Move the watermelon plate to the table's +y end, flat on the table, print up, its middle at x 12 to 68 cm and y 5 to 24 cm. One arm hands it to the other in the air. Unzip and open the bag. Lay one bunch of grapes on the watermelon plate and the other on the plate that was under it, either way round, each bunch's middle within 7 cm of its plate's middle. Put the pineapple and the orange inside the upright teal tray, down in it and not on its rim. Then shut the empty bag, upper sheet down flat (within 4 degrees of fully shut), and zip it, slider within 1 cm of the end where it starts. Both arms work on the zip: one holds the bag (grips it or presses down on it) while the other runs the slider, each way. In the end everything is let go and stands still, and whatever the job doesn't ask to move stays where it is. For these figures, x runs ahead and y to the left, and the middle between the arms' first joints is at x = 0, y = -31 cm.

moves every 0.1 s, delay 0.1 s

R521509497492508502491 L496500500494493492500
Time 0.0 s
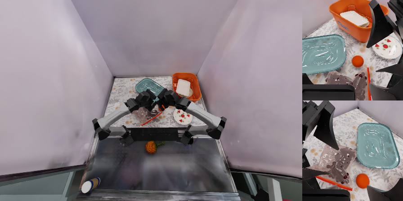C559 R512682347442566548563498578072 L491682347557566549563504422072

R542517494485515505491 L491499499488487484500
R561527491478522506486 L486500496482481477500
R568538487473525505493 L481506493478479475500
R564543484471526506486 L483510491475479474500
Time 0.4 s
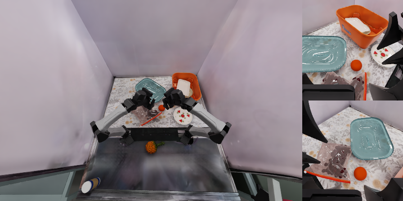C559 R525683347446568549574510567053 L490678348562559552571487431072

R560544481471526507493 L485512490474479474500
R557542478472526507495 L486512490473479474500
R554541476473526507500 L487511490473479473500
R550541474475526507500 L487510491473479473500
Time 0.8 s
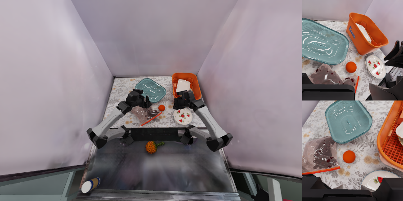C559 R547692344456577546589530536043 L485678348565552556576454454072

R548542472476526507500 L487510491473479472500
R546541470477526506500 L486510492473479472500
R546540470478526506500 L486510492473479472500
R544539468479525505500 L487510493473479472500
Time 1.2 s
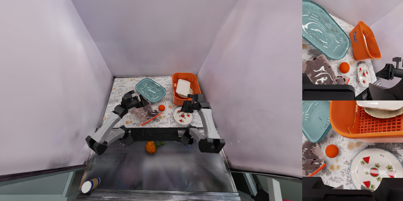C559 R564702338465584541591540496042 L480678347566544561565427482072

R543540466480525505500 L487510494473478471500
R541540464480524506500 L486511496473478471500
R539540462480524506500 L486511497473478471500
R537539461480524506500 L490511498478484479500
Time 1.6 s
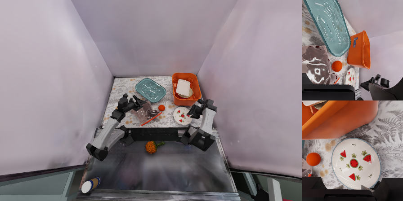C559 R580711331473589536581541458042 L476677345564538567542410511072

R536538459480524506500 L495512499484491488500
R521529467484514505500 L497513500490495494500
R507520476489505503500 L497515500492497498500
R496513483493500502500 L497516500494498499500
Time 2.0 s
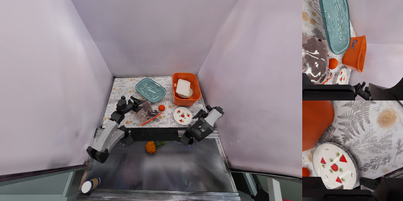C559 R593719324477593530566538435042 L475676345563537568528407524072

R494511485493500503500 L497516500494498500500
R494511486493500503500 L498514499495499500500
R494511486494500503500 L498507500
R495509488495501503500 L499504500
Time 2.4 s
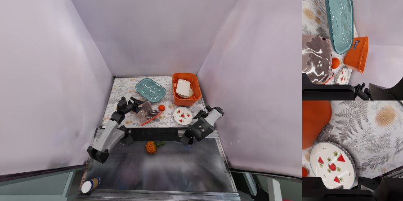C559 R592721322477593528566536434042 L474679345562539568527408529072

R497505492497500502500 L500502499
R498502497 L500502499
hold
hold
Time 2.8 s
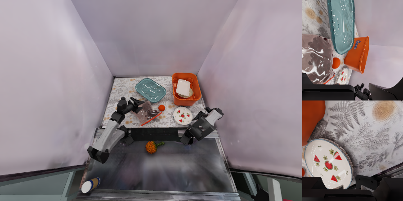C559 R592722320476594525565535433042 L474679345562540567527408530072

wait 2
R496511504
R493520508
R491521508
R490517507499502502500
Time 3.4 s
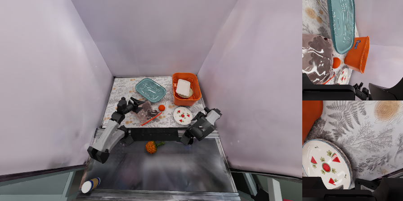C559 R591727321476594525567535434042 L474680345562540567527408530072

R492514507499503502500
R492512507499503502500
R493509506499503502500
R494506505
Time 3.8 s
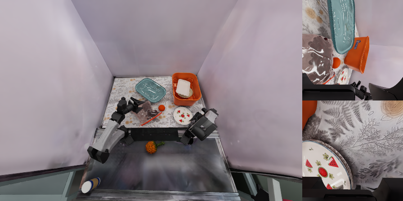C559 R589732322475594524567535434042 L474680345562540567527408530072

R495505505
R496506505
R495506505
R495507504
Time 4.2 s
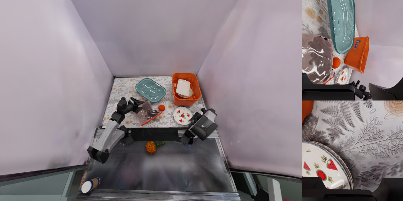C559 R589735323475594524566535433042 L474680345562540567527408530072

R496504504
R497503503
R496503502
R496503502500500501460
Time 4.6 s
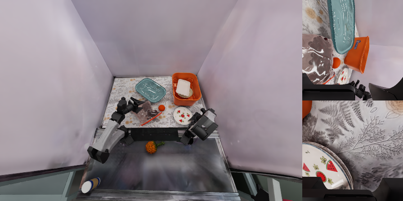C559 R588735324476594525565535433042 L474680345562540567527408530072

R496503502500500501460
R500504498498500499472
R503506494496499497483
R503506494496499496483
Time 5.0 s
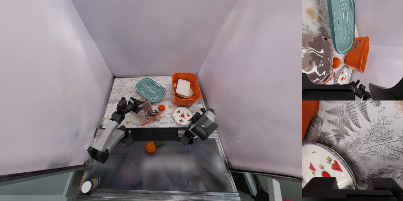C559 R586734326472592529563540433018 L474680345562540567527408530072

R503506494496499496483
R503506494496499497490
R503506494496499496490
R503506494496499496490
R503506494496499497490
R503506494496499496490
R503506494496499496490
R503506494496499497490
R503506494496499496490
R506502492496499496490
R508497489495499496490
R510493488495499496490
R515489487496498494490
R517486493503497497484
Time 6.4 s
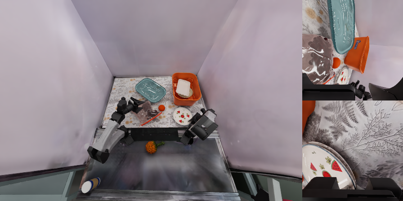C559 R585733324469591527560541431016 L474680345562540567527408530072

R516485497509497500485
R514485501513497504486
R512484504516496506488
R509484508518495507490
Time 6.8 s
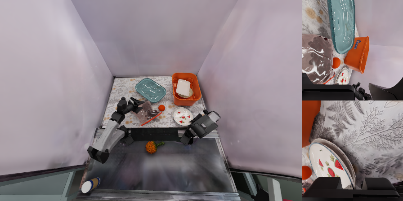C559 R586729322462586534555550433009 L474680345562540567527408530072

R507483511520495508492
R505481515522496509493
R503480517524498510494
R505484517520500506495
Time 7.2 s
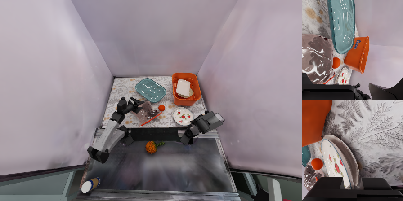C559 R585726321449575543548566442005 L474680345562540567527408530072

R509487517516501501495
R510489516511502498495
R510489515509503499495
R509489514508504499495
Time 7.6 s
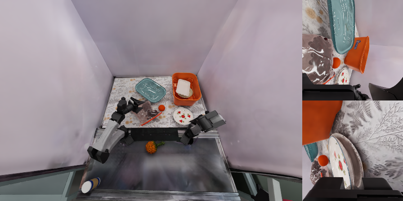C559 R585725322445569548547572449005 L474680345562540567527408530072

R509489514507504499495
R507490512506504500495
R504493508504503501494
R501496505502502501494
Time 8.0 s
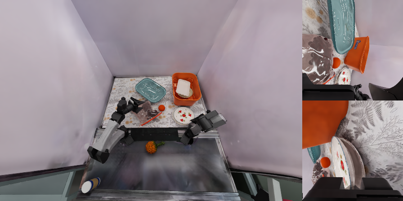C559 R587723325447567552547574452006 L474680345562540567527408530072

R500498502
hold
hold
hold
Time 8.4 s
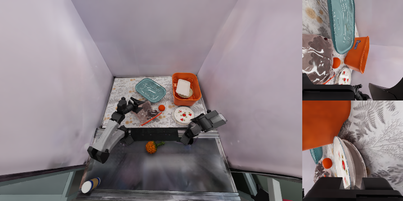C559 R587722326447566554546575453006 L474680345562540567527408530072

R499489501501500502494
R498478502503500503494
R498471503505500503494
R499470504508500502493
R491472508506500503493
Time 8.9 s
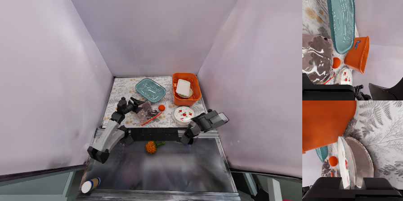C559 R586714326443562554540578452007 L474680345562540567527408530072

R483475510503501504493
R471477511498502507493
R463478512494503511493
R466483510493504512493
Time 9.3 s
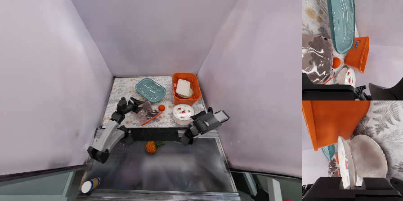C559 R580706328442559555538580454007 L474680345562540567527408530072

R463484510492505514493
R458484510491505516493
R462485509493505515493
R462482511494505515493
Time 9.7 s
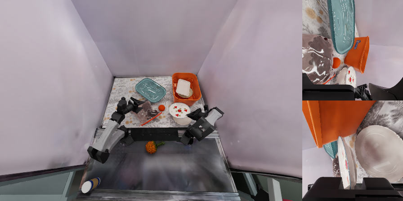C559 R570701331438559552534579449007 L474680345562540567527408530072

R461480512496504515493
R464480511497503514493
R462475512499502516493
R460476512499499515493
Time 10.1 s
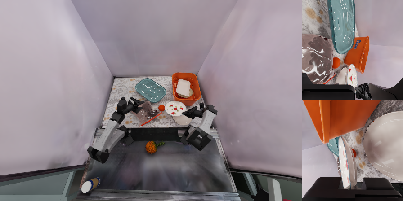C559 R560697334436557551531581450007 L474680345562540567527408530072

R465479508498499514493
R464478507497499514492
R462482509499498512492
R469487506497499509492
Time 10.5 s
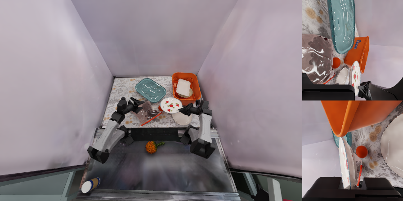C559 R550689339430548553530587460008 L474680345562540567527408530072

R470492506495501509492
R468496513498501506492
R473498513499502504492
R472501514498504503492
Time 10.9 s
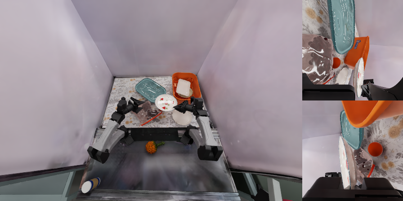C559 R538683342424540551526591467008 L474680345562540567527408530072

R470503520501505502492
R472504521502505501492
R473507523502507501492
R474508525504508500492
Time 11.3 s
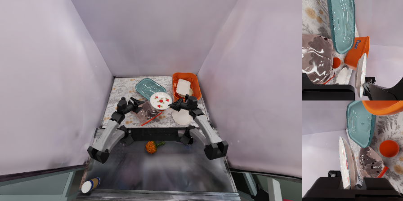C559 R527681346421535550523593472008 L474680345562540567527408530072

R475507524505508500492
R486508519503508500492
R489507517503508500492
R490505516504507500492
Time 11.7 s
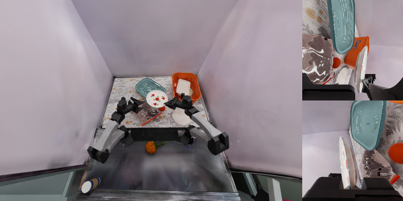C559 R519681351421532553522595476008 L474680345562540567527408530072

R488503515505506500492
R490503513505505500492
R492502512505505500492
R493501511505505500492
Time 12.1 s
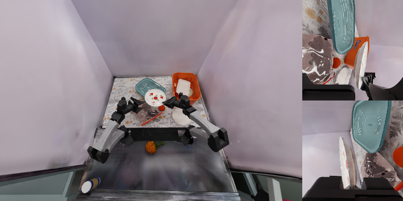C559 R516682354421530554521595478008 L474680345562540567527408530072

R493500511505505500492
R493499511505505500492
R493498511505505500492
R495496509505505501492
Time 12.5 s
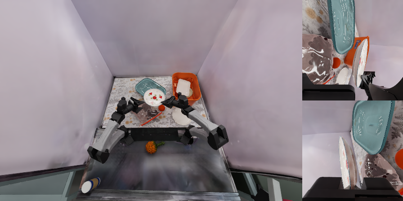C559 R513683355422530555522595479008 L474680345562540567527408530072

R497494508505505501492
R499493507505505501492
R499493507505505501492
R499493507505504501492
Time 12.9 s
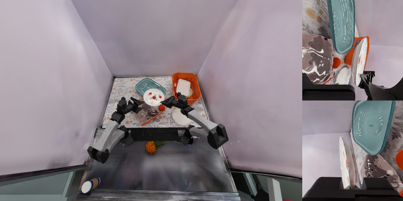C559 R512684356422530555522595479008 L474680345562540567527408530072

R500493506505504501492
R500496505503504501492
R501498504502503500492
R501499502
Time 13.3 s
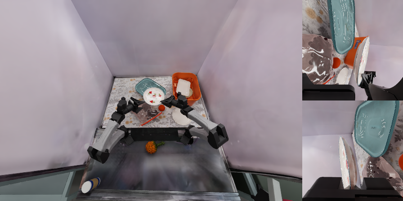C559 R512682357423527558520596482008 L474680345562540567527408530072

hold
hold
hold
hold
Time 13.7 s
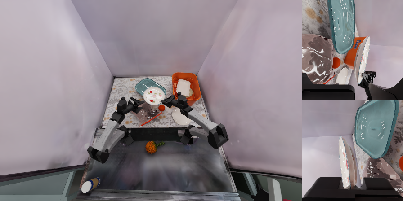C559 R512682358424527560520596482008 L474680345562540567527408530072

hold
L508502506501500501489
L515504512502500502489
L519506517502499503487
L519511519500497505489
L512508515500497504500
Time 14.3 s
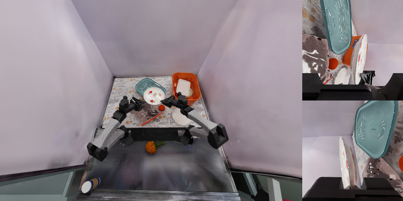C559 R512683358424527559520596482008 L479680348564539567529408526048

L509504514501496502500
L509500514502497500500
L510502513
L508503510
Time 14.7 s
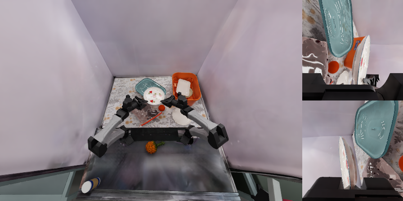C559 R512682358424527560520596482008 L482683352562540568531409526048

L507502508
L507501507
L508501508
L508502508
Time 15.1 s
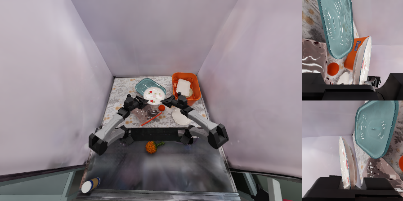C559 R512682357424527560520596482008 L484684354561540568532409526048

L508502507
L506500505
L505499503
L504498503500498499460
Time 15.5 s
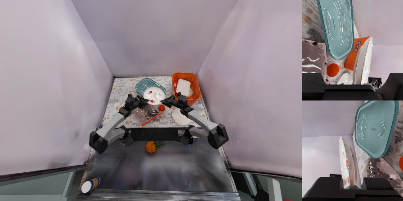C559 R512682357424527559520596482008 L485685356561541568532409526048

L504498503500499499460
L503498503500499499468
L503499502499499500489
L503498502499499499495
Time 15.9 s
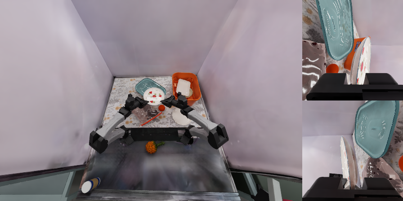C559 R512683357424527559521596483008 L485685356561541568532409526006

L502497502500499499495
L502496501500499499495
L502495500
L502495500
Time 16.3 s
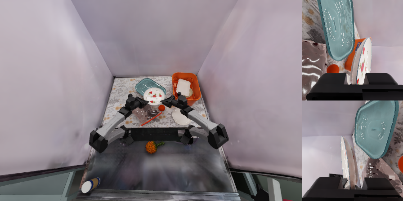C559 R512683357424527560522596484008 L486686356559542569532409527006

L502495500
L501495500
L501495500
L501495500
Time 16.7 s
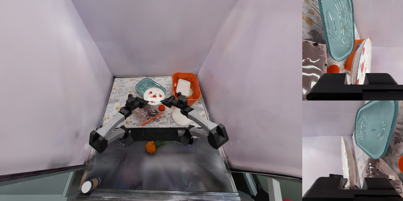C559 R512683357425527560521596483008 L486686356559542569532409527006

L501496500
L501497500
L501497500
L501497500
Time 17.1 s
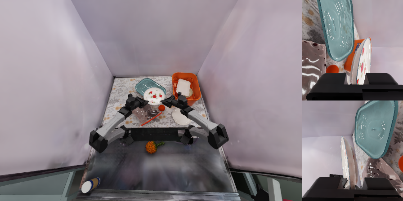C559 R512683358425527560520596482008 L486685357559541569532409527006

R499500499500499500532 L501498499
R499500499500499500532 L501498499
R499501499500499500526 L501498499
R501508503499501497500 L499496500
R501510504499502496500 L499494501
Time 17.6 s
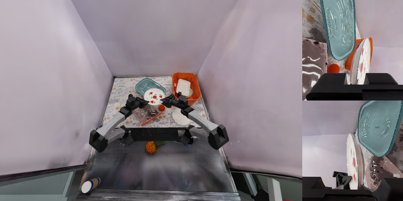C559 R512680356422524558517597484041 L486686356559543568531410530006

R501509504499502496500 L499495501503501500495
R501508505500502497500 L499495500503501500495
R501507505500502497500 L499495500
R511502496501502497500 L500495500
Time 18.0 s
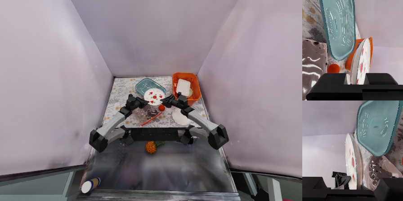C559 R512681356422525558518597483040 L486686356559543568532410529006

R522497487 L500495500
R526492484503500497500 L500496499
R526494486503499495500 L500496499
R516509494501495484519 L481495505501493498495
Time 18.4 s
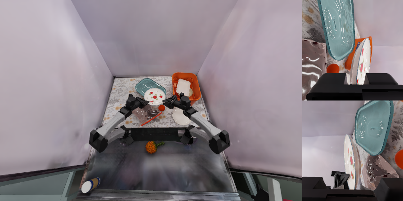C559 R519681352425530559523595480040 L486686356560542568532409528006

R508513502502492476519 L463495511501487497495
R503509514505490471523 L447497516500481497495
R503513521506489467512 L443506516498479498495
R505513528507490466507 L445516514494480499495
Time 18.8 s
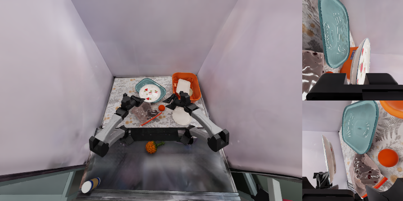C559 R520686354432555549551583477075 L472678362548534581523406525006

R508512531508491466500 L446521513493481498495
R508514528508490467500 L446525512493481497495
R508517523506489468500 L447526510493481497495
R506529514503486466500 L449528507492481496495
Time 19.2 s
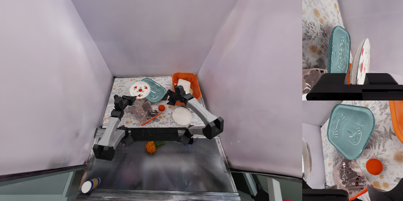C559 R521690360447573543575564484074 L455678367531533589516406529006

R504538508501484464500 L450529505492482496495
R502546501499481463500 L450534503492482496495
R501549498499480464500 L451537501493482496495
R501548497498480465500 L453540499493482496495
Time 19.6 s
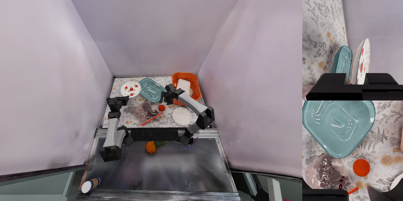C559 R519703359469590530594533499074 L437681370511534594508406533006

R502546497498481466500 L454540498493482496495
R503529501501487477500 L454542497493482496495
R506514505503493487500 L454544496493482496495
R507501506503498495500 L458551495492484495495
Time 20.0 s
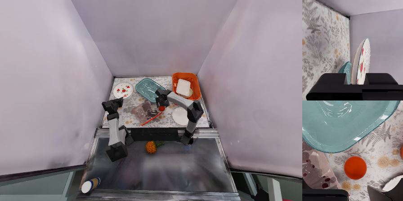C559 R518717356493597522598504518074 L421687370492534594500406534006

R505498506503500497500 L462557494491485494495
R504499504 L470564493489488493495
R504500503 L475568492488489493495
R503500502 L482571492488491493495
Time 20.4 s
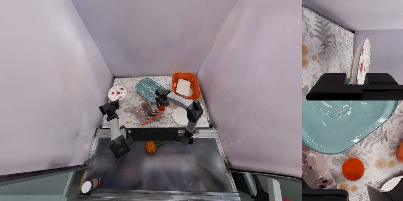C559 R519717357495597524598500519074 L407699370477536590494407535006

L486574490487492493495
L489577488486493493495
L491578486486493493495
L494570486486494493495
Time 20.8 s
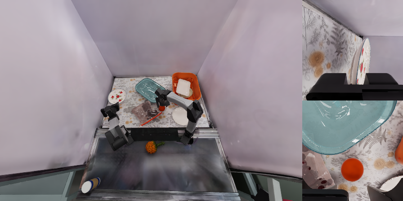C559 R519717357496597525598499519074 L403712371473540588490408539006

L498562484486495493495
L500551485487496494495
L501544486488497495495
L503541485488497495495
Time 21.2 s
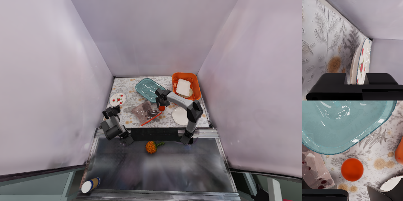C559 R519717357496597525598499519074 L401725370473547584486412545006

L503540485489497495495
L504534485490497496495
L505528485491497496495
L506522485492498497514
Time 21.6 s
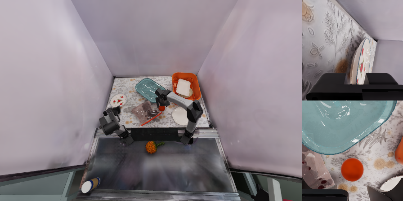C559 R519717357496597525598499519074 L401730370473551581484414549006

L506520485493498497506
L506517485493498497516
L506516485493498496500
L506518485493498496507
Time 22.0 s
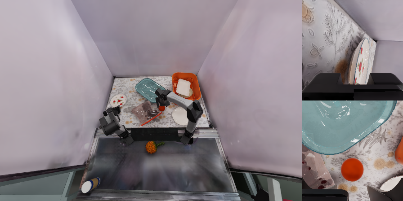C559 R519717357496597525598499519074 L400729370472551581485414548020

L506519486493498496500
L506521487492499496500
L506521486492498496500
L506520487493498496500
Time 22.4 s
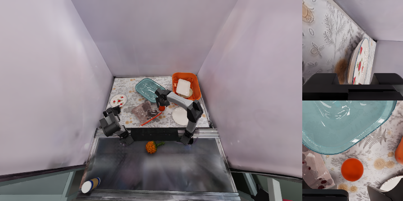C559 R519717357496597525598499519074 L401729370472551581484414549021

L505519487493498497500
L504518488494498497500
L504517489494499497500
L503512492496499498500
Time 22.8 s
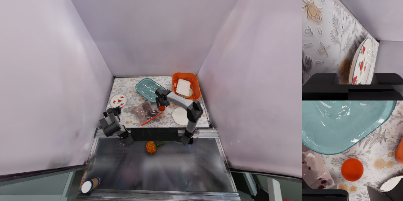C559 R519717357496597525598499519074 L401731368473554579483416551021

L502508495
L501506497
L501505497
L501504498
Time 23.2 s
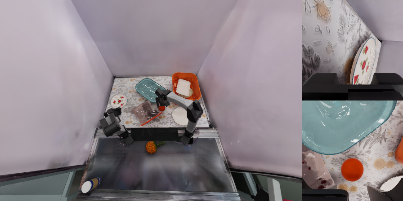C559 R519717357496597525598499519074 L402733367473556579482417553021

L501503499
L500503499
L500503499
hold
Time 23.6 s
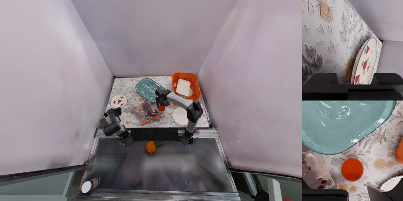C559 R519717357496597525598499519074 L402734367473557578481418553021

hold
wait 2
R499509502 L503498489
R499518505 L507497478
R499527506 L513487475499503501500
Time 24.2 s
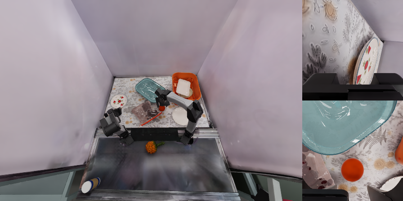C559 R518717358495596526598500519074 L403734364473557577480418554021

R504536503497500498500 L518477479498506502500
R506537499495499497500 L524457488497512504511
R506534498496499497500 L526438498498516506511
R505530499497499497500 L525417508500520509512
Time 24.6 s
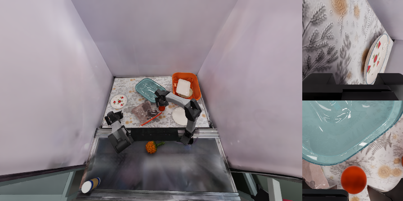C559 R517724362494596527598501518074 L410732353479569569477428565031

R505530498497499498500 L526408511502521510506
R505530498497499498500 L531413506498522509512
R506531497496499497500 L534419502495523508507
R506525496496499497500 L533429502494523508511
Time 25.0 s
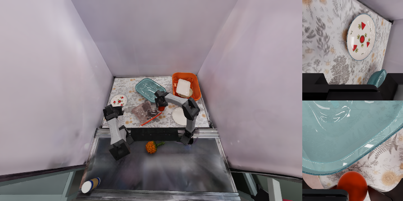C559 R517730364494596528598501519074 L421708353493575566495433575046

R507522494496500497500 L532438502494522509506
R508519492496500497500 L531456501492521509505
R508517492496500497500 L529466501492521509500
R508516492496500497460 L530478501490522509500
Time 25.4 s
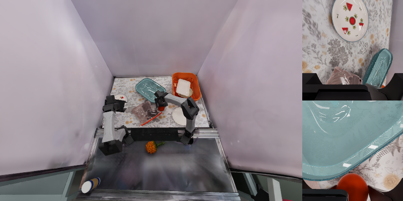C559 R516732364493596528598501519075 L434692352506584555518445582055

R508516492496500497460 L533487501489524510500
R508515492496500497460 L538496500487527511500
R508514492496500496460 L541500499486528511500
R508497492496500496460 L545505498486528511500
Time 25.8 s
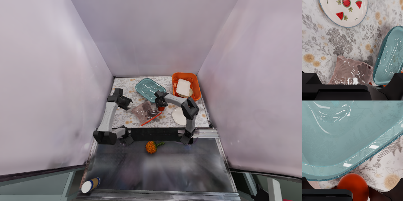C559 R516732364493596528598502519069 L447692350511593534546465582055

R508479492496500496460 L547508498486528510500
R506462495497500498490 L550511497485528510500
R498448504 L551513497485528509500
R489454513506500505490 L535506500492520506500
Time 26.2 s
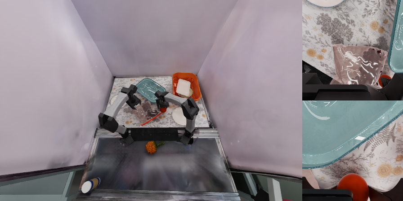C559 R521729359501598518598495519069 L463698348507599508573490568055

R488466513508499506490 L517498502498510502500
R492477508506499505490 L505489504503504499500
R494479505505499504490 L502488505504503499500
R494479505505499504490 L502489505503502499500
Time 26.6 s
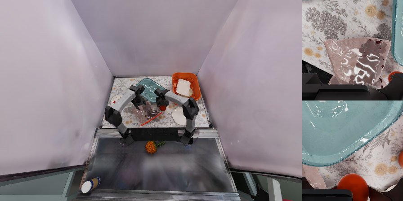C559 R520724361500598520598496519069 L470701347503600500581498559055

R493479506505499505490 L502489504503502499500
R494481506505500505490 L502492504503502499500
R495485504504500504490 L500497502
R497492502503500502490 L500498501
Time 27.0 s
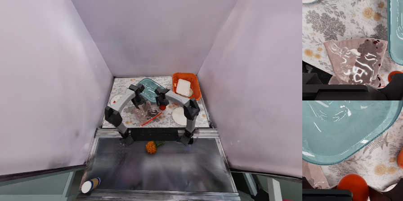C559 R519720362497597523598499519069 L470699348504600502581496558055

hold
hold
R499502499
hold
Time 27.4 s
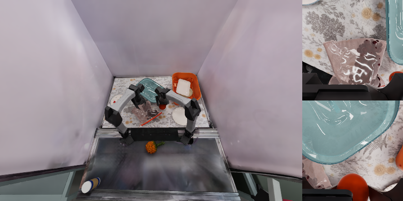C559 R518718362496597524598500519069 L470698348504600502582496557055

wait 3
R501502499
R501502499
R501502499
R502502499
R502502499
R501502499
R501502499
R501502499
R502502499
R506485515502496500490
R510468530506492501490
R503460548510488503490
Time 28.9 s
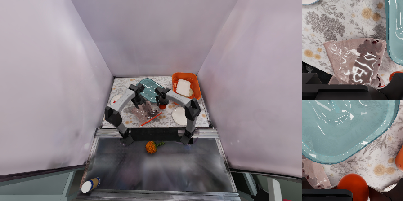C559 R519717363496597525598499520069 L470698348504600502582496557055

R494462560512486505490
R481481563510484504490
R473501563508483502490
R472520561506483501490
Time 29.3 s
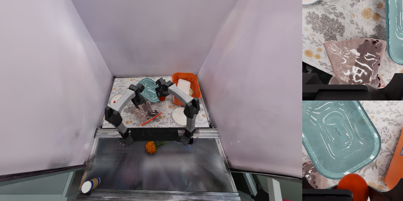C559 R516704382486591539595501531069 L470698348504600502582496557055

R475527560505483502490
R484534553504484501490
R489539548504485501490
R495544531501488500490
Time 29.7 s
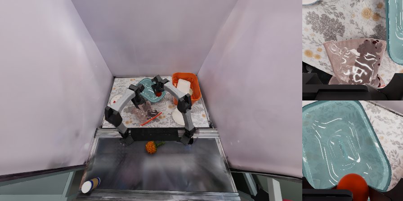C559 R508712401478588543590500544069 L470698348504600502582496557055

R497546518500491500490
R499542507498494499490
R502543498496496498490
R504535497495498498490
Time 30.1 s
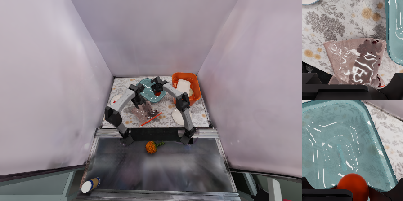C559 R506722408474585546586499551069 L470698348504600502582496557055

R504528497495498498490
R503521498495498498514
R503519499496499499506
R503519499496499499505
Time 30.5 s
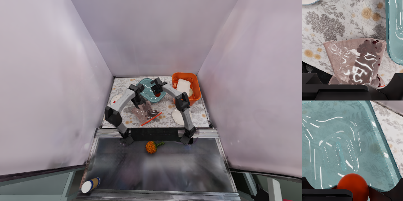C559 R507725407474586545586499552070 L470698348504600502582496557055

R503519499496499499500
R504517499496499498500
R504514499497499498500
R504512498497500498500
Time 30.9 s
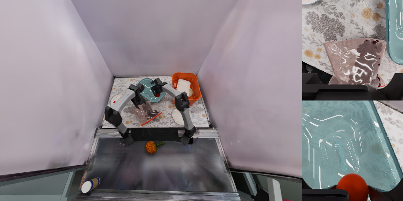C559 R506727407473586543585500552074 L470698348504600502582496557055

R503510499498500498500
R503507499
R503506499
R503505499
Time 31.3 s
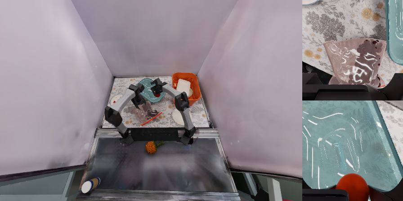C559 R506728407473586542585501553074 L470698348504600502582496557055

R502505499
R502504499
R502503499
R501502499
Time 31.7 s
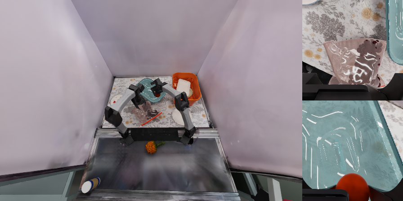C559 R507729407473587542585501553074 L470698348504600502582496557055

R501501499
hold
hold
hold
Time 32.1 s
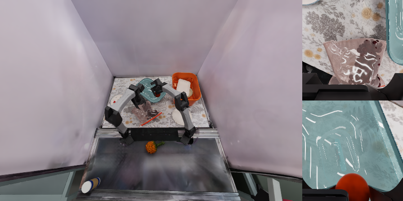C559 R507729407473587542585501553074 L470698348504600502582496557055

hold
hold
hold
R500498501
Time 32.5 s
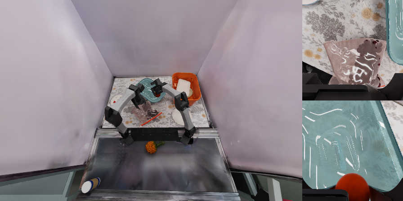C559 R507730406474587541585501553074 L470698348504600502582496557055

R500498501
R500483501
R500468501
R497459505
R491449507507500504500
R489439505509500505500
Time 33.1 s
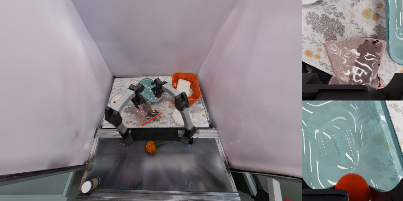C559 R510727403478591535585501553074 L470698348504600502582496557055

R489442503509500505500
R485443493511500506500
R484444481513500507500
R484442468513500507500
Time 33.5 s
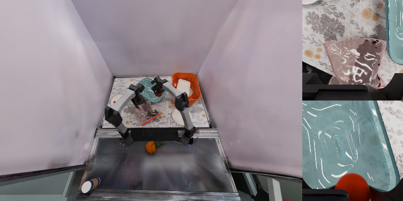C559 R511722401480592534585499553074 L470698348504600503582496557055

R482439462513501508500
R482441461513501508500
R485446461512502508500
R488455472510503507500
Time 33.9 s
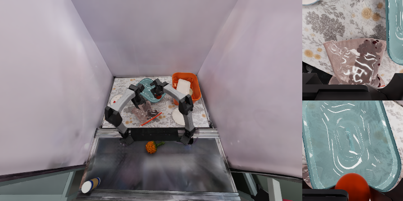C559 R509714389479590539584496554074 L470698348504600503582496557055

R488458472510503508500
R488459468510503508500
R487458459510502508500
R485457471510502509500
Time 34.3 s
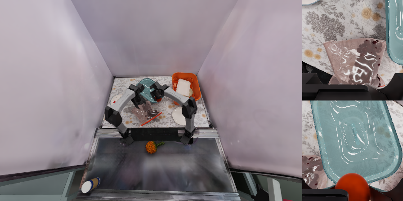C559 R508710378480589541584494554074 L470698348504600503582496557055

R485458471511502510500
R486462468511503510500
R487464460511503510500
R486465469510502511500
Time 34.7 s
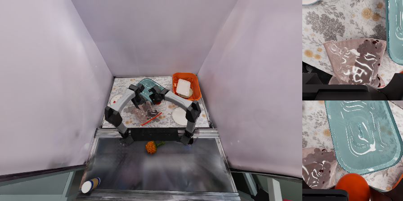C559 R505706367479587545584492554074 L470698348504600503582496557055

R485465470510503512500
R485467467510503513500
R484469460510502513500
R485469468508502513500
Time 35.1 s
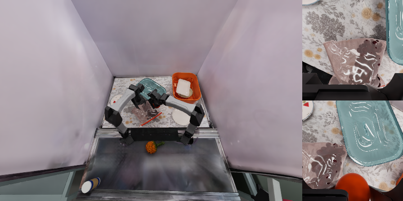C559 R502704356477584549583491555074 L470698348504600503582496557055

R485470469508503513500
R484473466509503514500
R483474459510502514500
R485474467508502514500
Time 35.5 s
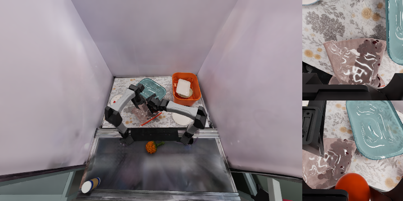C559 R499703345473580553582490556074 L470698348504600503582496557055

R485475470508503515500 L501507500
R483478468509503516500 L501514501
R481481461509502516500 L502520501499501500500
R485479470507502515500 L499520496497501501500
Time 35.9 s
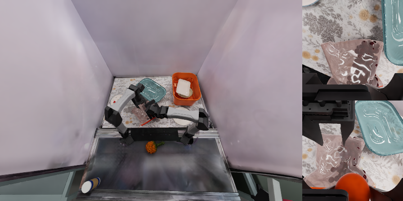C559 R494704334469575558582490557074 L471699350505600505582493557055

R486481473507504516500 L498521494496501502500
R483483472508504517500 L499523495496501502500
R481487465508502517500 L499524495496502502500
R479492463508502517500 L499523494496502502500
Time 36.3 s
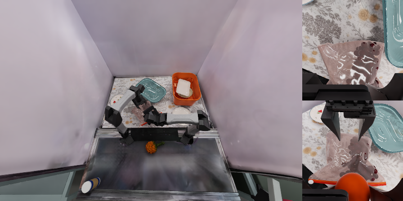C559 R489706323463568563581490558074 L471703350506600506582492557055

R479497466508503517500 L498523493496501502500
R478503468508503516500 L498522493495501502500
R479509470508503514500 L498520493495501502500
R479512470508503513500 L499519494496501502500
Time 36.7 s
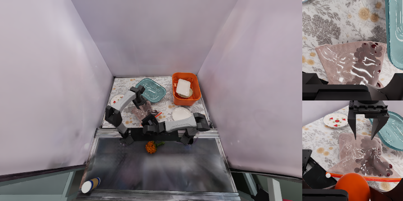C559 R483710313456559568581493558074 L471705350505600506582492556055

R480510472508503513500 L499520494496501502500
R484503479506503513500 L498519493495501502500
R486499482505503513500 L498517492495501502500
R486496483504502513500 L498515492495501502500
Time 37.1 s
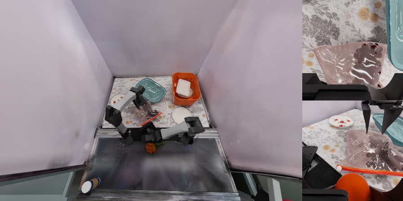C559 R478719306454551573582492557074 L471707351506600506582492556055

R486496481503501512500 L498515493495500502500
R488496482502501510500 L498515493495500502500
R489494485501501510500 L498515493496500502500
R487491486501501511500 L499512494496501502500
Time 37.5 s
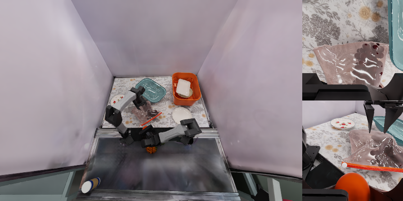C559 R476723302453545576582491556074 L471708350505600506582492556055

R487489485500500511500 L499511495496501502500
R487489485500500510500 L499511495496501502500
R487488485499500511500 L499511495496500502500
R486488484499500511500 L499511495496500502500
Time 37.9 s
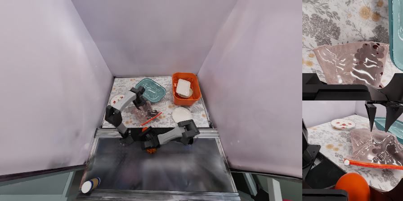C559 R475725301453542578582490556074 L471708350505600506582492556055

R486485485498500511500 L499511495496500502500
R487483487498499511500 L499511495496501502500
R486480488497499511500 L499511495496501502500
R487480489497499511500 L499511495496501502500
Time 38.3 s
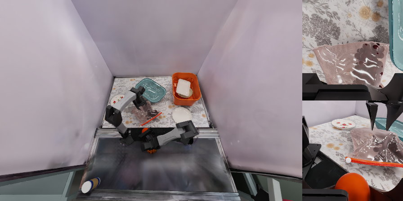C559 R475727300453540578583490555074 L471708350505600506582492556055

R489481489497499509500 L499511495496500502500
R489481489497499509500 L499511495496500502500
R490482490497499508500 L499511495496500502500
R491483493497500508500 L499511495496501502500
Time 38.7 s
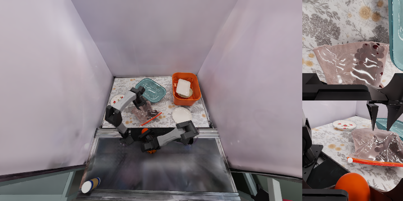C559 R474726298451540578582491556074 L471708350505600506582492556055

R491483496498500507500 L499511495496501502500
R494486498498501506500 L499511495496501502500
R496490499499500504500 L499511495496500502500
R499496499 L499511495496500502500
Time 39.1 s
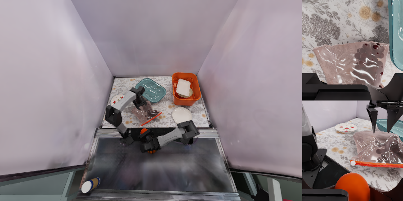C559 R472723297449538577583498556074 L471708350505600506583492556055

L499511495496500502500
R502502500 L499511495496501502500
R502503500 L499511495496501502500
R502502501 L499511495496501502500
R502502501 L499511495496500502500
R502502501 L499511495496500502500
R502502501 L499511495496500502500
R502502501 L499511495496500502500
R502502501 L499511495496501502500
R502502501 L499511495496501502500
R502502501 L499511495496501502500
R502502500 L499511495496500502500
R502502501 L499511495496500502500
R501502500 L499511495496500502500
R497502508500501499488 L499513495497500502500
R492502516500501499488 L499516495497501502500
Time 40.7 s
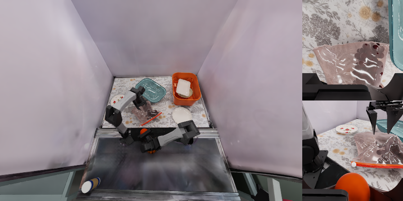C559 R471722297448538577583499556074 L471708350505600506583492556055

R490503520500501499479 L499516495496501502500
R491506523500502497481 L499515495496501502500
R494508520500501496482 L499514495496500502500
R495509512500500496482 L499514494496500502500
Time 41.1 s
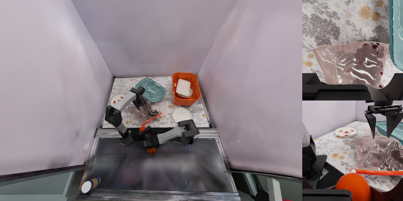C559 R468720302449536578584501555070 L471708350506600506583492556055

R494510510499500496471 L499514495496500502500
R494511510499500496471 L499514495496500502500
R493510511499500497471 L499514495496500502500
R492510511 L499514494496500502500
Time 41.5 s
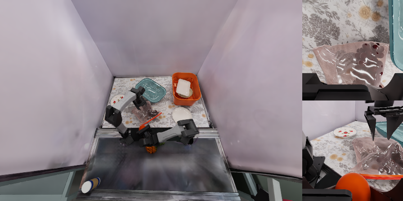C559 R468720305449536578584500555069 L471709350506600506583492556055

R492511511499500497490 L499514494496500502500
R493512511499501496490 L499513495496500502500
R494512510500501497490 L499513495496500502500
R494512510499501497490 L499513495496500502500
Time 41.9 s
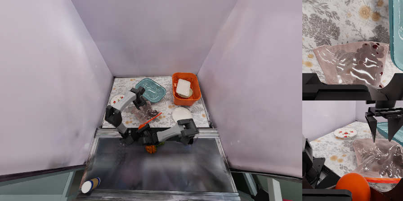C559 R467719306448536578583501555069 L471709350506600506583492556055

R495513510499501497490 L499513495496500502500
R496514509499502497490 L499513495496500502500
R496514509499502497490 L499513494496500502500
R496514509499502497490 L499513494496500502500
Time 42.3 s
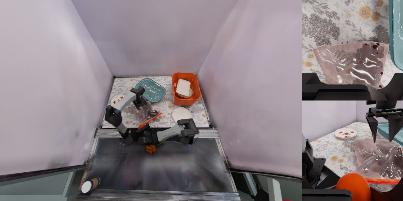C559 R466719306448536577583501556069 L471709350506600506583492556055

R497513508499501497490 L499513494496500502500
R500513507500501496490 L498513494495500502500
R501513506500501496490 L498513493495500503500
R501513506500501496490 L498513493495500503500
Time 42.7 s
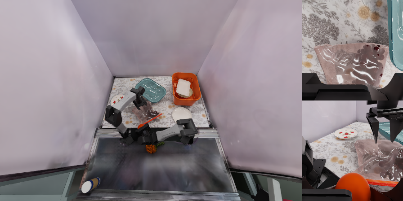C559 R465719306448536577583502555069 L471709351506600506583491555055

R505504499500501496490 L498513494495500503500
R509495492500501496490 L498513494495500503500
R513483489499502498490 L498513494495500503500
R514471484497503504490 L498513494495500503500
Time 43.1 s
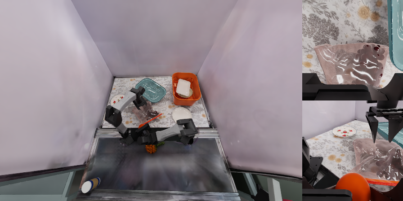C559 R468720307452539578584494554069 L471709351506600506583491555055

R518454491492507511490 L498513493495500503500
R519437499488511519490 L498513494495500503500
R521425508484515525490 L498513493495500503500
R524424513481517527490 L498513493495500503500
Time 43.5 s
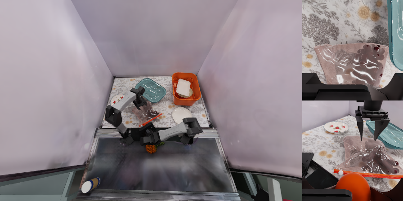C559 R479712308460545580587492549069 L471709351506600506583491555055

R525432520480519526490 L498513493495500503500
R524441521480519525490 L498513493495500503500
R520453525480519523490 L498513494495500503500
R518461528481520522490 L498513494495500503500
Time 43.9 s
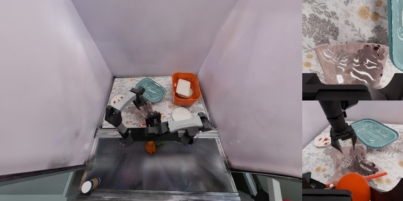C559 R491693317469552580595513529069 L471709351506600506583491555055

R514471535482520520490 L498513493495500503500
R512479539483520519490 L498513493495500503500
R508489545483521517490 L498513493495500503500
R505497549484521516490 L498513494495500503500
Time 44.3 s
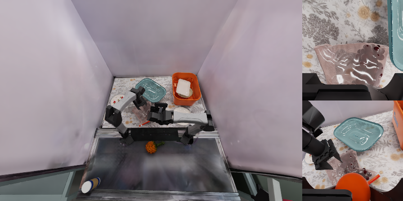C559 R497687333481561577596530501069 L471709351506600506583491555055

R499505552485520515490 L498513493495500503500
R493515555485520513490 L498513494495500503500
R490520556484519512490 L498513493495500503500
R489519557485519514490 L498513493495500503500
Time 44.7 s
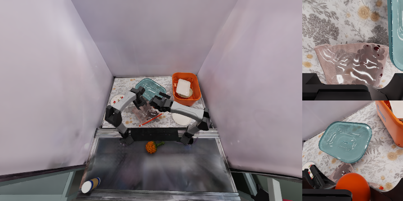C559 R501691354494570571588537471069 L471709351506600506583491555055

R488516558486518516490 L498513494495500503500
R487514559487518517490 L498513494495500503500
R486514560487517517490 L498513493495500503500
R486515560487516518490 L498513494495500503500
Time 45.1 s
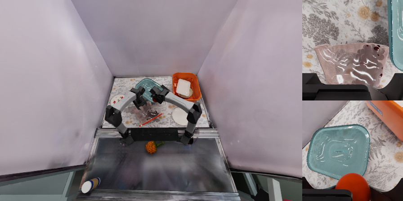C559 R501699377501580560574540446069 L471709351506600506583491555055

R487517559486516518490 L498513494495500503500
R487517559486515518490 L498513493495500503500
R486517560487515518490 L498513494495500503500
R485516560487515519490 L498513493495500503500
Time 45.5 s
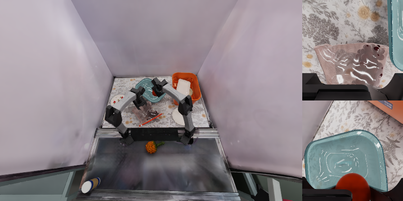C559 R501707403499589546554539426069 L471709351506600506583491555055

R485520549491513518490 L498513493495500503500
R485523539495511517490 L498513494495500503500
R486530518495507511490 L498513493495500503500
R485534507496503506490 L498513493495500503500
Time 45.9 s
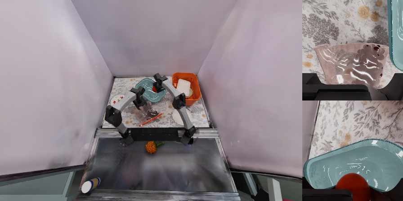C559 R501715417494591540540539417069 L471709351506600506583491555055

R488532499496502503490 L498513493495500503500
R493534493496501501490 L498513494495500503500
R495529491495501500490 L498513493495500503500
R496517490495501500490 L498513493495500503500
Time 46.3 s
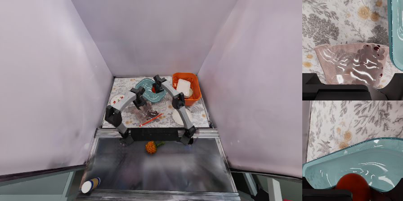C559 R499724420491591540538540416069 L471709351506600506583491555055

R494502494498501501514 L498513494495500503500
R494502494499501501505 L498513493495500503500
R494502494499501501505 L498513493495500503500
R495502494 L498513493495500503500
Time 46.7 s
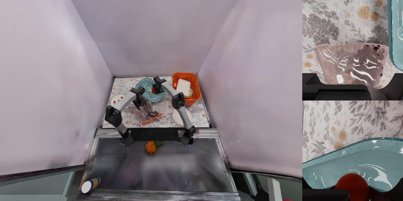C559 R499726419491592538538538416073 L471709351506600506583491555055

R495499495 L498513494495500503500
R496497497 L498513493495500503500
R496497497 L498513494495500503500
R497497497 L498513494495500503500
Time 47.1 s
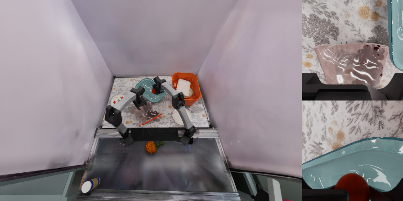C559 R499727419492592537536538415074 L471709351506600506583491555055

R497497497 L498513493495500503500
R497496499 L498513494495500503500
R498495500 L498513493495500503500
R499495500 L498513493495500503500
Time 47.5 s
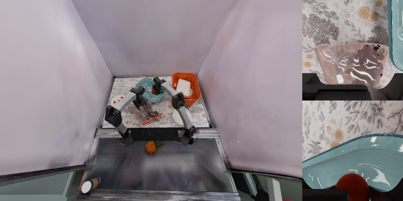C559 R499728418492593537536537414074 L471709351506600506583491555055

R499495501 L498513493495500503500
R499495500 L498513494495500503500
R499495501 L498513494495500503500
R499495501 L498513493495500503500
R500495501 L498513494495500503500
R500496501 L498513494495500503500
R500496501 L498513493495500503500
R500497501 L498513493495500503500
R500498501 L498513494495500503500
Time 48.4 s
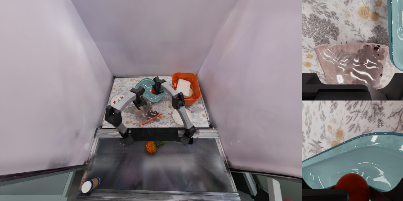C559 R498727418491592537536538415074 L471709351506600506583491555055

L498513493495500503500
L498513493495500503500
L498498494496500503500
L498483494496500502500
L501470505502505500490
L506462520510509497490
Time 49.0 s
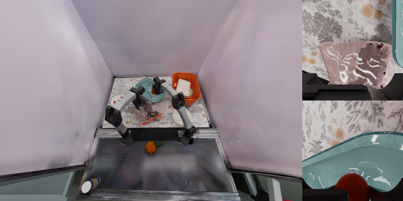C559 R498727418491592537536538415074 L470706348504600503583495556050

L510456538520516493482
L509457542523521492485
L509462547526525492476
L508466550527527492490
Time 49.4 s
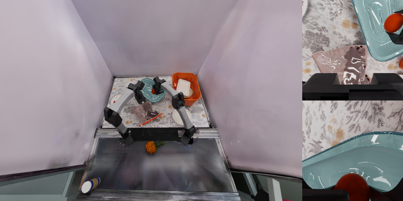C559 R498727418491592537536538415074 L474693358515596522589478539020

L508479551525528493489
L510490550524529493505
L513508551522531494500
L515522550520532495506
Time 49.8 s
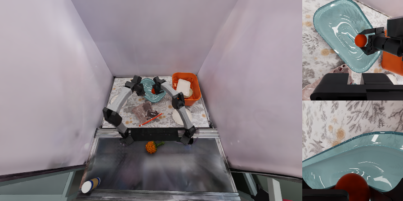C559 R498727418491592537536538415074 L477684378533582547592460505003

L514540544517532497500
L513552539515532498500
L511555532516531498500
L510553527518531497500
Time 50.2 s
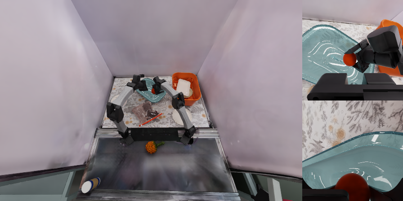C559 R498727418491592537536538415074 L482692397553565555585459467005

L509552518519530496500
L508553513520529496500
L507555508519529496500
L506556506519529496500
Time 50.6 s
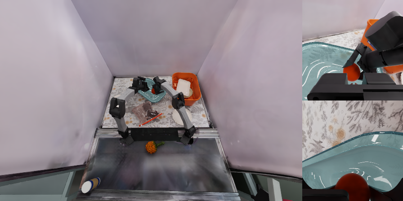C559 R498727418491592537536538415074 L485705408571545554569470434005

L503544499511521498500
L501530492502513499500
L501514492499508499500
L501507496500505499500
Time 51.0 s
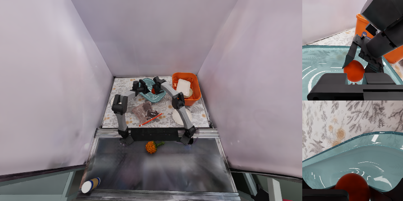C559 R498727418491592537536538415074 L486716409582536545555478419005

L499508497
L498509499
L498509499
L498508500
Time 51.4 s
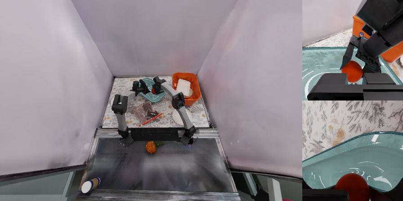C559 R498727418491592537536538415074 L487716409583535543552478417005

L499505499
L499502499
hold
hold
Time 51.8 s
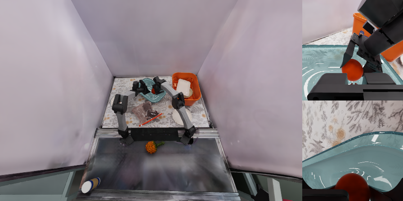C559 R498727418491592537536538415074 L487717408583536542551477417005

hold
L503504503
L507505506
L510506509
L513503511
L515496515
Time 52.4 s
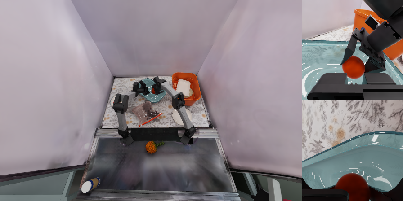C559 R498727418491592537536538415074 L486722408583537541552475418005

L518491517504499499500
L516487515504499499500
L516488514503498499500
L515489514503498499500
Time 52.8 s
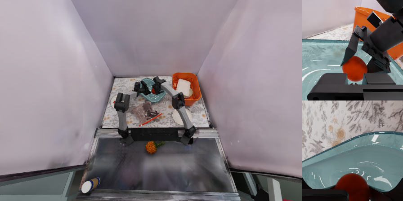C559 R498727418491592537536538415074 L489724410583537540551476418005

L515490514503498499500
L515490513502498499500
L516490513502498499500
L518489513503499499500
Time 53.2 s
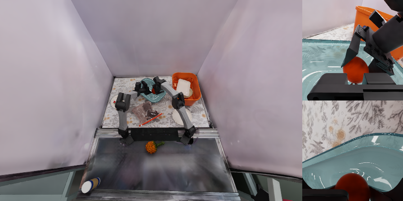C559 R499727419492592538536538415074 L491725412583538541552475418005

R498500499 L518487512504499499500
R498500498 L515485511504499499500
L511485511503498499500
L508486511503498499500
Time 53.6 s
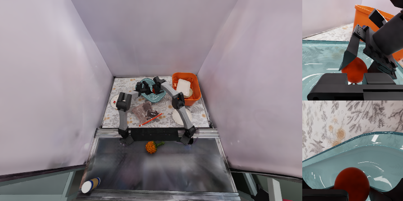C559 R498726418491592537536538415074 L493726412583538541551476418005

L508486511503498499500
L508487510503498499500
L507489507
L504493504
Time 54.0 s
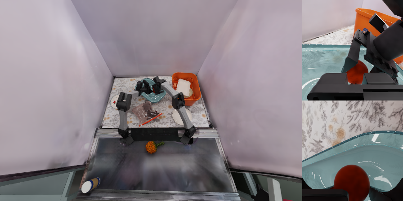C559 R498726418491592537536538415074 L494724414583536542552477418005

L502497502
R502501500 L500498501
R501501500
R501501499
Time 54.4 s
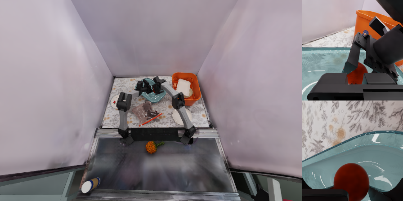C559 R498726418491592537536538415074 L495722415583536543553477418005

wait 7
L488494493
L475489487
R500490495 L471475482
R501479490 L468460481
R501467487 L474446483501499500505
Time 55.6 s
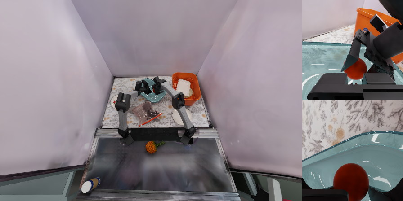C559 R498726417491593537536537415074 L490721412582538542554474420005

R499459488 L481444480499498501505
R499453491503500501500 L485455472491492504522
R498448496506499501500 L485462469485485506520
R501451481509495497500 L485464468482478509528
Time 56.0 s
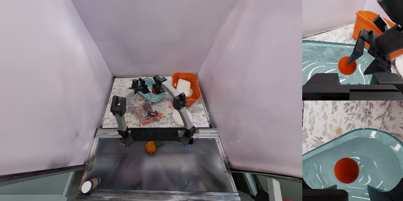C559 R499716411492594533539534414074 L484710403578547541558467426025

R504456464511490492500 L487464468481474510518
R509465444511485487500 L488464466481471510516
R510476438511483483500 L485465465480469510505
R512486437511482481500 L482466464480467510500
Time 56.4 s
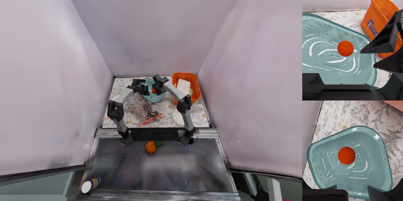C559 R500700396493590542550540423074 L480703388561569539577459452053

R513492440512482481500 L482465463481466510500
R511495441513482482500 L483470462482466510500
R508495441514481483500 L484474462482466510500
R503497442515481484500 L485485461482466511500
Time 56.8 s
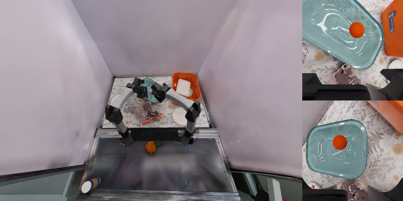C559 R501695372496585552572539442074 L476696372538587532593464489055

R500499442515480485500 L486493461481466511500
R496504443516479486500 L487502460480467511500
R493506443517479487500 L488507461480467511500
R490511444518479488500 L492514469484471510500
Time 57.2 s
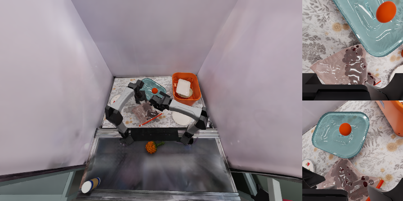C559 R499693348490577563588537470074 L472696357516598514595481525055

R487514446518479488500 L494522473486476509500
R483519451519480488500 L494530480490483507500
R479523455520481488500 L494533485493489505500
R476529460522482488500 L496528492496494503500
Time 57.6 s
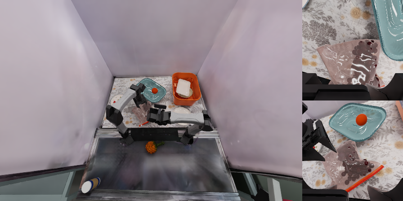C559 R493697325476566571595532502074 L472702351507600504588492546055

R473538463523483487500 L496523492497497502500
R471549466524483484500 L496519492498498502500
R470554468526483483500 L495518491497499502500
R470554469527483482500 L495513491497499502500
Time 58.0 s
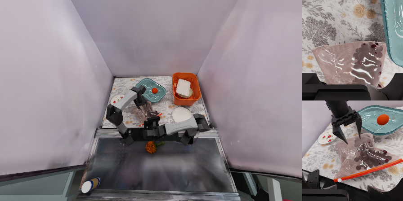C559 R481706308461552576592525530074 L472708351506600504587493550055

R471555469528482481500 L495511491497499502500
R485540484521488484500 L494511491497499502500
R500527499515495485500 L494511491497499502500
R505515508510500490500 L495511491497499502500
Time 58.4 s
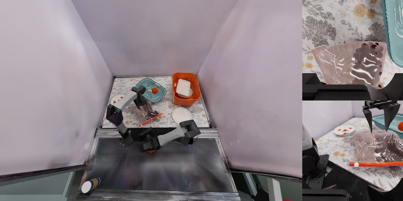C559 R471719296451540577586506551074 L472708351506600504586492550055

R502512508507501494500 L495511491497499502500
R501514506505501494500 L494511491497499502500
R501515505504501494500 L494511491497499502500
R501514504502501495500 L495511491497499502500
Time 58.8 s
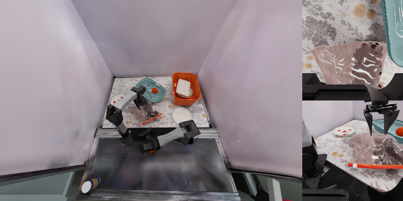C559 R472719298452538579586502552074 L472708351506600505586492550055

R500507503 L495511491497499502500
R499501502 L494511491497499502500
R498499502 L494511491496499502500
R498498502 L495511491496499502500
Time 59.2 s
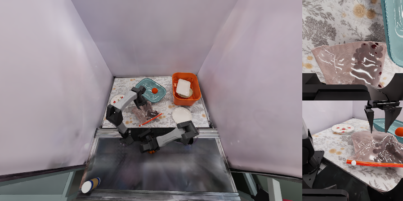C559 R472722298453538580586498551074 L472708351506600505586492550055

R498499501 L495511491496499502500
R498498500 L495511491496499502500
R497498499 L495511491496499502500
R497498499 L495511491496499502500
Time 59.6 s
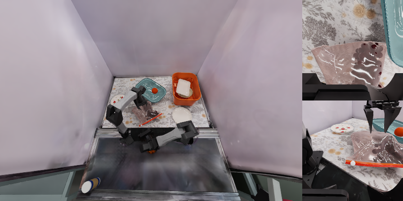C559 R473723299454538580586497551074 L472708351506600505586492550055

R497498499 L495511491496499502500
R498499499 L495511491496499502500
L495511491496499502500
L495511491496499502500
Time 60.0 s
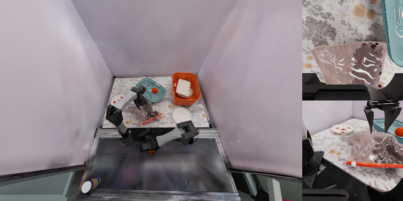C559 R472722298454538580586498551074 L472708351506600505586492550055

L495511491496499502500
L495511491496499502500
R496500508500501500488 L495514491496499502500
R492500516500501500488 L495517491496499502500
R490501521500501500488 L494516491496499503500
R492502519500500498490 L494515491496499503500
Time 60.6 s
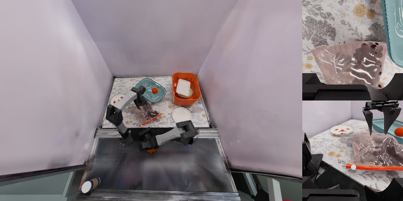C559 R470722302455537581587501549058 L472708351506600505586492550055

R495504513500499497500 L495514491496499502500
R497505506500498496500 L495514491496499502500
R497504504500498497488 L494514491496499503500
R495503504499498498488 L494514491496499503500
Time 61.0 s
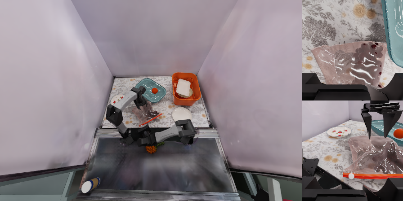C559 R468722307456537582588499547046 L472709351506600505586492550055

R494502505 L495514491496499502500
R494502506 L495514491496499503500
R494502505 L494514491496499503500
R495502505 L494514491496499503500
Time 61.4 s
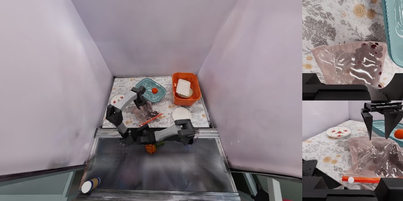C559 R467722310457537582588499547040 L472709351506600505586492550055

R496502502 L495514491496499503500
R497502500 L495514491496499502500
R498502498 L494514491496499502500
R498501497 L494514491496499503500
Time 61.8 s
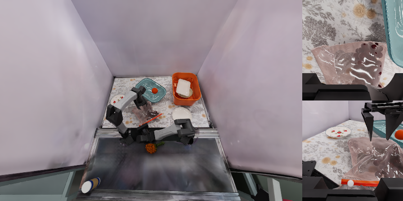C559 R467722311457538582588498547040 L472709351506600505586492550055

R498501497 L495514491496499503500
R498501498 L495514491496499503500
R498501498 L495514491496499503500
R499501498 L494514491496499503500
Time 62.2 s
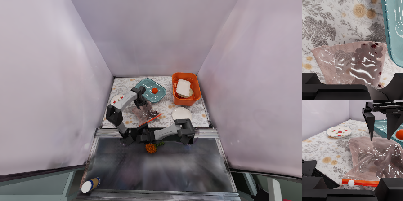C559 R466722311456538581588499548040 L472709351507600505586492550055

L494514491496499503500
L494514491496499503500
L495514491496499503500
L494514491496499503500
R501500499 L495514491496499503500
R501500499501501500460 L495514491496499503500
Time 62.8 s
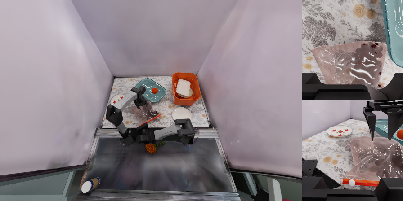C559 R466723311456539581587499549040 L472709351507600505586492550055

R501500499501501500460 L494514491496499503500
R501500499500500500476 L495514491496499503500
R501499499501500500488 L495514491496499503500
R501499499501501500488 L494514491496499503500
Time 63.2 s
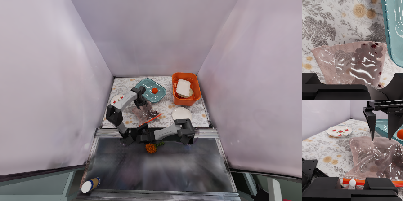C559 R466723311456539581587498549012 L472709351507600505586492550055

R501500500501501500488 L494514491496499503500
R513499507 L495514491496499503500
R524500513 L495514491496499503500
R536500518 L494514491496499503500
R544500522 L494514491496499503500
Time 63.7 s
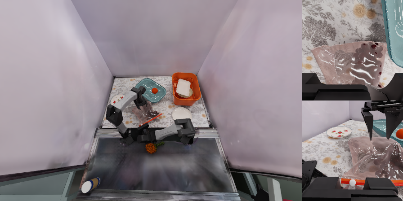C559 R468723312455537581588500548012 L472709351507600505586492550055

R548500517 L497514486496499503500
R549500511499498497490 L500514481496499503500
R540499505499498498490 L500514480496500503500
R539499503499497498490 L501514478496499503500
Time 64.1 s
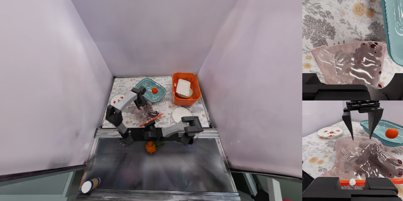C559 R482723318457537582589500546012 L473708349507600506587491549055

R542500503 L500515476495499503500
R538500502 L498515478495499504500
R539500502 L497516477495499504500
R542500502 L497516476495499505500
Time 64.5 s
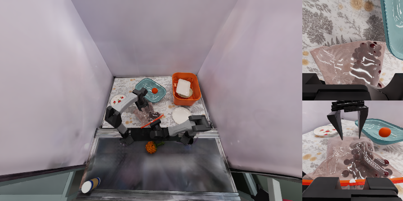C559 R493723319457538582588499547012 L476708346509599506587489549055

R538500502 L496517477495499505500
R537500508 L493517482495499505500
R537500514 L490517485494499506500
R541501518 L489517487494499506500
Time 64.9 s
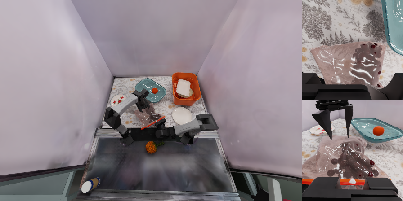C559 R506723321457538582588500547012 L478708343509599507586488549055

R538500518 L489517487495499506500
R528500513 L489517487495499506500
R523500510 L489517487495500506500
R520500509 L489517487495500506500
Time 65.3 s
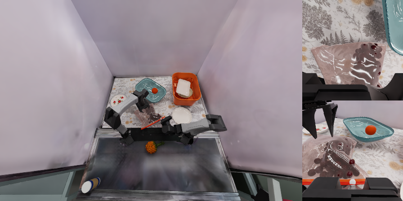C559 R515723326457539581588500547012 L478708343509599507586488550055

R520500510 L489517487495500506500
R518500508 L489517487495500506500
R515500507 L489518487494500506500
R511500505 L489518487494500506500
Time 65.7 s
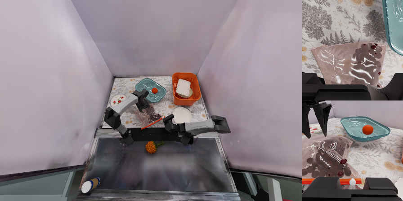C559 R520723329456539581588500547012 L478708343509599507586488550055

R510500504 L489518487494500506500
R511500505 L489518487494500506500
R513500506 L489517487494500506500
R513500506 L489518487494500506500
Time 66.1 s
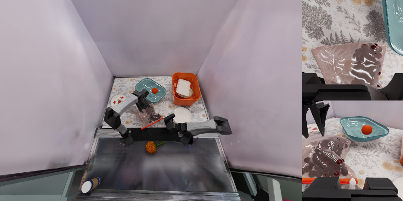C559 R522723330456539581588500548012 L478708343509599507586488550055

R511500505 L489518487494500506500
R511501505 L489517487494500506500
R510502504503502499490 L489517488495500506500
R510501504503502499490 L489518488495500506500
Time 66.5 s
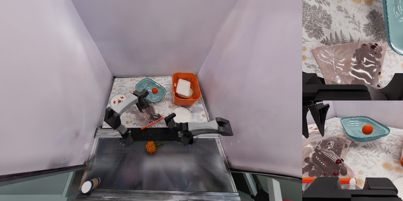C559 R522722330454540579587501550012 L478708343510599507586488550055

R510501504503502499490 L488518488495500506500
R510501504503502499490 L488518488495500506500
R508501504502502499490 L487518488495501507500
R507501504502502499490 L486518489495501507500
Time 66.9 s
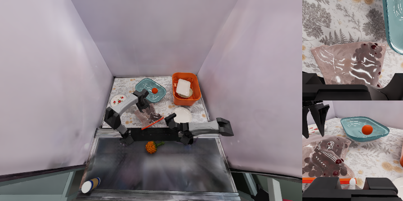C559 R523722330453539579586501550012 L479707343511599506585488551055

R506501504502502499490 L486518489496501508500
R505502504502502499490 L485518489496501508500
R504501504501503498490 L485518490496501508500
R504501503501502498490 L484518490496501508500
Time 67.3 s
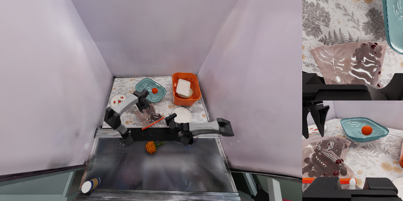C559 R524722330453538580586501550012 L479707342511599506585487550055

R504501503 L484518490496501508500
R503501502 L484518490496501508500
R503501502 L484518490496501508500
R502501501 L484518490496501508500
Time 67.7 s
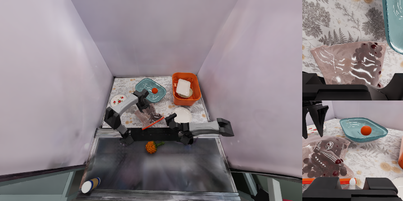C559 R524722331454538580587500550012 L479707342511599506585487550055

L484518490496501508500
L484518490496501508500
L485517490496501508500
L485516490496501508500
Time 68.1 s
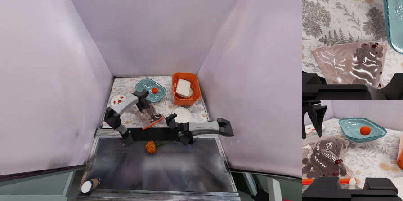C559 R525723331455538581587499549012 L479708342511599506585488551055

L485516490496501508500
R500500500499500500514 L485516491496501508500
R500500500499500500514 L485516491496501508500
R499500500500500500513 L485516491496501508500
R493499495498497503500 L486516491496501507500
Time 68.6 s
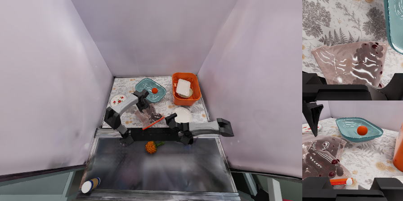C559 R527723332458538583589497546028 L479708342511599506585488551055

R493500495498497502500 L486515491496501507500
R494500495498497502500 L485515491496501508500
R494500495498497502500 L485515491496501507500
R494500495498497502500 L486515491496501507500
R498500489498497502500 L486502491496501507500
R503500483498496502500 L485488492496501508500
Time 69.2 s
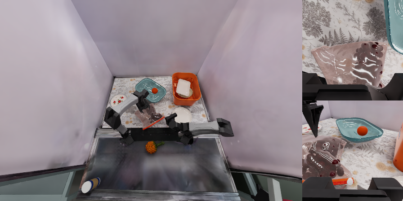C559 R527723332458538582588497547025 L479708342511599505585488551055

R502498479499501505508 L486484507499501507500
R499497479499506508508 L496480530506501502500
R493496480498516513524 L498484546509502500509
R485490481498523519519 L493490553508501501509
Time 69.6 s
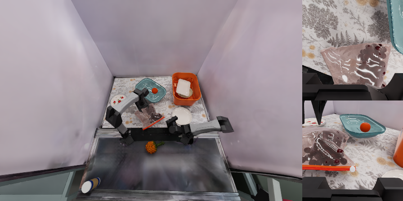C559 R530727324460542582587489548044 L476704346503600505586495550059

R475484480498529528529 L492494554508502502509
R469484479498531535518 L492496553508502502500
R468485484497524537509 L494503544508503501505
R469489487496517534500 L495509537507503500500
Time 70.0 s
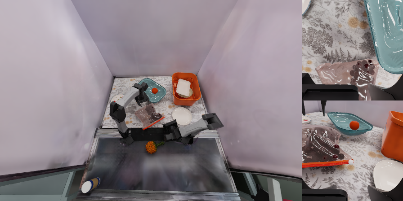C559 R530725320477537590595488529075 L474705361500599510586494550068

R475493491495511529500 L495521523504502500500
R483494494496506520500 L495529515
R489495495497503512500 L493536504
R490496495498501507500 L491540497496501502500
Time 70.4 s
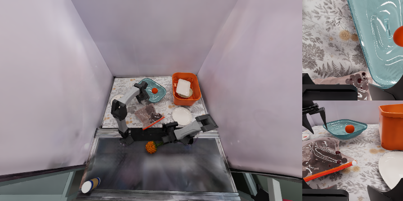C559 R525724318480534592598510518074 L475711370502598519587489548069

R491497496498500505500 L492536496496501502500
R493498497499500503500 L493530496497500501500
R497499498 L496518492
R497500498 L499510489
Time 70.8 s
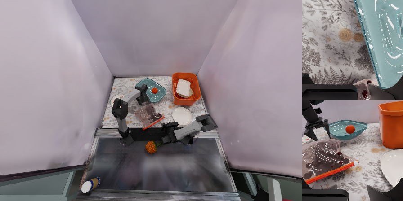C559 R523723318479534592597515517074 L474722369501599517587491548069

L499505491
L499502495
L500500496
L500499497
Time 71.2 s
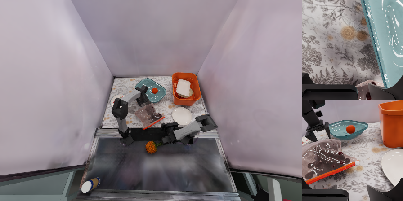C559 R523723317479534592597515517074 L473724368500599515588493548069

L500499497
L500499497
L500499497
L501498498
L501496499
L502496500
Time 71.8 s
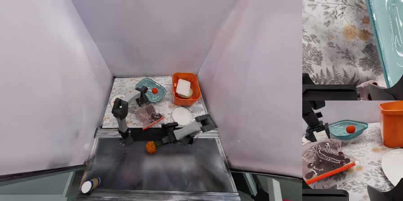C559 R523723317479534592597515517074 L473725367499599514587494549069

L501496500
L501496500
L501497500
hold
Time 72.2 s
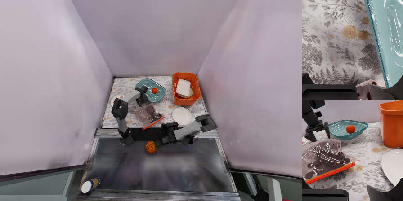C559 R523723317479534592597515517074 L473724367500599515587493549069

hold
hold
R496499507
R492499514500498500500
R499498515501498497500
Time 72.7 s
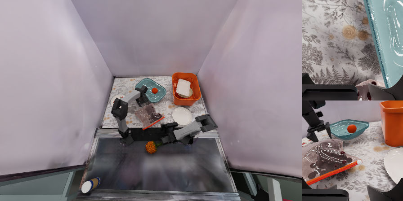C559 R519723317476535591596521517074 L473724367500599516587492549069

R511500519503498489500
R512506519503498488500
R510506519502498490500
R514507514502498489500
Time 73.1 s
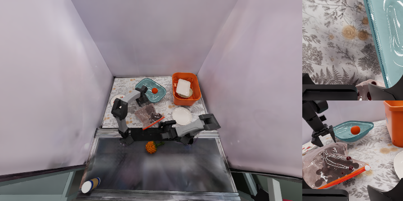C559 R515720321473533590595525519074 L473724367500599516587492549069

R514508512501498488500
R511508511501499491500
R510508510500500493500
R511508510500500493500
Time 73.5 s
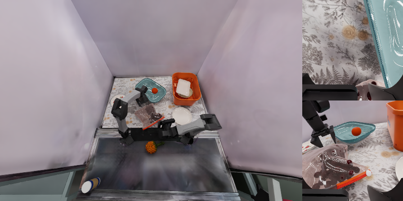C559 R514720324473533591596520521074 L473724367500599516587492549069

R510508511499500494500
R510509511499500494500
R512509510500501494500
R514509509500502494500 L501500498
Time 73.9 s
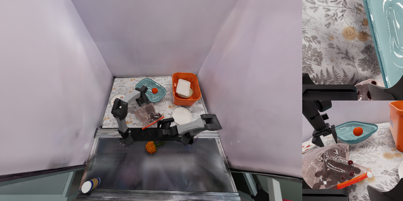C559 R513720325472534590595519523073 L472724368499599517587492549069

R515509508500502495500 L501500498
R515509508500502495500 L501500498
R515510508500502495500 L501500498
R515510508500503496500 L502500498
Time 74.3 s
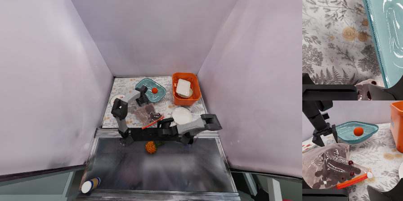C559 R513720325472534590595518523073 L472724368499599517587492549069

R515510508500503496500 L502500498
R515510508500503496500 L502500499
R515510508500503496500 L502500499
R515510508500503496500 L502500499
R515510508500503496500 L502500499
R515510508500503496500
R515510508500503496500
R515510508500503496500
R515510508500503496500
R515510508500503496500
R515510508500503496500
R515508508500503496500
R515505508500503496500
R514501509499503498500
R513496510499504499500
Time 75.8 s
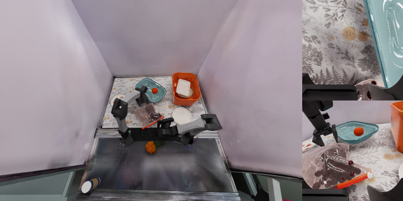C559 R513720325472534590596518523073 L473724368500599516587492549069

R511492510499504501500
R508488510500505502500
R505484510500505504500
R501480510500506506500
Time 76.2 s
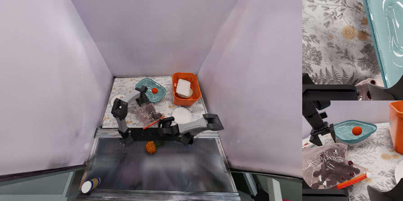C559 R515719326473536589596516523073 L473724368501599516587491549069

R499477510500506509500
R498477510500506510500
R501483509500505508500 L497501502
R503489507500504505500 L495501504502499502500
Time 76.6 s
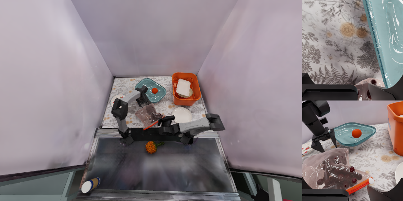C559 R514714327473536590596521520073 L474724367502599514587491548069

R504493506500503503500 L494501504502499503500
R503494506500503503500 L494501504502499503500
R503494505500503503500 L495501504502499502500
R503494505500503503500 L496501503
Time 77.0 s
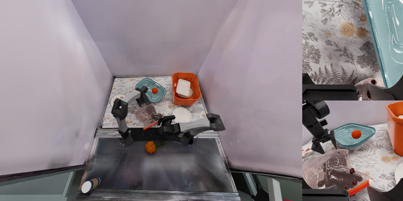C559 R514714328474535590596522519073 L474724367502599514587491548069

R502495504500502503500 L496501503
R501496503 L496501503
R500498501 L498500502
L499500500
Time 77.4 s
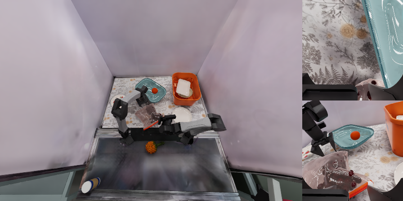C559 R515712329475535590595524517073 L474724367501599515588492548069

hold
hold
R505504492501498498500 L500500498499498500500
R510508485501495496500 L500500498499496500500
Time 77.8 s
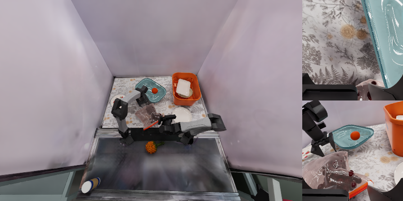C559 R515712329475535590596524517073 L473724367501599516588492548069

R508507486501495497500 L500500498500496500500
R509510485501494497500 L500500497500495500500
R513516486502494495500 L501500497499494500500
R513517488502495494500 L501498499500494500500
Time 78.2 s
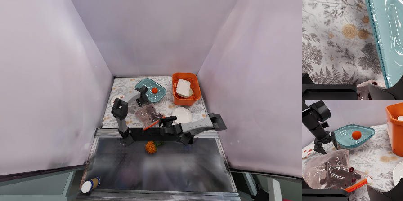C559 R516712325471534589595523522073 L473724367500599515586493550069

R512520493501496494500 L501497500500495499500
R510521496501497495500 L501497499500497500500
R510523497501497494500 L501497499
R510520497501497493500 L501497499
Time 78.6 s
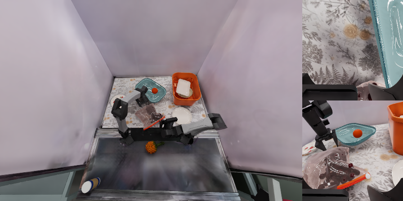C559 R517714323469534589594523524073 L473725367499599515585493552069

R509520497502497492500 L501497499
R508522497502497492500 L502497499
R509524498502497491500 L502497500
R511524498502497490500 L502498500
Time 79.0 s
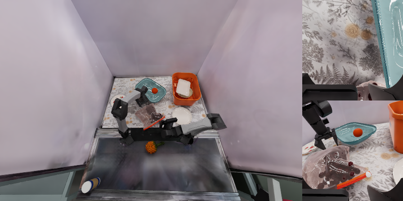C559 R517717323469534589594523524073 L473724367499599515584493554069

R511520498502497491500
R511517498502497491500
R510515498502497492500
R510515498502497492500
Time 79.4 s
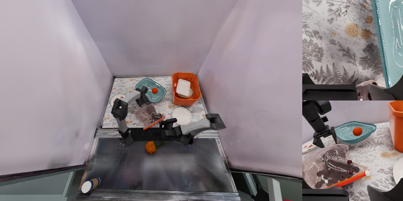C559 R517718323469534589594522525073 L473724366499599515584493554069

R510515498502497492500
R510515498501497491500
R508511499501498493500
R504506499500499496500
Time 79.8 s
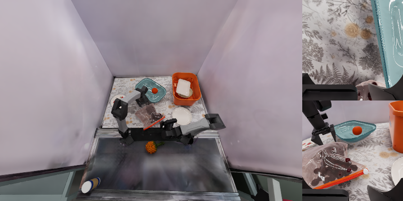C559 R519721323469534589595518526073 L473724366499599515584493554069

R503504499
R502503499
R501502499
hold
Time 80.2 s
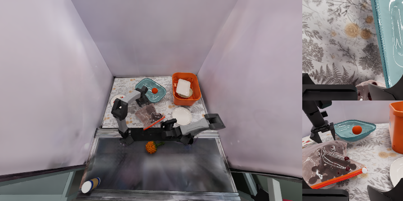C559 R520722323469534589595515527073 L473724366499599515584493554069

hold
hold
hold
R496501504
R494501508
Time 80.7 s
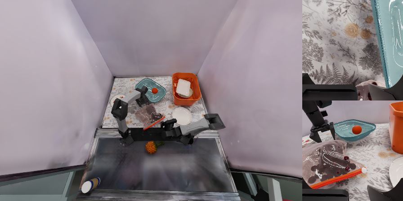C559 R520722322469534589595515527073 L473724366499599515584493554069

R496501507
R500502510501500496500
R498502510501500497500
R498501510501500497500
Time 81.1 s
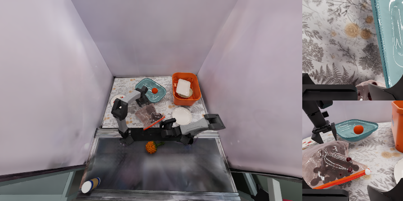C559 R517722324468534588594518528073 L473724366499599515584493554069

R499502510501500496500
R499501511500500497500
R499502511500500497500
R500502509500500497500
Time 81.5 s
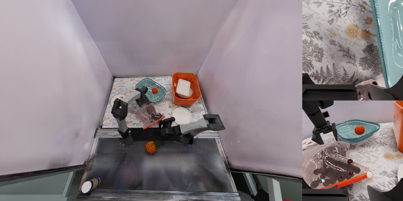C559 R515722326467534588594518528073 L473724367498599516584493554069

R502502507501501497500 L501500499
R503502506500501497500 L502500498
R503502506 L502501498
R503502506 L502501498
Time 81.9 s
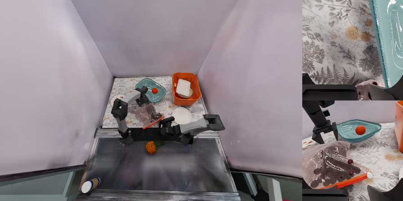C559 R515722326466534588594517529073 L473724367497599517584493554069

R503501506 L502501498
R503501506 L502501498
R503501506 L502501498
R503501506 L502501498
R503501506 L502501498
R503501506 L501501498
R503501506 L501501498
R503501506 L501501498
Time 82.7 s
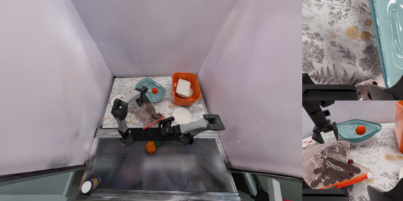C559 R515722326466534588594517530073 L473724367498599516584493554069

R503501506 L501501498
R502501506 L501501498
R503501506 L501501498
R503501506 L501501498
R503501506 L501501498
R502501506
R503501506
R502499507
R501497509 L501501498
R500494509500503500500 L501501498
R500491509500503501500
R499488510500504502500
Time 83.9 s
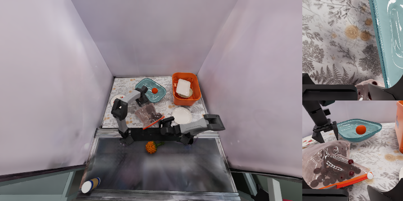C559 R515722326466535587594516530073 L473724367498599516584493554069

R499485510499504503500
R498482511500505504500
R497479511500505506500
R496479511501505506500
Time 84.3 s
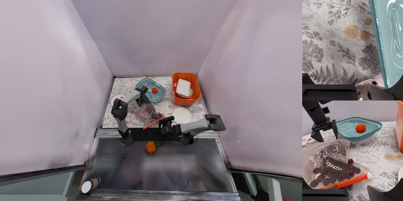C559 R516722326466538586594515530073 L473723367499599516584492554069

R495480510502505506500 L499502499
R494480510503505506500 L499502500
R495480510503505506500 L499502500
R495480510503505506500 L499502500
R494480510503505506500 L499502499
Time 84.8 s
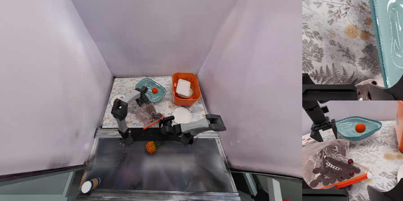C559 R516722327467539586594515530073 L473723367499599516584492554069

R494480509503505506500 L498502499
R495482508502505507500 L499501498
R495484507502505507500 L500501497
R495484507502504507500 L500501497
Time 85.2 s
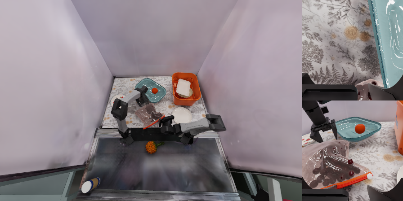C559 R516721327467539586595514529073 L473724368498599517584492554069

R495484507502504507500 L500501497
R493481506502505508500 L500501497
R491478506502505509500 L500501497
R489476505502505510500 L500501497
R488475505501506511500 L500501497
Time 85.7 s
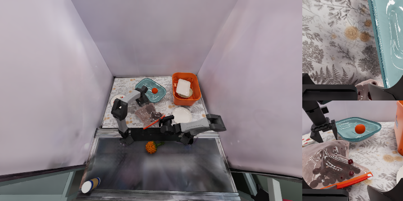C559 R515720327468539586595514529073 L473724368498598517584492554069

R488473506501506511500 L501501497
R488472507501506512500 L501501496
R489473507501506512500 L502501496
R490472508501506512500 L503501496498500498500
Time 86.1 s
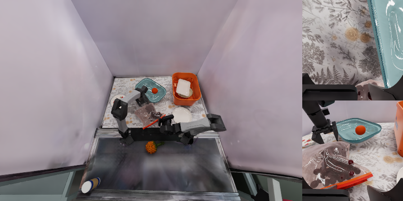C559 R514718327468540586595514529073 L472724368497598518584493554069

R490471508501506513500 L503501495498500497500
R489471509501505513500 L504501495498500497500
R490474508501505512500 L504501494497499497500
R491478506501505511500 L505501493497499497500
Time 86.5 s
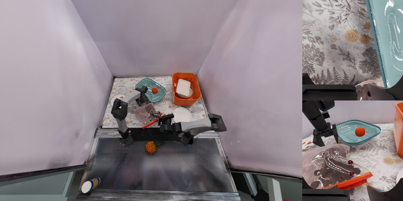C559 R514715328469539587595516527073 L472724369496598519585493553070

R491480505501504510500 L506501492496499496500
R491482505501504510500 L506501492496499496500
R492482505501504510500 L506501492496499496500
R492482505501504510500 L506501492496499496500
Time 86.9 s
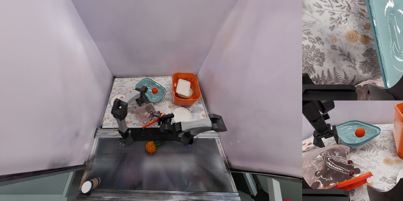C559 R514714328469539587595516527072 L471724369496598519585494553070

R492482505501504510500 L506501492496499496500
R492482505501504510500 L506501492496499496500
R491479506501504509500 L506501492496499496500
R491476507502504509500 L506501492496499496500
R491474508502503509500 L506501492496499496500
R492473509502503508500 L507501492496499496500
R492473509502503508500 L507501492496498496500
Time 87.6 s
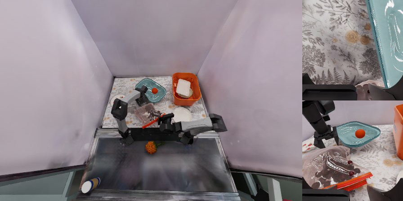C559 R514712329469538587595516527072 L471724369495598519585494553070

R492474509501503507500 L508501492496499496500
R493475508501502506500 L508500491496499496500
R495478508501502504500 L507501492496499496500
R496484506501501503500 L507501493497500496500
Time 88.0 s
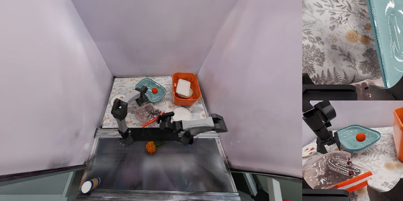C559 R512707331469537588595519526072 L472724369496598519584493553070

R496489504501501503500 L506501494497500497500
R497492503501501503500 L505501493497500497500
R497492503500501503500 L505501493497500497500
R497492503500501503500 L505501493497500497500
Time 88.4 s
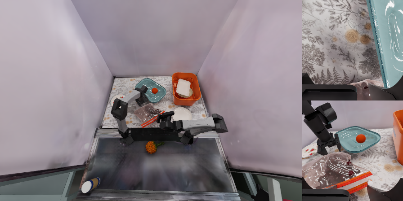C559 R512705331469536588595518526072 L472724369496598519584493554070

R497492503500501504500 L505501493497500497500
R497492503500501504500 L505501493497500497500
R497493503500501504500 L505501493497500497500
R497493502500501503500 L505501493497500498500
R497494502500501503500 L505501493497500498500
R497494502500501503500 L505501493497500497500
R497495502 L505501494497500497500
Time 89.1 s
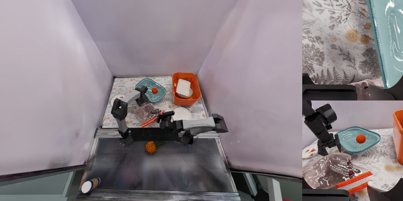C559 R512705331469536588595519526072 L472724369496598519584493554070

R497495502 L505501493497500497500
R497497502499498506500 L505501493497500497500
R496499503498496510500 L505501493497500498500
R498504504497490507500 L505501493497500497500
R503517501497483497500 L502501495
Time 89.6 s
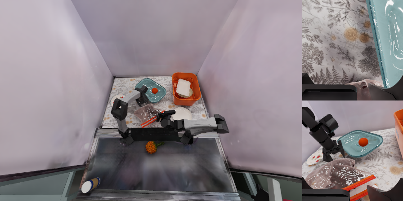C559 R510700334465531588591532526072 L474724367499599517585492553070

R503522497498478491500 L494501502501498502500
R499521494499474491500 L489501508503497505500
R497521493499472490500 L489500508503497505500
R495521492500470489500 L490500507503498504500
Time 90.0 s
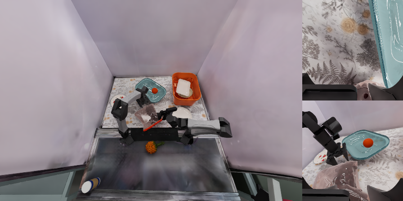C559 R511699337453530583587534537072 L476724365503599513585491552070

R494520490501468490500 L493500505502499503500
R493519489501467491500 L494499504502499502500
R493519486500474492500 L496499503
R493519483499480493500 L498499502
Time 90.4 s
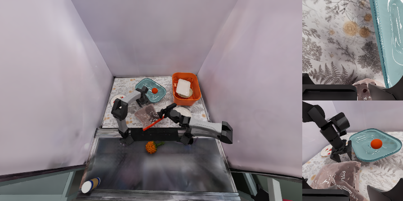C559 R511700340437531571577528557072 L474724366500599515584492553070

R494519482498486495500 L499499502
R498518487498491495500
R500518489498494496500
R501517491498495496500
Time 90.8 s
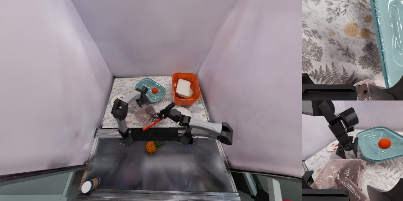C559 R509701337432533565573527563072 L474724366499599515584492553070

R501514493499496497500
R500508495499497498500
R500504497
hold
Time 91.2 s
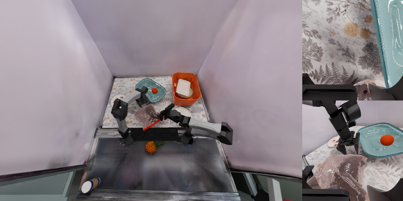C559 R509704336430535562571526565072 L474724366499599515584492553070

hold
hold
R503501485502502497490
R505500470505504495490
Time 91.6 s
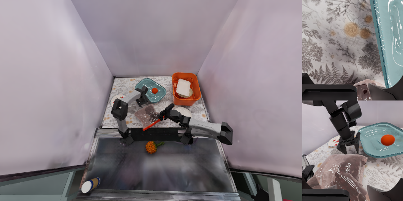C559 R509705335430536561571525566069 L474724366499599515584492553070

R505497477505506497500
R506495480506511498492
R508498478507514497488
R506494484506512499500
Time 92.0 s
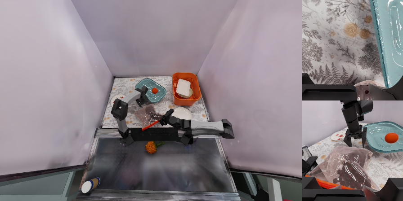C559 R509707322431539561570516570051 L474724366500599515584492553070

R497493490506515501493
R488493487506516501491
R476494479506514502493
R471494480506514504494
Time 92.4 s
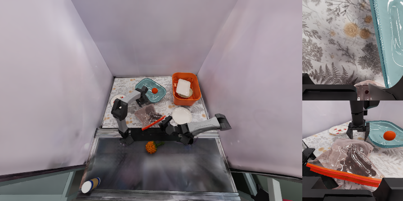C559 R509712313438541567574503567041 L474724366500599515584492553070

R474488487504513507500
R473489488503512508495
R473490487503510508492
R473492486502508508500
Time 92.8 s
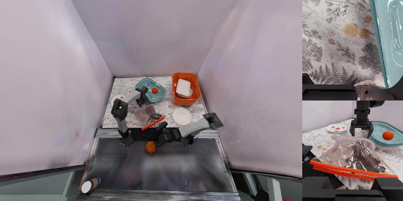C559 R501715307446539574579494561028 L474724366500599515584492553070

R476493489501507508500
R477493492500506508500
R478493493500505507500
R480493494500503507500
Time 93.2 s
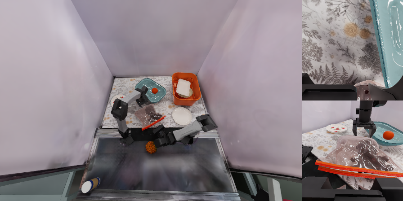C559 R497717305449538577582494557030 L474724366500599515584492553070

R482493495500503507500
R482493495500502506500
R482493495500502506500
R481493495500502506500
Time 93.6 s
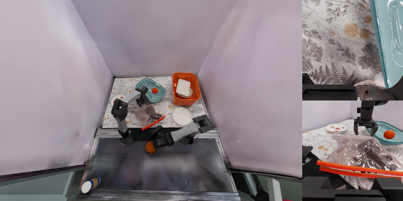C559 R495719304449537578582494557030 L474724366500599515584492553070

R482493496500502506500
R485492497500502506500
R487490497500502506500
R488489498500502506500
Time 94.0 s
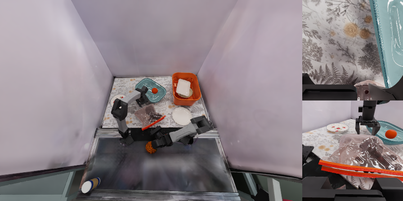C559 R493720304449537578582494556030 L474724366500599515584492553070

R488489498500502506500
R488489498500502506500
R489489498500502505500
R491491498500501505500
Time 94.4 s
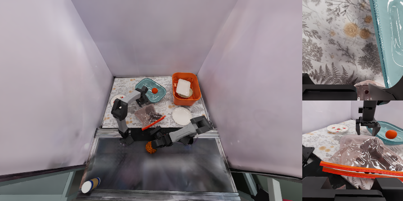C559 R492719304449536578583496556030 L474724366500599515584492553070

R495494499500501503500
R499498500
hold
hold
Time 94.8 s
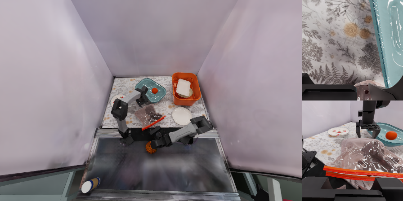C559 R490717303449534579583499555030 L474724366500599515584492553070

hold
hold
R495501501500501500500
R489502503500502500500
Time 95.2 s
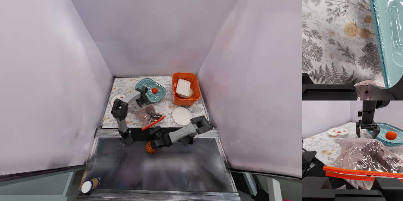C559 R490717303449534579583498555030 L474724366500599516584492553070

R485502505500503500500
R484502507500504500500
R487500513499504501500
R490500518499503501500
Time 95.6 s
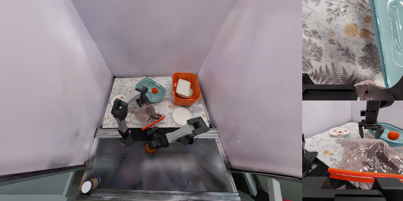C559 R485718303450535579584498554030 L474724366500599516584492553070

R492500520 L495487504500502500500
R493503519500500497500 L489474509500503500500
R494501518501499495500 L482462518503506500500
R494497518501498494500 L478458527506509498500
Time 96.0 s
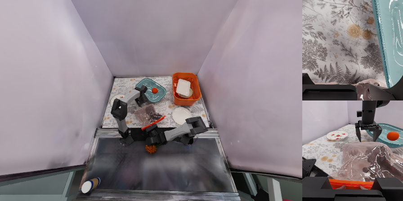C559 R481717308452533581586503551030 L471720367498599514585494553070

R495488517499498494500 L467460531510515498500
R496481516496498494500 L458464535512520497500
R496476516494498495500 L452465537514524498500
R495470515492499497500 L451465539515526498500
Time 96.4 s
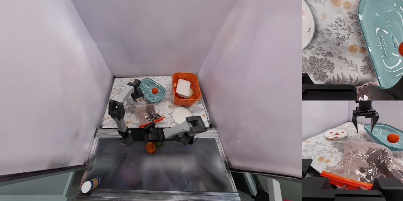C559 R480715312454538580586496551030 L459708378503597523589487543070

R495464516490499498500 L454465536516529498500
R494462515489499499500 L455466533517531498500
R492462515488498500500 L461473522516533499500
R491463514487498500500 L467480514516535499500
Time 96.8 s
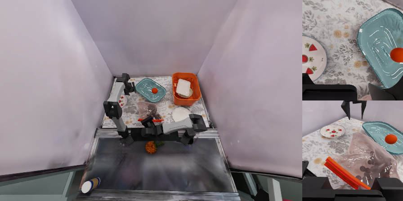C559 R480707318459548577586493550030 L441697390512592538596479520070

R491465516487498499500 L477487499515536500505
R490467517488498499500 L482487489517537500505
R489472518489497498500 L491494470516537501500
R490481516489496495500 L496504458514538502500
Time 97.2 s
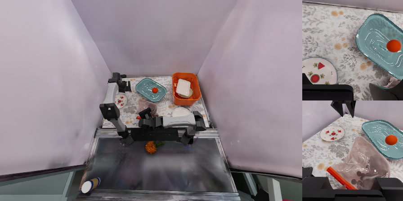C559 R477694323461557572587498549030 L430692390525584548597479486074

R493493509492496495500 L503514444513540504500
R495500504494496497500 L506519437515542505500
R498505500496496498500 L508520436516543507500
R500505501497497498500 L507518440518543507500
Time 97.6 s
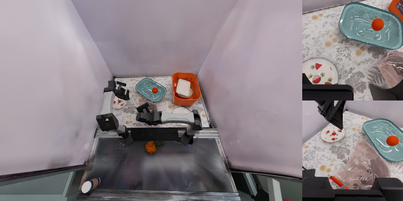C559 R475690326462563567587500550030 L428695371540579547585487449074

R501504502498498498500 L508519446518542508500
R501504503499498498500 L507519451519541509500
R501503503 L507518457520540510500
R501503501 L506517461521540510500
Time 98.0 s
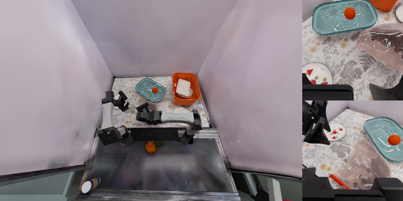C559 R475690326461565566586500551030 L429699351551574543560505420074

R500502500 L506517463522540511500
L506518465523540511500
L505512481519530508500
L504507496513521505500
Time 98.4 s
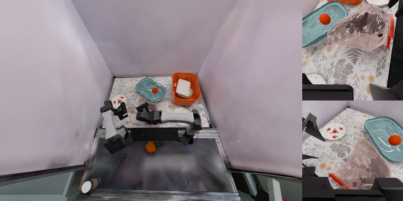C559 R475691326461565565585499552030 L430703337558572537528525407074

L503504503507512502500
L504506499501506499500
L504507498498503498500
L503507497497501497500
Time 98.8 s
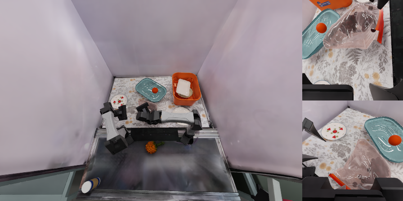C559 R475691326461565565585499552030 L431703337559571538514537408074

L503506497497501497500
L502504498497500498500
L501502499
hold
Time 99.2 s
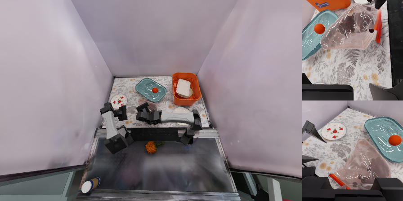C559 R475691326461565565585499552030 L431704337561571536513535407074

hold
R512494494500502501500
R524487488499504503500
R535479483499506505500
R527475486500505508500
R526469485500505511509
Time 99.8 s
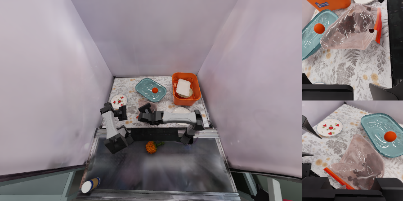C559 R482689323464566565587499549030 L431704337561571535514534407074

R531472484500507509509
R538474480499507508500
R538477479499509512500
R540481480498511514500
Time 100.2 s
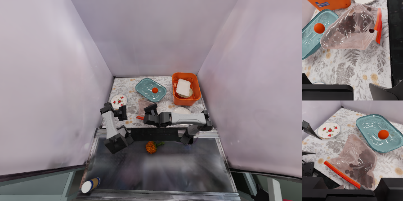C559 R491683319464565566589503546040 L431705337561571535514534407074

R529487486499510511500
R522499490499511512505
R520512492499512512505
R519526493498512511500
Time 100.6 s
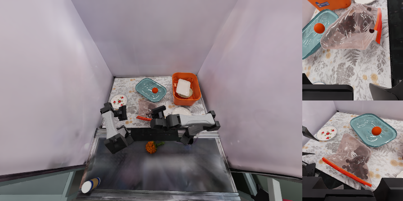C559 R501683314465563569592510537045 L431705337561571535514534407074

R512530496497513513500
R508531498498512512500
R509533499498512511500
R509533498498511512500
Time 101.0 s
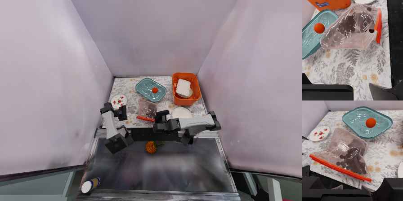C559 R504695313468563571595518527045 L431705337561571535514534407074

R510534499498511512500
R508521499498509510500
R510521498498509510500
R510523497498509513500
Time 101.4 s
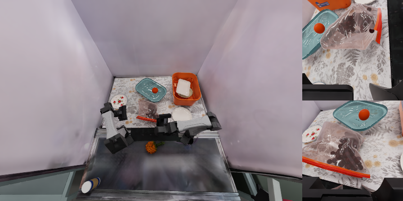C559 R506707313471562573595525517045 L431705337561571535514534407074

R514528496498509512500
R514524497498509511500
R511517497498508511500
R508511497498507511500
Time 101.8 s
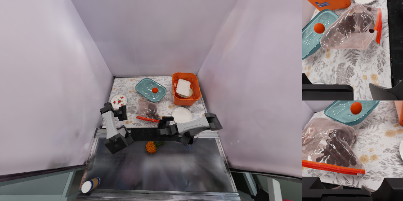C559 R510718313472562573594532509045 L431705337561571535514534407074

R507508497499506510500
R506505498499505509500
R505503498499505508500
R504502498500504508500
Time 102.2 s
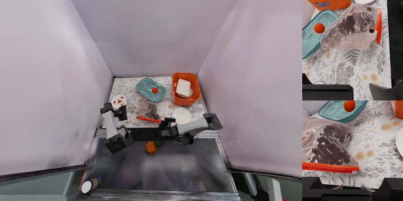C559 R513723312473562574593537503045 L431705337561571535514534407074

R503502498500503507500
R504503498500503506500
R504503499500503506500
R502501498500502506500
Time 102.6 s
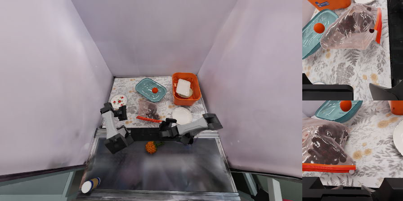C559 R514725312473562574592540500045 L431705337561571535514534407074

R502499499500501504500
R501497499501501504500
R501496499501500503500
R501496499501500503500
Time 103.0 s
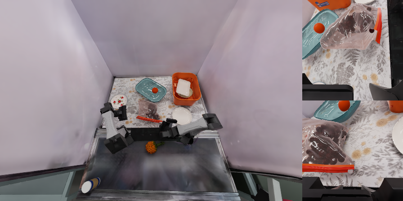C559 R514726312473561574591541498045 L431705337561571535514534407074

R501497499501500503500
R501497499
R500497500
R500498500
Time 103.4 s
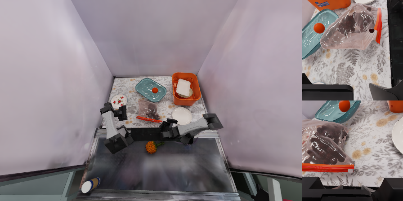C559 R514725312472560575590543499045 L431705337561571535514534407074

hold
hold
hold
hold
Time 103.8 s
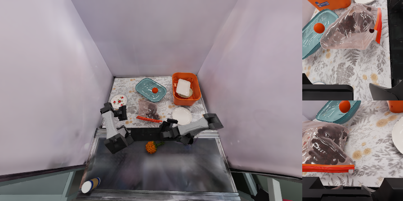C559 R514725312472560575590544499045 L431705337561571535514534407074

R497504506499500500495
R494507512500500500495
R497508512
R501511512500498494496
R501512511499498494500
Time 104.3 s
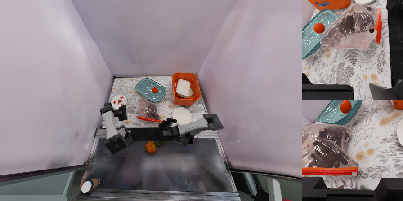C559 R511725315469558576587549498037 L431705337561571535514534407074

R501512511499498493500
R502513509499498493500
R501514507499498493500
R502514507499498493500
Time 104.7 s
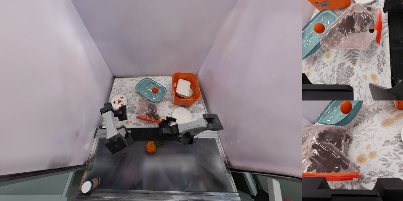C559 R510726317469558576587549498034 L431705337561571535514534407074

R503513505499498493500
R503512505498498494500
R502513505498498495500
R502512504498499495500
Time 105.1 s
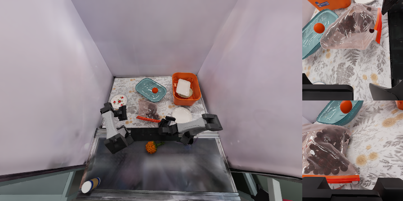C559 R510727319469558576587549498034 L431705337561571535514534407074

R503511502499498494500
R503510502499499494500
R503508502499499495465
R503508502498499495465
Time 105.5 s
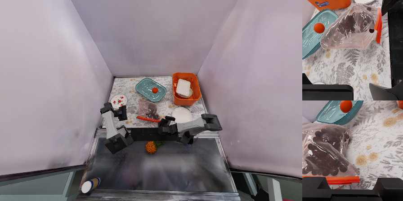C559 R510728320470558575588547499027 L431705337561571535514534407074

R502507502498499496480
R502506501499499496488
R502504501500500497488
R501502501500500499488
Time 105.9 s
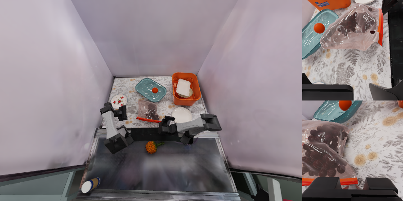C559 R510730320471560574589545499012 L431705337561571535514534407074

hold
hold
hold
hold
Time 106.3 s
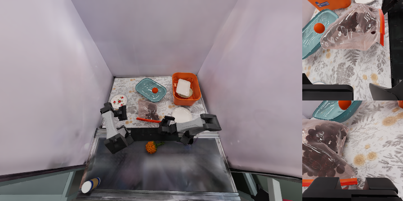C559 R510730320471561574590544499012 L431704337561571535514534407074

R500496500500499496490
R501493498500498491490
R499490497501497488490
R495487496500495489490
R495487496500494490490
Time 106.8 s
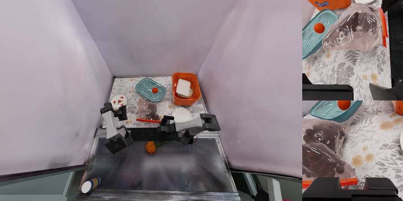C559 R512730320477563574594534500012 L431704337561571535514534407074

R495487496500493489490
R495487497500492488490
R495486498500491488490
R497487499500490489490
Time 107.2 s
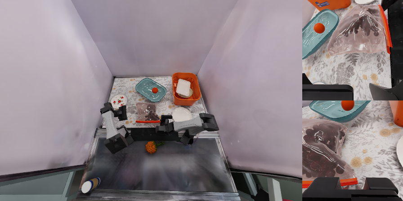C559 R513727320483565574598520505012 L431704337561571535514534407074

R498487499500490489490
R500488501500489490490
R500488502500488491490
R504489504500486493490
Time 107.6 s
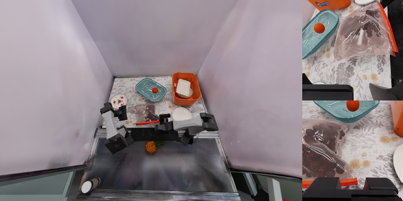C559 R515725321485566573599507514012 L431704337561571535514534407074

R507489507500486495490
R510490509500484497490
R514495509500483496490
R516498509501482495490
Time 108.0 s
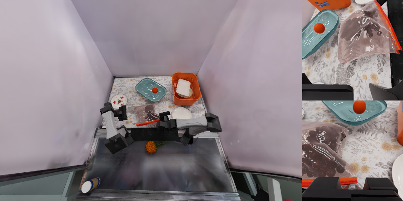C559 R517723324478567571596503526012 L431704337561571535514534407074

R514499509501483495490
R512499507501485495490
R508500503500489496490
R507500502500491497490
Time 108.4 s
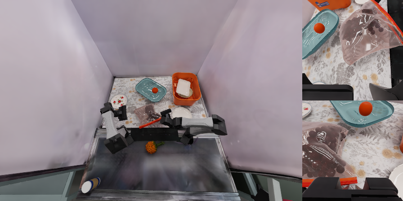C559 R520722328470567568592501539012 L431704337561571535514534407074

R506501502500492498490
R507501503500492499490
R507501504500492499490
R508501504500492499490
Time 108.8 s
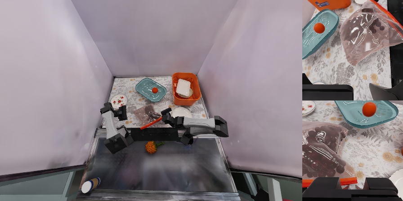C559 R522722329466567566589501545012 L431704337561571535514534407074

R507501502500493499490
R505500500501495499490
R503500499501497499490
R502501498
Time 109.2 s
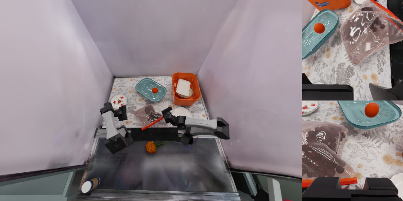C559 R523722331463568564587500550012 L431704337561571535514534407074

R502501498
R502501498
R501500498
hold
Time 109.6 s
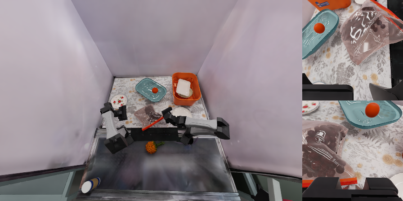C559 R524722331463568564586500551012 L431704337561571535514534407074

hold
hold
L512494498497499501483
L524487496495498503483
L531480494492494504479
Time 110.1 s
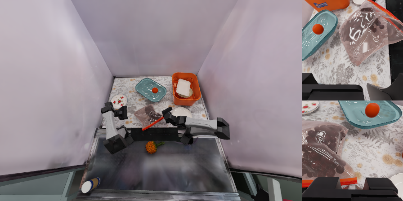C559 R524722331463568564586500551012 L434704337561572533510534407057

L530480490488488504489
L527483488485484503476
L525485488485482504491
L525483487487481504477
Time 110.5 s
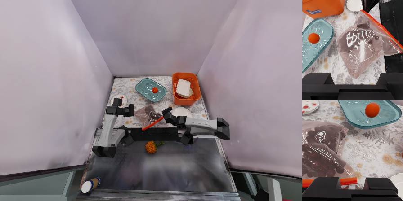C559 R524722331463567564586500551012 L448695334558577526505529404017

L526480487489481504491
L528478485492480503486
L530476485494480502500
L532473482497480501500
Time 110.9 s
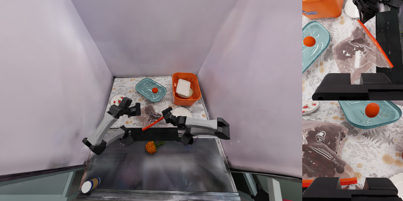C559 R524722331463567564586500551012 L459688329553581524508523403000

L534471480499479500500
L535468476501479499500
L536467475502478498500
L533472479504478497500
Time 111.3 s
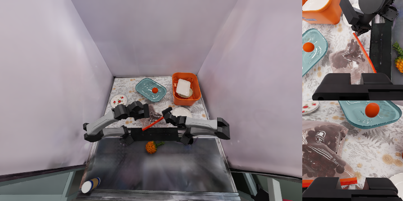C559 R524722331463568564586500551012 L473677319550582526513523403000

L530477482506478496500
L522484488505481497500
L522490489507481496500
L522495487508481496500
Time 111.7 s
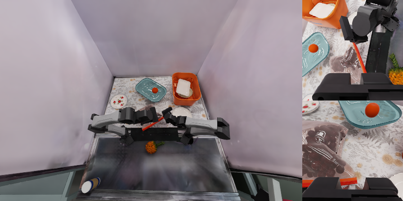C559 R524722331463568564586500551012 L484670310547580537525528407000

L521506485509481498500
L518514488510479498500
L512525492512478498500
L508533495513477497500
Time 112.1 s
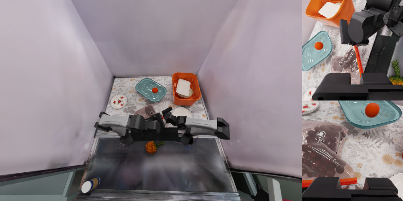C559 R524722331463568564586500551012 L490672304540577550536537414000

L502529499510482498500
L497536502509483500500
L494540503509484501500
L492548501510484503500
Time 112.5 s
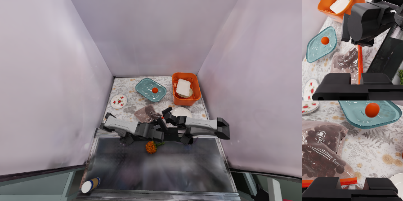C559 R524722330463568564586500551012 L492681303531571564550545426000

L495537500508488502500
L495536500508488501500
L493538501508487500500
L491547501509486502500
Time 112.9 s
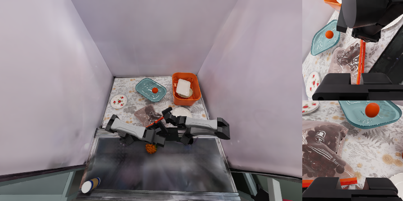C559 R524722330463568564586500551012 L491691302521566572557552436000

L491541501508488502500
L492535501507489501500
L493530501506490499500
L493529501506492500500
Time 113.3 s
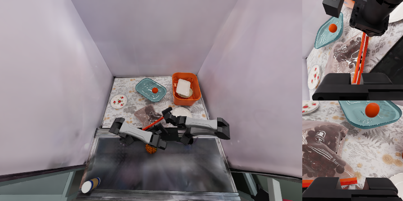C559 R524722330463568564586500551012 L489702302510561579562558447000

L492527501506493501500
L493523500505494501500
L493520501504495501500
L492518501504496501500
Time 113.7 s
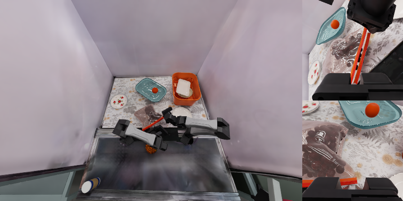C559 R524722330463568564586500551012 L489709302505558582565560454000

L491517501504497501500
L491517501504497502500
L492517501504497502500
L492514502503497502500
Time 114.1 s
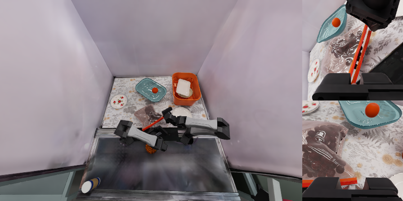C559 R524722330463568564586500551012 L488712302502556583566561457000

L492511502503498502500
L492509502502499502500
L492508502502499503500
L492508502502500503500
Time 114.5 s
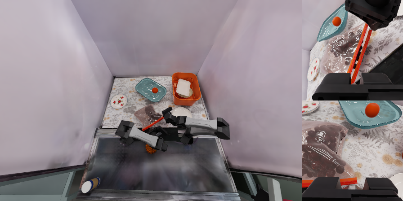C559 R524722330463568564586500551012 L488713302501555583568561459000

L492508502502500503500
L494506501
L498504500
hold
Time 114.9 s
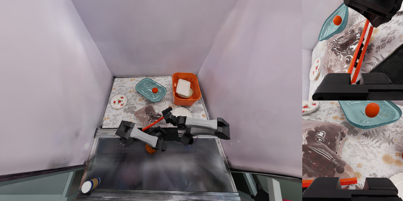C559 R524722330463568564586500551012 L487715302499554584566564460000

hold
hold
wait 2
L499501503
L498502506
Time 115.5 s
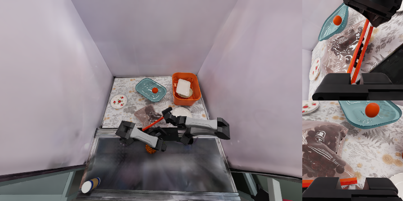C559 R524722330463568564586500551012 L487715302500554584566563460000

L497502508
L497501510
L497498511
L496495513
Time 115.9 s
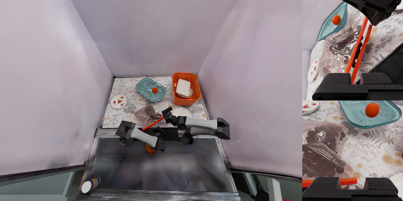C559 R524722330463568564586500551012 L486718303500553585566564460000

L496493512
L496492512
L498491509
L498491507
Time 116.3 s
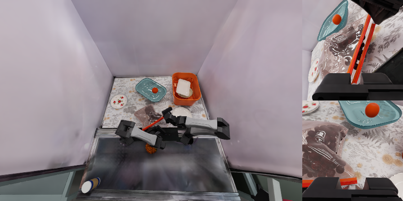C559 R524722330463568564586500551012 L485719306499553585565565460000

L499487506
L498483506
L498478507498499498500
L498475507497499498500
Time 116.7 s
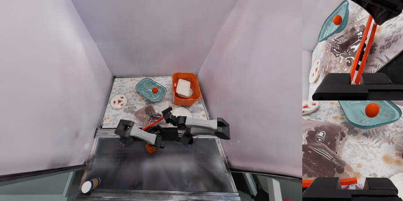C559 R524722330463568564586500551012 L484717307499553585564565460000

L500474506496499497500
L501472506496500497500
L502471506495500496500
L501470506495500496500
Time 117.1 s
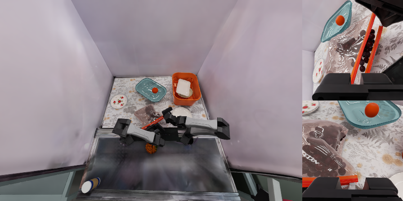C559 R524722331463567564586500550012 L483712309499554584564565459000

L500470507495500497500
L499470507494500497500
L498470508494500497500
L497470509494500498500
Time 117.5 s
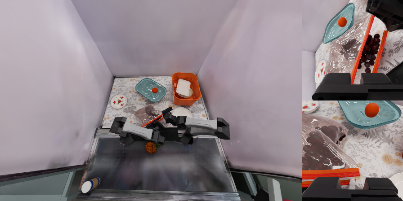C559 R524722331463567564586500550012 L482706311499555583564564458000

L496471510493500499500
L495471510493500499500
L494471510493501499500
L493471510493501499500
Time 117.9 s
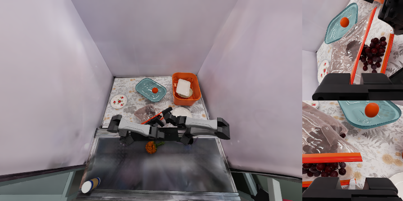C559 R524722331463567564586500550012 L480700315498558581564564457000

L495477507494501499500
L498483503495501498500
L499488500496501498500
L500489499496500497500
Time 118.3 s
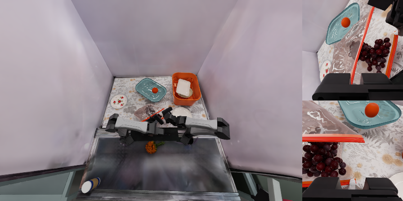C559 R524722331463567564586500550012 L479696317497560580562564454000

L500489500497500496500
L500489500497500496500
L500491500497500497500
L500494500
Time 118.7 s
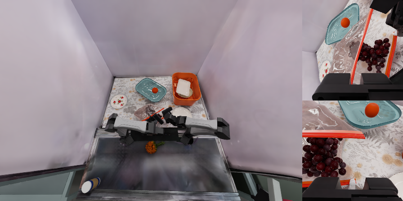C559 R524722331463567564586500550012 L479694317499561579563562453000

hold
hold
hold
hold
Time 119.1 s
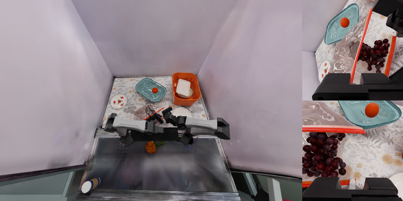C559 R524722331463567564586500551012 L479693317499563578563561452000

L494490510499501501500
L488481519497502502500
L483473526496504503500
L482471528495506505500
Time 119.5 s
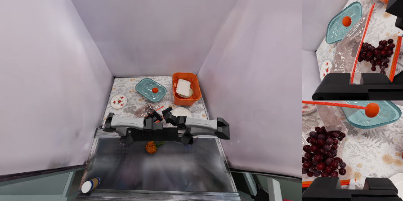C559 R524722331463567564586500551012 L476690321497564576564560452000

L482474530494508507500
L482477531493510509500
L480480532493512511500
L480482532493514512500
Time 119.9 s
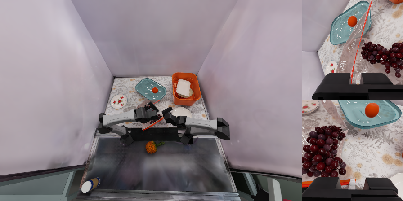C559 R524722331463567564586500551012 L468679333497569572561558446000

L480486532494514512500
L481489532494515512500
L483493530494514511500
L486495528494514509500
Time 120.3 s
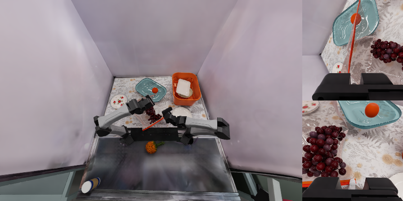C559 R524722331463567564586500551012 L461675344496573569553560440000

L489497525495512507500
L490499523495511506500
R500500500500500500519 L496500514496509504500
R500500500500500500519 L501500507497507503500
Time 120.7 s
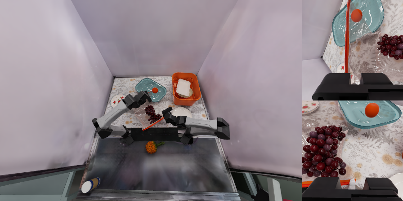C559 R524722331463567564586500551012 L456674352497576565545559433000

R500500500500500500517 L505501503499505501500
L505501502
L504502502
L503502502
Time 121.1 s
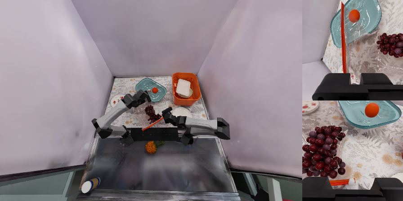C559 R524722331463568564586500551030 L456673353499577564541559430000

L503502502
R504492492 L512503490497505502500
R509484485 L522505479495510504500
R507473478501500503511 L530507472493515505514
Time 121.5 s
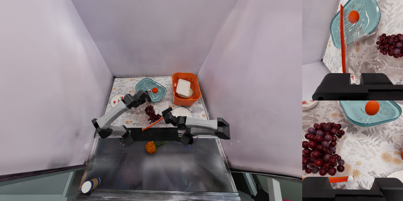C559 R526723328465570562585496552030 L457673351500578563538558428000

R502464477502502507511 L533508473492516505508
R501462473502502509521 L534513477489521506538
R503463471502503509514 L536518480487525508527
R503463469502504510523 L535522484485531511540
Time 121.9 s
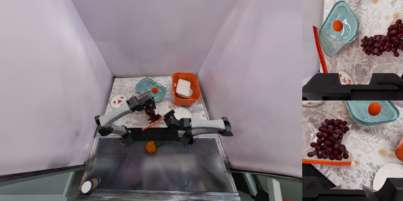C559 R531714318464571561582493557055 L467676343508583555518553417029

R502462469502505511515 L534525487484535513534
R497472482501507512508 L529526495484537514525
R491483494500509512500 L525526501484539514500
R494493501499508508500 L521526508485540514500
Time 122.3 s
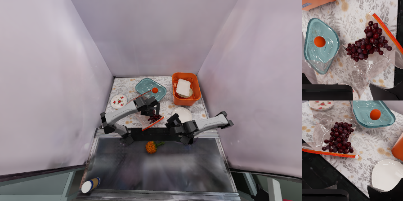C559 R533705309460568562581494559074 L477683341512592538483539410075

R497497501499505505500 L518527514486540513500
R497497500499503504500 L517528515486541513500
R498497500500502503500 L518529514486542512500
R498497500500502503500 L518530512485543512500
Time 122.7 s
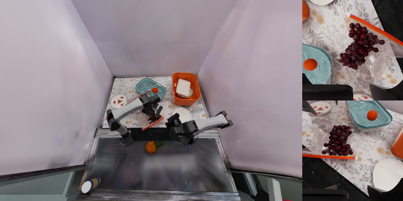C559 R532704309461567563584497555074 L482693346508598517442519421075

R498498500 L517530511485543512500
L513521507489531507500
L509511503494519503500
L504503500497510501500
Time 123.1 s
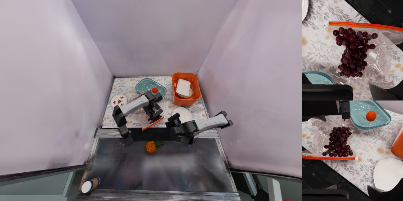C559 R532704309461566564585499553074 L486700349503600503419504442075

L502501500498505501500
L500502500
L499503500
L499504500
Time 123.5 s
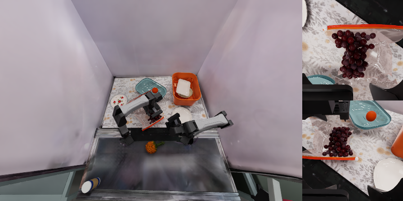C559 R532704309461566564585499553074 L487699349503600502415504447075

L499503500
L499502500
hold
hold
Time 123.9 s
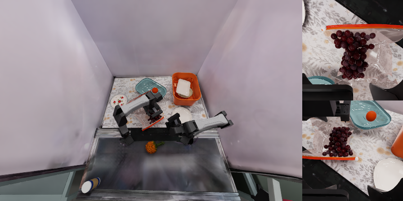C559 R532704309461566564585499553074 L487700349502600501415502447075

hold
L502504503502506506500
L505508506504514511500
L508511509506520516500
L509510511507523518500
L510508512508525518500
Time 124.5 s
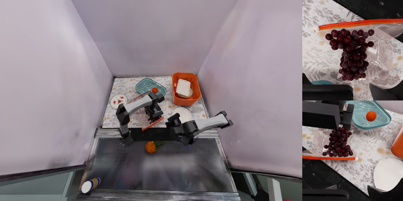C559 R532704309461566564585499553074 L489704351489599502409491459075

L509507514509526518500
L509507514509526518500
L509506514509526519500
L507503511508519514500
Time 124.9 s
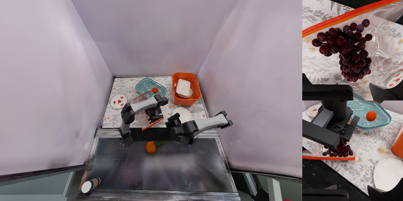C559 R532704309460566564585499553074 L492708353476596510405478479075

L504499507506513508500
L500501506505507504500
L498506505504505502500
L495512504503503502500
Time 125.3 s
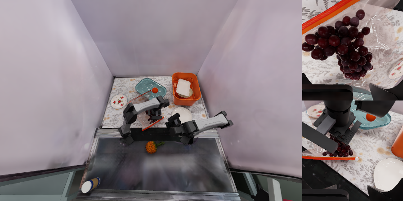C559 R532704309460566564585499553074 L493709356470594517405472489075

L491516501501502503500
L489516500501502504500
L488516502501502503500
L487516503501502503500
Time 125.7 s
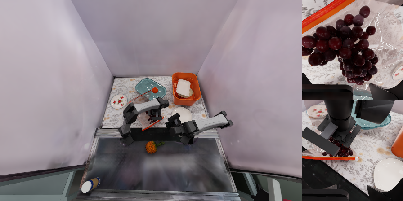C559 R532704309460566564585499553074 L493714356470594518405472490075

L486516503501501503500
L488513500
L490513496
L491512492496500501460
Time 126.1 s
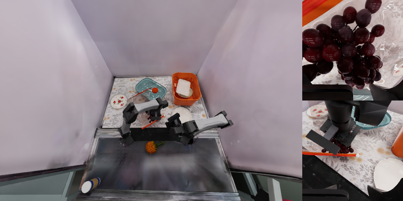C559 R532704309460566564585499553074 L492715359469592523405471491075

L492512491496500501460
L495513490495500500460
L497515488494500500462
L496514488494500501466
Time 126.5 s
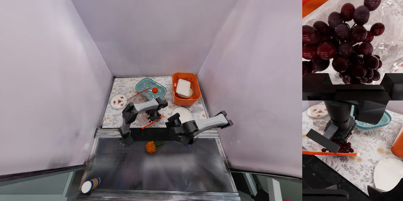C559 R532704309460566564585499553074 L491715360469592525405470490035

L496514488494500501467
L496514488494500501467
L496514488494500501490
L496514488494500501490
L496514488494500501490
L496514488494500501490
L496514488494500501490
L496514488494500501490
L496514488494500501490
L496513488494500501490
L498507491494500501490
L500499493494500501490
L503492495495500500490
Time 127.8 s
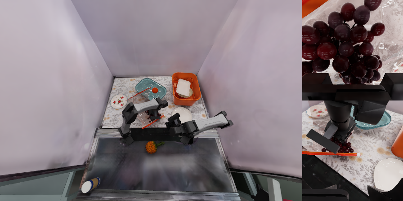C559 R532704309460566564585499553074 L490715360469592524405470490034

L506486497496500499490
L508481498499500499476
L509478499
L508474498503501497500
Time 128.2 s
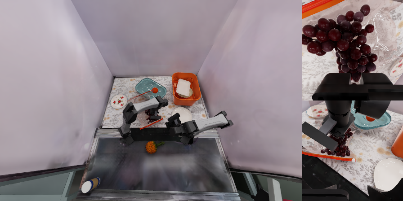C559 R532704309460566564585499553074 L491710358468593518405469491000

L500500500500500500500
L500500500
hold
hold
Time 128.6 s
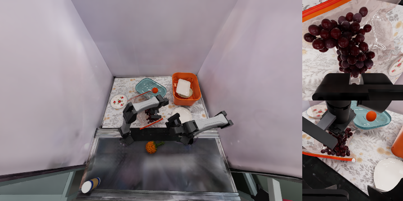C559 R532704309460566564585499553074 L491708358468593517405469492000

L501499501
L501498501
L501498501
L501498502
L501497502
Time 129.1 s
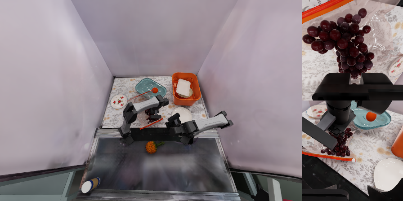C559 R532704309460566564585499553074 L491709358467593516405468492000

L501497503
L500497502
L500498501
hold
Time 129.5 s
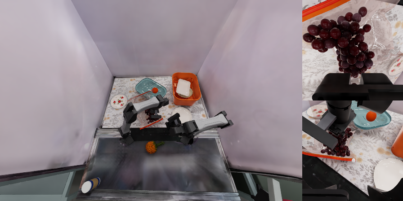C559 R532704309460566564585499553074 L491708358468593517405469492000

hold
hold
L503495494501499496532
L505489489501499494532
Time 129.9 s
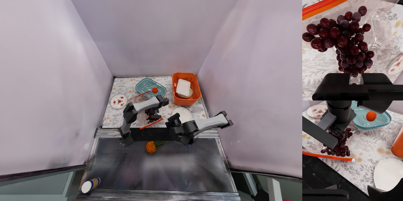C559 R532704309460566564585499553074 L491708358467593518406468491004

L504490481498493489535
L501490475494487484513
L497490471492482478515
L494493467490480476511
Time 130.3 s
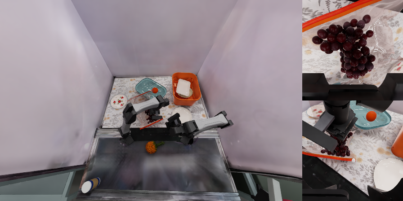C559 R532704309460566564585499553074 L493706354473595515404475486045

L493498465489479476516
L493501464487479477509
L492503465487479477516
L491502465487479477509
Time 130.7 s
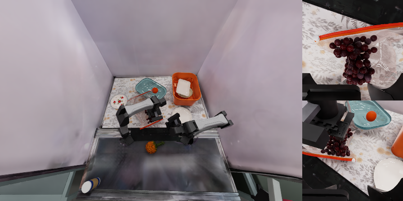C559 R532704309460566564585499553074 L492705346495600506405497469067

L491501473489485484505
L493501481491490491500
L495503489494495495500
L495504492496497497500
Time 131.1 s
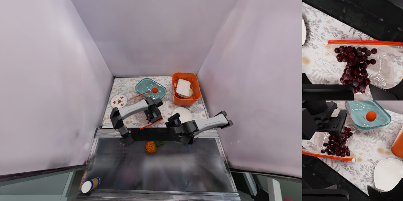C559 R532704309460566564585499553074 L491705340510600499411508456074

L494503494497498497500
L495501495498498497500
L496500496
L498499498
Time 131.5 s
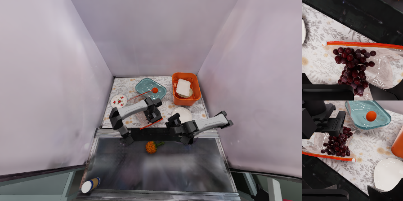C559 R532704309460566564585499553074 L490705339511599497412508454074

hold
hold
hold
hold
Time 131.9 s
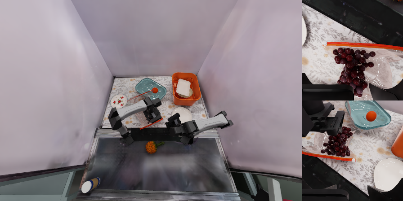C559 R532704309460566564585499553074 L489705339512599496412509453074

hold
L501503500
L502507501
L502510501
L502512500
L502514500
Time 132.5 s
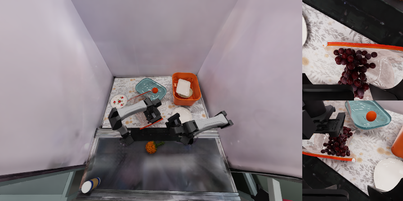C559 R532704309460566564585499553074 L490707339514599497412511453074

L501516499
L501518498
L501519497499500503500
L501518497499500503500
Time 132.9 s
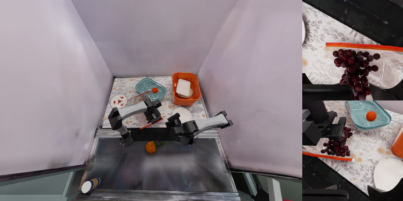C559 R532704309460566564585499553074 L491711339515599497413512453074

L501517498499500503500
L501517498498500503500
L501517498498501503500
L501518497498501504500
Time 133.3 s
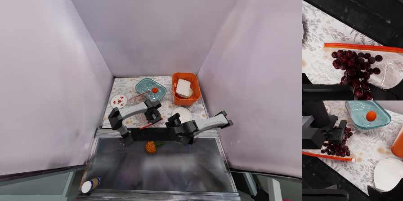C559 R532704309460566564585499553074 L491714339516599498413513452074

L501518497498501504500
L501517497498501504500
L500514497498501504500
L500512497498501504500
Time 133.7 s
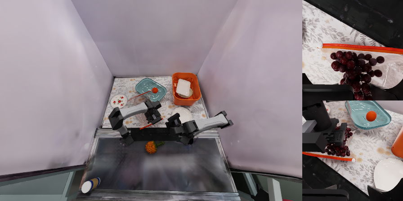C559 R532704309460566564585499553074 L491716340516599498413513452074

L501510497498501504500
L501510497498501504500
L501510497498501504500
L501510497498501504500
L501507498
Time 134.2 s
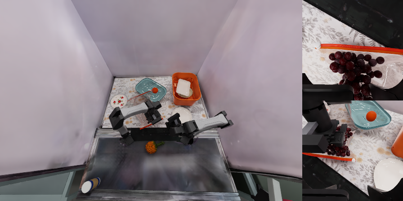C559 R532704309460566564585499553074 L491718339514599497413511452074

L501503499
hold
hold
L501499500501500500460
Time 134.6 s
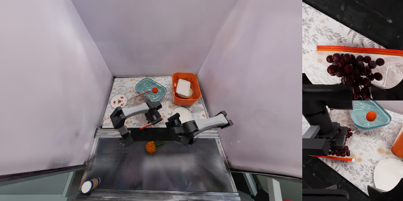C559 R532704309460566564585499553074 L491719339512599496412509453074

L501499501501500499460
L502498501501500499460
L501499501501499499460
L501499501501500499460
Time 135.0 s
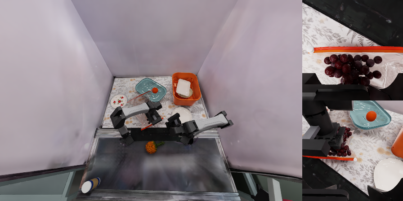C559 R532704309460566564585499553074 L491719339511599496412508453056

L501499501500500499460
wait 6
L501492500
L501485499
L502478499
L504472500
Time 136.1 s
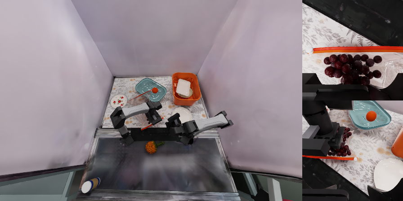C559 R532704309460566564585499553074 L490718338510599495412507453056

L506468501502500497490
L506467501502500497490
L505464500502500497490
L506461499502500497490
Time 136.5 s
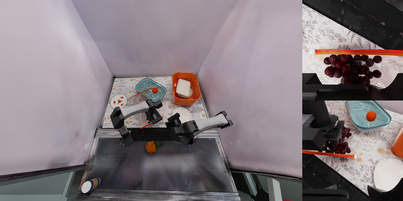C559 R532704309460566564585499553074 L491711338510599494412506453055

L506460499502500497490
L506461499502500497490
L504473500502499498490
L503485500
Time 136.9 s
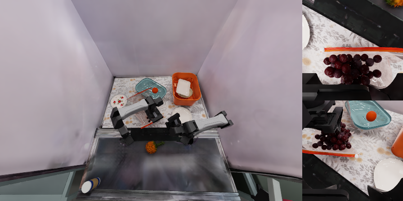C559 R532704309460566564585499553074 L492701338511599495412508453055

L501493499
L500494499
L500494500
L500494500
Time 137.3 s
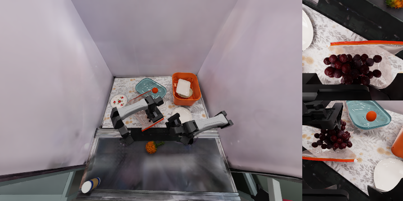C559 R532704309460566564585499553074 L492699338512599496412508452055

L501495501
L501497501
hold
hold
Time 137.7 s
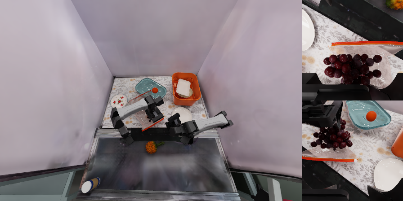C559 R532704309460566564585499553074 L493698338513599496413509452055

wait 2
L493483496506495495490
L486466492512489491490
L480450489517484486490
L474443488519481483490
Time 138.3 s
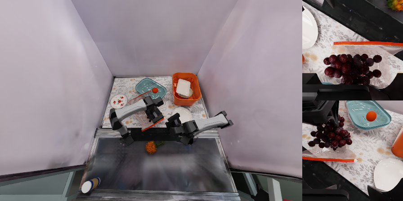C559 R532704309460566564585499553074 L492692336517599503415516450055

L472445491519479484490
L472448494519478485490
L473445498520479484490
L473438502522480481490
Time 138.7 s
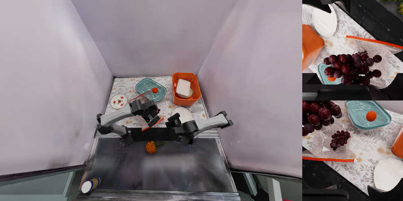C559 R532704309460566564585499553074 L485674330531592525428540443055

R480500507496503496500 L472432506524483478490
R460499515492506493500 L471429508525485477490
R446500523489506489500 L465434514524484479490
R446504526486504487500 L460439519522482482490
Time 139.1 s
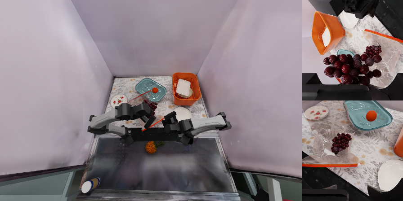C559 R523703312466569563588500548074 L479654329546574549447567447055

R448506529484501490500 L451454527517477487490
R446506531483501493500 L446464531513474491490
R448508532482500494500 L436479537507470496490
R449510533482499495500 L431487540503467498490
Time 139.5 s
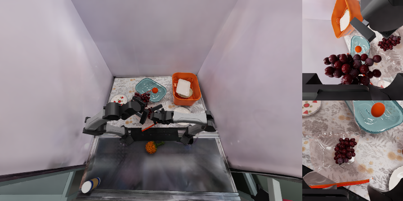C559 R504704324478581554591496542074 L466641337541559569469581450055

R469508521486498497500 L428493540500467499490
R486506508491498498500 L431496537498471500490
R497502499495497499500 L435498536497474500490
R498501500 L441499537496476501490
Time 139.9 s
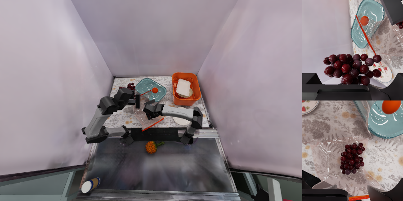C559 R494706330481588544591499542074 L440638351508559580496581441055

R499502502 L445502539495477502490
R499502503 L447504540494478501490
R500502503 L450509537493481499490
R501503503 L453513534493484498490
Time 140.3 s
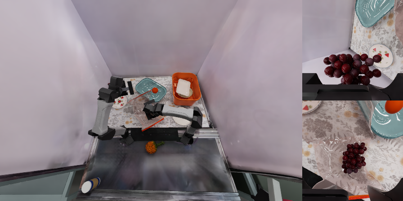C559 R494706330480589542590500543074 L419640364480564574516577438055

R501502502 L461524530490489496490
L466532528488493494490
L474544525484499491490
L480553523482503489490
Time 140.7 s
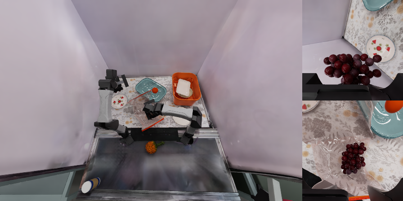C559 R494707330481589542590499543074 L405649374470574560530567432055

L486559520481508487490
L490565518479510486490
L491571516477511485490
L492577515475511484490
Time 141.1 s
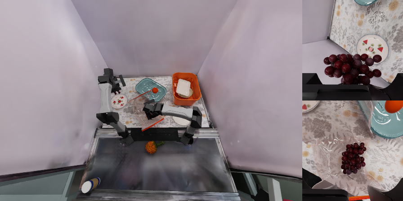C559 R494707330481589542590499543074 L398665381481587545536549420055

L491576514476511484490
L491573513478511484490
L493564511483509487490
L496556509489508489490
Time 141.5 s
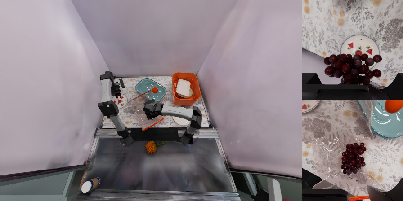C559 R494707330481589542590499543074 L393692386498599516535516408055

L499549506495506493490
L500550500497504495490
L501554493495503495490
L501553490495502496490
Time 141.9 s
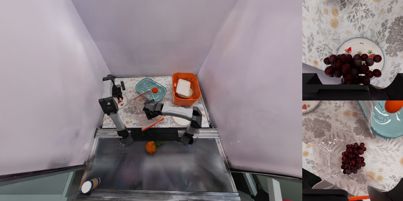C559 R494707330481589542590499543074 L393705390502599515532513406055

L500536491497502497490
L500521490497501497490
L499511492498501497490
L499509494
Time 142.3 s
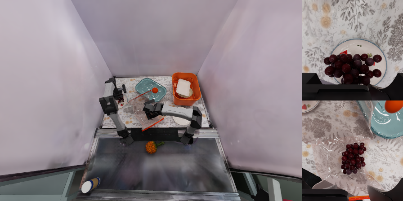C559 R494707330481589542590499543074 L393714389503599512531511406055

L499509494
L499509494
L499507494
L500503496
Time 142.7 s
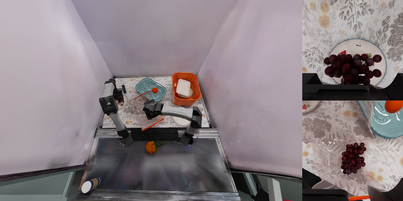C559 R494707330481589542590499543074 L393715388505599512531509406055

hold
hold
hold
L499498500
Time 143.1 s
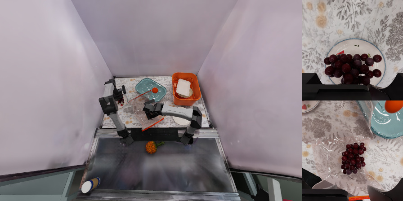C559 R494707330481589542590499543074 L393716387506599511531508405055

L499498500
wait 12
L500501500
L500505500
L500506499
L501508498
L500508499
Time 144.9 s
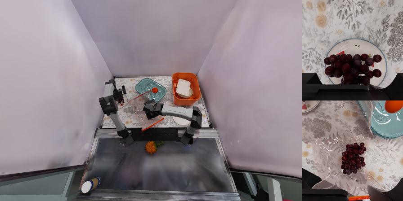C559 R494707330481589542590499543074 L393718387506599512531509405055

L500507499
L500508499
L500509499
L501509499
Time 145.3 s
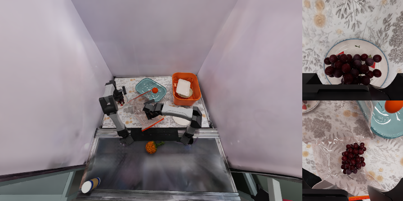C559 R494707330481589542590499543074 L393720388506599512531510405055

L501511498
L500500500500500500490
hold
hold
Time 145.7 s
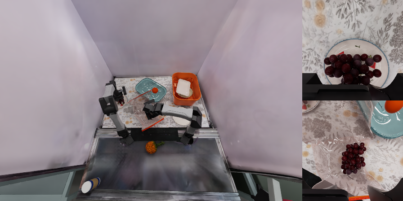C559 R494707330481589542590499543074 L393720387506599513531511406055

hold
L500500501500500500521
L500500501500500500521
L500500501500500500520
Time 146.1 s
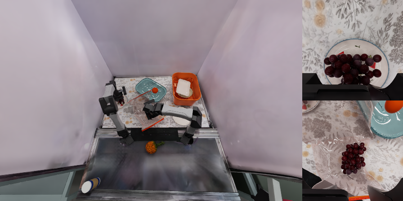C559 R494707330481589542590499543074 L393720387506599513531511405064

hold
hold
hold
hold
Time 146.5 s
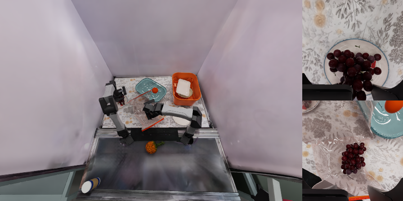C559 R494707330481589542590499543074 L393720387506599513531511405075

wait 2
L499493500
L499485499
L498478499
L497473501
L498466503
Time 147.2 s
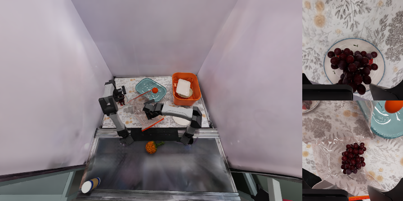C559 R494707330481589542590499543074 L393716386506599511531508405075

L499461504503500501500
L499457507504500501500
L500458507503500501500
L500473507
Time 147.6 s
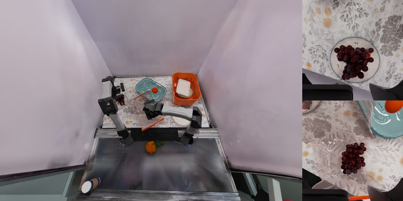C559 R494707330481589542590499543074 L393701386506599513531510406075

L500492507
L501507503
L502510501497500499500
L502510502497500499500
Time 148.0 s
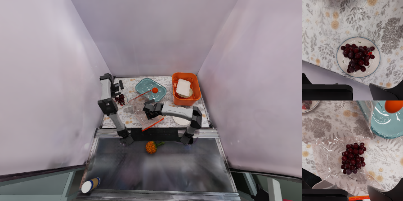C559 R494707330481589542590499543074 L392696388505599516531514406075

L501509501
L501506501
L501502500
hold
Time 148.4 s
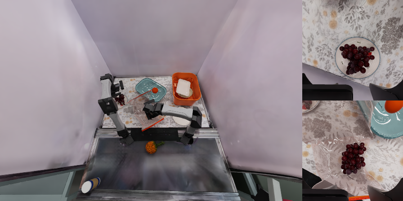C559 R494707330481589542590499543074 L392699388505599514531511406075

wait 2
R496506506504502502500
R492511513508503503500
R492517516509504503500
R501523513508504499500
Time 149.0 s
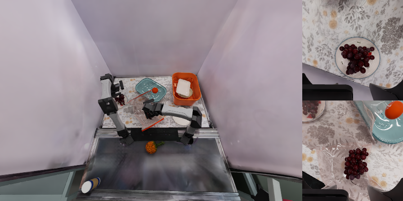C559 R489706334476585547591503542074 L392699388506599513531511406075

R503524510506504497500
R505520506504503496500
R505519504503502497500
R504518504503502498500
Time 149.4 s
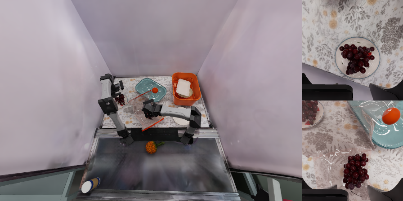C559 R488709338476581554592501539074 L392699388506599513532511406075

R504518503503502498500
R504518503503502498500
R504519503502502497500
R504519503502502497500
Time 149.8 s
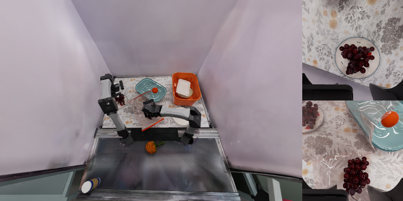C559 R486711340475578558593502538074 L392699388506599513532511406075

R505518501501501497500
R507516499500501497500
R508514497500501497500
R507513497500501497500
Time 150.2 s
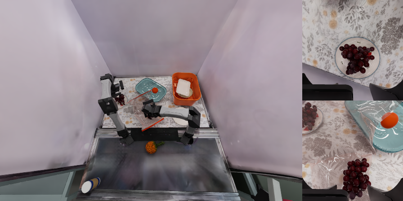C559 R486712341475576560593501537074 L392699388506599513532511406075

R507513497499500497500
R506512496499500497500
R505510497
R502506498
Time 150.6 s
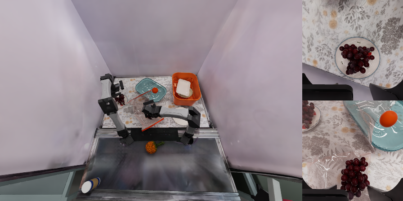C559 R487714341477577560593499537074 L392699388506599513532511406075

R501504498
R500502498
hold
hold
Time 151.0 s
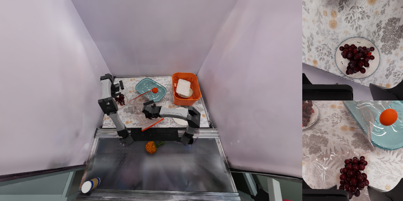C559 R488715341478577559593499537074 L392699388506599513532511406075

hold
R499502501
R498503502
R497504503
R497505503
R496507506
R497509509
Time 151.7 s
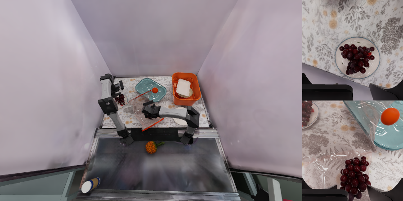C559 R486717341478577559593499536074 L392699388506599513532511406075

R498511510
R501511510
R501510509
R501506506
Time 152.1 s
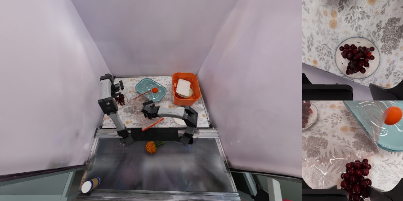C559 R485720344478577560594500535074 L392699388506599513532511406075

R501506505
R500506505
R500507506
R500508506
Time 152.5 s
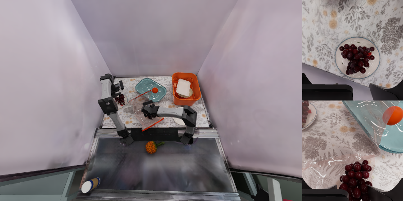C559 R484722345478576561594500535074 L392699388506599513532511406075

R501507505
R501506503
R501505501498498499500
R502505501498498499500
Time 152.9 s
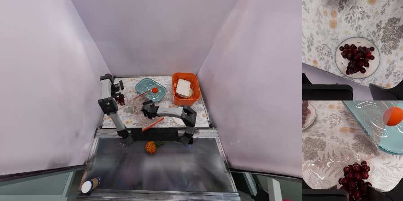C559 R484722346478576561594499535074 L392699388506599513532511406075

R502505501498498499500
R502505501498498499500
R502505500498499499500
R502505500
R502505500
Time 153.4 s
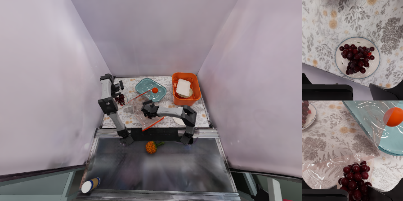C559 R484722347477576561593499536074 L392699388506599513532511406075

R502505500
R502505500498499499460
R502505500498499499460
R501505498498500499460
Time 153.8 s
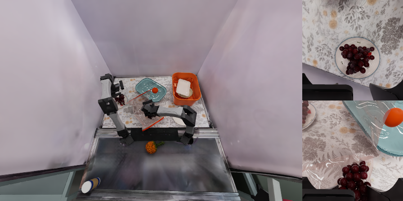C559 R484722347477576561593499536065 L392699388506599513532511406075

R501504498498500499460
R501504499498500499460
R501504499
R501504499
R501504499
R501504499
R501504499
R501504499
R501504499
R501504499
R501496499
R501487499
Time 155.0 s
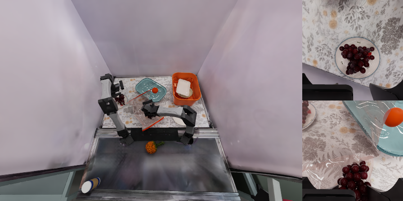C559 R484722347477576561593499536065 L392699388506599513532511406075

R501477498
R497468499
R493456500502500504490
R489443501504500507490
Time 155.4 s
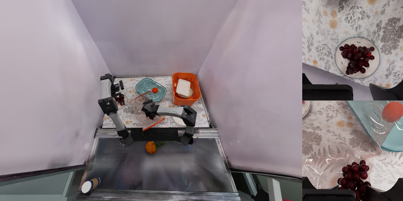C559 R488722345483581556593494537065 L392699388506599513532511406075

R488434500505500509490
R489429498505500510490
R490424496506501511490
R490420495506501512490
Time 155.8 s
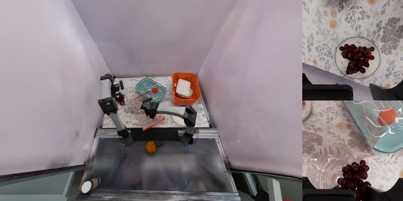C559 R490713344486583555592491537065 L392699388506599513532511406075

R489432497507501513490
R488446498507500513490
R492459498506501511490
R494464497506501509490
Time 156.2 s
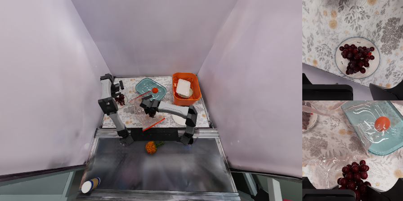C559 R489703344484582555593493537065 L392699388506599513532511406075

R493464498506501510490
R493464498506500510490
R494467499505501509490
R497476501504501506490
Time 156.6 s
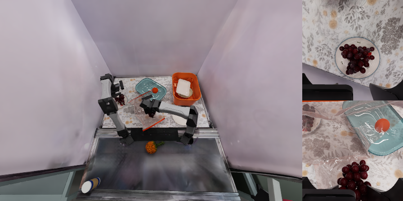C559 R487699343481580557593496537065 L392699388506599513532511406075

R499489502503501502490
R501502501
R501506500
R501506499
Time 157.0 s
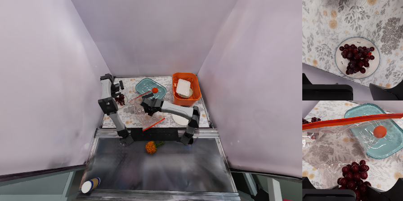C559 R487693344477577560593500536065 L392699388506599513532511406075

R500506499
R500506499
R500506500
R501506500
R501505500
R501505500
R500505500
R500505500
R501505500
R501504500
R501503500
R501503500
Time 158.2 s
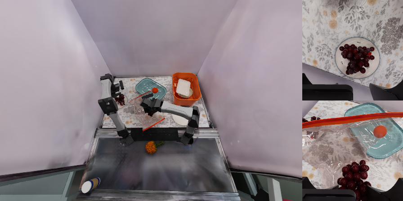C559 R487693343478577560593499536065 L392699388506599513532511406075

R501503500
R516502499498500500490
R531501498496499500490
R540495497496498501490
R542480500497498506490
R542476500498498508490
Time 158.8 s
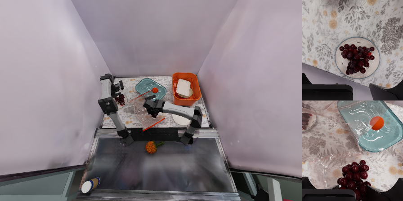C559 R496699342483581556593495536065 L392699388506599513532511406075

R542480499497497507490
R528486499497497505490
R528490498497496504490
R533494497497496504490
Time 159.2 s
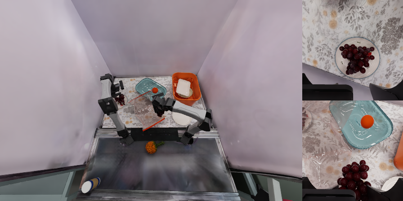C559 R509695343480582554594500535065 L392699388506599513532511406075

R543494497497496504490
R529489498499496505490
R527491498500496505490
R531497497500495504490
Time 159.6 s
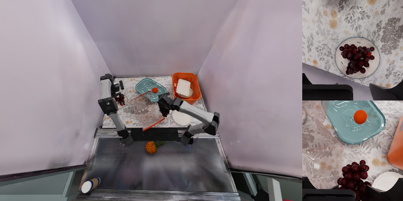C559 R520695342479583551593502536065 L392699388506599513532511406075

R538499499500496504490
R538498501501496505490
R537499501502495506490
R536503500503495505490
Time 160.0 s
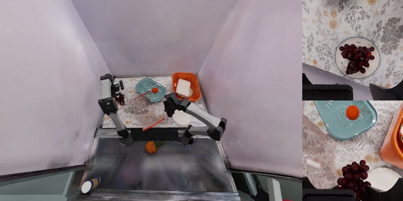C559 R534697343478584550594504535065 L392699388506599513532511406075

R536505498503494504490
R536505498504494503490
R536505498505494503490
R535506497506494502490
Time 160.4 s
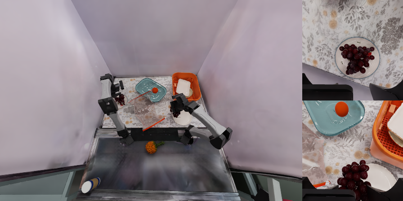C559 R548701343478583551594505533065 L392699388506599513532511406075

R534507495507494501490
R532507495507494501490
R531510496507494500490
R530513496508494499490
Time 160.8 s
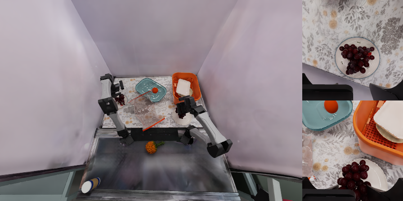C559 R562705341479581554595504531065 L392699388506599513532511406075

R523512496507494499490
R513519498506493500490
R505525501506493501490
R500528500504494501490
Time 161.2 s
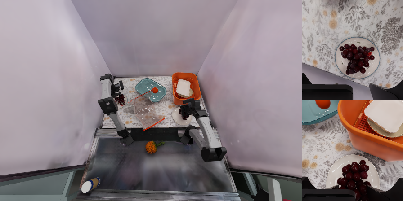C559 R570712340480579558595501531065 L392699388506599513532511406075

R498524499503495501490
R498510502504496501490
R498501502504497501490
R499496503504498501514
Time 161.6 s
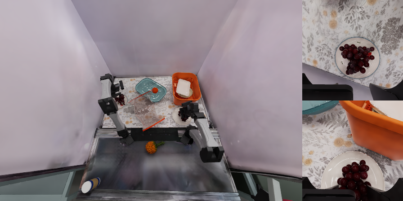C559 R570721339478580556594501535065 L392699388506599513532511406075

R499496503504499501509
R499497503504499501509
R499497503504499501500
R499498501
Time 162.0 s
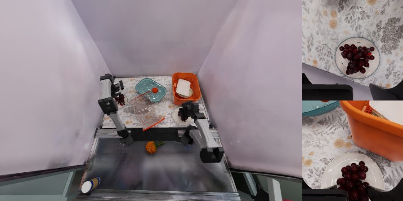C559 R570720340478578558594500535074 L392699388506599513532511406075

hold
hold
R502492493
R505483487
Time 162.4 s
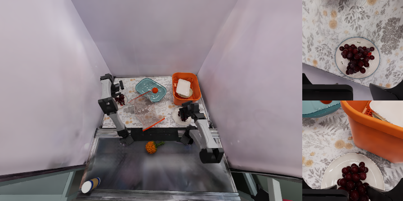C559 R570720340477577559593501536074 L392699388506599513532511406075

R506471485
R505458491504499500500
R503445500506498500500
R501439505506498500500
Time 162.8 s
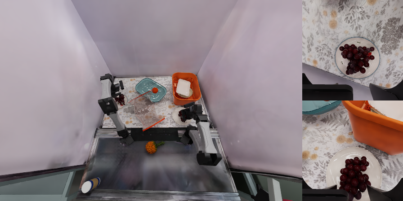C559 R572714333477579557594502534074 L392699388506599513532511406075

R500455507505498500500
R500474507504499500500
R500489503
R500491502
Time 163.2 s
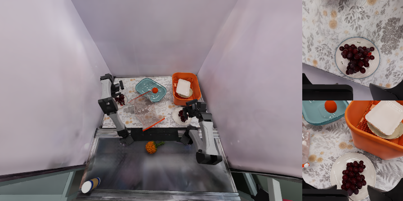C559 R572703334476577559593501536074 L392699388506599513532511406075

R500490502
R500490502
R500491503
R500494502
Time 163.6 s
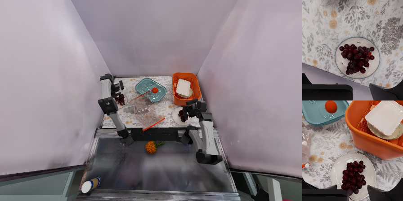C559 R572702334476577560593501536074 L392699388506599513532511406075

R500498500
hold
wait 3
R485502490499489500495
R470506480498479500495
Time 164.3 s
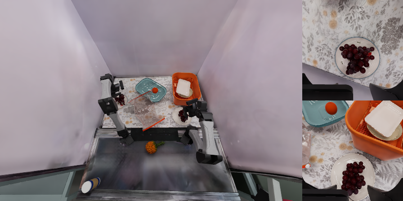C559 R572701334476577559593501537072 L392699388506599513532511406075

R460507473498471500494
R458510470498470500500
R460515466496471500493
R462518464494472499500
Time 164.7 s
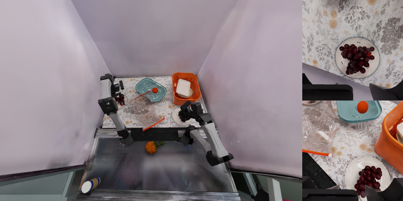C559 R558700325455576546573501569062 L392699388506599513532511406075

R465521462494473499500
R466521462494473500500
R468522459495473500500
R469521456495472500500
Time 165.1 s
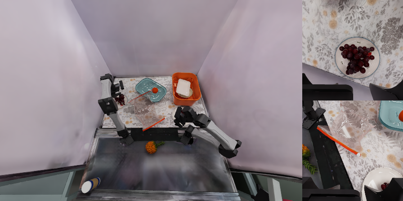C559 R544703311439576523539504592059 L392699388506599513532511406075

R470522452497473500500
R472523450498473499500
R475525447500475498500
R477525447502476498500
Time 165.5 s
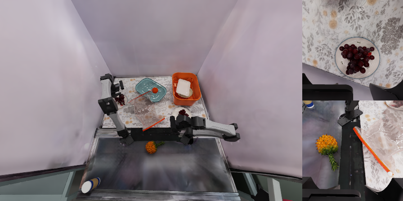C559 R531705293431572495498506600059 L392699388506599513532511406075

R479526447504477499500
R480526449505477499500
R491523470504487498500
R501520491504496496500
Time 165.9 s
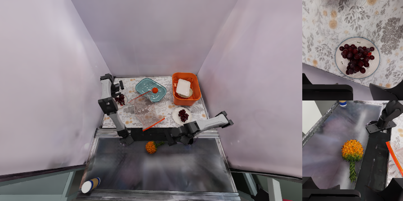C559 R522708274433570474466502594059 L392699388506599513532511406075

R506515503503501497500
R505513503502502498500
R505513503502501498500
R505513503502501497500
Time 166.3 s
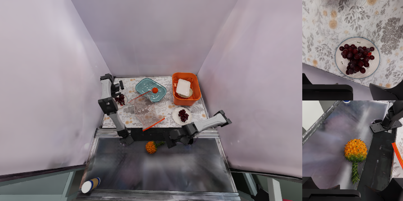C559 R522710272435571474464501593059 L392699388506599513532511406075

R504510502
R502506501
R502504500
R501503500
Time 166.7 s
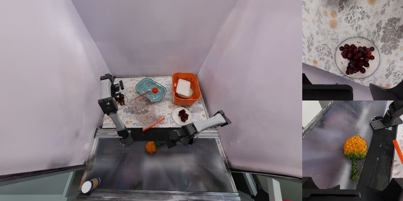C559 R523712273436573476465500594059 L392699388506599513532511406075

hold
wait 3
R491509498500501500494
R482518497500502500494
R478526498500502499489
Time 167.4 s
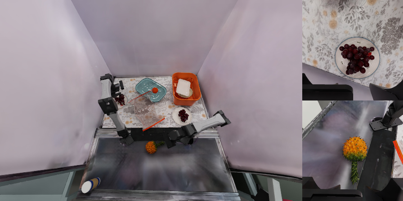C559 R520713272434571476466500594053 L392699388506599513532511406075

R480530499501502497500
R481527498501502498500
R482525498
R483524498
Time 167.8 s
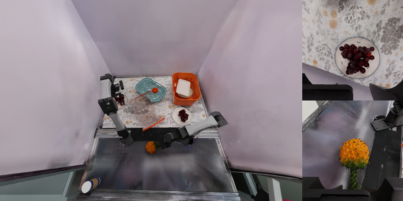C559 R512722270434572476466500594046 L392699388506599513532511406075

R484524497
R488519498
R492514499
R496507501
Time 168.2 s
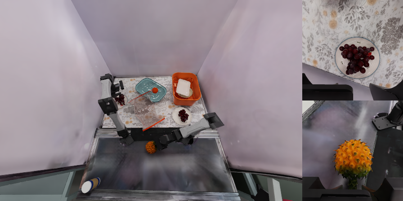C559 R506729269435572477467500594046 L392699388506599513532511406075

R498503501
R499501502500500499460
R499501502500500499460
R499501501500500499469
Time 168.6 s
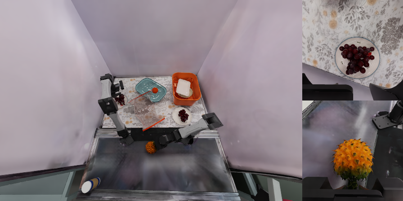C559 R506731269435573478468500595030 L392699388506599513532511406075

R499501500500500500472
R499500500500500500472
R499500500500500500472
R499483500
R499466500
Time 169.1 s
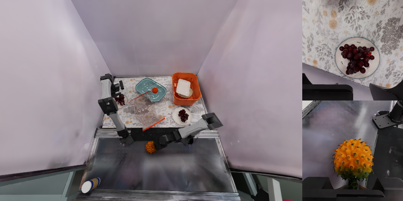C559 R506731269436573478468500595029 L392699388506599513532511406075

R497450499
R489437497498500506490
R483428495497500510490
R483425495496500511490
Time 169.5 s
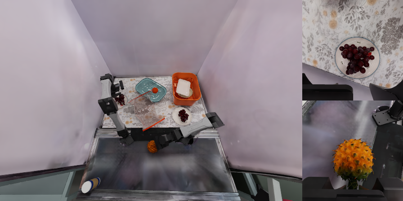C559 R510722270442579480468501595029 L392699388506599513532511406075

R486444497497500510490
R488463497497500509490
R493478499498500506490
R495482500499500505490
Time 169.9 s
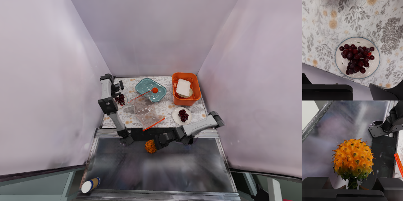C559 R507710269439576479468500595029 L392699388506599513532511406075

R494481500499500505490
R493481499498500506490
R494482499498500506490
R496487500499500504490
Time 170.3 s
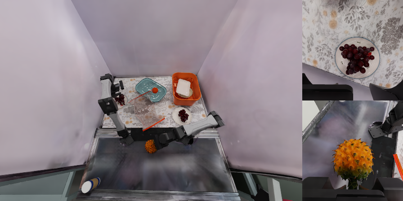C559 R506709269438575478468500595029 L392699388506599513532511406075

R497492500
R498498500
hold
hold
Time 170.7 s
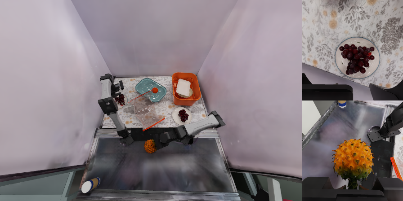C559 R505706269435573478468500595028 L392699388506599513532511406075

hold
R511495521501508494490 L507501493498489496488
R521489543502515488490 L514503486496478492488
R524481557502521487490 L520504480494468489488
R521475557502522489490 L524504478494463487491
R521476555502520489490 L526504476493461486486
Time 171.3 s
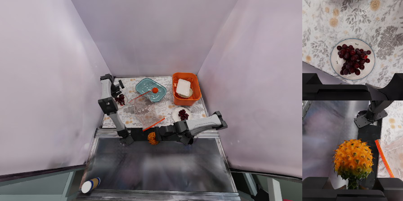C559 R514703284446584491486501599028 L395699384509599511550505413051

R522480554502519488490 L528503475492460486493
R519486553503517489490 L528501476492459486500
R517491552503515489490 L528500478491459486500
R516494554502513489490 L529499479490459485500
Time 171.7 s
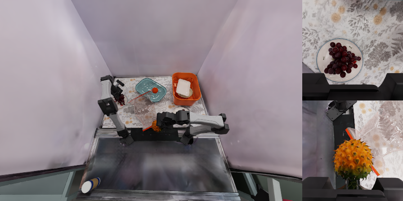C559 R522695303456590506512499599028 L402700377517598509578492438041

R514495556503513490490 L529499480490459485500
R511496559503511492490 L527499480489459485500
R510498561503510493490 L526498481488459486500
R509500565503510494490 L526496483487459486500
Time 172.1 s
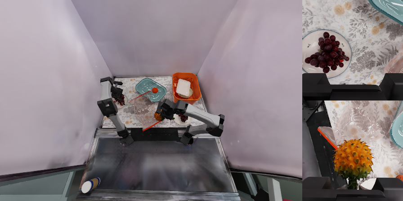C559 R526692323466593516532495595028 L410700371527596507593476472040

R508502566502509495490 L527496485487459486500
R505504569502509497490 L526495486486459486500
R502505572503508499490 L525494487486459486500
R498507574503508501490 L524494489486460486500
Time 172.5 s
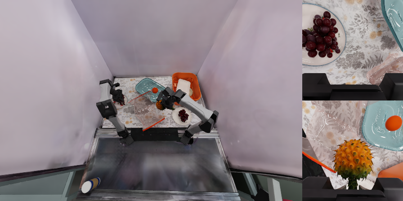C559 R529691347472593524546491588028 L418699365535593506592464513040

R496509575502507503490 L524494490486460486500
R492511577502507505490 L518495495490471490500
R489513579502507506490 L511496499494481494500
R484515573502506508490 L505498502497490496500
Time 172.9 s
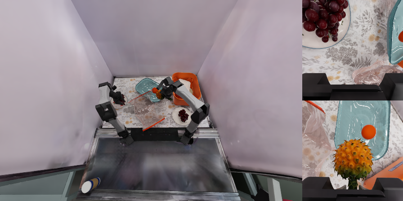C559 R528691375471590533558489581028 L424698361542590508579459546040

R481516568501506509490 L502500502498494498500
R477517558500505509490 L501501501498496498500
R473517553500505510490 L500501501499497499500
R468518543499505511490
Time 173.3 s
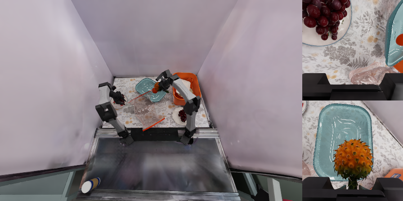C559 R522694399466585540564490576028 L425697362543590509575458551040

R465519537498505512490
R462521529497504513490
R459522523496504513490
R453524513495503514490
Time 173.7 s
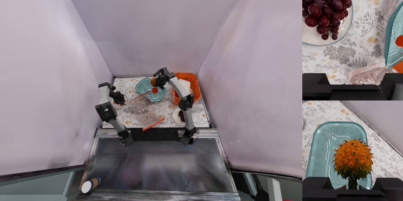C559 R513696413457579545568495573028 L425697362544589509574458553040

R447524506495501514490
R434526497494499516490
R422528491494497518490
R424533487493497517490
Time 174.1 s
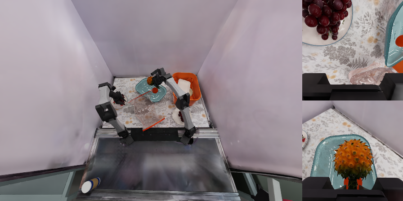C559 R498699419447569548570504571028 L425697362544589510574458553040

R433538485491497515490
R454553485489499509490
R471569486487500505490
R485581485487500500490
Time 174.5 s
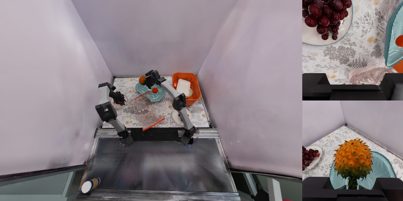C559 R478700419433556548565514575028 L425697362544589510574458553040

R493583485488500497490
R497574485489500496490
R497564485490499497490
R496548486492499497490
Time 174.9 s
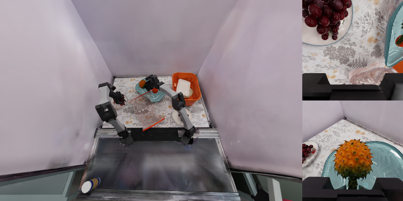C559 R477716419433557547566518573028 L425697362544589510574458553040

R496538486492499498490
R496533487493499498522
R496532487493499498522
R497533486492499497521
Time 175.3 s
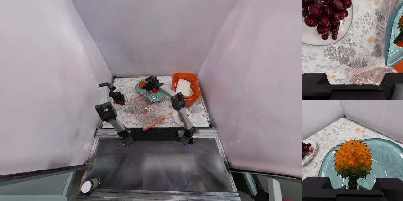C559 R476718419432557547566518573039 L425697362544589510574458553040

R498534485492499497500
R498531487493499497500
R497526489494499497500
R497515494497500499500
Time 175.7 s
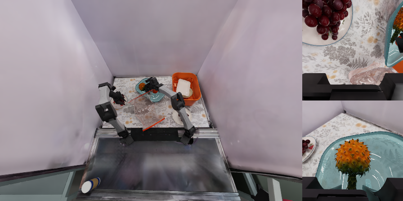C559 R476724416433560543565520573050 L425697362544589510574458553040

R499505498
R502504500
R503504500
R503504500
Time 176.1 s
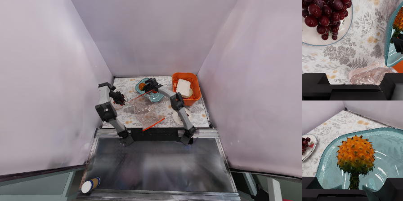C559 R475725415433561542565521573050 L425697362544589510574458553040

R503503501
R503503500
R502503499
R502502499
R502502499
R504484497 L516501514
R506465495 L531502528500501499500
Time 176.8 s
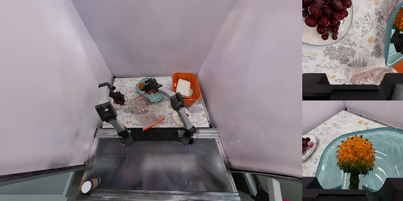C559 R475726415433561542565521573050 L425697362544589510574458552040

R510448495 L542504540
R511432501504501501500 L545504549499500498500
R525428510508502503508 L546500544499497498500
R539423519513504505508 L549497535499496499500
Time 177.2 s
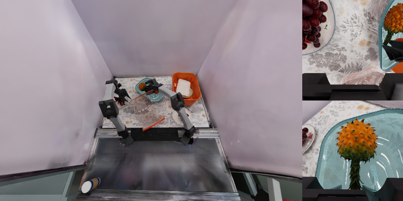C559 R480726408439572533567525570053 L438700375544589509577458548040

R553428521514505504512 L556492519498495499500
R559440518513504501507 L561489509498494500500
R550451508513502500512 L543491504497493500500
R541459497512501499507 L522492504498493501500
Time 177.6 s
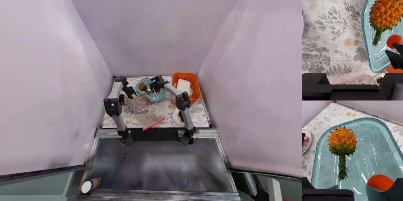C559 R496718411442571540573523565068 L454700378545589508577457548040

R536461486511500499505 L505493505499494501500
R534457481512501499500 L500493506501495501500
R532452472514501499500 L500493505502497501500
R529449466515502498500 L500493505502498501500
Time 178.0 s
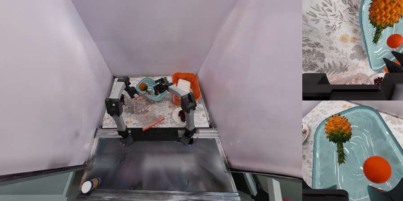C559 R508718402445574540574522563074 L458699377544589507575459552040

R526448455515502498500 L500493505502498501500
R522450448515502498500 L500493505
R517452435514502498500 L500496502
R513454426513502498500 L500498500
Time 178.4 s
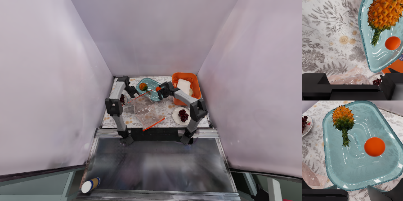C559 R518712383449574544577515563074 L458698379543590509574459553040

R513458424513504499500
R513463427513505500500
R514471436512507501500
R515477443512508502500
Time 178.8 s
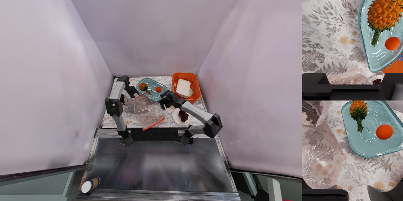C559 R521705353451574547575508565074 L458698379543590509574459553040

R515484452512510503500
R515489458512510504500
R514495468512511506500
R513499474512512507500
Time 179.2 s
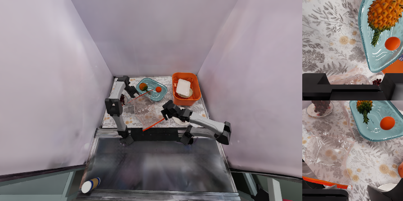C559 R525706332454571552576502565074 L458698379543590509574459553040

R513508481513512509500
R513514485514513511500
R514525486516514513500
R513531486517514515500
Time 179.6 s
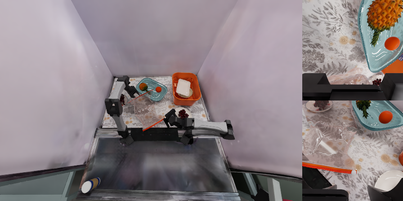C559 R530717321455565561578496562074 L458698379543590509574459553040

R508514496513513514500
R501493506509513515500
R493478510505510515500
R492481506503506511500
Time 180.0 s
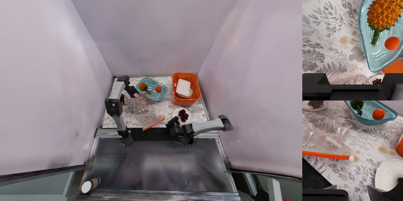C559 R534727318458556571583493555074 L458698379543590509574459553040

R492483504502503509500
R492484502502502508500
R493486501501500507500
R494489500500500505500
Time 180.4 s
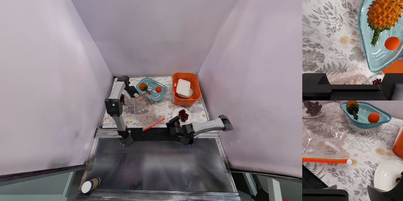C559 R534725319458552574586496552074 L458698379543590509574459553040

R494491500500499503500
R496494500
R496494499
R498496499
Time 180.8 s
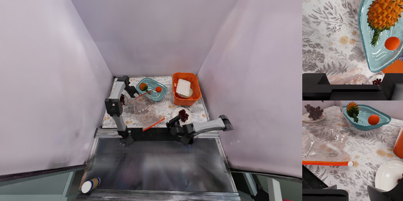C559 R533723319456551574586499551074 L458698379543590509574459553040

R499498500
hold
hold
hold
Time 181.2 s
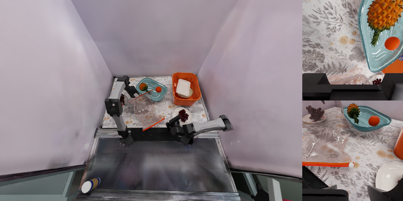C559 R532722319455550574585499552074 L458698379543590509574459553040

R494500506500500500482
R490500512500501500482
R491503514499501498495
R498507509499499495506
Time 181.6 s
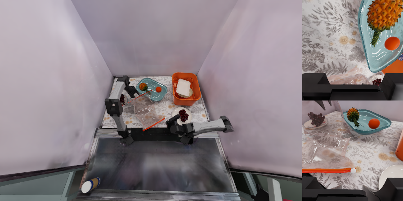C559 R529720321455548575586503550054 L458698379543590509574459553040

R497507506499498495482
R496506506499498497483
R496505507499499497495
R497506506499499497505
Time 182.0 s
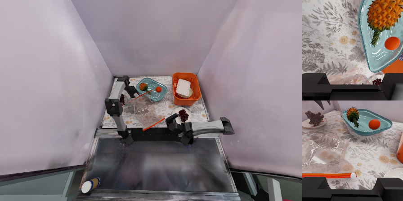C559 R527720324456548575587501550038 L458698379543590509574459553040

R497506506499499497500
R496504506
R497504506
R498504503
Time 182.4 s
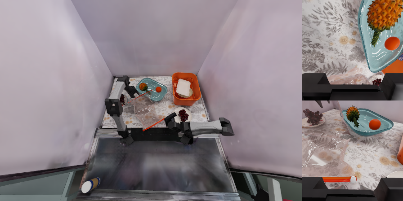C559 R526721327457549575587499550040 L458698379543590509574459553040

R499503501
R499502500
hold
hold
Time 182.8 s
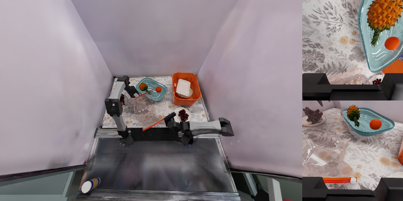C559 R526722327457550575586498551040 L458698379543590509574459553040

hold
hold
hold
hold
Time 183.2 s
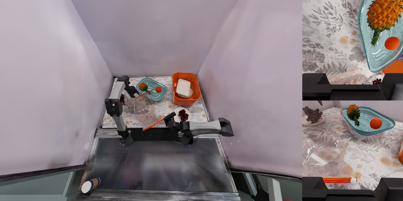C559 R525722327457551575586499551040 L458698379543590509574459553040

R501500502
R501500504
R501500503500501500460
R501501501500500499460
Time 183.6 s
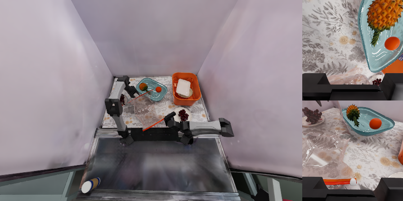C559 R525722328457550575586499550032 L458698379543590509574459553040

R501501500500500499475
R501501500500500500488
R501501500500500500488
R501501500500500499488
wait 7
L505498490500502501500
L510496479
L513492470500502503500
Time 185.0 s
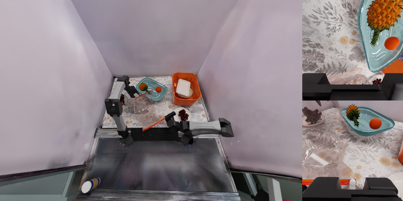C559 R525722328457551575586499550012 L458697378543590510574458553040

L516493464498502506500
L516497465496501508500
L514502465494499510500
L513507466493497512500
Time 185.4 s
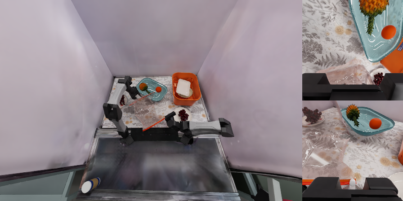C559 R525722328457551575586499550012 L464690368541590511578459547040

L512509466493497513500
L511514467494496513500
L510519467495496513500
L509524468495495514500
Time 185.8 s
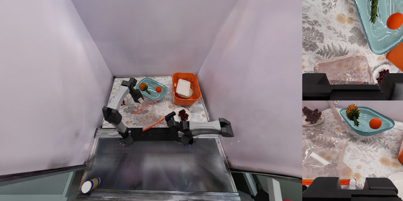C559 R525722328457551575586499550012 L471689356532594508583468545040

L509527471495495514500
L509531474496494514500
L508534476496494515500
L505535478496494515500
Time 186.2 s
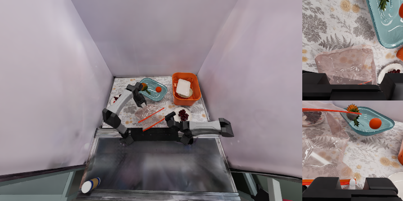C559 R525722328457551575586499550012 L476694347523597505586477545040

L503534483497494514500
L499528489498494511500
L497526492499495510500
L497525493498496509500
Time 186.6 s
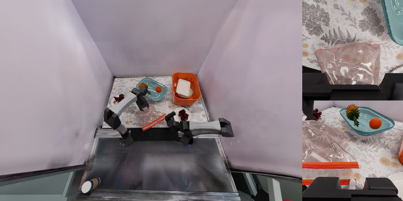C559 R525722328457551575586499550012 L479700341514599504587486547040

L497524492498497509500
L496523495498497507500
L495524497498497506500
L494524497498497506500
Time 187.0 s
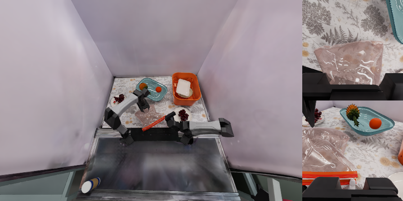C559 R525722328457551575586499550012 L480703340510599505587489548040

L494524496497498505500
L495524496497498505500
L495522496497498505500
L495520496497498505500
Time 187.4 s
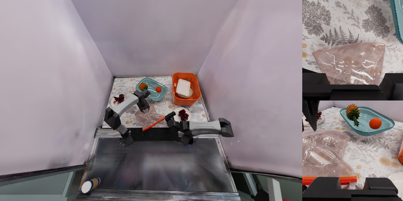C559 R525722328457551575586499550012 L480706340510599505587489548040

L495518496497498505500
L495517496497498505500
L494517496497498505500
L494517496497498505500
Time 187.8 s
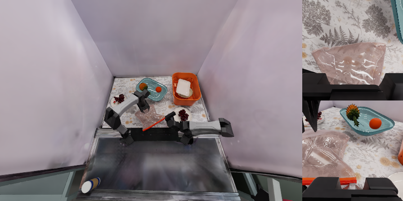C559 R525722328457551575586499550012 L480707340510599505587489549040

L495514497498499504500
L496510498498500504500
L496510497498500504500
L497510497498500503500
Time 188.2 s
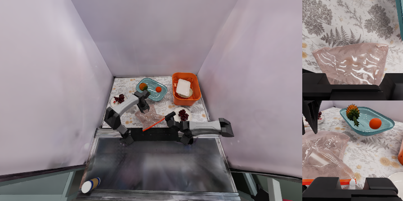C559 R525722328457551575586499550012 L479708340508600505586490550040

L497512497498500503500
L497514497498500503500
R488501492 L497514496498500503500
R475501485 L497514496497500503500
R473498485 L497513496497500503500
R470497482500501503490 L497512496497500503500
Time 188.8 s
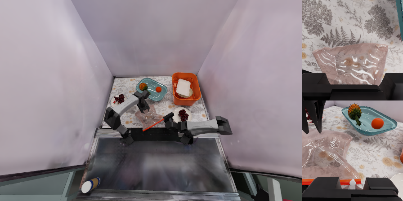C559 R521723326458552575586497551012 L479709340509599505586490550040

R468498480499501503490 L497512496497500503500
R472498483499501503490 L497512496497500503500
R471498482499501504490 L497512496497500503500
R468499480500501503490 L497512496497500503500
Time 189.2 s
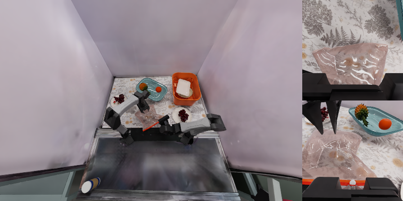C559 R511722320458552575586496551012 L479709340509599505586490550040

R471498482500501503490 L497512496497500503500
R470499481499501503490 L497512496497501503500
R468499480499501503490 L497512496497500503500
R471499481499501503490 L497512496497500503500
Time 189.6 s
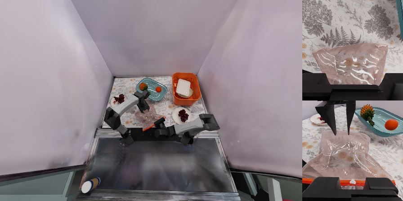C559 R502722315458551575586496551012 L479709340509599505586490550040

R470499481500501503490 L497512496497501503500
R467499479499501503490 L497512496497500503500
R471499481500501503490 L497512496497500503500
R470499480500501503490 L497512496497500503500
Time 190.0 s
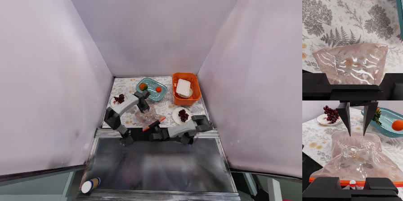C559 R492722309457551575586496551012 L479709340509599505586490550040

R469500480 L497512496497501503500
R471500481499500503490 L497512496497501503500
R474500483499500503490 L497512496497500503500
R477500485 L497512496497500503500
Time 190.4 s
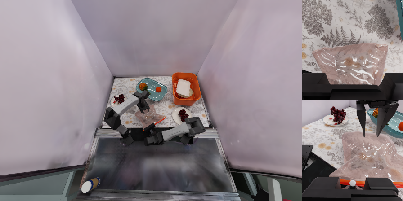C559 R483722303457551574586496552012 L479709340509599505586490550040

R478500485 L497512496497500503500
R481500487 L497512496497500503500
R485501489 L497512496497500503500
R487501490 L497512496497500503500
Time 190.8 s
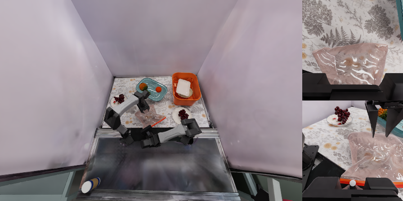C559 R477722300457552574585497552012 L479709340509599505586490550040

R489501491 L497512496497501503500
R490501492 L497512496497501503500
R490501492 L497512496497500503500
R489501491 L497512496497500503500
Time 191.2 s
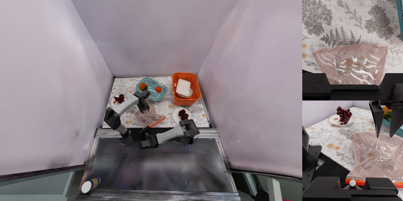C559 R474722298457552574585497552012 L479709340509599505586490550040

R491501492 L497512496497501503500
R493501494 L497512496497501503500
R496501495 L497512496497500503500
R497501496 L497512496497500503500
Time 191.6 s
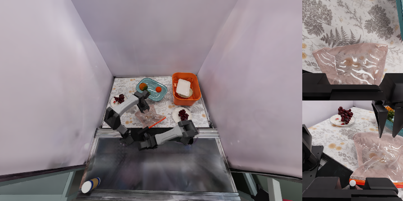C559 R473722297457552574585497552012 L479709340509599505586490550040

R496501496 L497512496497501503500
R496501496 L497512496497501503500
R497501496 L497512496497500503500
R498501496 L497512496497500503500
R498501496 L497512496497500504500
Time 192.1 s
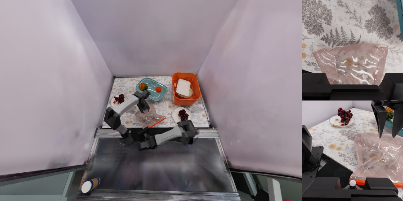C559 R472722297457550575586497551012 L479709340509599505586490550040

R499501496 L496512496497501504500
R499501496 L496512496497501504500
R499501496 L496512496497501504500
R499501497 L496512496497501504500
R499501497 L497512496497501503500
R499501497 L496512497497501503500
R499501497 L496512496497501504500
R499501497 L496512496497501504500
R499501497 L496512496497500504500
R499501497 L496512496497501504500
R499501497 L496512496497501503500
R499501497 L496512496497501504500
R500501498 L496512496497501504500
R500501498 L496512497497501503500
L496512496497501504500
L496512496497501504500
L496512497497501504500
R500501498500500500518 L496512496497501504500
R500501499500500500518 L496512496497501504500
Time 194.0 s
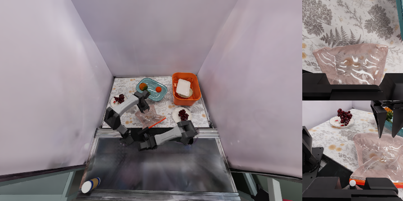C559 R472722297457550575586498550012 L479709340509599505586490550040

R500501499500500500517 L496512497497501503500
R502499508502502499500 L496512497497500504500
R503498515504504499500 L496512496497501504500
R503498514504504499500 L496512497497501504500
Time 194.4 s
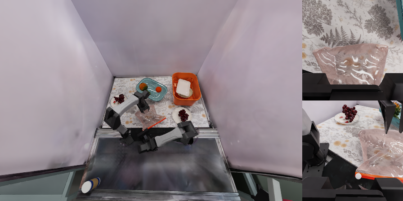C559 R471723292454553571584501554030 L479709340509599505586490550040

R503497514504504500500 L496512497497501504500
R509497502503503500500 L496512497497501504500
R514496488503502500500 L496512497497500504500
R520488483501501501511 L496498497497501504500
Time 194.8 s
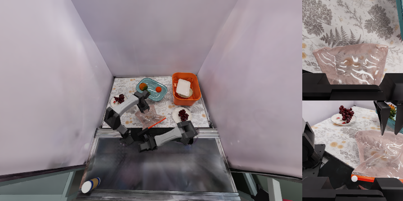C559 R473723295458552574586496551030 L479709340509599505586490550040

R520478481500500504511 L496485497497501504500
R525464488499500506521 L500479509498501503500
R528450495498500509515 L508476525
R532444498497500510524 L515480548503501498511
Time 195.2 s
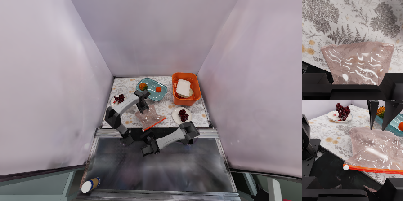C559 R482719291461552576586491551054 L478705339504600500586496550040

R537449500498500507514 L514487559502501498511
R527471499499499504507 L513494565502500499511
R514488498499499503500 L512496563501500499505
R508498498 L512499561502495498507
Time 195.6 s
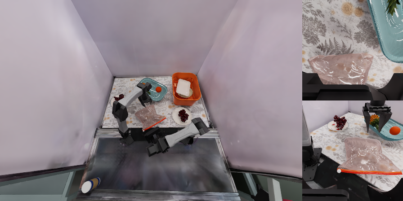C559 R490704292458551575586498550074 L484702357504600502585495552055

R508501498 L512502560503490497500
R508500498 L510508557503482497500
R508501498 L510513555503476497500
R507499498 L510516553502470497500
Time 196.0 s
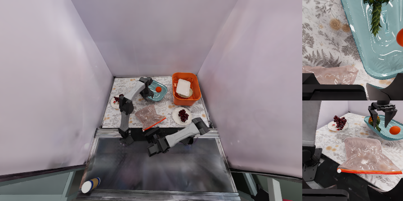C559 R490704292457551575586498550074 L488705375506600504579493560060

R504498499 L510517556503467497500
R502498500 L507511540503475497500
L502504525502484498500
L500498513502492498500
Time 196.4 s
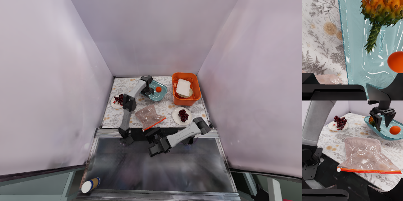C559 R491703291456551574586499551074 L491711387505600507561491579060

L500496511502495498500
L498498510501497499500
L498498509
L498499507
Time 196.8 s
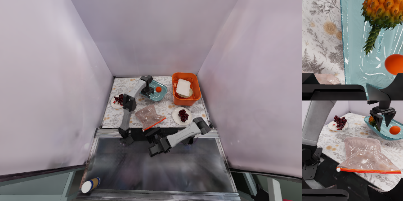C559 R492703291457551574586499551074 L492710389506599509557489581060

L498501503
hold
hold
hold
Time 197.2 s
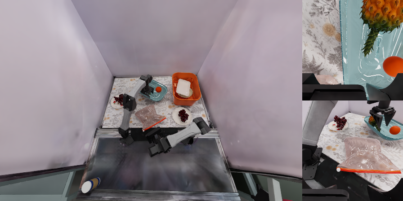C559 R492703291457551574586499551074 L491710391506599509556489582060

hold
hold
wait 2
L497509495
L494518490
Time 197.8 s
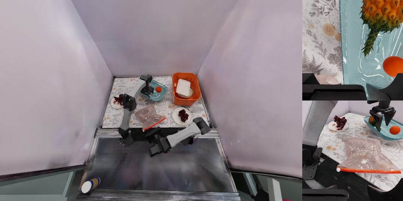C559 R492703291457551574586499551074 L491710391506599510556489582060

L492526486
L492519485
L495510491503501499500
L496506493504500498500
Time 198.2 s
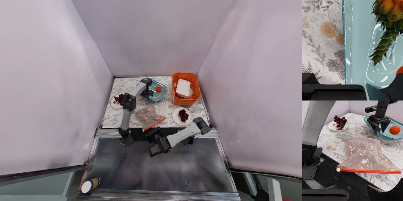C559 R492703291457551574586499551074 L490723389504600506556492582060

L493499488503501498500
L489494483
L487488483
L487484486503501499500
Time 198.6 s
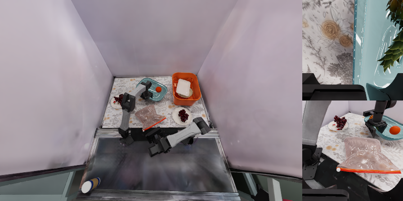C559 R492703291457551574586499551074 L488728386504600506556492583060

L487485488503501499500
L486488489503501499500
L486490489503502499500
L486491489502502499500
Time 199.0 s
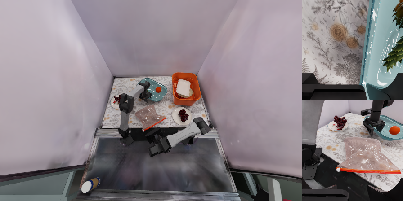C559 R492703291457551574586499551074 L485726384505600508555491583060

L488491490502502499500
L489491490
L489491489502502499500
L489491489502502499500
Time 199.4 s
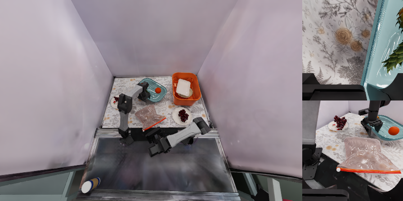C559 R492703291457551574586499551074 L481726383505600508554491583060

L491492490
L494492492501503499500
L496492492501503499500
L497492492
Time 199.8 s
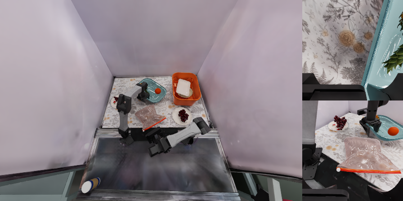C559 R492703291457551574586499551074 L479726382505600508555491583060

L497492492
L498492493
L499493494
L500495496
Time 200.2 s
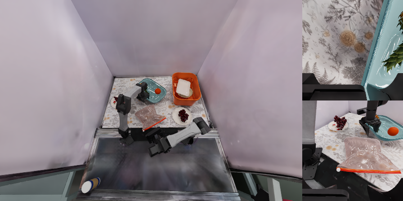C559 R492703291457551574586499551074 L479725381505599509556490582060

L500498497
hold
hold
hold
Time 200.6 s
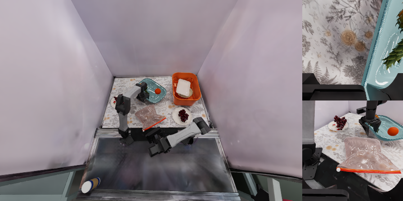C559 R492703291457551574586499551074 L479724381506599509556489582060

hold
L503494502
L506488505
L507474507
L508463511
L507457510504500499500
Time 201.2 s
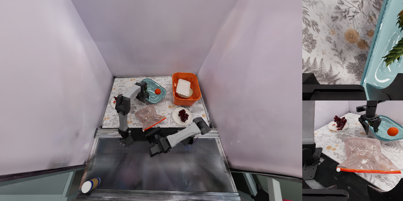C559 R492703291457551574586499551074 L478719379505600506556492582060

L505456505504500499500
L499457494504500499508
L494455486505500499508
L491452480505500498510
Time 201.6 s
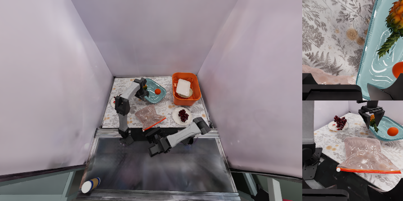C559 R492703291457551574586499551074 L477706376504600505556493582069

L489452477505500498506
L494468487504500499500
L498484497503500499500
L501495505
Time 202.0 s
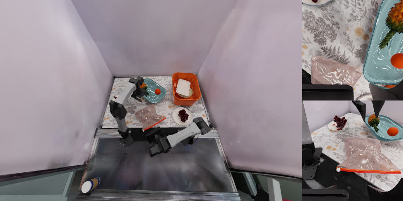C559 R492703291457551574586499551074 L474695369506600508556490582074

L502498506
L502498506
L502498506
L502498506
L501499505
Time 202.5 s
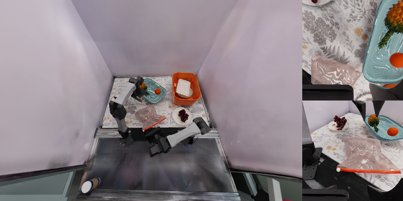C559 R492703291457551574586499551074 L474694369506599509557489582074

L501502503
L500504502
L500504501
L500503500
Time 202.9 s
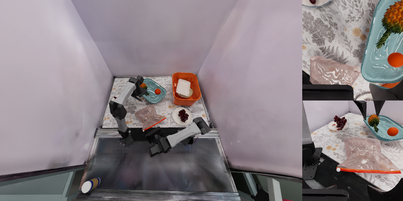C559 R492703291457551574586499551074 L474693370506599510556488582074

hold
hold
hold
hold
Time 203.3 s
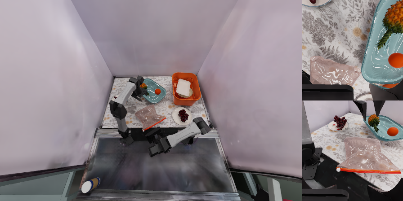C559 R492703291457551574586499551074 L474694370506599509557489582074

hold
hold
hold
hold
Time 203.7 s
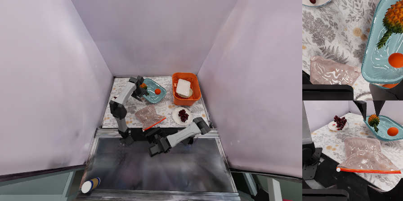C559 R492703291457551574586499551074 L474694370506599509557489582074

hold
hold
hold
hold
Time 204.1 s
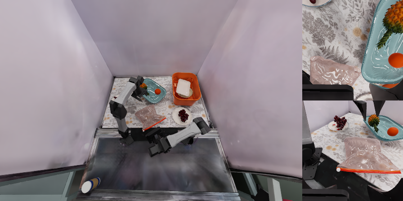C559 R492703291457551574586499551074 L474694370506599509557489582074

done
